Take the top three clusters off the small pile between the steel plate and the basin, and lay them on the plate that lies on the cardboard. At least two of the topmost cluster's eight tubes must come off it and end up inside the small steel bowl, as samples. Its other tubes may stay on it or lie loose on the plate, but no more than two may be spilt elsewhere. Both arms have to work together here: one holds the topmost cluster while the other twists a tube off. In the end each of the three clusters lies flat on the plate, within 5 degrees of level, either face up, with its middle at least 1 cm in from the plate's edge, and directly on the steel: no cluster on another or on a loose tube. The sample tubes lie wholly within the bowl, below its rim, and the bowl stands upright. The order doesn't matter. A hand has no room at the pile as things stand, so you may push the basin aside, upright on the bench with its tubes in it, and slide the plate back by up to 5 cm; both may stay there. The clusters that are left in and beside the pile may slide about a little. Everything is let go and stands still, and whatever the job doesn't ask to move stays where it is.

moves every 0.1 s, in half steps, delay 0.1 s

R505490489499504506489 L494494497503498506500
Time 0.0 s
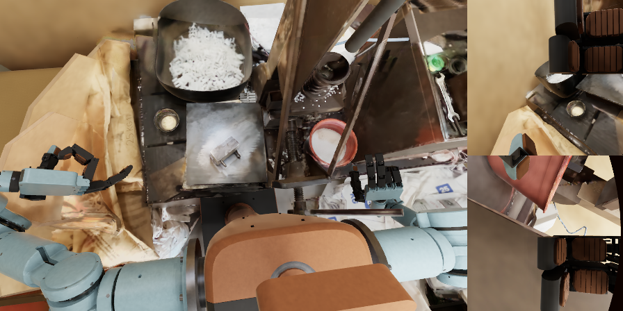C581 R628700276490535593502594465145e669683214 L411650272489533594597526502147e372652227

R515480480499508510489 L493486495509498511500
R524470467498512514478 L481470488519498527500e468456466
R533460458498514518479 L472456480527498540500e461436457
R542454455498516520470 L473444471532504548495
R546448453497520522474 L480428465538514555495
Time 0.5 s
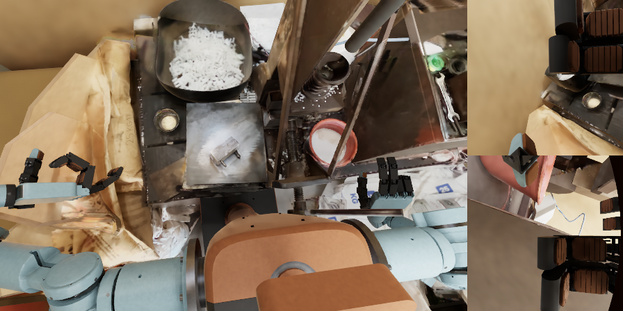C581 R634692269496537593485592463098e671680205 L406643268482515597587549509144e366642221

R548448457496520520469 L499428472538528551500
R547450461496518518474 L515432478535540547500
R548448470498516516476 L532450488531546540494
R549446478498514516482 L544468499528550536493
R559432483498516516500 L553486513526554531500
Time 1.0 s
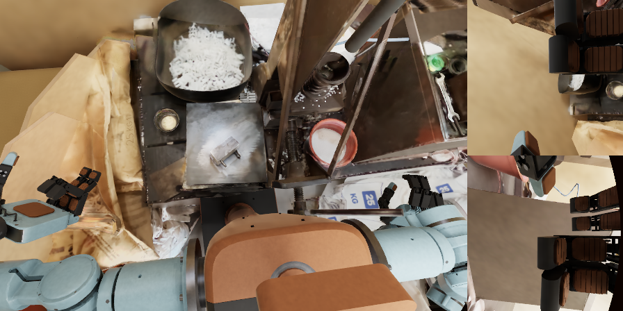C581 R647678259506541591461585464034e675669191 L410628263519480596559580505134e362622213

R566418484500520518500e517434446 L558500521527554529500
R567404492502516518500e517424446 L563514532527554527494
R569392498502514516500 L563524542527552527493
R553384515504502513500 L562530550529552526495
R535380528509494511500 L560532554531552524500e499508508
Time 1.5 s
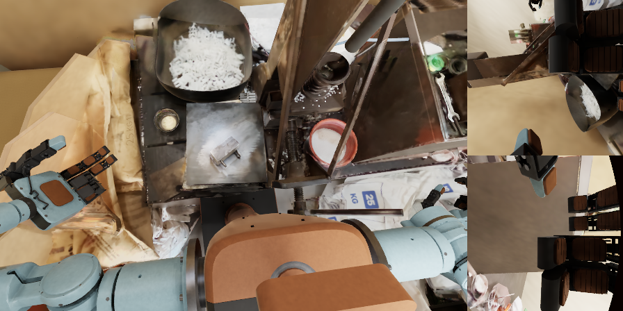C581 R665653257512542590442577472032e682650182 L426631271572472564534594503124e362616207

R511380540511486507500e528424503 L554522555530550520496e499500508
R494380550514476504500e521432507 L546514556528548520500
R476382547514472500500 L543500548523550523495
R456388547514466498500 L541486541519552525500
R436392543515460494500 L554494539518550532500
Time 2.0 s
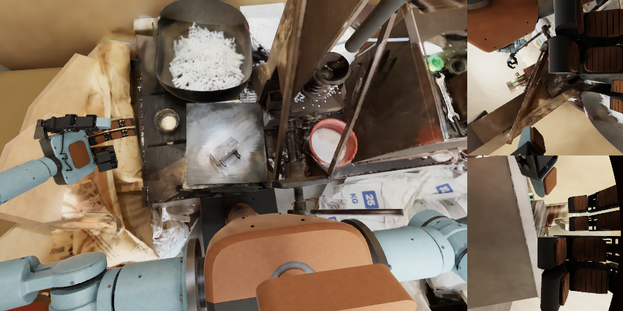C581 R665621269493533594443576469032e691630188 L440634285598482511516597516113e364608210

R423398537515458490500e525446557 L566504534519550539500
R412406527516454486500e518450553 L577528532521550545494
R405412517516452484500 L585542533523548545494
R396424507515450480500 L591560531525548545500
R389430500515450476500 L593570534527546542500
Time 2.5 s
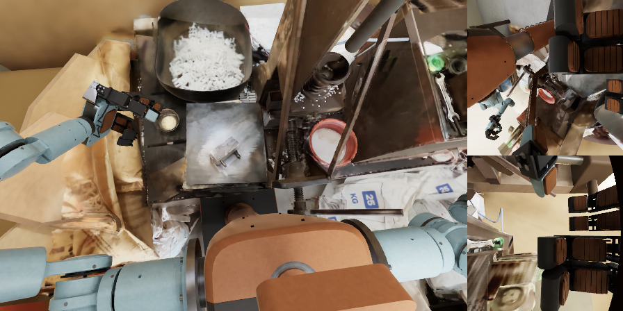C581 R642595277456524587467585460032e698615203 L460641294591524465489593534105e380586226

R385442486512450471500 L597580532527548542500
R382452473512450467500 L597586534527548540500
R381464467508452465500 L595590534530546538494e646474574
R378476463503450462500 L595594532530546536494e655488565
R382486463495452461500 L589596531528544536500
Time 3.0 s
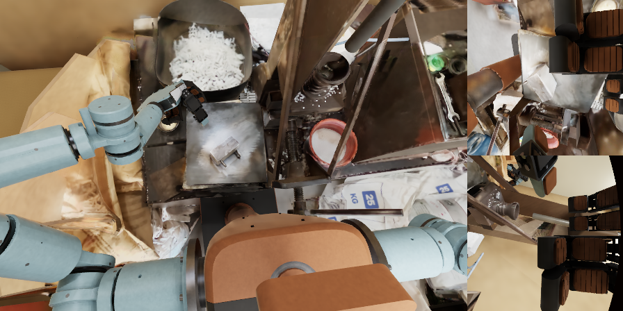C581 R610583273428537559513590460032e699607214 L485663305554565446479572566100e412578248

R377494465489454460500 L589596533528542534500
R395500473483462472500 L589596531527542529500
R410506477477468477500 L587598531527542527500e614570538
R439506485482478486500 L570580525522534521500e592560523
R465502490491488493500 L552562518516526518500
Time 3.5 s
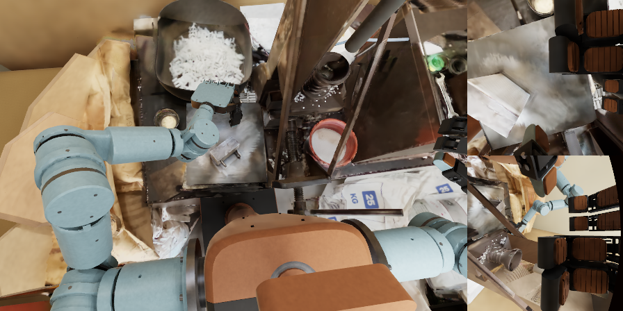C581 R582583266427565522552574457032e697600231 L508688314511589455492546589098e443591262

R485502494495494495500e489480511 L540548515511518511500
R496500498e492484499 L535538514509516509500
R498498498 L519520506505508505500
L506504501e491512507
Le487506506
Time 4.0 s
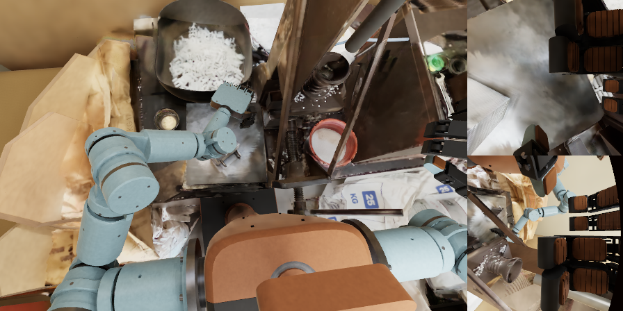C581 R579584265428567516556570456032e695597234 L516698317496593463501537593098e453601265

hold
hold
hold
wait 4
L499500512500502500519
L497500522500502500519
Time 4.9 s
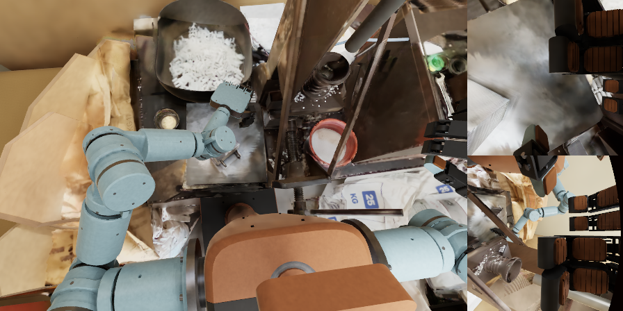C581 R579583265428567516556571456032e695597235 L516698318497593463501537593103e451602266

L494500534500500500531
L495502538500502500524
L495502540500502500511e480524512
L495500542500500500505e478526513
L493498541
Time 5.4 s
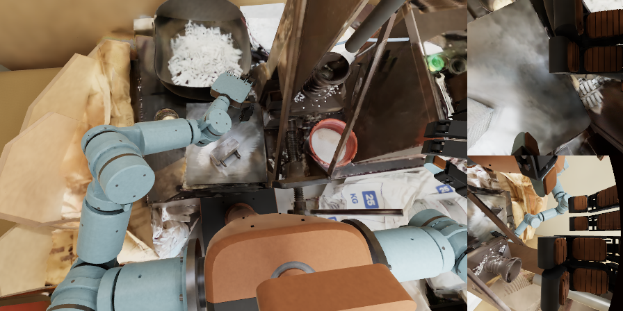C581 R579583265428567516556571456032e695597235 L516698327495593463504537593135e449606267

L491500539
L491502539
L489502541500502500500e491522507
L487500539e487522506
L483500536
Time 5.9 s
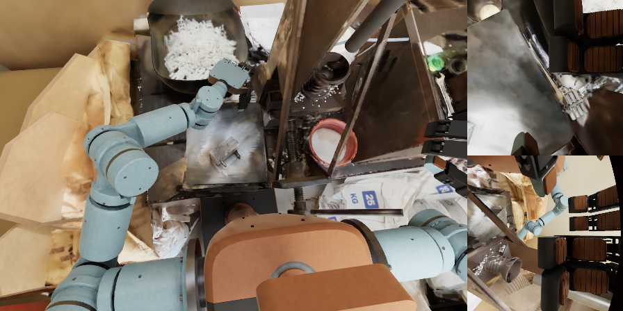C581 R579583265428567516556571456032e695597235 L514698338495593463505538593138e448610269

L478500536
L476500533
L470500529
L465500524e479510506
L462500517e467508506
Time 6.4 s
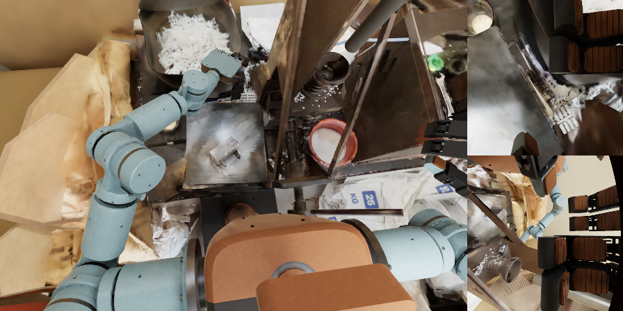C581 R579583265428567516556571456033e695597235 L507698346495593462505538592139e447613269

L460500515
L465500510500498500500
L471500505
L479500506
L500500500500500500500
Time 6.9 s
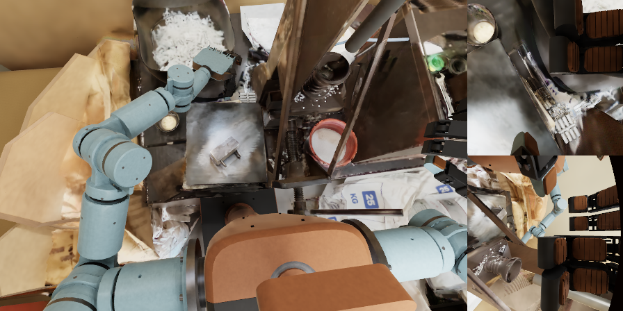C581 R579583265428567516556571456033e695597235 L502698347497592461506539592139e441613270

L500500500500500500500
L483496520503496504500
L503498504
L508500499
L506500499
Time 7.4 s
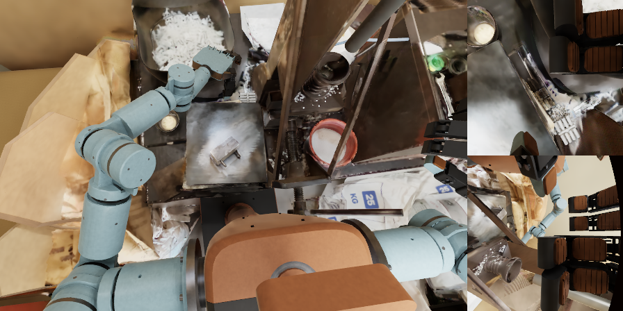C581 R579583265428567516556571456033e695597235 L502698348496592461505539592138e443613270

hold
hold
hold
L509500493500500500496
L516500484500498500500
L524504467494486499486
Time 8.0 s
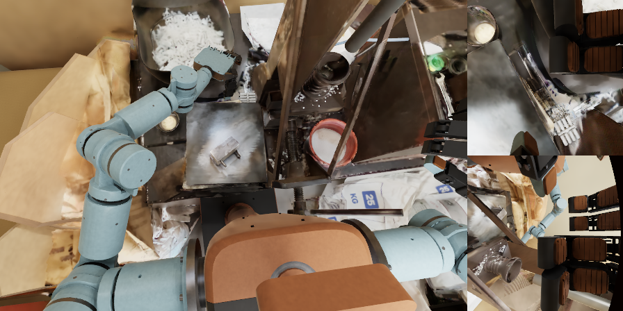C581 R579583265428567516556571456033e695597235 L503699347496592462503538592136e444613270

L532506452488476497489
L531512445482470496486
L523520444478464495487
L521526458478470497491e516524502
L520532472478476497494e505546509
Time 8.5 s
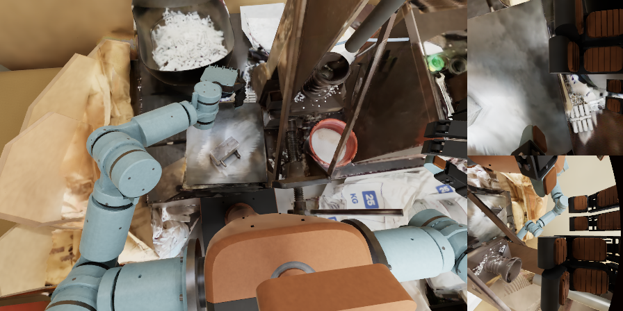C581 R579583265428567516556571456033e695597235 L509702334510586450481551584105e449611269

L518526484481482494500
L511520493486490498500
L504510497494494499500
L504502499
hold
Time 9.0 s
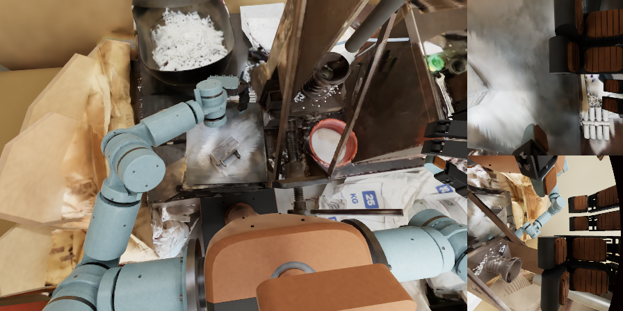C581 R579583265428567516556571456033e695597235 L512707331518578441472562573099e451619270

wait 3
L504510500496500500500
L506520499490500501500
L510518499492500501500
L514514500
L512506501
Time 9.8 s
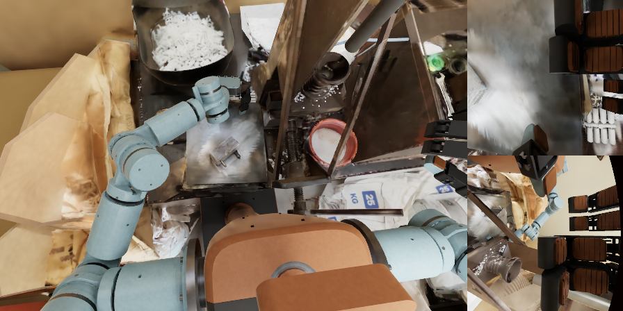C581 R579583265428567516556571456033e695597235 L513710331517576437472565571099e452624270

L510502501e498520502
L508502503e498520502
L505500505
L503500508
L503500512
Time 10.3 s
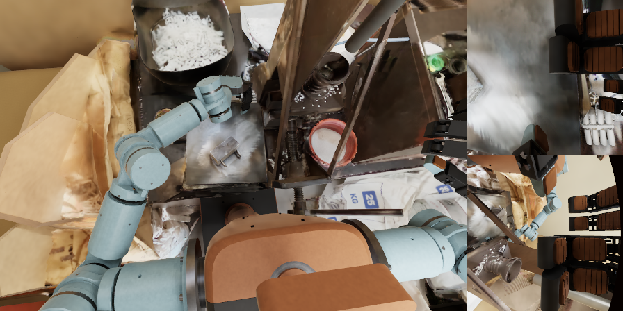C581 R579583265428567516556571456033e695597235 L514711332516576437471564571097e453628270

L503500512
L503500512
L502500514
L502500514
L503500512
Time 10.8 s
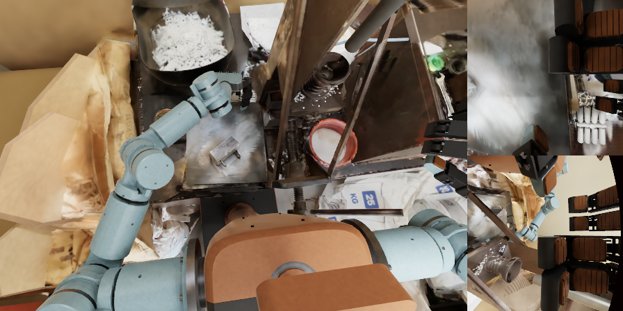C581 R579583265428567516556571456033e695597235 L514711336515576437471564571095e454632269

L503500512
L499500508
L498500504
L494498501
L492500499
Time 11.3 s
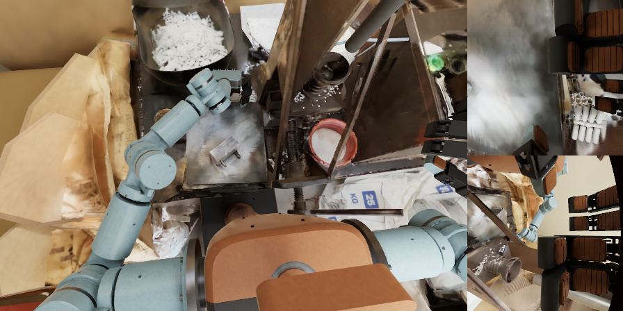C581 R579583265428567516556571456033e695597235 L514711338516576437471565571095e454635268

L490488501
L490476501
L503492512509494491491
L515512524516490484490
L517520526520490484485
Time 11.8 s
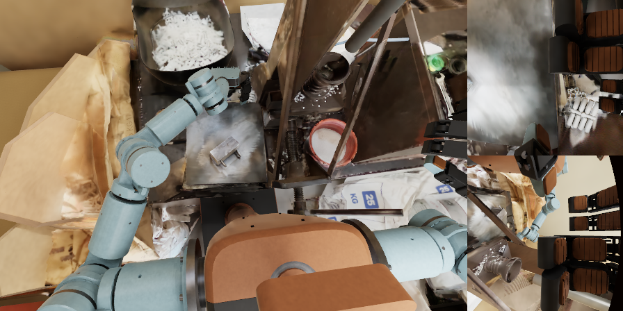C581 R579583265428567516556571456033e695597235 L514709340524577441473563573090e452632269

L519520528523490481488
L523526529525494481480
L522532531525496481481
L517530522516500486488e504566486
L512526516509502493492e502562486
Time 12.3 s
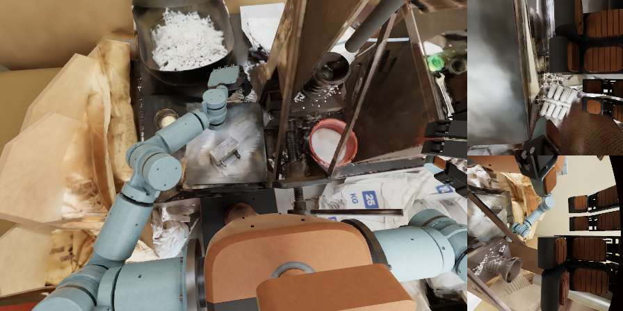C581 R579583265428567516556571456033e695597235 L520715349543581461478551583050e455639267

L509512509503500492500
L500504500
hold
hold
hold
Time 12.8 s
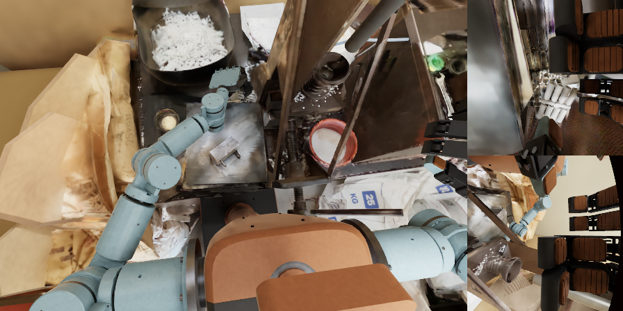C581 R579583265428567516556571456033e695597235 L522718350546581463481550585043e455647266

hold
L496516503500498504500
L489532505499496506500
L496530500
L503526494
L502516498
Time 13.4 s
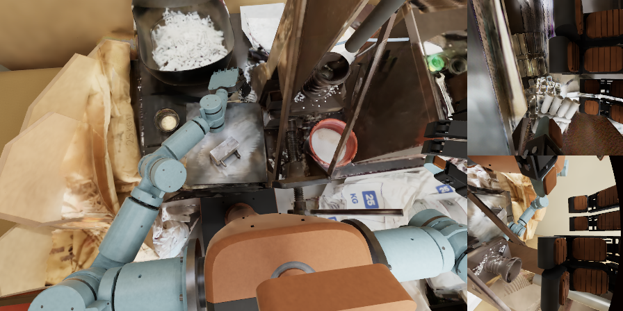C581 R579583265428567516556571456033e695597235 L520722351545582464478549584043e457652263

L500512498
L500508500
L500504500
L502502496500500498493
L502504496500500500493
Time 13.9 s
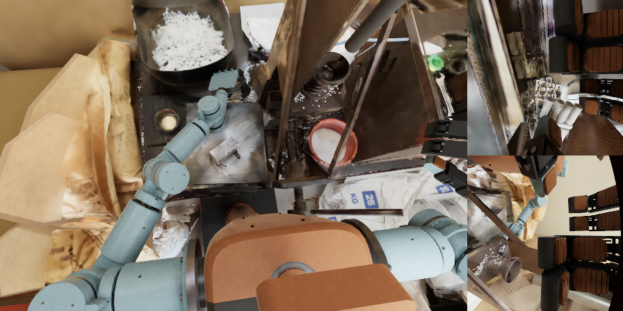C581 R579583265428567516556571456033e695597235 L520724351546581464478549584041e459655261

L503504494500500502493
L503502494500500500495
L502500496500502502495
L502500496
L502498496500500500494
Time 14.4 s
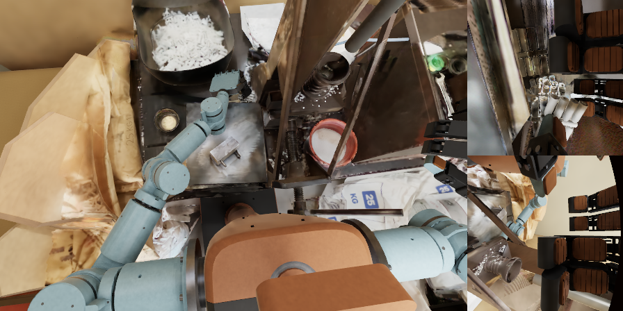C581 R579583265428567516556571456033e695597235 L521724350545582464478549584027e459654262

L502498496
L502494496500500500494e491498505
L504490499500500500495e489496507
L504486500500500498495
L504486500
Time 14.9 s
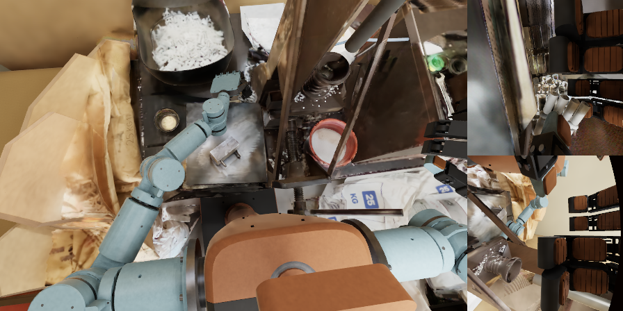C581 R579583265428567516556571456033e695597235 L522724349545581463478550584011e457653263

L502488500
L500486500
L500492500
hold
hold
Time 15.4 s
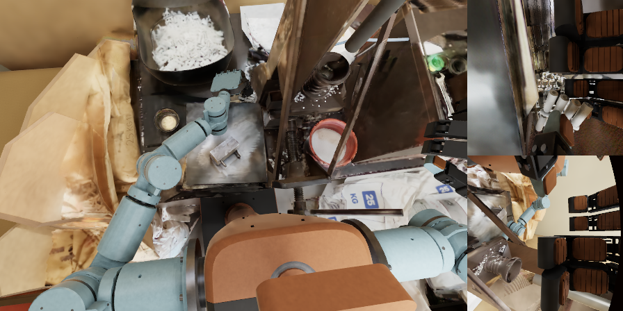C581 R579583265428567516556571456033e694597235 L522721349545581463479550584008e456650264

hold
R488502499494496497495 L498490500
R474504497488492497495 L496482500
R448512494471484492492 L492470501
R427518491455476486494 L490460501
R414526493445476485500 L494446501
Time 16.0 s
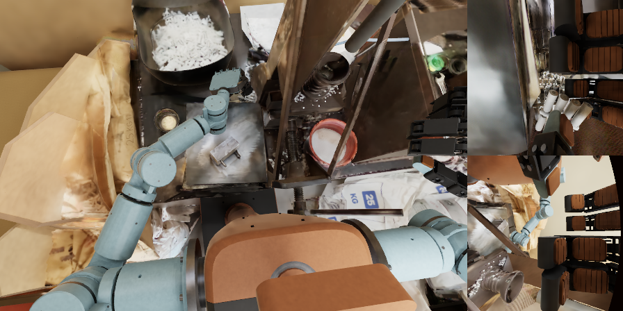C581 R571585264430571498563560451022e690593243 L521716348545581463478550584007e453644267

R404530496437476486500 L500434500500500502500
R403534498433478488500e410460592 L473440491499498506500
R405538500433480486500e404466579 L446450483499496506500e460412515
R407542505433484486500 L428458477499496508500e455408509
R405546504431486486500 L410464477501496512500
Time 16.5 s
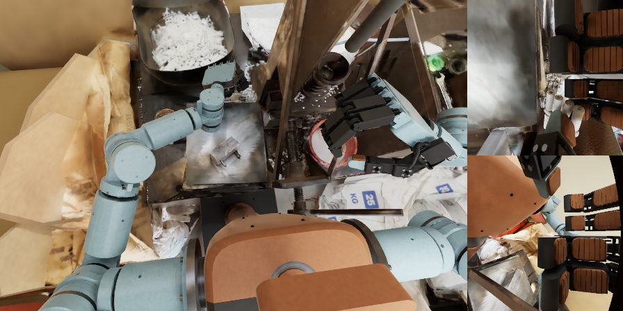C581 R546593265444559442579517441021e669585267 L513702345543582463475550583006e445626271

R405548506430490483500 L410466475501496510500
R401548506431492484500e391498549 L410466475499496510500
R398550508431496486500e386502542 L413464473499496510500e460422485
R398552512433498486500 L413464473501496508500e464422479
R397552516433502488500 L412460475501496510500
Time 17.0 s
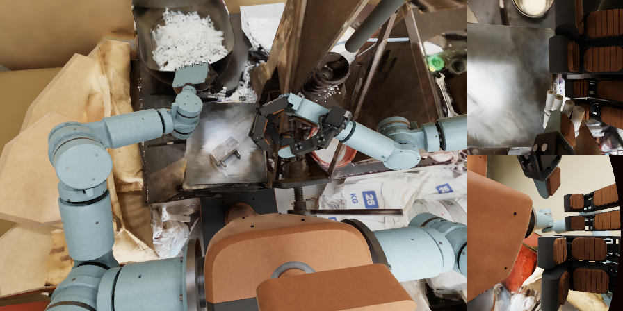C581 R519606269454514413581467452021e641586282 L489694338537586464467548581006e431607269

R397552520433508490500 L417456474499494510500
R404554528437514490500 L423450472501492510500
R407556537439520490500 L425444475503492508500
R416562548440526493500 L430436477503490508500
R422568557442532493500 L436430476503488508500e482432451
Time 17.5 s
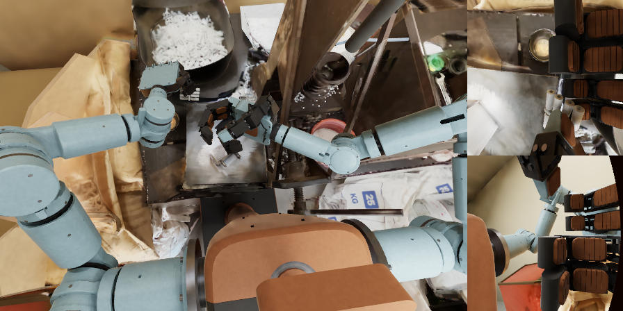C581 R493621279440465427571436472021e613592285 L467681330531589467457544579006e421590261

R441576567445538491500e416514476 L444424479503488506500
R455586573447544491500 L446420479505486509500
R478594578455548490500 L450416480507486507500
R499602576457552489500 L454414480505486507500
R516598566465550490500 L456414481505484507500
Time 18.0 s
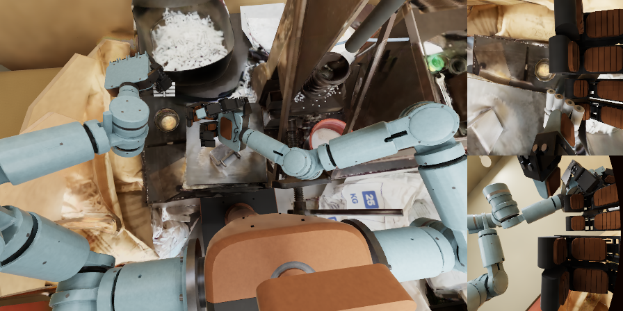C581 R481645300417447483556419483021e592598280 L452660324528592474444538574006e417573247

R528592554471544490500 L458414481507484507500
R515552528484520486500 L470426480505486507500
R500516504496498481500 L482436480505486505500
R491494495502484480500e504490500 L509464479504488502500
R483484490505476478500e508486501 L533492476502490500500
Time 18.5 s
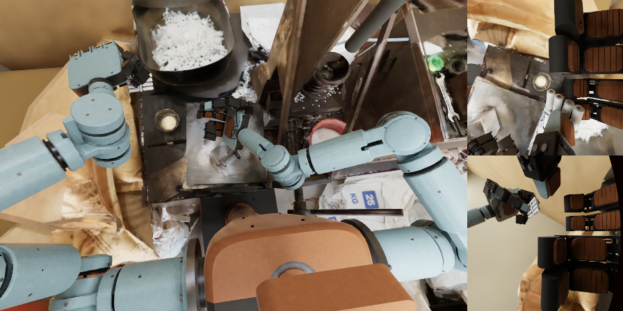C581 R485660308409459507539409486021e585601277 L444641318526595482432531566006e419563233

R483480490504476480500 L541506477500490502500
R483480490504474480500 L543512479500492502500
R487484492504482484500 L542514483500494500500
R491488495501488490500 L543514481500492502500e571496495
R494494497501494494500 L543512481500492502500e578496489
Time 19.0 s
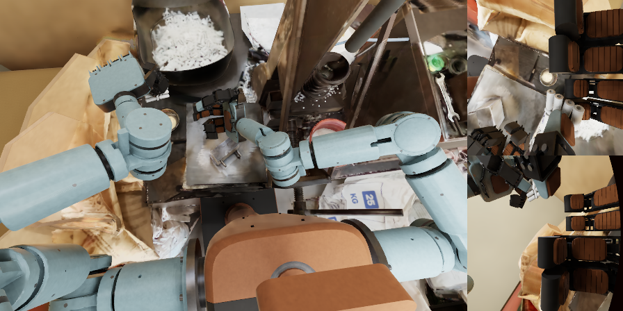C581 R481656306404477485525404489022e585598276 L455643312527595485426531560006e432561234

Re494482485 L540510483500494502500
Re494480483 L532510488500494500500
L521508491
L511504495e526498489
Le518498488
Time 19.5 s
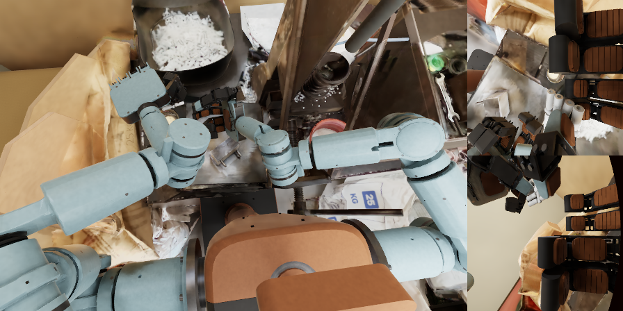C581 R480655306404479484523403489022e584596273 L463646309528595486423531556006e445561233

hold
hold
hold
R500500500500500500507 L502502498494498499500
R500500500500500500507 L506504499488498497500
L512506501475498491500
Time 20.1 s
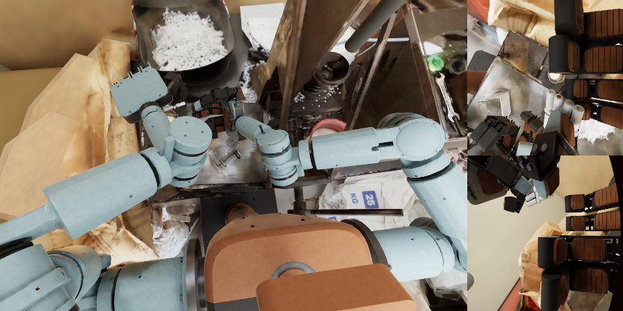C581 R480655306404479484523403489025e584596273 L464645308528595483423532555006e446561232

L516508502461500487500
L518510502462498485500
L518512502463496487500e481528542
Re497488490 L523512507477498491500e502524532
Re497488490 L527512511489498493500
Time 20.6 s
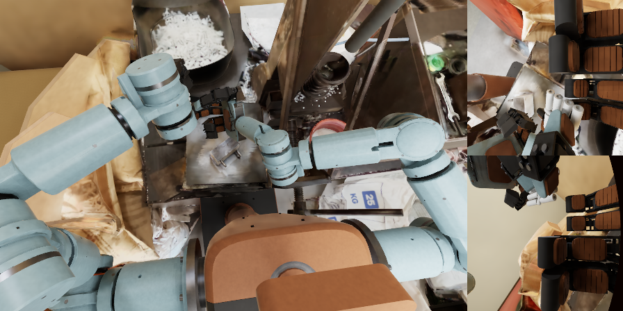C581 R480655306404479484523403489026e584596273 L468648308536581454427555539006e439566242

L525514507494500497500
L525514507
L521512507
L519510506
L512506503
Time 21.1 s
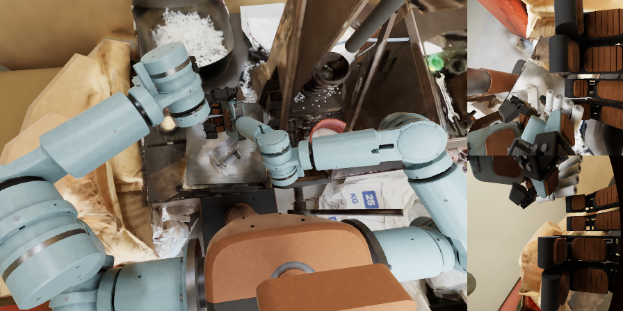C581 R480655306404479484523403489026e584594272 L474651311538579451428558537006e442570246

hold
hold
hold
L505502505496500498500
L513504508493500495500
R500500500500500500480 L509504505
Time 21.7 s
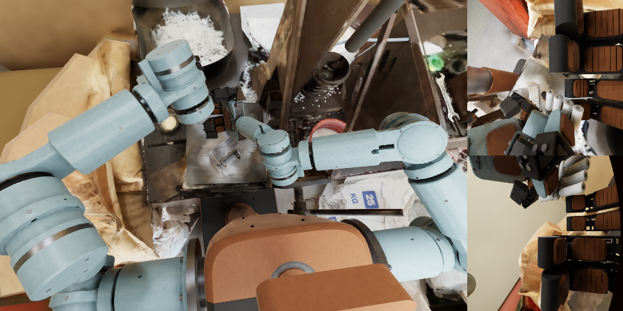C581 R480655306404479484523403489026e583594272 L477652311539577450428560536006e444572247

R500500500500500500480
hold
hold
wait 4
L500500500500500500511
L500498500500500500511
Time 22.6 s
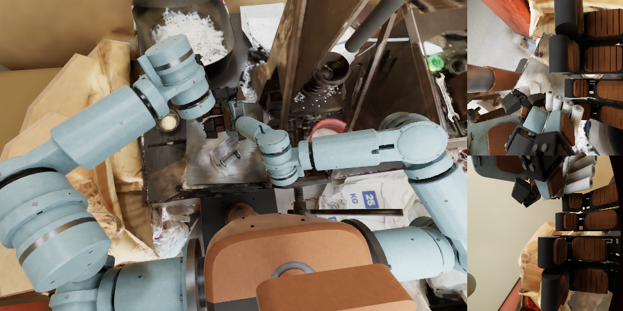C581 R480655306404479484523403489008e583594272 L477653312540576449429561535008e444573249

L502496498500500500512
L502496498500500500508
hold
hold
hold
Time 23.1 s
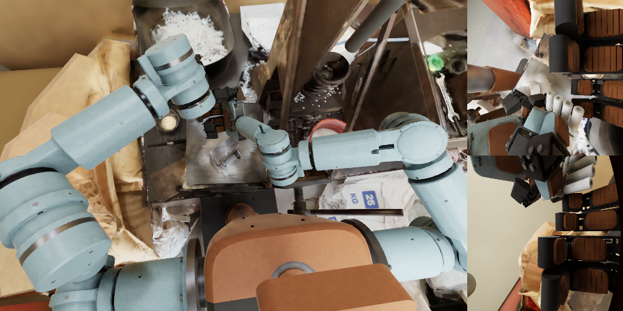C581 R480655306404479484523403489008e583594272 L477653311540576449429561535020e443573249

hold
L498494502500502500500
L493486505498504500500
L494490503488516499500
L496494501480528498500
L498496502476532497500
L500498502474534497500
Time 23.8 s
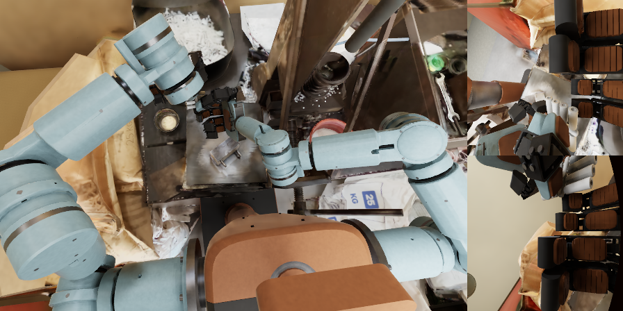C581 R480655306404479484523403489008e583594272 L476650312529569434435565539020e439575251

L500500502482524496500
L500500502490512497500
L498502500494506499494
L498504502500500500494
L496504501500500500492
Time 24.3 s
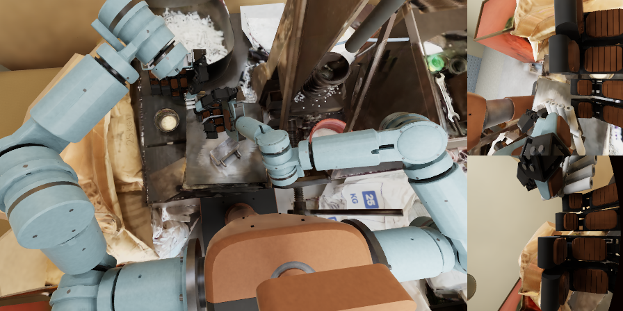C581 R480655306404479484523403489007e583594272 L476650312519560422443571541016e436581256

L498504502500500500495
hold
hold
L496498498494498497500
L494498497490496497500
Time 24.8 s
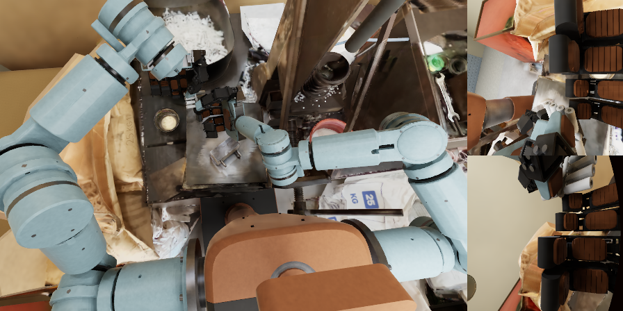C581 R480655306404479484523403489007e583594272 L475651312519559422443572540007e435581257

L494496497486492496500
L493496495485490494500
L492496497485490494500
L492496497483490494500
L492498497487492494500
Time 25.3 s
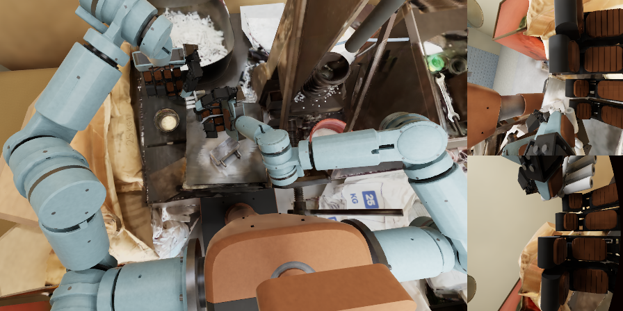C581 R480655306404479484523403489007e583594272 L473649310528547416444579525007e435587261

L492498497491494495500
L479488491
L465482488
L469482490
L477488493
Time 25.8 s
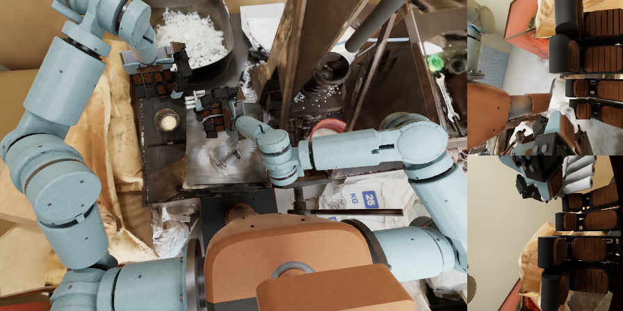C581 R480655306404479484523403489007e583594272 L468647308532540414445582518007e432588261

L488494497
hold
hold
hold
L498502500506504503500
L496506500513508506500
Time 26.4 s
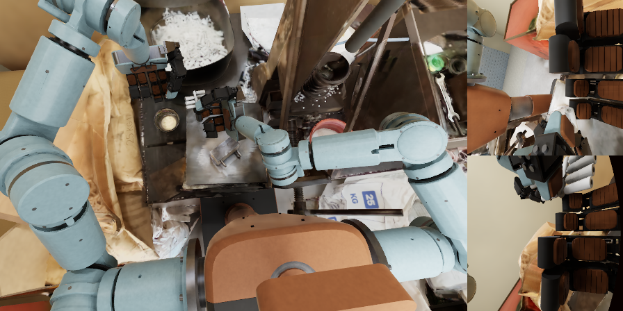C581 R480655306404479484523403489007e583594272 L465646307532541414445581519008e429586259

L494510499523516509500
L492514499531522512500
L490514497536524515500
L488518497538526517500
L486524498540530519500
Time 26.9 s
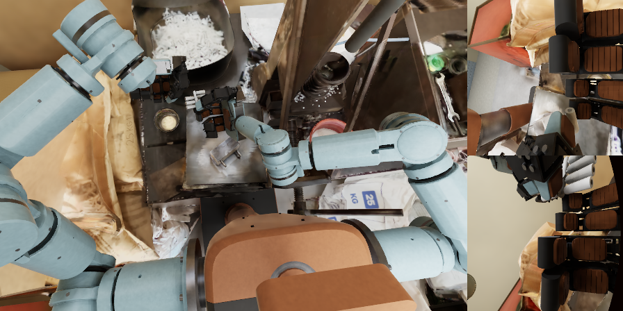C581 R480655306404479484523403489007e583594272 L463650308512566426443566549007e424575250

L482532500542530519500
L480542502538530517500
L475550505534530516500
L473560507526526517500e536496500
L473568507520524517500e536514522
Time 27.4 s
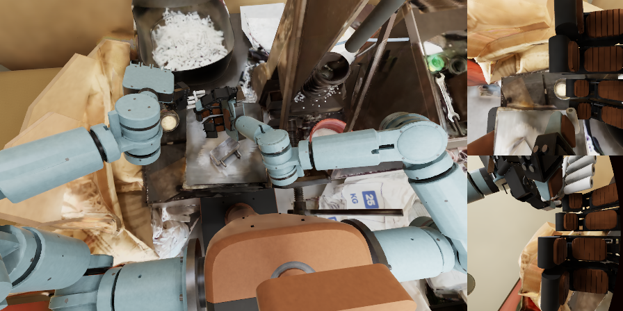C581 R480655306404479484523403489007e583594272 L459660310485589456454533582007e425568243

L468580512516522514500
L466592516510522513500
L464604518509522511500
L462610517509520509500
L462614515507518511500
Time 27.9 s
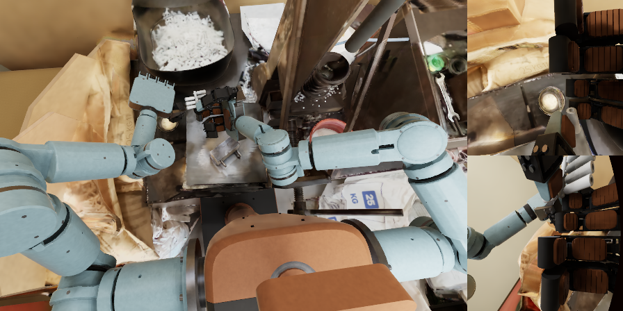C581 R480655306404479484523403489007e583594272 L451683316467591475471515594007e427582256

L462614517507518511500
L462606513505516509500
L466594512505514509500
L477566507503510506500e490562515
L485540504502506502500
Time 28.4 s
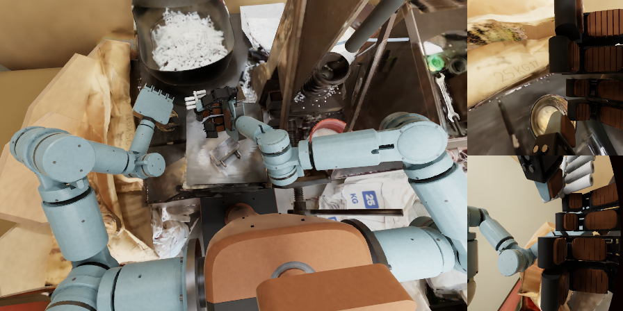C581 R480655306404479484523403489007e583594272 L442709320457589488485507599007e420607268

L492518501
L498504500
hold
hold
L504488497498498500500
L509478493496496498500
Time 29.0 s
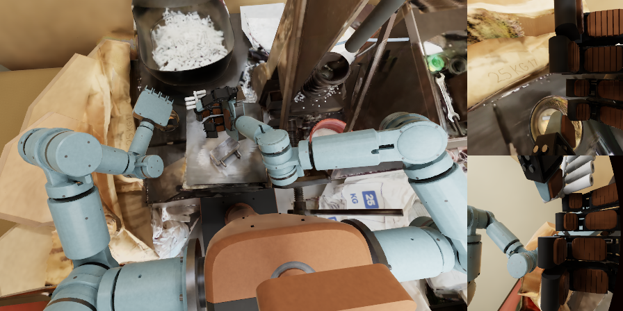C581 R480655306404479484523403489007e583594272 L440712321456589489487506599007e419610268

L519450490497492496500
L526426487495486493500
L534408484493484491506
L537398480491482491506
L539390481493482491506
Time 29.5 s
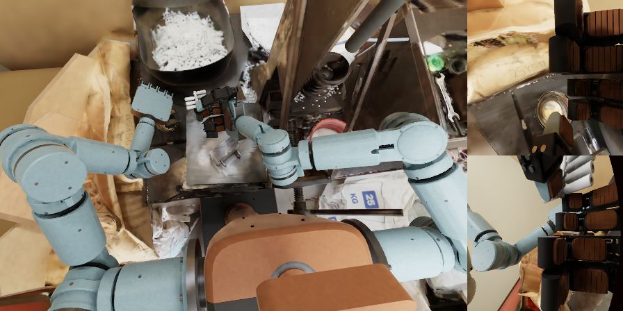C581 R480655306404479484523403489007e583594272 L446695316463590477475514596010e425593262

L539388481493482491500
L536394484493482491506
L536400486493482491505
L531410492491482491506
L529420495489482489505
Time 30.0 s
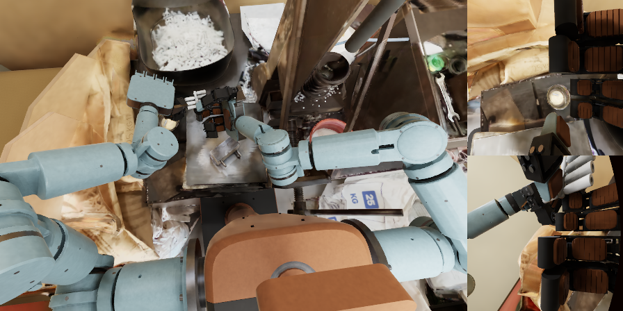C581 R480655306404479484523403489007e583594272 L455669311475590463460525588018e432569245

L524430501487482488508e510468451
L522436505483482488507e499484472
L517442508479480487510
L518446514478476485508
L518454518474476485512
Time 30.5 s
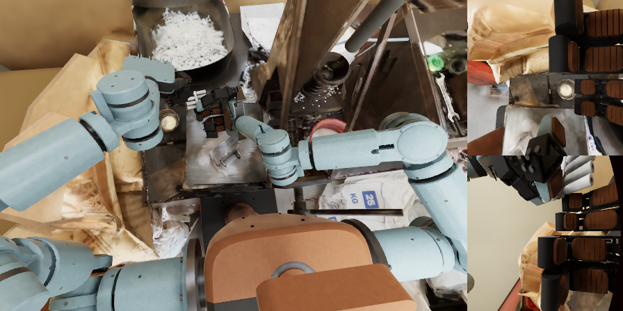C581 R480655306404479484523403489007e583594272 L461651311491583445449543574032e432563237

L514462520470478484510
L515468522472478484512
L516472520475480487508
L526484515479484489509
L535496514481486490507
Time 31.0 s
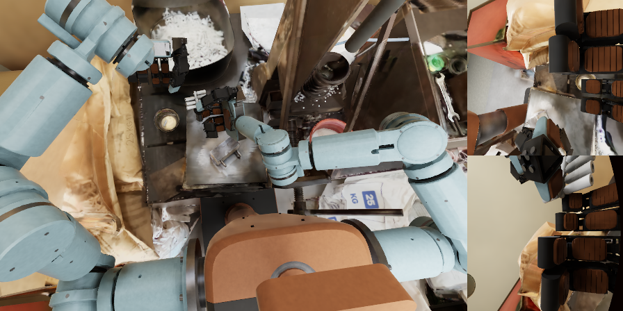C581 R480655306404479484523403489007e583594272 L465641316513566426443566549050e432573249

L544514505489492495500
L548528500
L537524494
L527520495
L512510497
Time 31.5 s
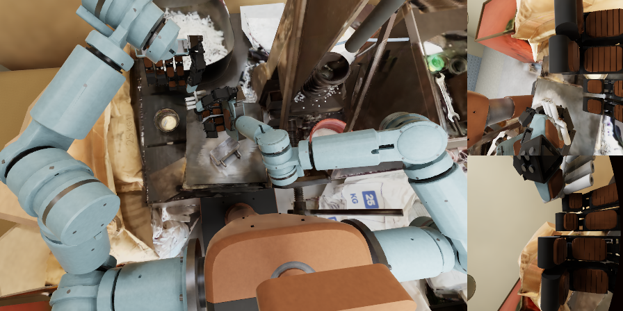C581 R480655306404479484523403489007e583594272 L475645316519560423442571541054e440580256

hold
hold
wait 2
L501504494502500498492
L502508486507500495492
L501510476511500493483
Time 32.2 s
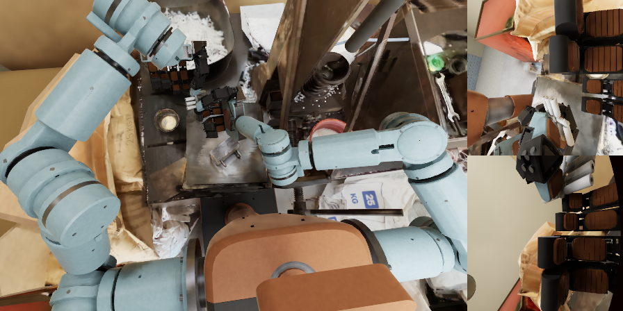C581 R480655306404479484523403489007e583594272 L476648315520561423443571542048e440579255

L499512472513500494486
L499512476506500497491
L496512481500502500493
L497508494500500500492
L498506500500500500494
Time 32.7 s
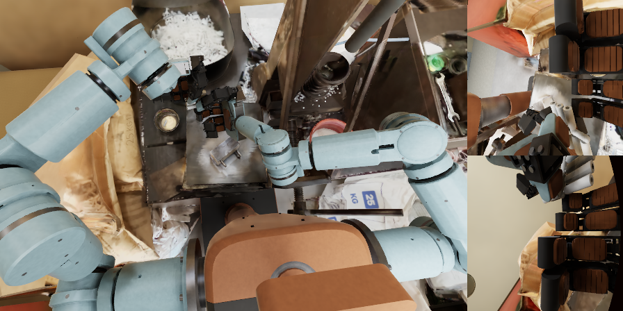C581 R480655306404479484523403489007e583594272 L476651309522565427446570546019e435572249

L498504502500500500492
L498504502500500500494
hold
hold
L496498498496498498500
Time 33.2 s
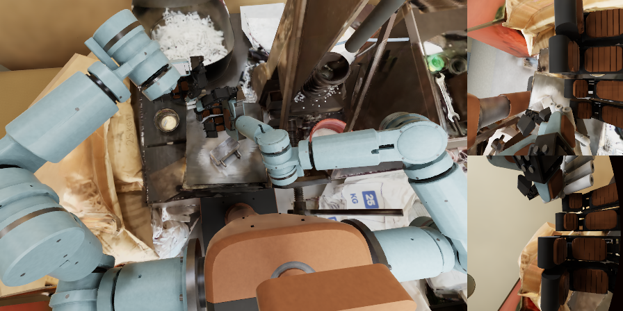C581 R480655307404479484523403489007e583594272 L476651310522565427446570547007e435572249

L494498497491496495500
L492498497487494494500
L493496495485492494500
L493496495483492492500
L493496495483492492500
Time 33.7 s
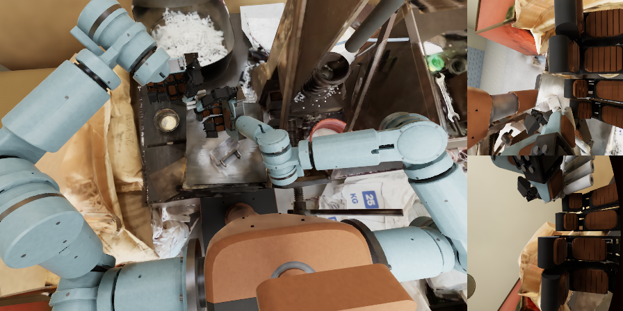C581 R480655307404479484523403489007e583594272 L474651308528556422448577536007e432575252

L493496495487492494500
L490496497490496497500
L477492491
L465486488
L469486488
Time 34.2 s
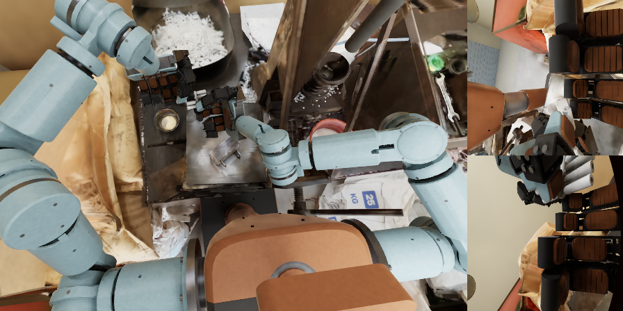C581 R480655307404479484523403489007e583594272 L470649306534546418449582526007e429578254

L477490491
L488494497
hold
hold
hold
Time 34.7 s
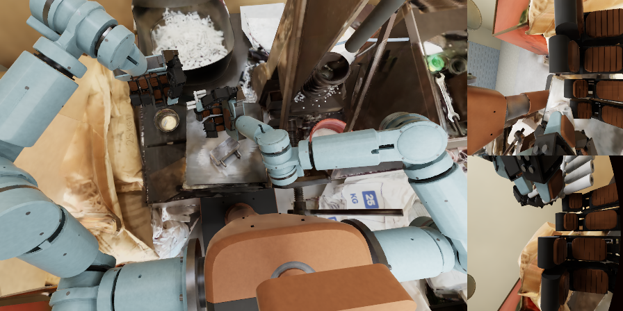C581 R480655307404479484523403489007e583594272 L466647305534546418449582526007e425576251

L498504500506502503500
L498506502511506505500
L494510503525518513500
L489514505536526521500
L487516504539528523500
L485520506543530525500
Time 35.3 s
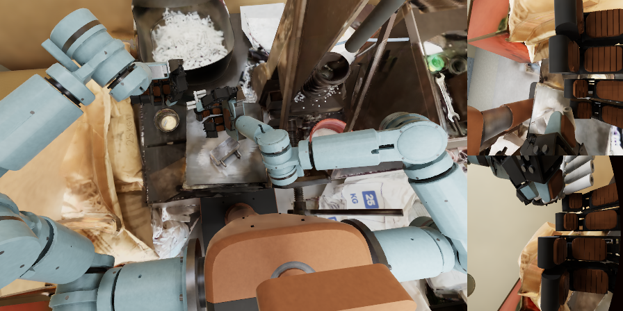C581 R480655307404479484523403489007e583594272 L464650306516567427446568550007e426569244

L481528506539530525500
L481532506534528522500
L479540507528524518500
L477546507522522517500
L475550509518520516500e519516527
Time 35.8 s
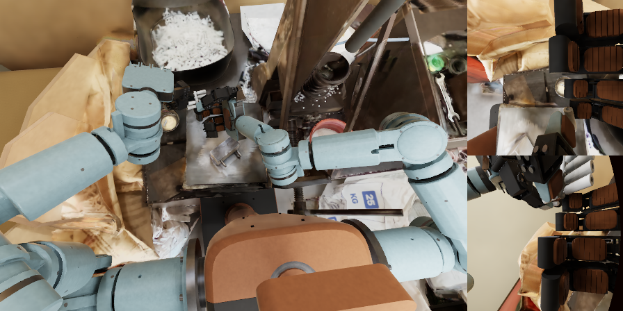C581 R480655307404479484523403489006e583594272 L459659310488588455453535581007e436562236

L475558509514520514500e500528546
L474574511510520513500
L470586512508518513500
L466602516509520511500
L464612518507520509500
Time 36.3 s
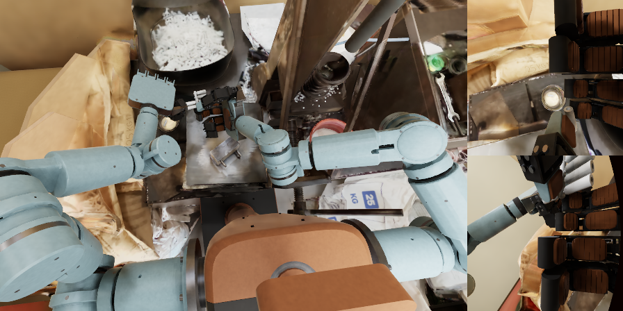C581 R480655307404479484523403489006e583594272 L453677314470591472467518593007e437574249

L462614515507520511500
L460614515507520511500
L464606512505518509500
L466596512505514507500
L477566507503510504500
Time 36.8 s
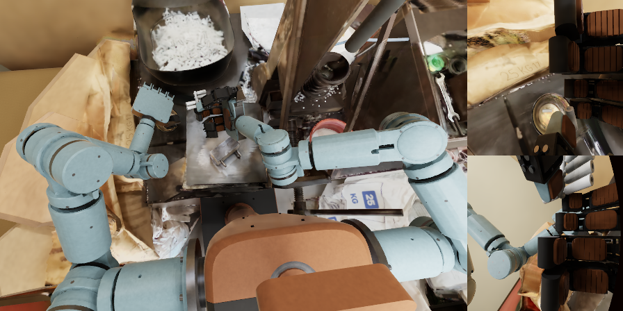C581 R480655307404479484523403489006e583594272 L443705320458590486484508598006e429600266

L486540502501506504500
L492518503
L498504502
hold
hold
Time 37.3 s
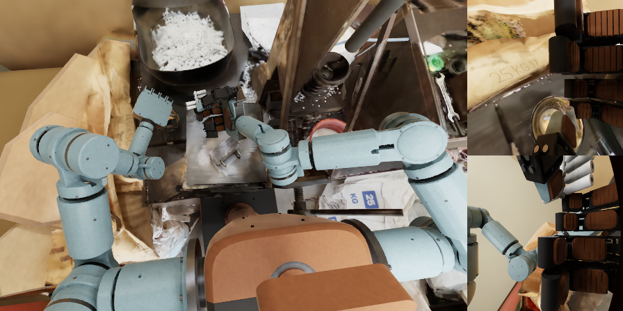C581 R480655307404479484523403489006e583594272 L441712321456589489487506599006e425611269

L500510498502500500500
L500520498504500499500
L502538496504500499500
L502550496506500499500
L501554492506500499500
L501554494508500499500
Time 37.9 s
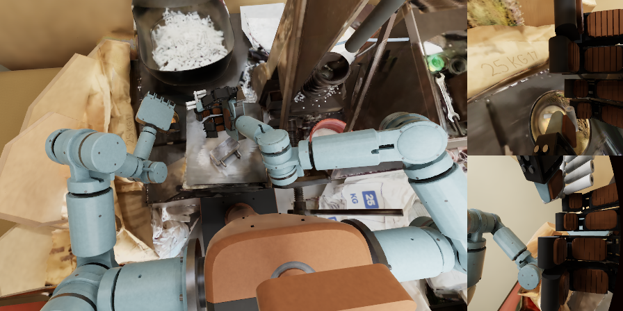C581 R480655307404479484523403489006e583594272 L441720320457590494488501599006e425621270

L500542496506500499500
L501532494
L500514498502500500517
L500504498502500500517
L500502498500500500508
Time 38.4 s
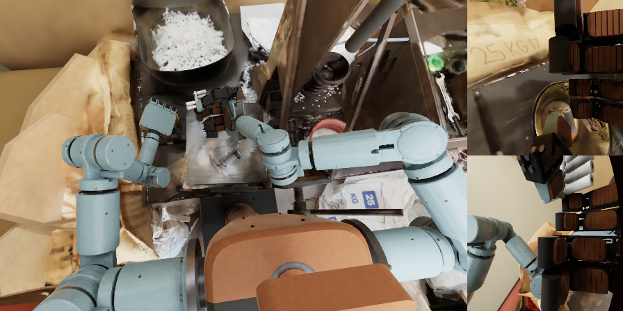C581 R480655307404479484523403489006e583594272 L441728320457590498488497599017e424632270

hold
hold
hold
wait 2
L500486502498500500500
L500472502496500500500
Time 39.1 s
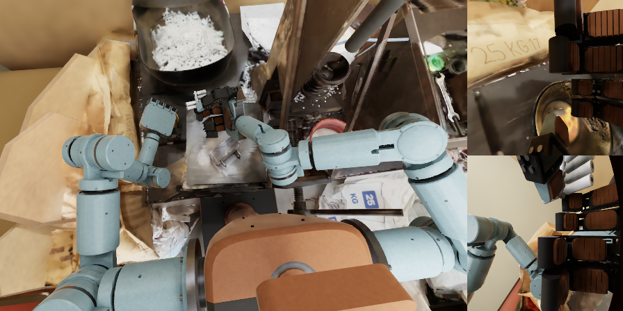C581 R480655307404479484523403489006e583594272 L441728319457590497488497599021e424630270

L500446504492498501500
L499422506488498503500
L510408501488496499500
L517400496490492497500
L530394488491486493500e545378465
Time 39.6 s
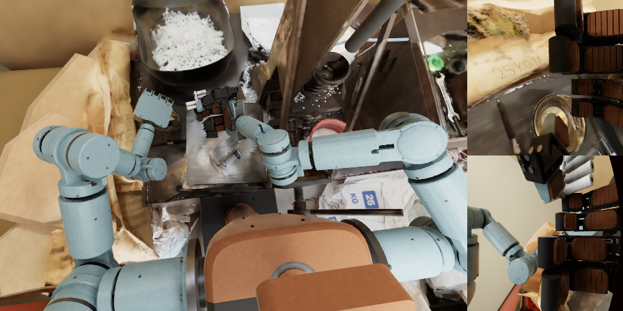C581 R480655307404479484523403489006e583594272 L441711319457589486484507598021e427608268

L538390485493482491500e550378452
L540388483493484493500
L541386481491482491500
L540388485493482489500
L540392485493482489500
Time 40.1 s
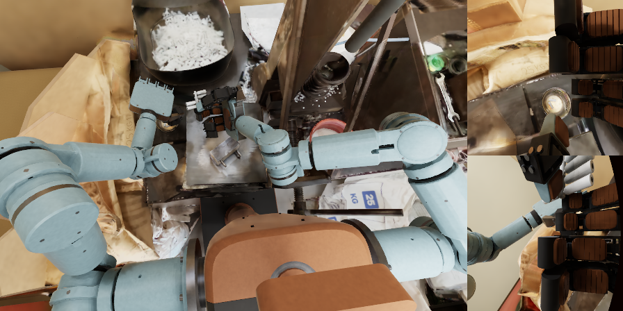C581 R480655307404479484523403489006e583594272 L451682313469590470468519593022e437577253

L536402488493482491500
L531412496493482489500
L528426499489484489505
L524436503489484489505
L523442509488482486507
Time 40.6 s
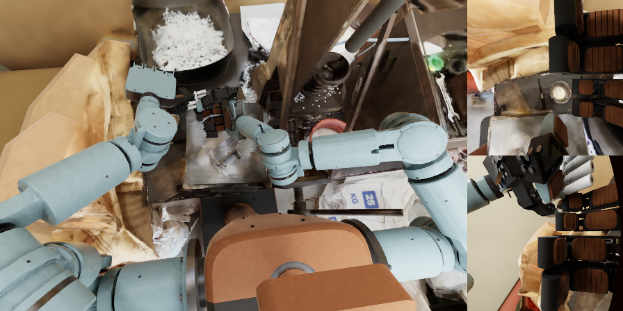C581 R480655307404479484523403489006e583594272 L459660310482588457455532584024e442562234

L519450510484482486506
L524448519480478481512
L523452525474476479510
L525458529475476477513
L522466531474476479510
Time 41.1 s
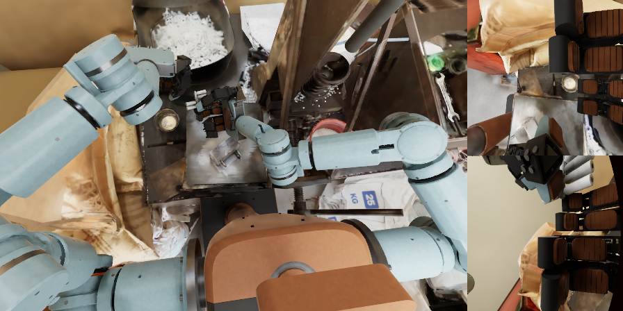C581 R480655307404479484523403489006e583594272 L464646315503579439447553566041e434565239

L531478530476480481512
L541490523478484483509
L549510512489490493500
L554524505496496498500
L541522497
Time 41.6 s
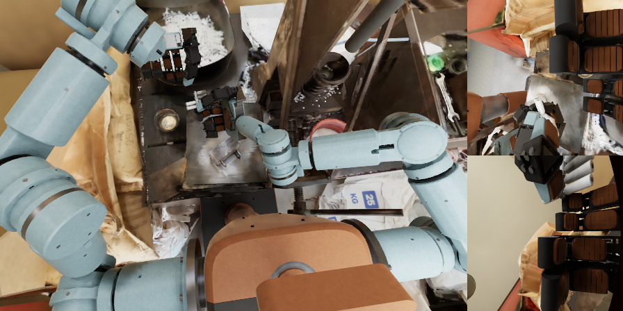C581 R480655307404479484523403489006e583594272 L474643320523566428446570547054e437576252

L529518497
L514510500
L504502500
hold
hold
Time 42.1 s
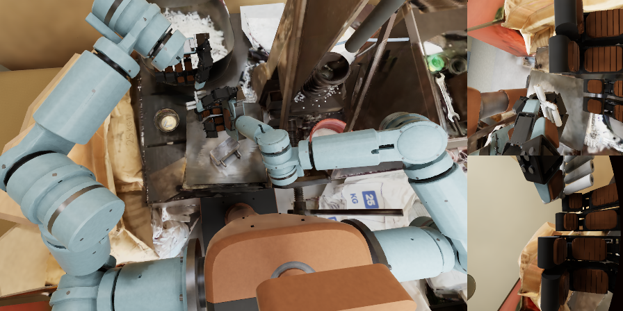C581 R480655307404479484523403489006e583594272 L479646320523565428446570547054e441578253

hold
L501504492504502500492
L500508484506502499492
L499512476506504501482
L499514472510506501485
L499514476506504501492
L498512482500502502494
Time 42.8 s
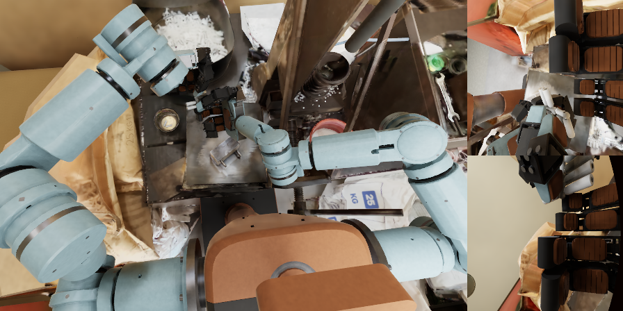C581 R480655307404479484523403489006e583594272 L480650314521569431447567552027e440572248

L499508494500500500492
L496506501500500500494
L496504501500500500492
L498504502500500500494
hold
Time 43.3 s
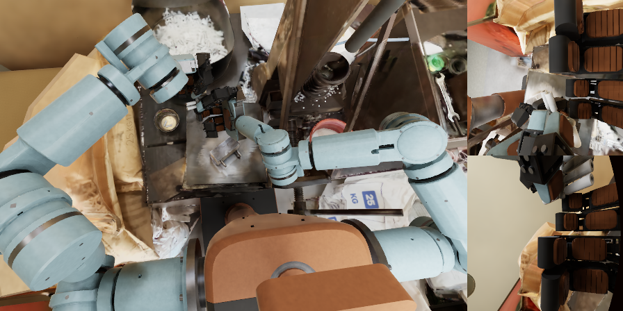C581 R480655307404479484523403489006e583594272 L479651313520570431448567552008e439571247

hold
R500500500500500500513
R500500500500500500513
R500500500500500500506
hold
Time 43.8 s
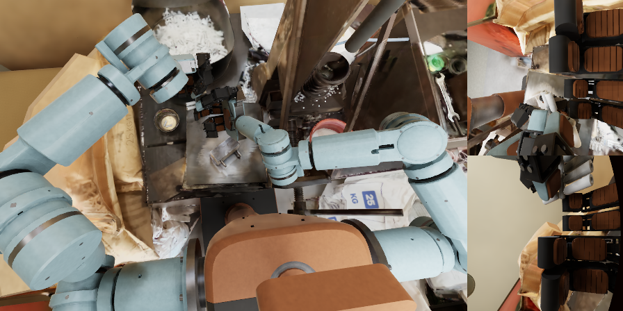C581 R480655307404479484523403489015e583594272 L479651313520570431448567553007e439571247

hold
hold
R500500500500500500513
R500500500500500500513
R500500500500500500505
hold
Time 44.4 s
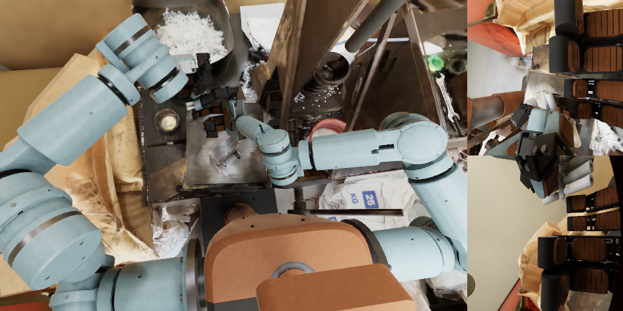C581 R480655307404479484523403489028e583594272 L479651313520570431448567553007e439571247

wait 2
L494498501
L486498502
L478492501
L471488503
L459480503
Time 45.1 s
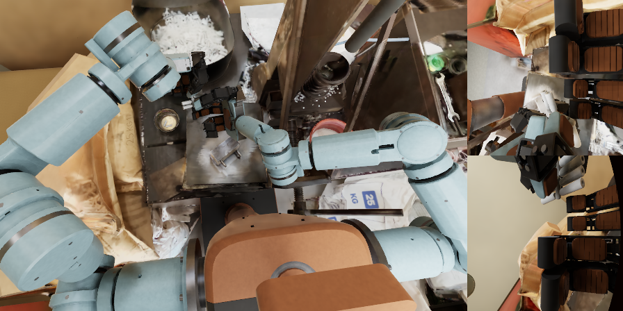C581 R480655307404479484523403489028e583594272 L476651314520569431448567552007e436571247

L450472500
Re499492494 L462476501
Re499492494 L476484501
L488494501
hold
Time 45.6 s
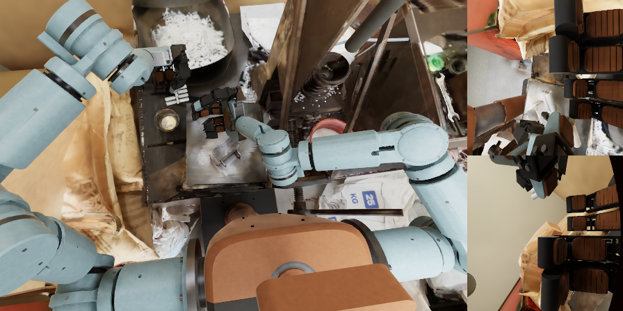C581 R480655306404479484523403489028e583594271 L466646314520569431448567553007e428569245

hold
hold
L490502503506504501500
L479504504510510503500
R504504502497506506500 L459506509522522505500
R507508505497512512500 L440512515533530508500
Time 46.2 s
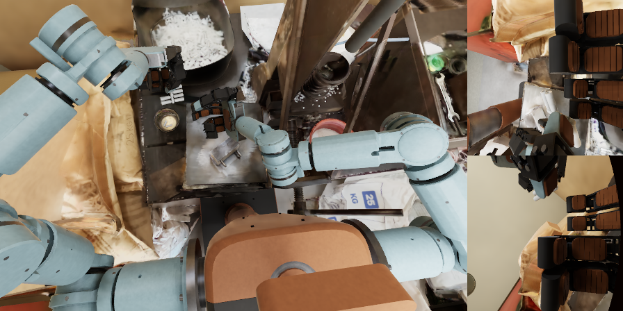C581 R480655306404477486524404489028e583593271 L462647315514574435450563560007e425568242

R513514508498518516500 L438518509531530508500
R517516512496524520500 L445526507528530505500
R519518510496522520500 L459534505522522503500
R519520510496524520500e500528516 L472540499514516500500
R510510503498516518500e504530521 L482550496508514499500
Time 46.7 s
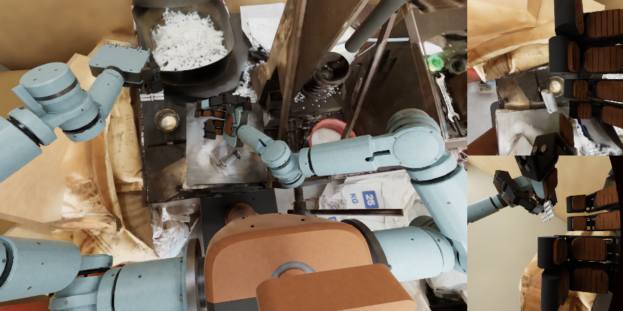C581 R484659309409460508539409486028e583594271 L449653318498589455466542584007e412566235

R501500494500508518500 L491560495506512497500
R485458472514482514500 L501580494503508492500
R470422446525458511500 L511600491497506490500
R482404433535452510500e553478527 L529606495496504487500
R493398423543448511500e563480532 L544606499494500487500
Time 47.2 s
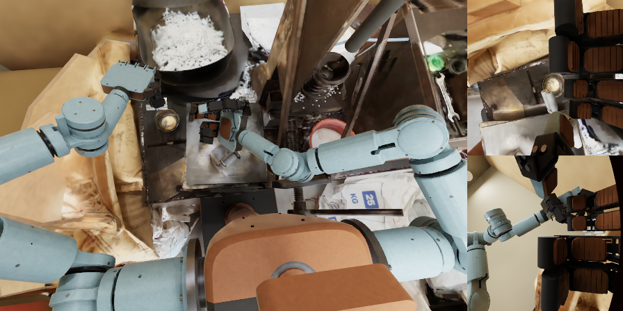C581 R481648301416447488555418483028e588594275 L449673318501591459476540588007e401580245

R516404417545450510500 L564594508489496489500
R540410424551454508500 L577586513487492490500
R559422431556460507500 L578574518489490493500
R572430440558466507500 L578564518489490495500
R583438450557472509500 L555552511492494497500
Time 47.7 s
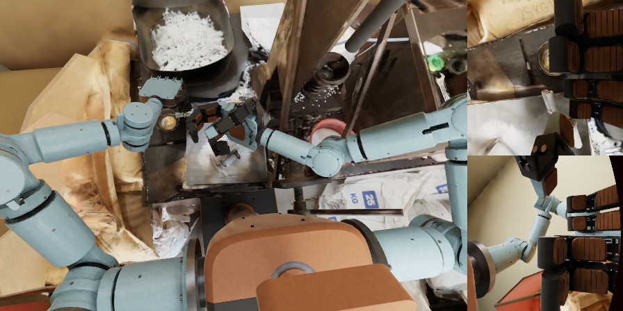C581 R490623279439462430570433475029e608588281 L467696321513587452475550583007e408600262

R592442457561478510500 L535540506496498498500
R597448468563486510500 L518538502
R600448474565490512500 L508536501
R603448484565496512500 L502530500e515516508
R602450488567500512500 L500528500e515512506
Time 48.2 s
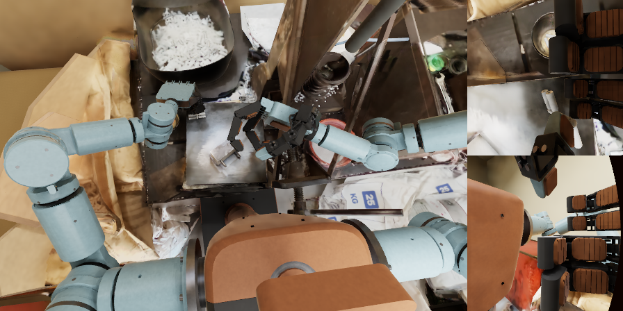C581 R515608268455509411581463455029e634581279 L474706323516585450474553581007e416609268

R600450490569504514500 L498516500
R600450492569506516500 L500504498
R597454494569510514500 L500496500500498500507
R595456496569512514500 L500490502500498500507
R595456496569514514500 L498488502500500500511
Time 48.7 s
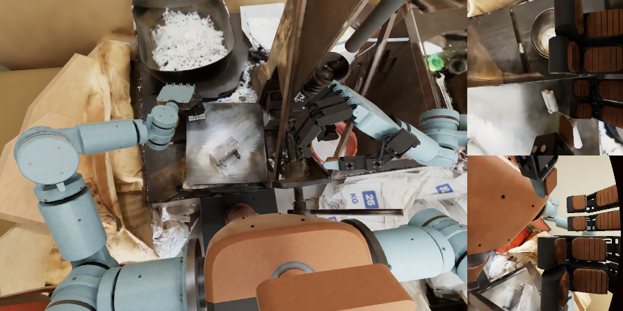C581 R542596264447557437580510442029e661578265 L474708323516585449473553580011e418610268

R593460499569518514500 L498490502500500500509
R595464500567520514500 L498488504500500500516
R597468502565524514500 L497484508500500500514
R590472507557524515500e563536413 L497482510500500500518
R584476508548524516500e552540424 L497482510500500500513
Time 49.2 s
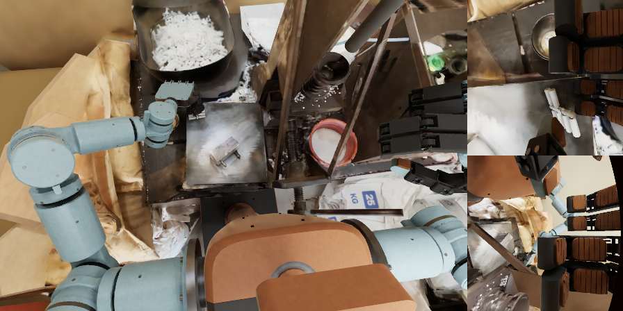C581 R567586264432573492566556450029e683583243 L474705324516585449473553580035e418607268

R558484505533518510500 L497490506500500500506
R536490504517510506500
R518496504507506505500
R504498500
hold
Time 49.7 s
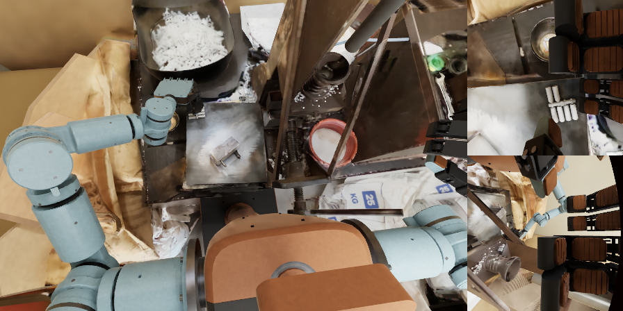C581 R579583265427567517556571457029e691590232 L473703325516585449473553580043e418605267

hold
hold
L500488502500500500505
L498476502500500500505
L512462503500500498512
L528452503498500498511
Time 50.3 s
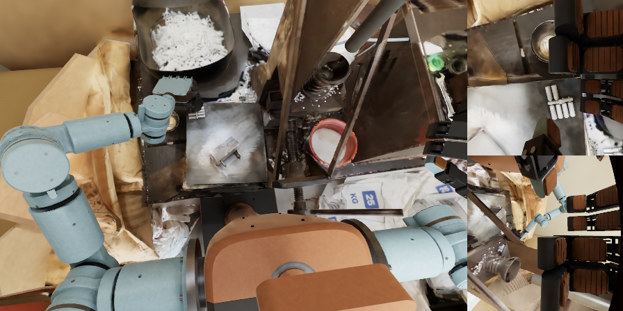C581 R579583265427567517556571457029e691590232 L473700325516585449473553580049e419603267

L564470508496498498515
L595492512494496497511
L605504511492498497518
L602510508493498495515
L594514507495498495519
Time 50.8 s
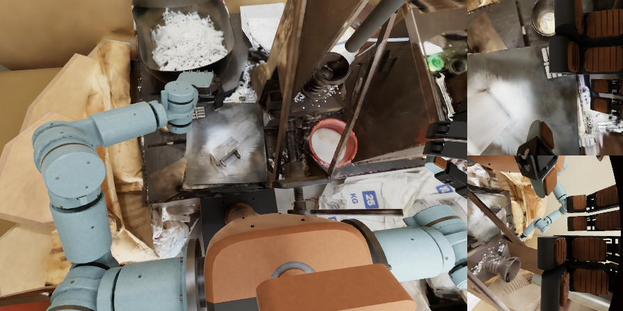C581 R579583265427567517556571457029e691590232 L494695328519582445473558577076e433602268

L584518504494498497514e570538505
L558530501492498499511e550540504
L534538500492500499506
L520542498492500499509
L514546498492500501507
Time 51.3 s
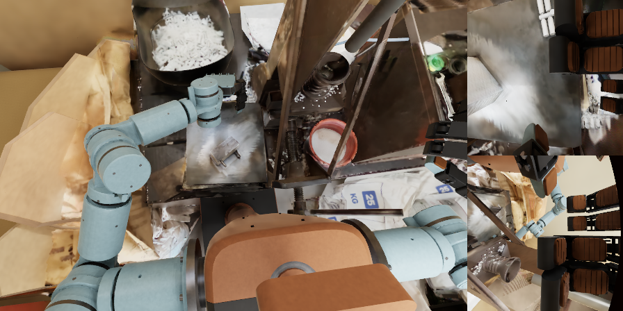C581 R579583265427567517556571457029e691590232 L510702329521577440473563573097e447613270

L510538497
L508530497496500500500
L504516499
L502504500
hold
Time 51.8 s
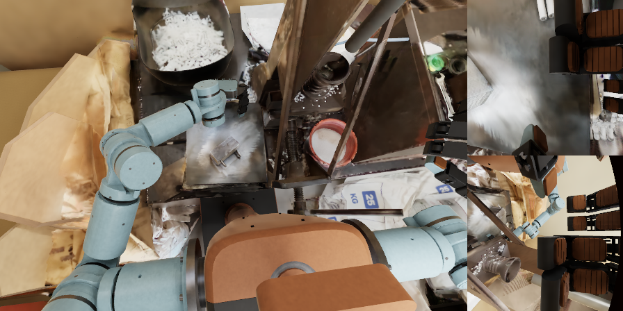C581 R579583265427567517556571457029e691590232 L512710328521575437473566570101e449621270

hold
hold
L502510496496500501500
L505520493490502503500
L509518495492500501500
L512512499
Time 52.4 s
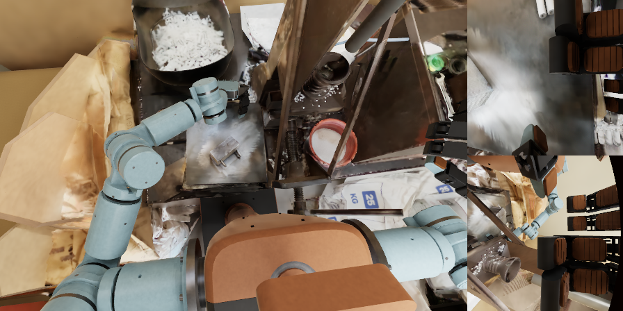C581 R579583265427567517556571457029e691590232 L512712328519573434473568568101e450624270

L510506499
L510500499
L508500501e498514500
L508500503e498518502
L505500509
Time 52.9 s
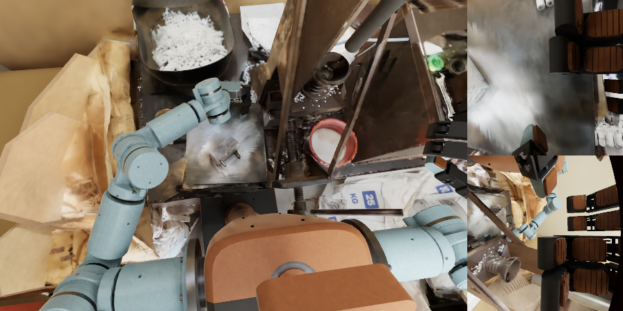C581 R579583265427567517556571457029e691590232 L514713328518573434471568567100e451628270

L501500510
L501500512
L500500514
L503500512
L503500512
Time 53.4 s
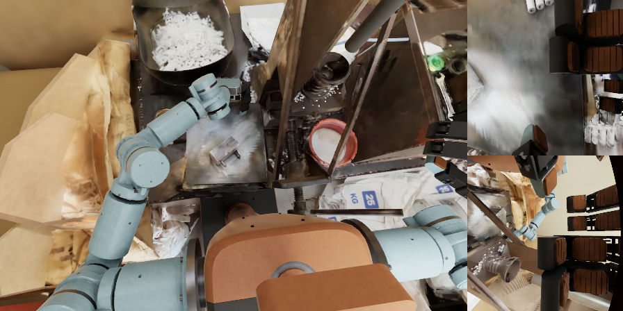C581 R579583265427567517556571457029e691590232 L514713332518573434471568567099e452631270

L500500514
L502500514
L503502512
L503500512
L504500513
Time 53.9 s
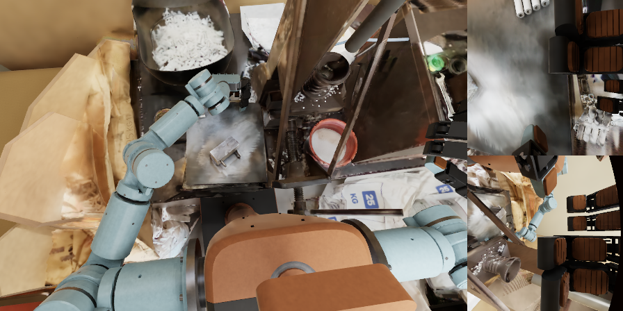C581 R579583265427567517556571457029e691590232 L513713335517573434471568567097e454636269

L504500515
L501498510
L500498504
L496500501
L492500499
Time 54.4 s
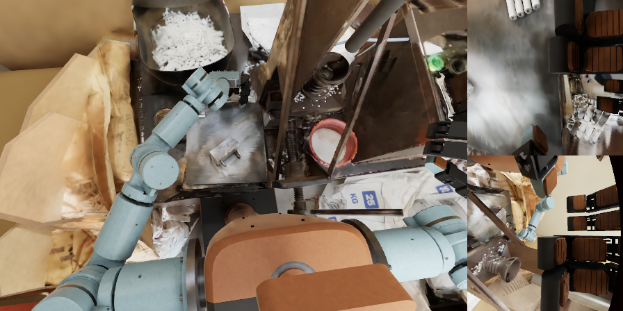C581 R579583265427567517556571457029e691590232 L513713338518572434471569567097e456640267

L490490499
L488478503
L502494516511498493486
L516512530522494487486
L520524533526496485480
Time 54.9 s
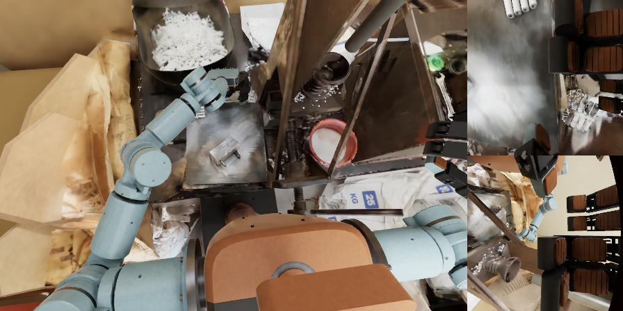C581 R579583265427567517556571457029e691590232 L514711340525575439474566570088e452636269

L523528539530498484483
L519530528526502485486
L516528516524504489489
L509526511519504492493
L507526505513506494500
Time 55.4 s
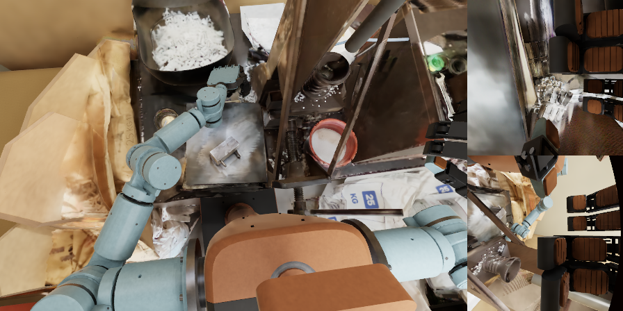C581 R579583265427567517556571457029e691590232 L519717349539583459482550585053e454642267

L502514502506502497500
L500506498e492512499
Le492508501
hold
hold
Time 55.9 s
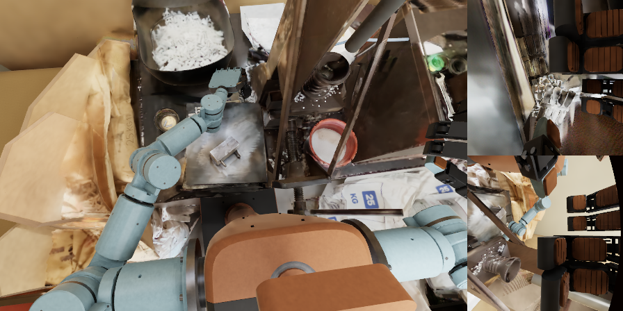C581 R579583265427567517556571457029e691590232 L521720349539584462485547587050e454646266

hold
hold
hold
L496516500497496506496
L492534497493492511500
L499532496493494505500
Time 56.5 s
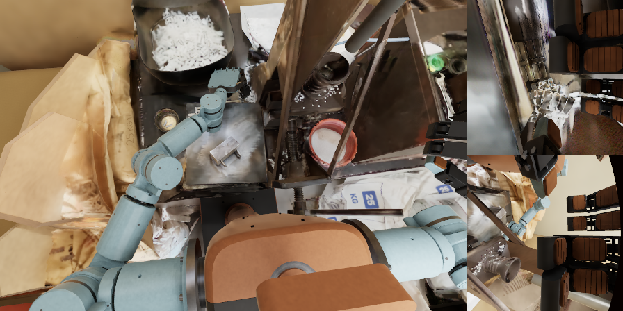C581 R579583265427567517556571457029e691590232 L519722349537585461481547586047e455648265

L502524498
L502516500
L502512498
L500506500
L500504500
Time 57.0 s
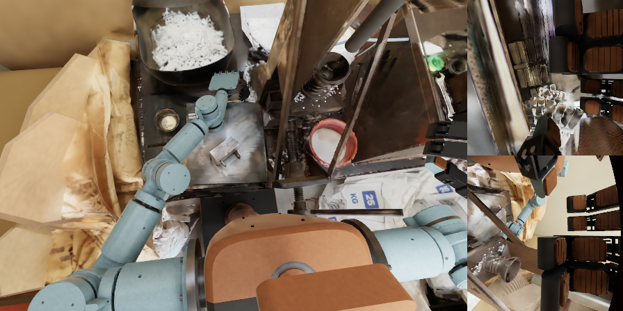C581 R579583265427567517556571457029e691590232 L519727350537584461479548585046e459656261

L502504496500500500494
L503506494500500500494
L501504494500502502495
L501502494500502502495
L502502496500500502493
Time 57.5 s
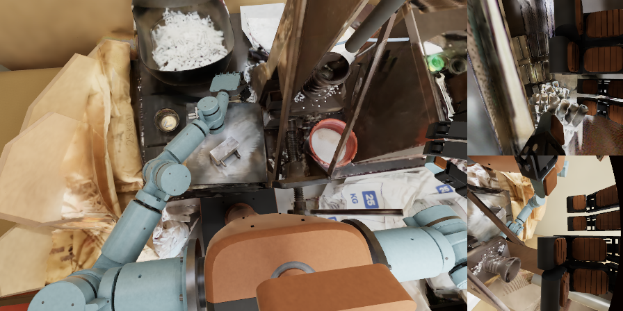C581 R579583265427567517556571457029e691590232 L520727349538584461480549585034e459656261

L502502500500500500495e499514496
L502500502500500500493e497512496
L500496504500500500494
L502494500500500500492
L504492499500500500495
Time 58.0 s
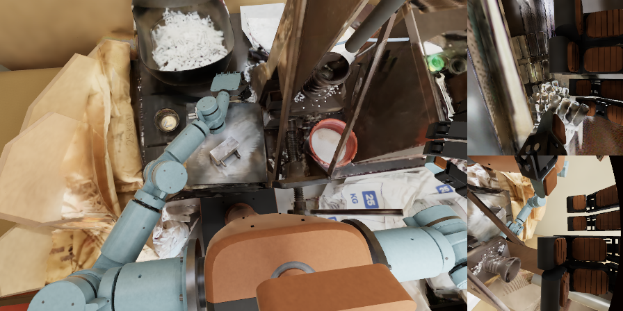C581 R579583265427567517556571457029e691590232 L521727349537584461480549585020e459657261

L504490500500500500496
L504492500
L502490500
L500486500
L498478500
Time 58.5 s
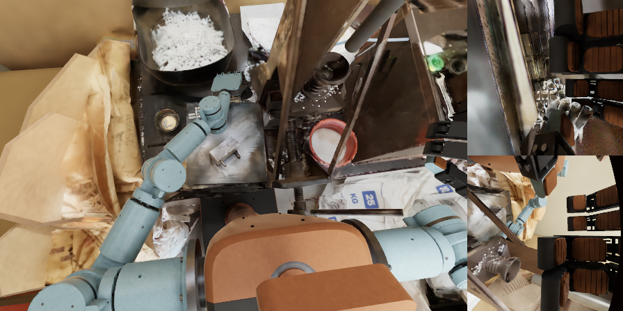C581 R579583265427567517556571457029e691590232 L521725348537584460479549584008e458654262

L498470500
L500480502
L500494502
hold
hold
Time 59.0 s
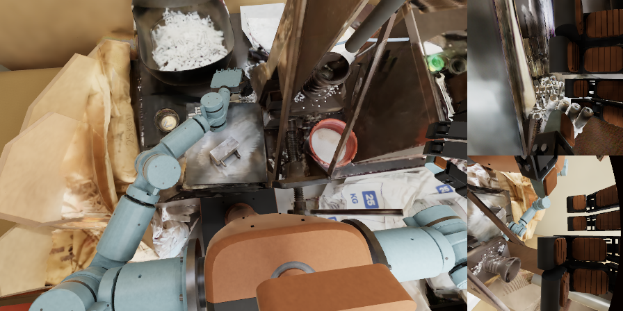C581 R579583265427567517556571457029e691590232 L521720349536585461479548585008e455648265

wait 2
L498488498
L494478497
L492462499
L492450501
L493438493
L492426487
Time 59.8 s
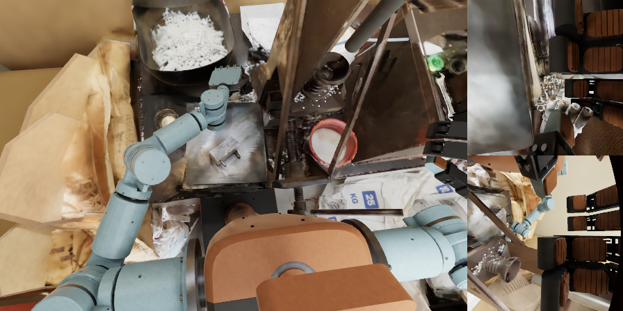C581 R579583265427567517556571457029e691590232 L519712347536584460479549585007e451638269

L471438472
L455456458e459408507
L444470449503502504500e466410500
L433482439506504513500
L436496444510502515500
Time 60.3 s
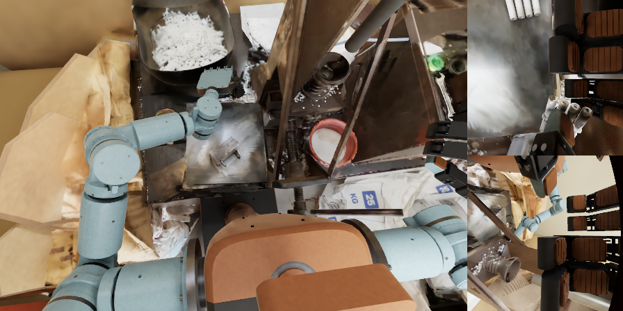C581 R579583265427567517556571457029e691590232 L509700336535585461479548585007e442618271

L442510445512502518500
L459522459508502515500e517478494
L473526471505504511500e525488495
L486528486503502506500
L495534493
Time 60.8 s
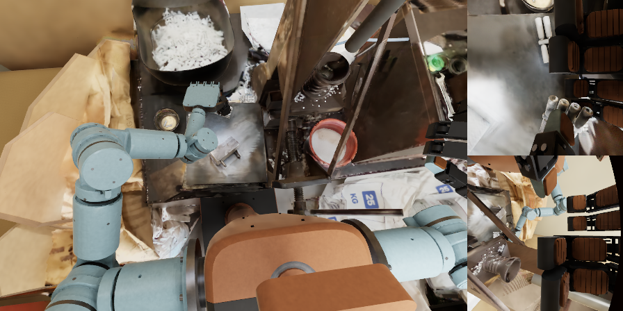C581 R579583265427567517556571457029e691590232 L497703325524591468475538589007e440612270

L499532496
L500526498
L500514500
hold
L498496500500500500507
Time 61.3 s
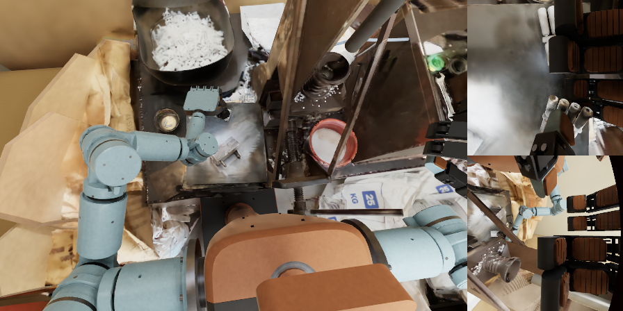C581 R579583265427567517556571457029e691590232 L497709325524592468475538589007e441616271

L498492500500500500507
L498494500500500500511
L498492500500500500508
L498488502500500500517
L495486505500500500514
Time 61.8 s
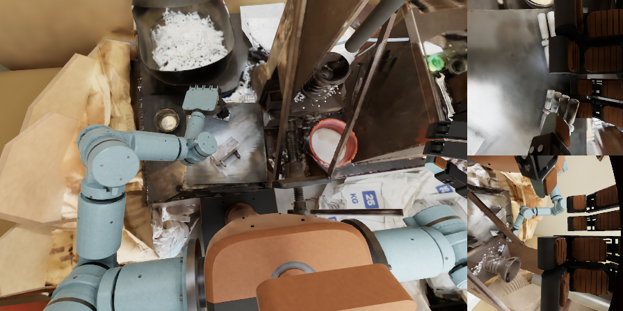C581 R579583265427567517556571457029e691590232 L496708325524592468474538589023e441615271

L495488507500500500517
L495488507500500500513
L498494504500500500506
hold
hold
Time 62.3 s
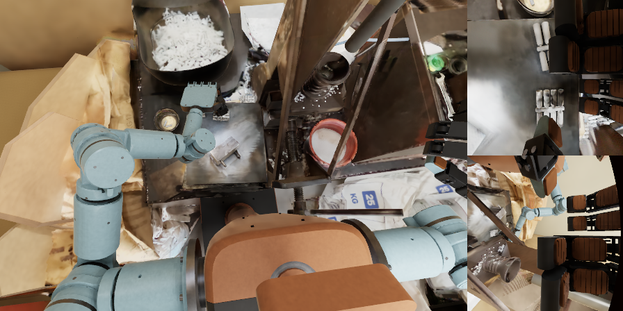C581 R579583265427567517556571457029e691590232 L495705326524592468474538589043e439612270

hold
L500486500500500500506
L498474500500500500506
L513458496497508508521
L527448493492516515519
L543460493488524519530
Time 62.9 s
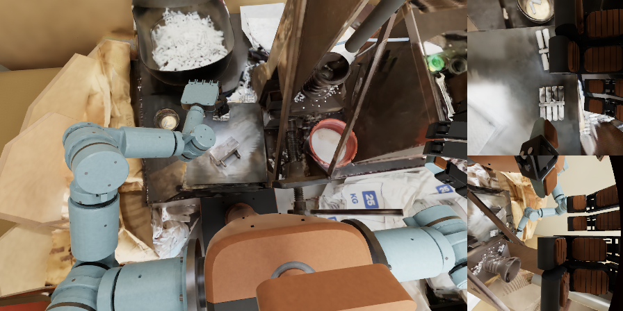C581 R579583265427567517556571457029e691590232 L496699325517592464476539589061e440606269

L552478490483530522523
L545486493485528520526e543474481
L537492496488522517519
L524496499492518515520
L522498499493514511514
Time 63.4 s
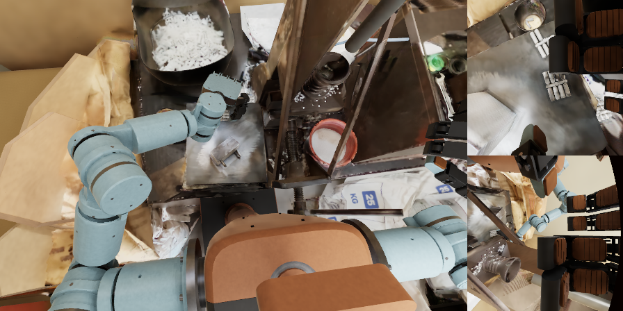C581 R579583265427567517556571457029e691590232 L507695322488586451490548587107e449598265

L520504498493514511519e494530513
L523508497493514509514e485544520
L525526495489508505513
L521540496489506505509
L514546498491502505509
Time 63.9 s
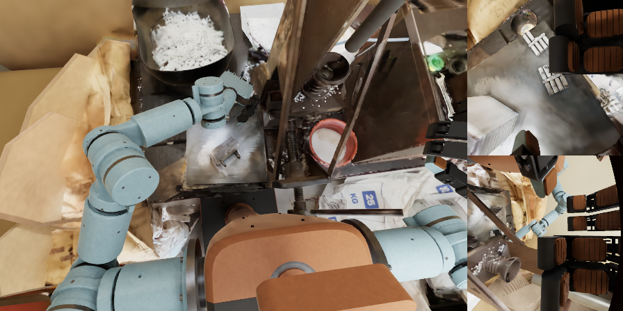C581 R579583265427567517556571457029e691590232 L513698322472581448497553585134e451606267

L512548499494498501507
L508542497494500501500e497558512
L506534497e493554509
L506518497
L502504498
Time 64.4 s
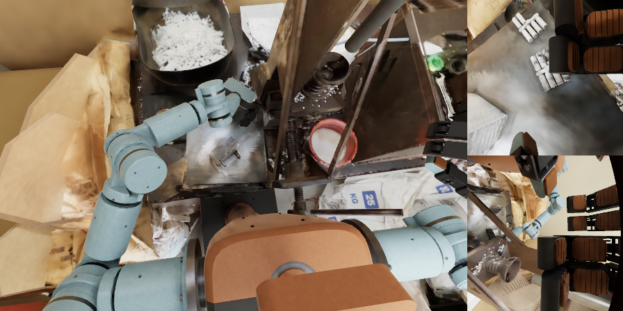C581 R579583265427567517556571457029e691590232 L515709321470577444496558582141e452619269

hold
hold
L502506496498500502500
L507512491496500501500
L507514491
L505512495
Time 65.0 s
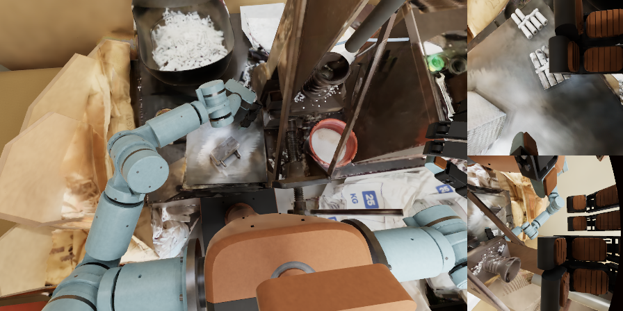C581 R579583265427567517556571457029e691590232 L516710321470576443495559581141e452621269

L502508496
L500508498e496516503
L500504498e494516503
L502502498
hold
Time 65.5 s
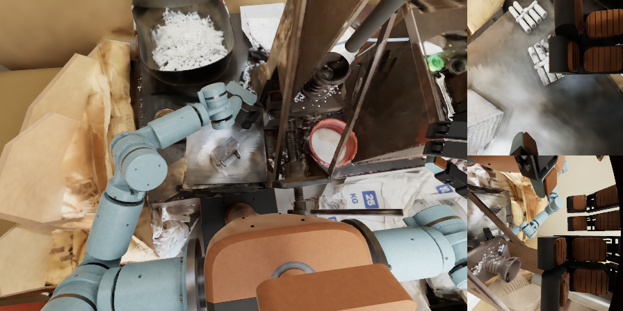C581 R579583265427567517556571457029e691590232 L516712320470577443495558581141e452624270

hold
hold
L498502502
L494502503498502500500
L493502505
L493502509500502500500
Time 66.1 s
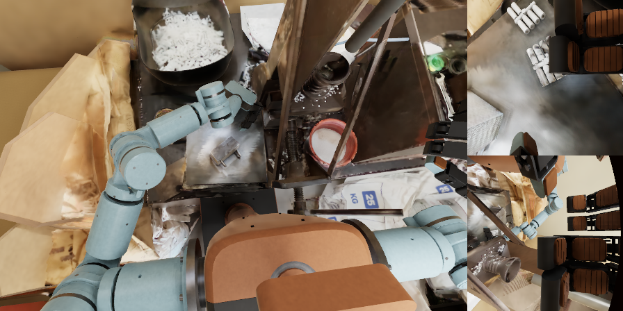C581 R579583265427567517556571457029e691590232 L516712321470576443496559581141e451625270

L491502509500504502500
L489502509
L491502509500502500500
L491502509500504500500
L493498505
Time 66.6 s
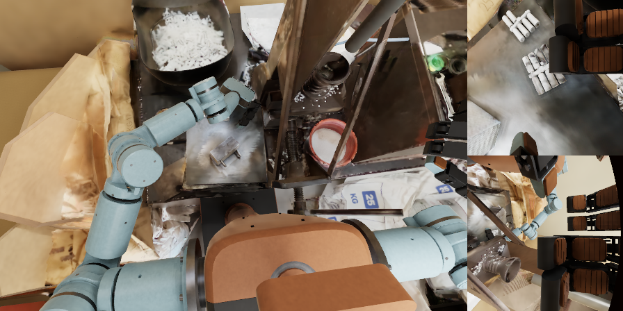C581 R579583265427567517556571457029e691590232 L514712323468576444499559581140e449626270

L496494501
L498488500
L500482500
L505488511501494494490
L511494522501486490490
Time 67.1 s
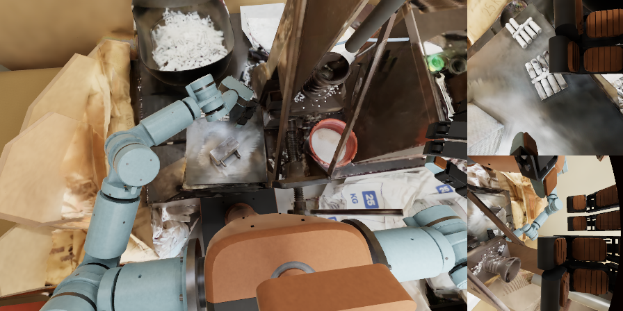C581 R579583265427567517556571457029e691590232 L513710324468576443498559580138e449626270

L516502536502480486479
L518508547502474480482
L516512550503472478479
L516516550503474478482
L512518550505472476479
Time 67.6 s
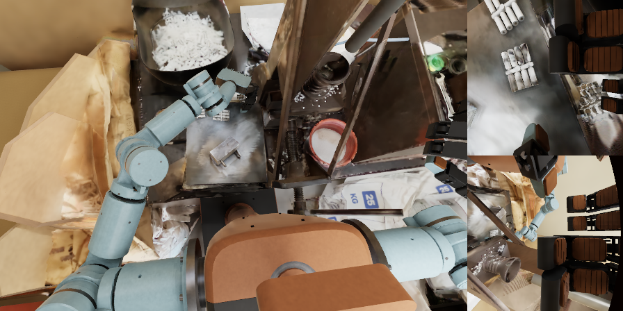C581 R579583265427567517556571457029e691590232 L517711336495580441490559580093e451634269

L508522547505472476483
L504526537507476479484
L503526529509478479489
L500524520508484485490
L499524512508486487494
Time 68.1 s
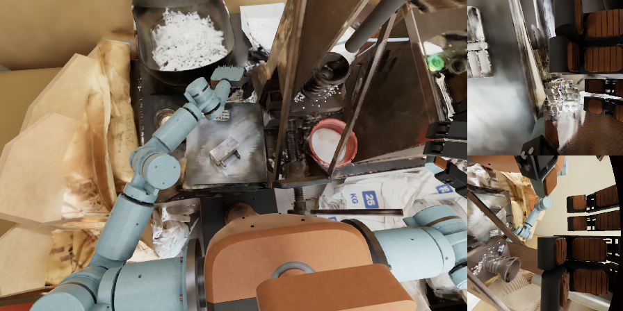C581 R579583265427567517556571457029e691590232 L519716347527581449483557581055e455645266

L497524510508490487491
L497526506507492489494
L496522501507492491500
L496518498507494495500
L498510500e492514499
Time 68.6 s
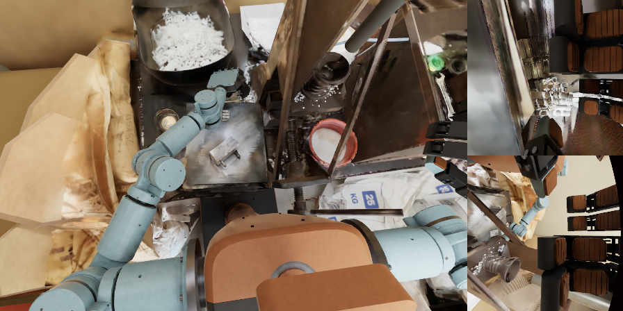C581 R579583265427567517556571457029e691590232 L519722349543580459482553583042e455648265

Le490514501
hold
hold
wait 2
L498516504500498496500
L495532505501494494500
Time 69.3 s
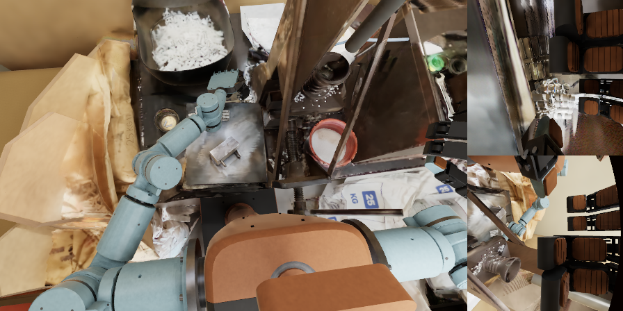C581 R579583265427567517556571457029e691590232 L519723349543581460481552584042e455650264

L498532502499494496500
L502524498
L502516498
L502512498
L502508498
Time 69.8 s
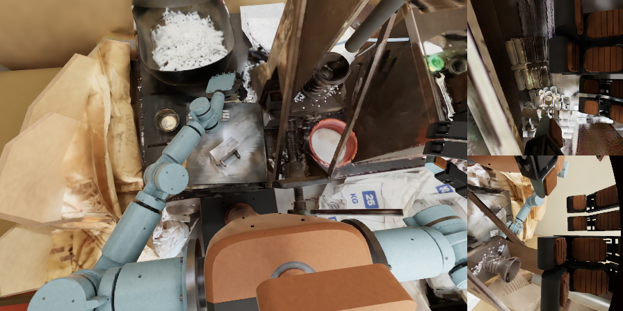C581 R579583265427567517556571457029e691590232 L518729350546580461480552583042e459660259

hold
L500504496500500500493
L502504496500500500493
L503504494500502502493
L503504492
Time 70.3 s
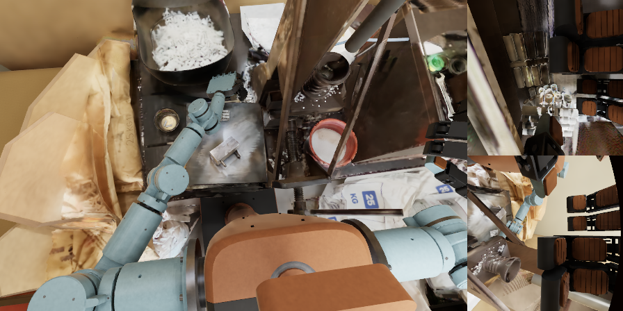C581 R579583265427567517556571457029e691590232 L519729350548579461481552583033e460662257

L501502494500500502495
L500500498
L502500500502502502494
L502498498500500500495
L502494500498500500493
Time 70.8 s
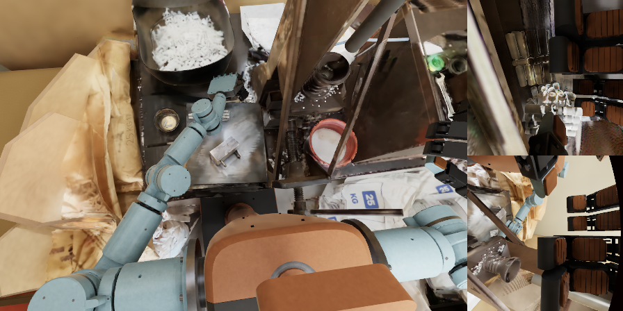C581 R579583265427567517556571457029e691590232 L520729349547579461481552583025e459661258

L502490502
L503490504500498498496
L501492506
L501492506
L501488506
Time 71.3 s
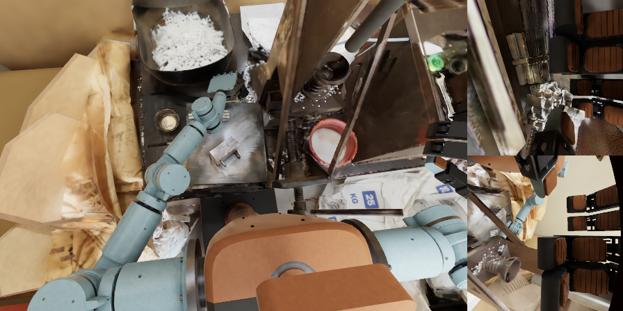C581 R579583265427567517556571457029e691590232 L519728350546580461480552583011e459659259

L502478502
L500470500
L494480503501502504500
L500494500
hold
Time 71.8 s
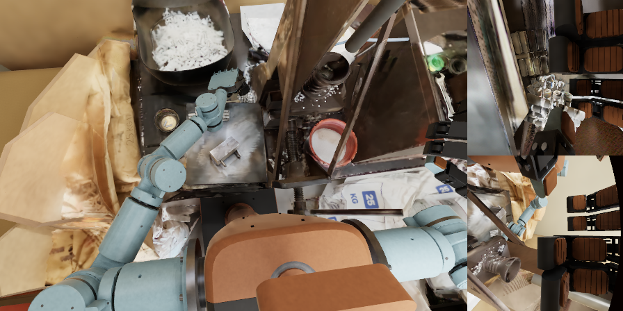C581 R579583265427567517556571457029e691590232 L520723350547579461480552583010e457652263

hold
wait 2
L503492506502500500500
L506484513504498499500
L506472513505492495500
L507464511503488494500
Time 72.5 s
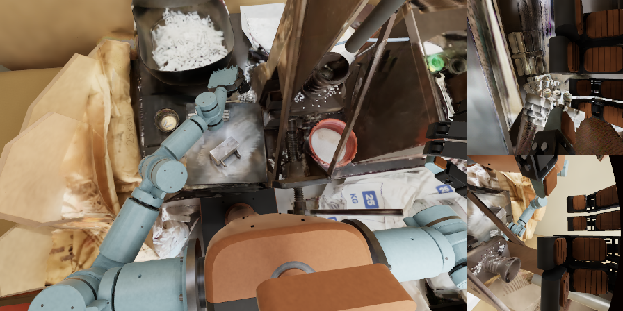C581 R579583265427567517556571457029e691590232 L521721352548579463479551583010e457651263

L504454497
L504444482498502502500
L496434467497510506500e454412533
L493426455498512504500e446404528
L489442440499516510500
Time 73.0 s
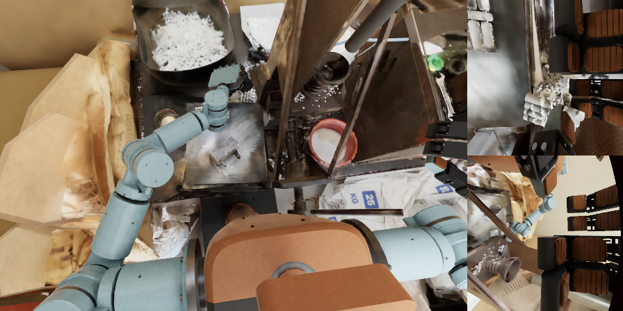C581 R579583265427567517556571457029e691590232 L521707346548579462479553582009e452634269

L482458431504518517500
L491482442507524527500
L498506451509528539500
L502512468510522533500
L503520474507518529500
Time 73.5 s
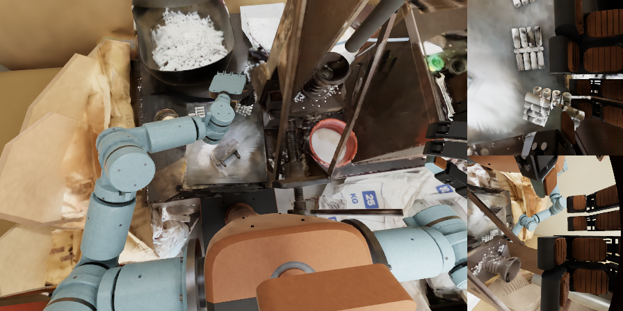C581 R579583265427567517556571457029e691590232 L519701331520589459485544588009e449617270

L502528484504510517500
L503534492501504504500
L500534496
L500528500
L500514500e489524505
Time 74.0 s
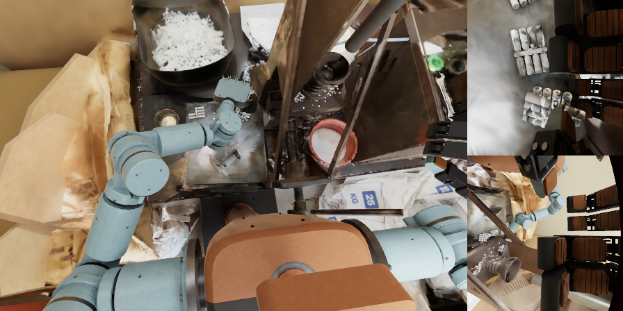C581 R579583265427567517556571457029e691590232 L519708330508592461486540591009e454619269

L500504498e487514504
L500498498498500500507
L496494500500500500507
L496490501500500500512
L498490502500500500508
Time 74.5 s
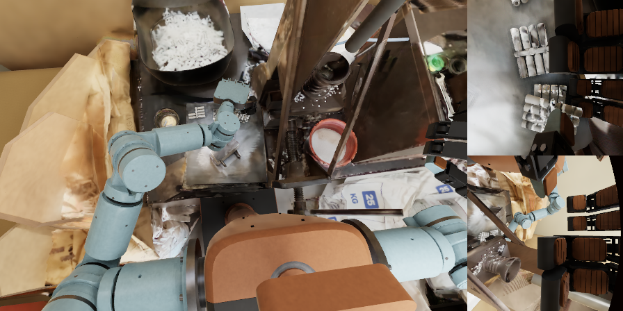C581 R579583265427567517556571457029e691590232 L518709329507591460486541590015e452621270

L496488503500500500517
L493488505500500500514
L493486509502500500518e486496502
L493486507500500500513
L498492504498500498505
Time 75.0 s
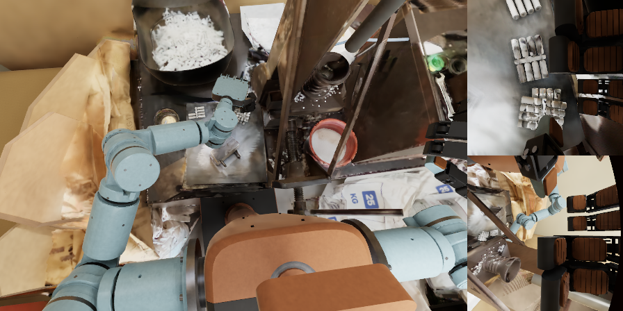C581 R579583265427567517556571457029e691590232 L517706330507592460486540591041e450619270

hold
hold
hold
L499498496504504500505
L499496494508510501505
L498490486512522501513
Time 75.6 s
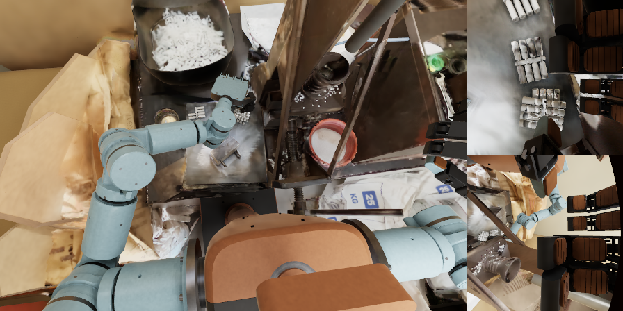C581 R579583265427567517556571457029e691590232 L517705330506592462489539592046e448619270

L495486477518528500511
L493490475522528499516
L493496473525526497512
L493504471525520495515e479520504
L493510471527516493511e492528501
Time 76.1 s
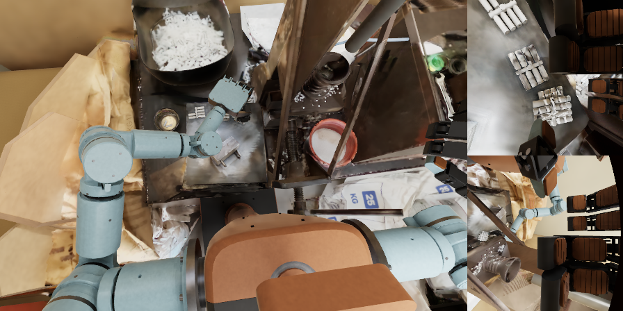C581 R579583265427567517556571457029e691590232 L516702324501598481512519597070e439620272

L494510479521512496510
L500508484512508497507
L499504494506502499500
hold
hold
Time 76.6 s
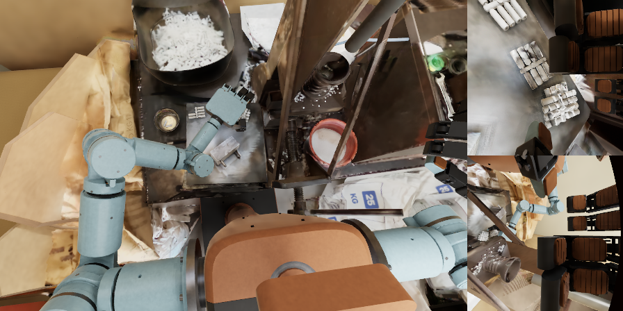C581 R579583265427567517556571457029e691590232 L516703320504600495520505598082e437625272

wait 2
L498508500
L496516500500500498500
L496524500
L496528500502500498500
L496522498
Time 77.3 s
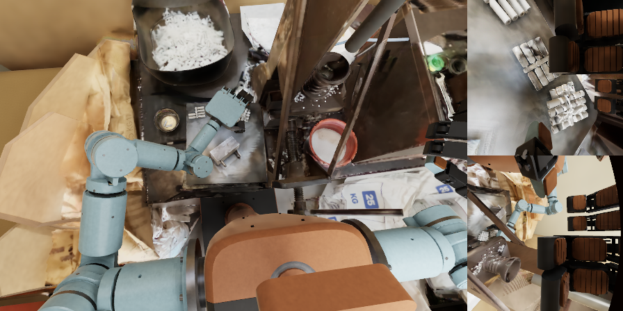C581 R579583265427567517556571457029e691590232 L515707320505600495521504598082e437628272

L498518498e512508499
L502510502500500500489e514500500
L503502504502500502489
L501500506500500500485
L501500504500500500488
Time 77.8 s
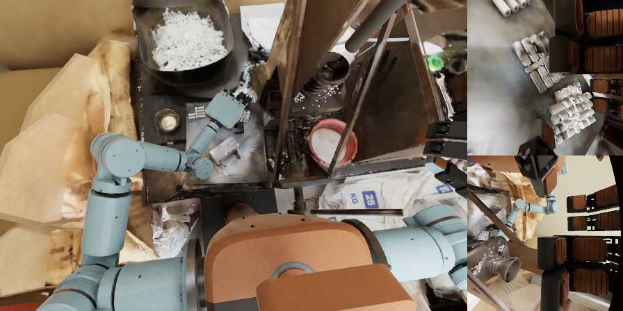C581 R579583265427567517556571457029e691590232 L515710320505600495520504598066e438631272

L500500502500500500493
L500500502500500500495
hold
hold
hold
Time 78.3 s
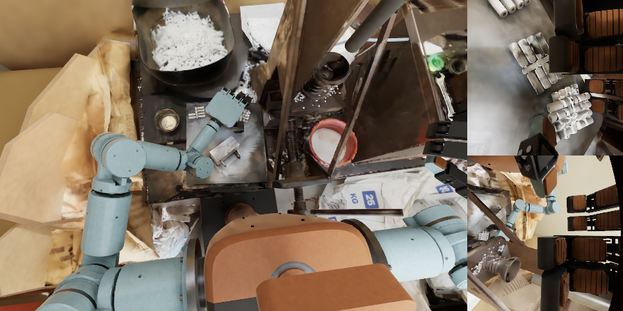C581 R579583265427567517556571457029e691590232 L515710321505600495520503598059e439631272

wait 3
L500492500
L500484500
L500480500
L500480500
L500490500
hold
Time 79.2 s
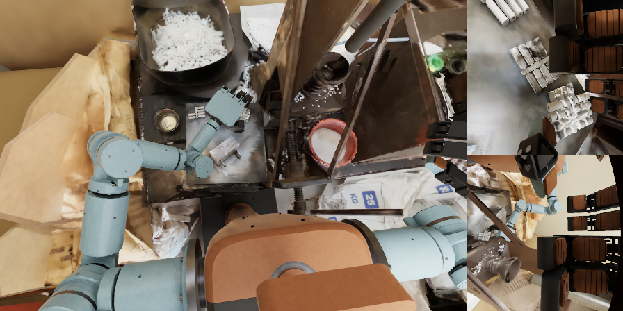C581 R579583265427567517556571457029e691590232 L515707321505600495520504598059e438628272

hold
hold
L491498509500502500500
L480498516500504500500
L450496512500506500500
L425496505502510502500
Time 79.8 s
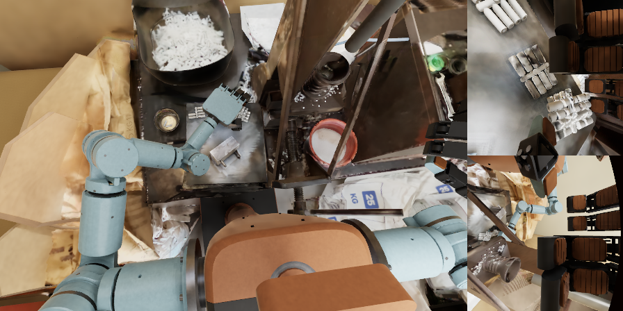C581 R579583265427567517556571457029e691590232 L512706322505600495523504597059e434627272

L413498483504508502500
L409500467504508502500
L424504448502510502500
L433506435502508502500e453488488
L444508433502506502500e465494490
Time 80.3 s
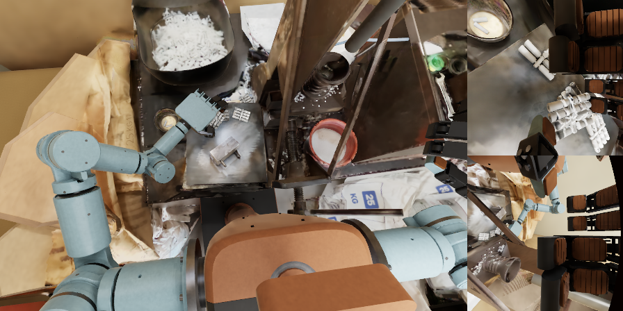C581 R579583265427567517556571457029e691590232 L490706313503600497532502595059e416624269

L456510434501506504500
L473516454
L487520476500502500500
L495520489
L498522498
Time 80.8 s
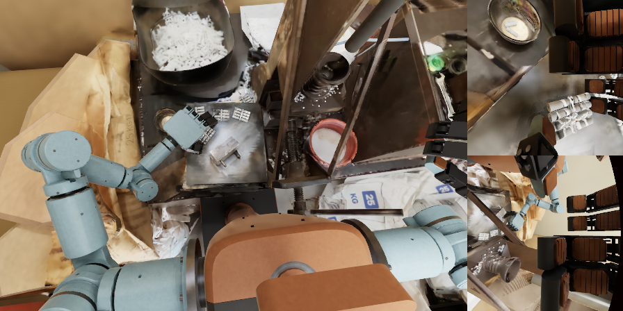C581 R579583265427567517556571457029e691590232 L482709301501600498536501593059e410625267

L498512500500500500511
L498504498500500500511
L498498498500500500521
L499494496500500500517
L498486498500500500507
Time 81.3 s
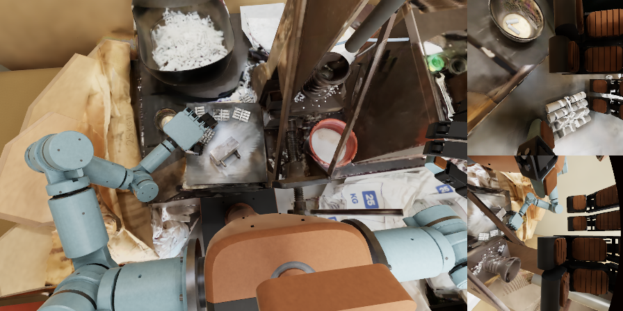C581 R579583265427567517556571457029e691590232 L482711301501600498536501593073e409627267

L498478500
L510474517
L522474535500498498500
L536484555500494498500
L546494570500494498500
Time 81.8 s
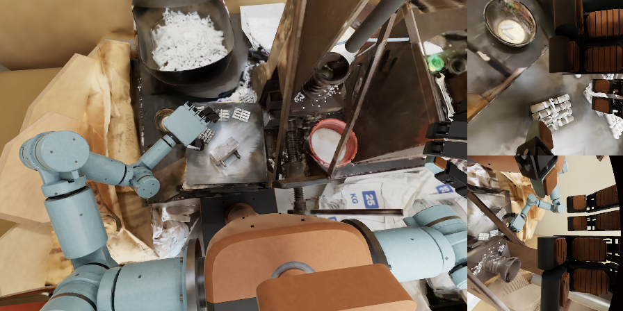C581 R579583265427567517556571457029e691590232 L484706306502600498534502594076e412622268

L558498568500494498494
L563500562500492498494
L569504543498494498500
L575506527498494498500
L575506513500494498493
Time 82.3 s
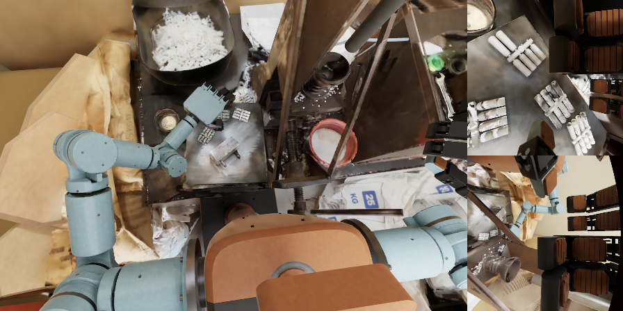C581 R579583265427567517556571457029e691590232 L500705322504600498527501596070e426624271

L572508503500494498493
L550506500
L530504500498498498500
L516502500
L506500499
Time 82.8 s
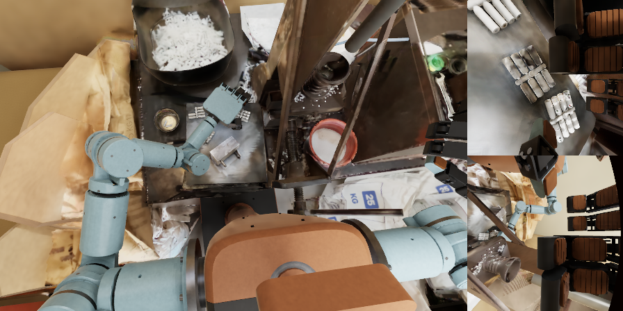C581 R579583265427567517556571457029e691590232 L514707323505600497524501597063e437629272

hold
hold
L500510498502498498500
L502520496504494499500
L502522496
L502516496
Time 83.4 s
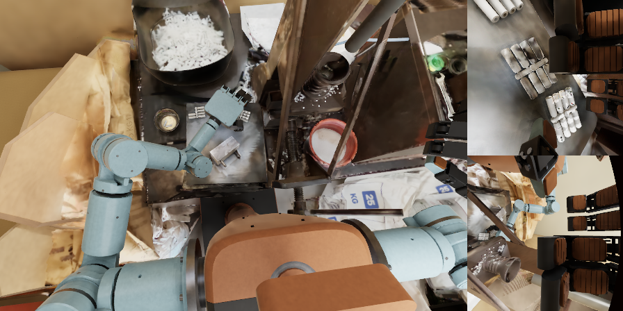C581 R579583265427567517556571457029e691590232 L515710323506600499521500598063e439632271

L502512500500500500489
L501510504500500500489
L501506504500500500490
L502504502500500500492
L502502500500500500490
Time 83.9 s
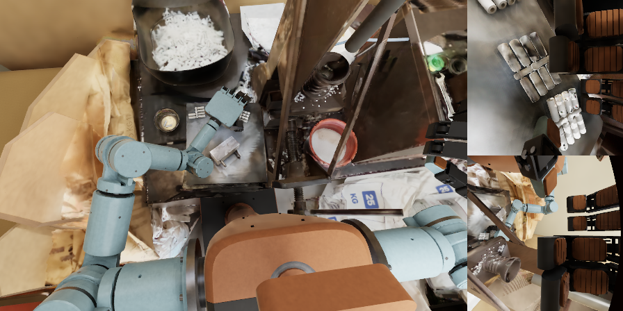C581 R579583265427567517556571457029e691590232 L515712324506600499521499598045e439635271

L500500500500500500493
hold
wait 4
L500496500
L500490500
L500494500
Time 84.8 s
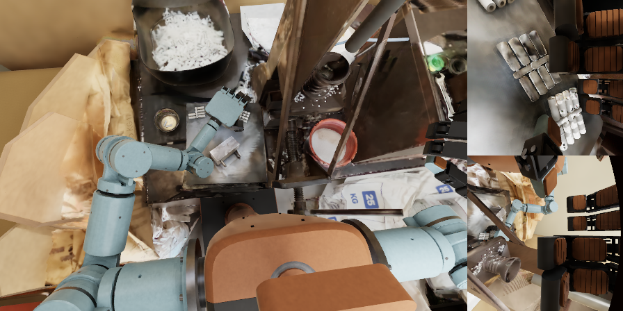C581 R579583265427567517556571457029e691590232 L515712323506600499521499598042e440635271

Le492504501
Le492506501
hold
hold
hold
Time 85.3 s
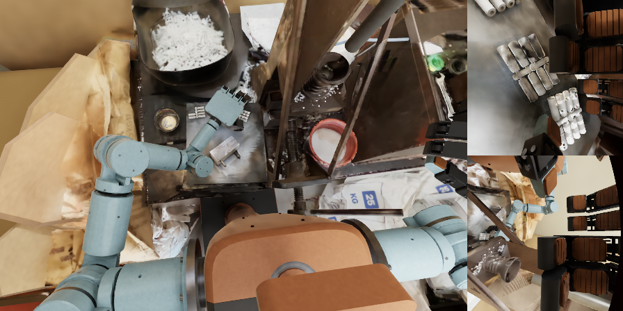C581 R579583265427567517556571457029e691590232 L515711324506600500521499598042e439635271

L505498509500502500500
L510498519500504500500
L514500530500508500500
L520500537500512500500
L518502534502510500500
L514504530502508500500
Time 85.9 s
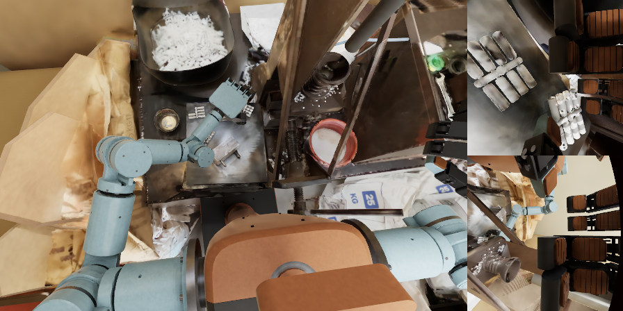C581 R579583265427567517556571457029e691590232 L519711330507600499528499596042e439636271

L512506520
L506504513
L503502504500502500512
L500500500500500500512
L498500498500500500515
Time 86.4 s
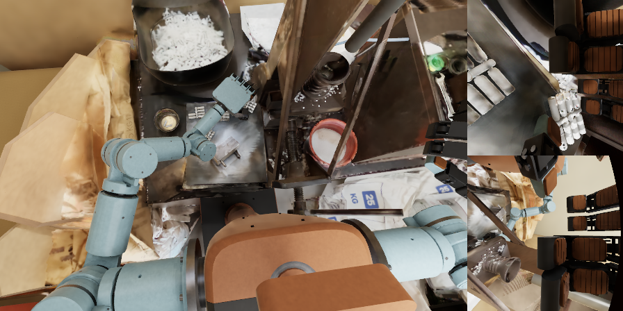C581 R579583265427567517556571457029e691590232 L521712334507600499531499595044e441638270

L498498498500500500510
L496488498498500502500
L496476498494500501500e483472506
L493472505484500502500e483456506
L491472509471502503500
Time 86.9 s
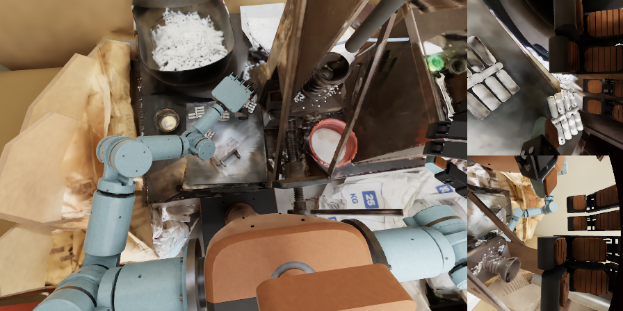C581 R579583265427567517556571457029e691590232 L520710333505600494531504595053e440635271

L490476517465502504493
L491484523461500503493
L497500524461498505494
L501512522463498506500
L504512515473500505495
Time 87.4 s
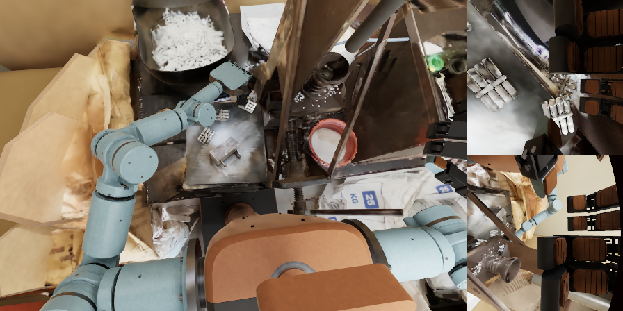C581 R579583265427567517556571457029e691590232 L518706338502591459530539587043e444624271

L503510508483498504500
L500506504494500503500
hold
hold
hold
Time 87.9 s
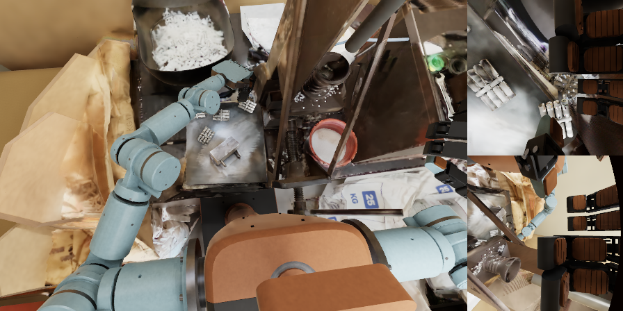C581 R579583265427567517556571457029e691590232 L519708340500586449528549583037e452628269

hold
L503516492491486489500
L506532485485474478500
L503530490491486489500
L500522498
L500516498
L500512500
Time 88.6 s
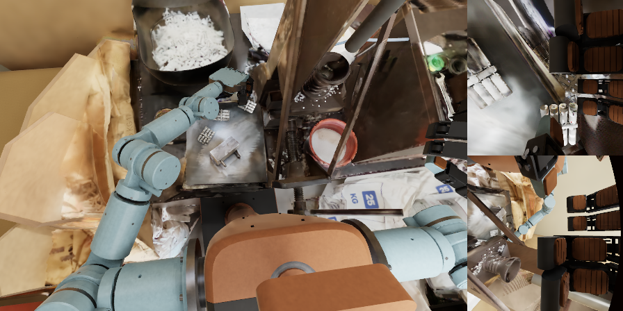C581 R579583265427567517556571457029e691590232 L520714338514582444524552582037e451631269

L500508500
hold
L500504500500500500495
L500506500500500500495
L502504502500500500494
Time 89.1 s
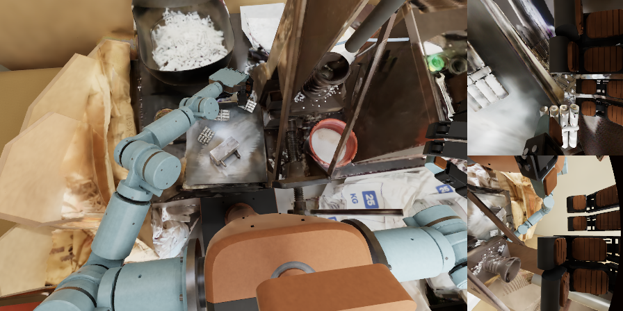C581 R579583265427567517556571457029e691590232 L520715339516581444524552582034e451633269

L502504502
L500504498500500502493
L497504496501502504495
L499496494502502502493
L501492494
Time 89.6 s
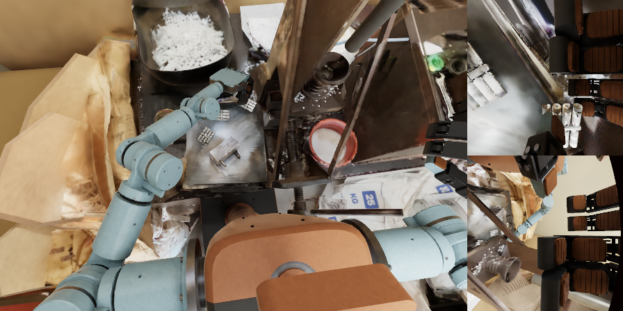C581 R579583265427567517556571457029e691590232 L521715338515582444523552582020e452633269

L502486498500500500496
L502482500
L500476500
L500470500
L500482502
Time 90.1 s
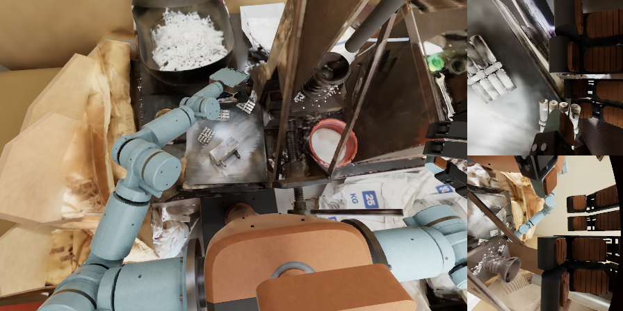C581 R579583265427567517556571457029e691590232 L520711337514582444523552582007e452628269

L500496502
hold
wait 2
L501500506500494496500
L501500512501488492500
L501502524504478484500
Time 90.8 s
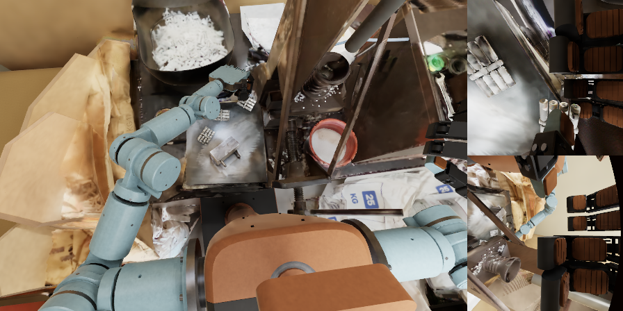C581 R579583265427567517556571457029e691590232 L520709339518582445522551583007e452627269

L502504534505468476500
L500512530505470478500
L501518526502474480500
L499524522502476484500e490556497
L498528520503480488500e493560493
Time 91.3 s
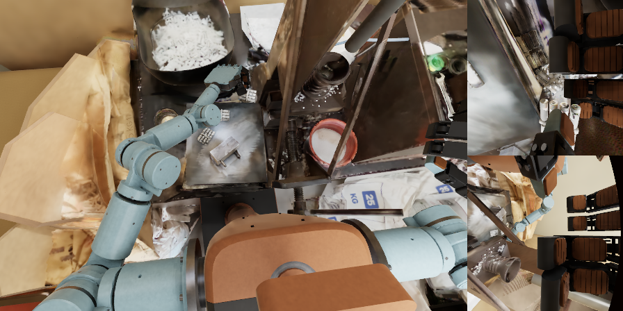C581 R579583265427567517556571457029e691590232 L521712346545578457508544589007e451636268

L500528520501482488500
L500532518501482490500
L500530516501482490500
L500530516501482490500
L500530504494488499500e508544481
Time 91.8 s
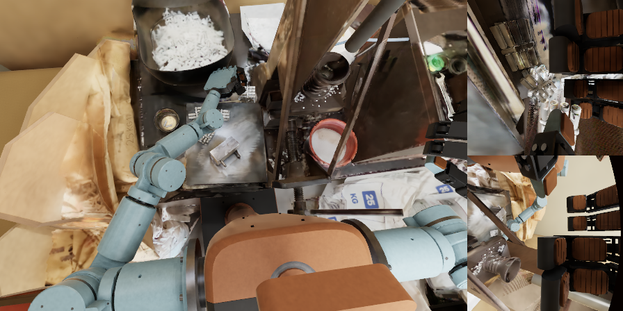C581 R579583265427567517556571457029e691590232 L521719352560573468497542591007e453651265

L495532489487492508500e497514496
L497522490485492508500
L497522490485496510500
L497516492487496506500
L499514494491496505500
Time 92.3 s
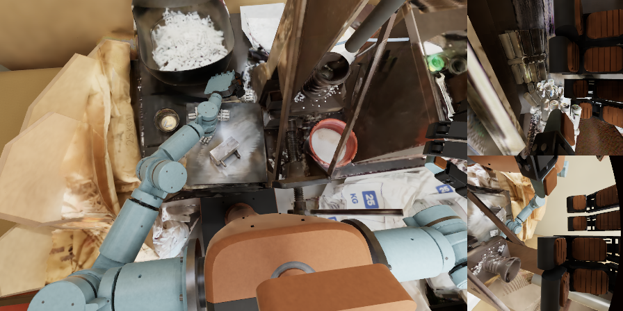C581 R579583265427567517556571457029e691590232 L519727351555575464486551585007e455656262

L501512492493498505500
L499508496494498503500
L498506498
hold
hold
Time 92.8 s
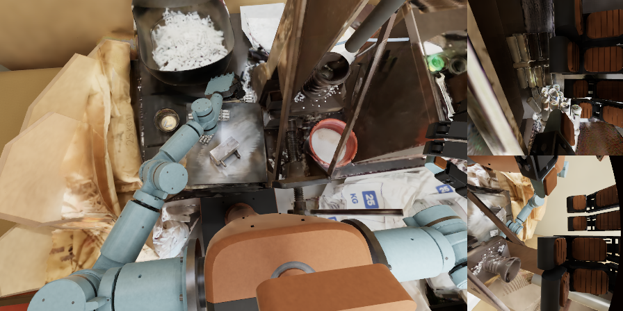C581 R579583265427567517556571457029e691590232 L518729349553575461482555582007e456658261

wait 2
L500496500500500500507
L498492500500500500507
L494492501500500500510
L494492501500500500508
L494490503500500502513
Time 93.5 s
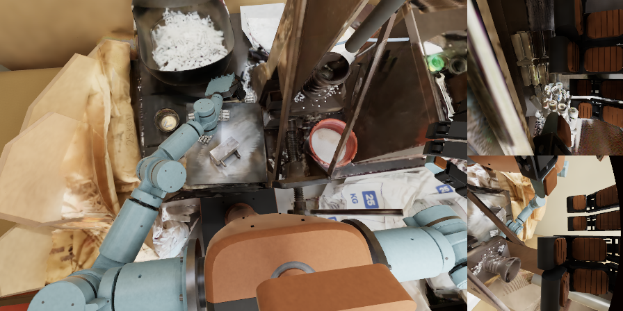C581 R579583265427567517556571457029e691590232 L519729348554574460483556581017e455655262

L493490505500500502510
L495484507500500500513
L497478508500500500509e483490510
L497474508e480488512
L499472506500500500500
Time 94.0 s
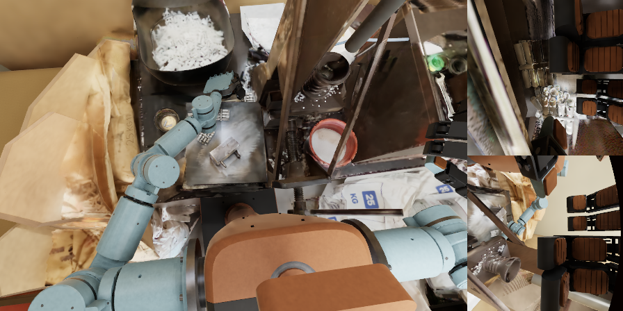C581 R579583265427567517556571457029e691590232 L517726349551576459482556581035e452652265

L500484504
L500494504
hold
hold
hold
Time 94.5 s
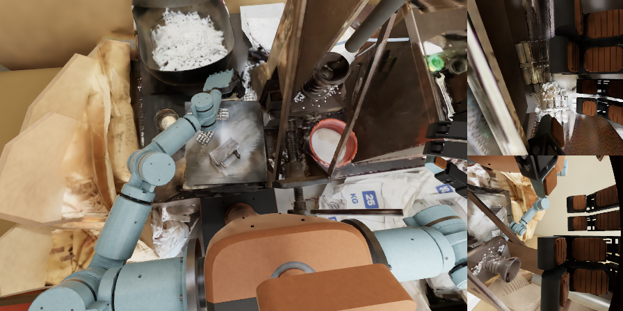C581 R579583265427567517556571457029e691590232 L517724349550576459482555581036e451650266

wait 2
L500502502
L500504500
L500508498
L500510500
L500512500
L502512500
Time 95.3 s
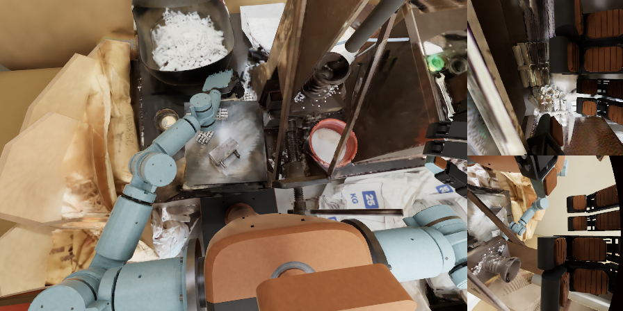C581 R579583265427567517556571457029e691590232 L516725350550576459482555582036e451652265

L502512500
L500510498
L500510498502500498500
L500512500
L500512498
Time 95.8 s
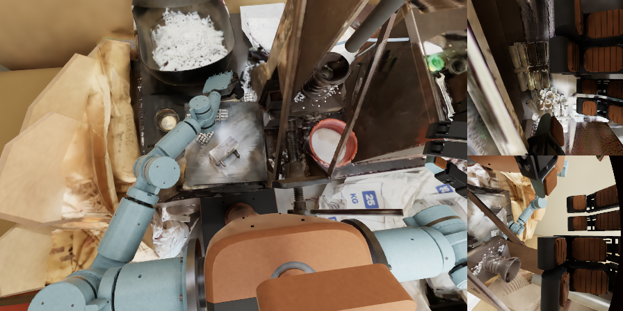C581 R579583265427567517556571457029e691590232 L516728350551576460482554582036e453656263

L500508500
L502506498
L502504498
hold
hold
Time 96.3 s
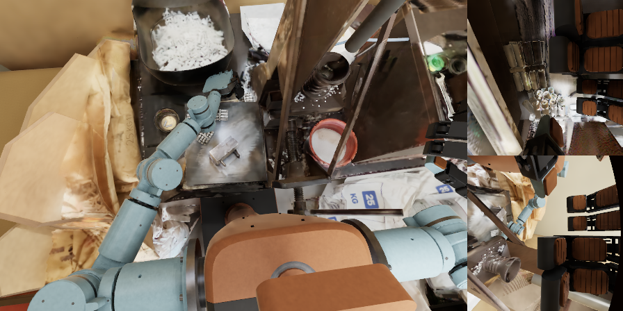C581 R579583265427567517556571457029e691590232 L516728351552576461482554582036e454658262

hold
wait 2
L502498502504496499486
L503496504510494497486
L505498505514496500486
L507498507512496497487
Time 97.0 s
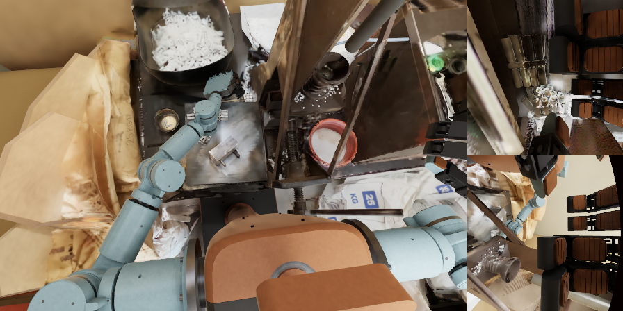C581 R579583265427567517556571457029e691590232 L517727352555576467481551584014e455657261

L504500502506498499500
hold
L500494500
L502486502498500502500
L501482504496498501500
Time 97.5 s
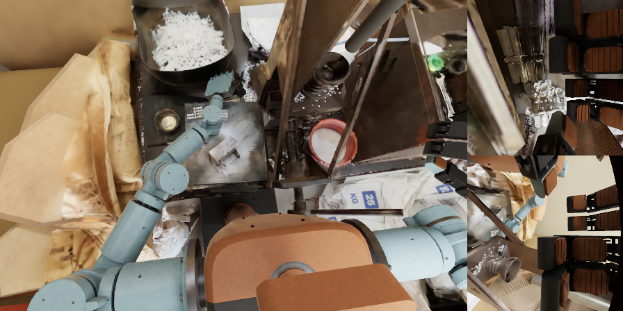C581 R579583265427567517556571457029e691590232 L518727352556577470480548586005e457658261

L501478506e487490510
L502480502e482488512
L502478502496498498500
L499464496
L499450490498498498500
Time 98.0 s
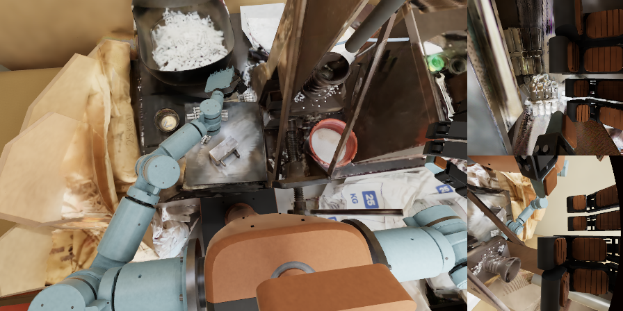C581 R579583265427567517556571457029e691590232 L519721352557576469479550584005e453652264

L494440485
L493438479501500504500
L482430468504508517509
L475426455505516525509
L472424448505518527512e486372500
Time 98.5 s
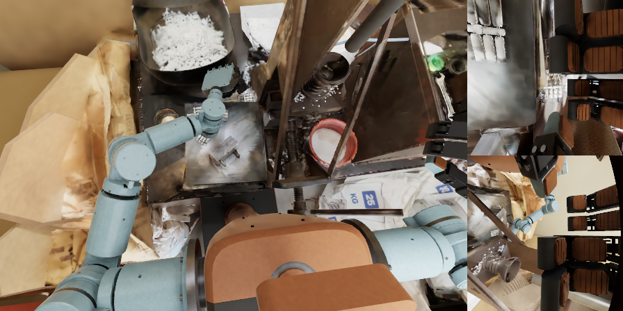C581 R579583265427567517556571457029e691590232 L516705345550581468478548585011e445631270

L470422448507518529509e497366488
L469426454507516529512
L471430456505516527509
L482448470506510519505
L490468483503506510500e513450479
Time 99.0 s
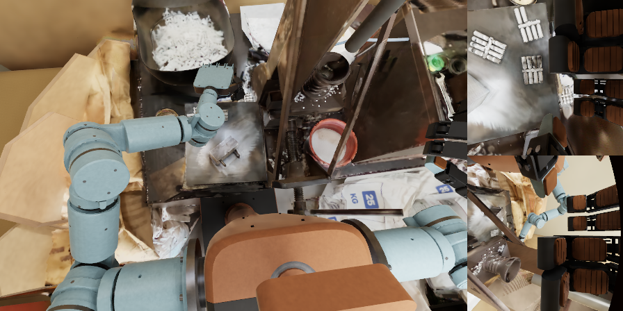C581 R579583265427567517556571457029e691590232 L508686333523591466480538590028e442603268

L495486491501504504500e512472487
L498494500
hold
hold
hold
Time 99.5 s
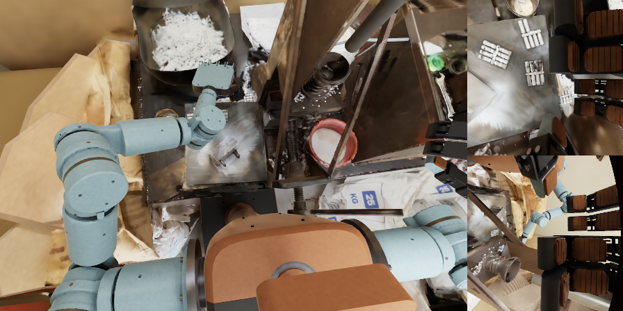C581 R579583265427567517556571457029e691590232 L507683331520592467481536591029e444597265

hold
hold
hold
hold
hold
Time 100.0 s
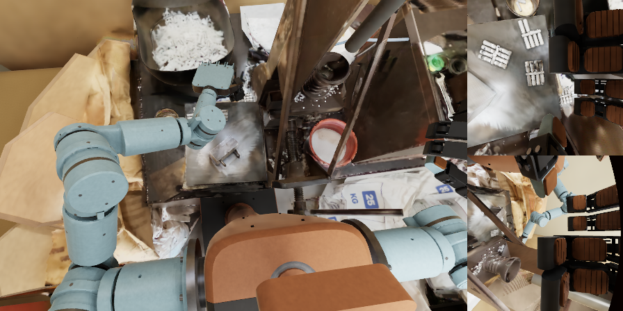C581 R579583265427567517556571457029e691590232 L507683331520592467481536591029e444597265

hold
hold
hold
hold
hold
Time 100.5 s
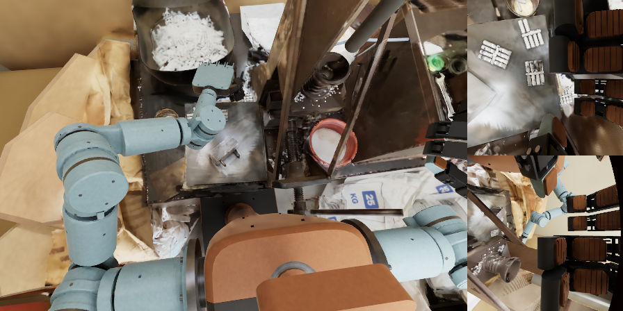C581 R579583265427567517556571457029e691590232 L507683331520592467481536591029e444597265

done
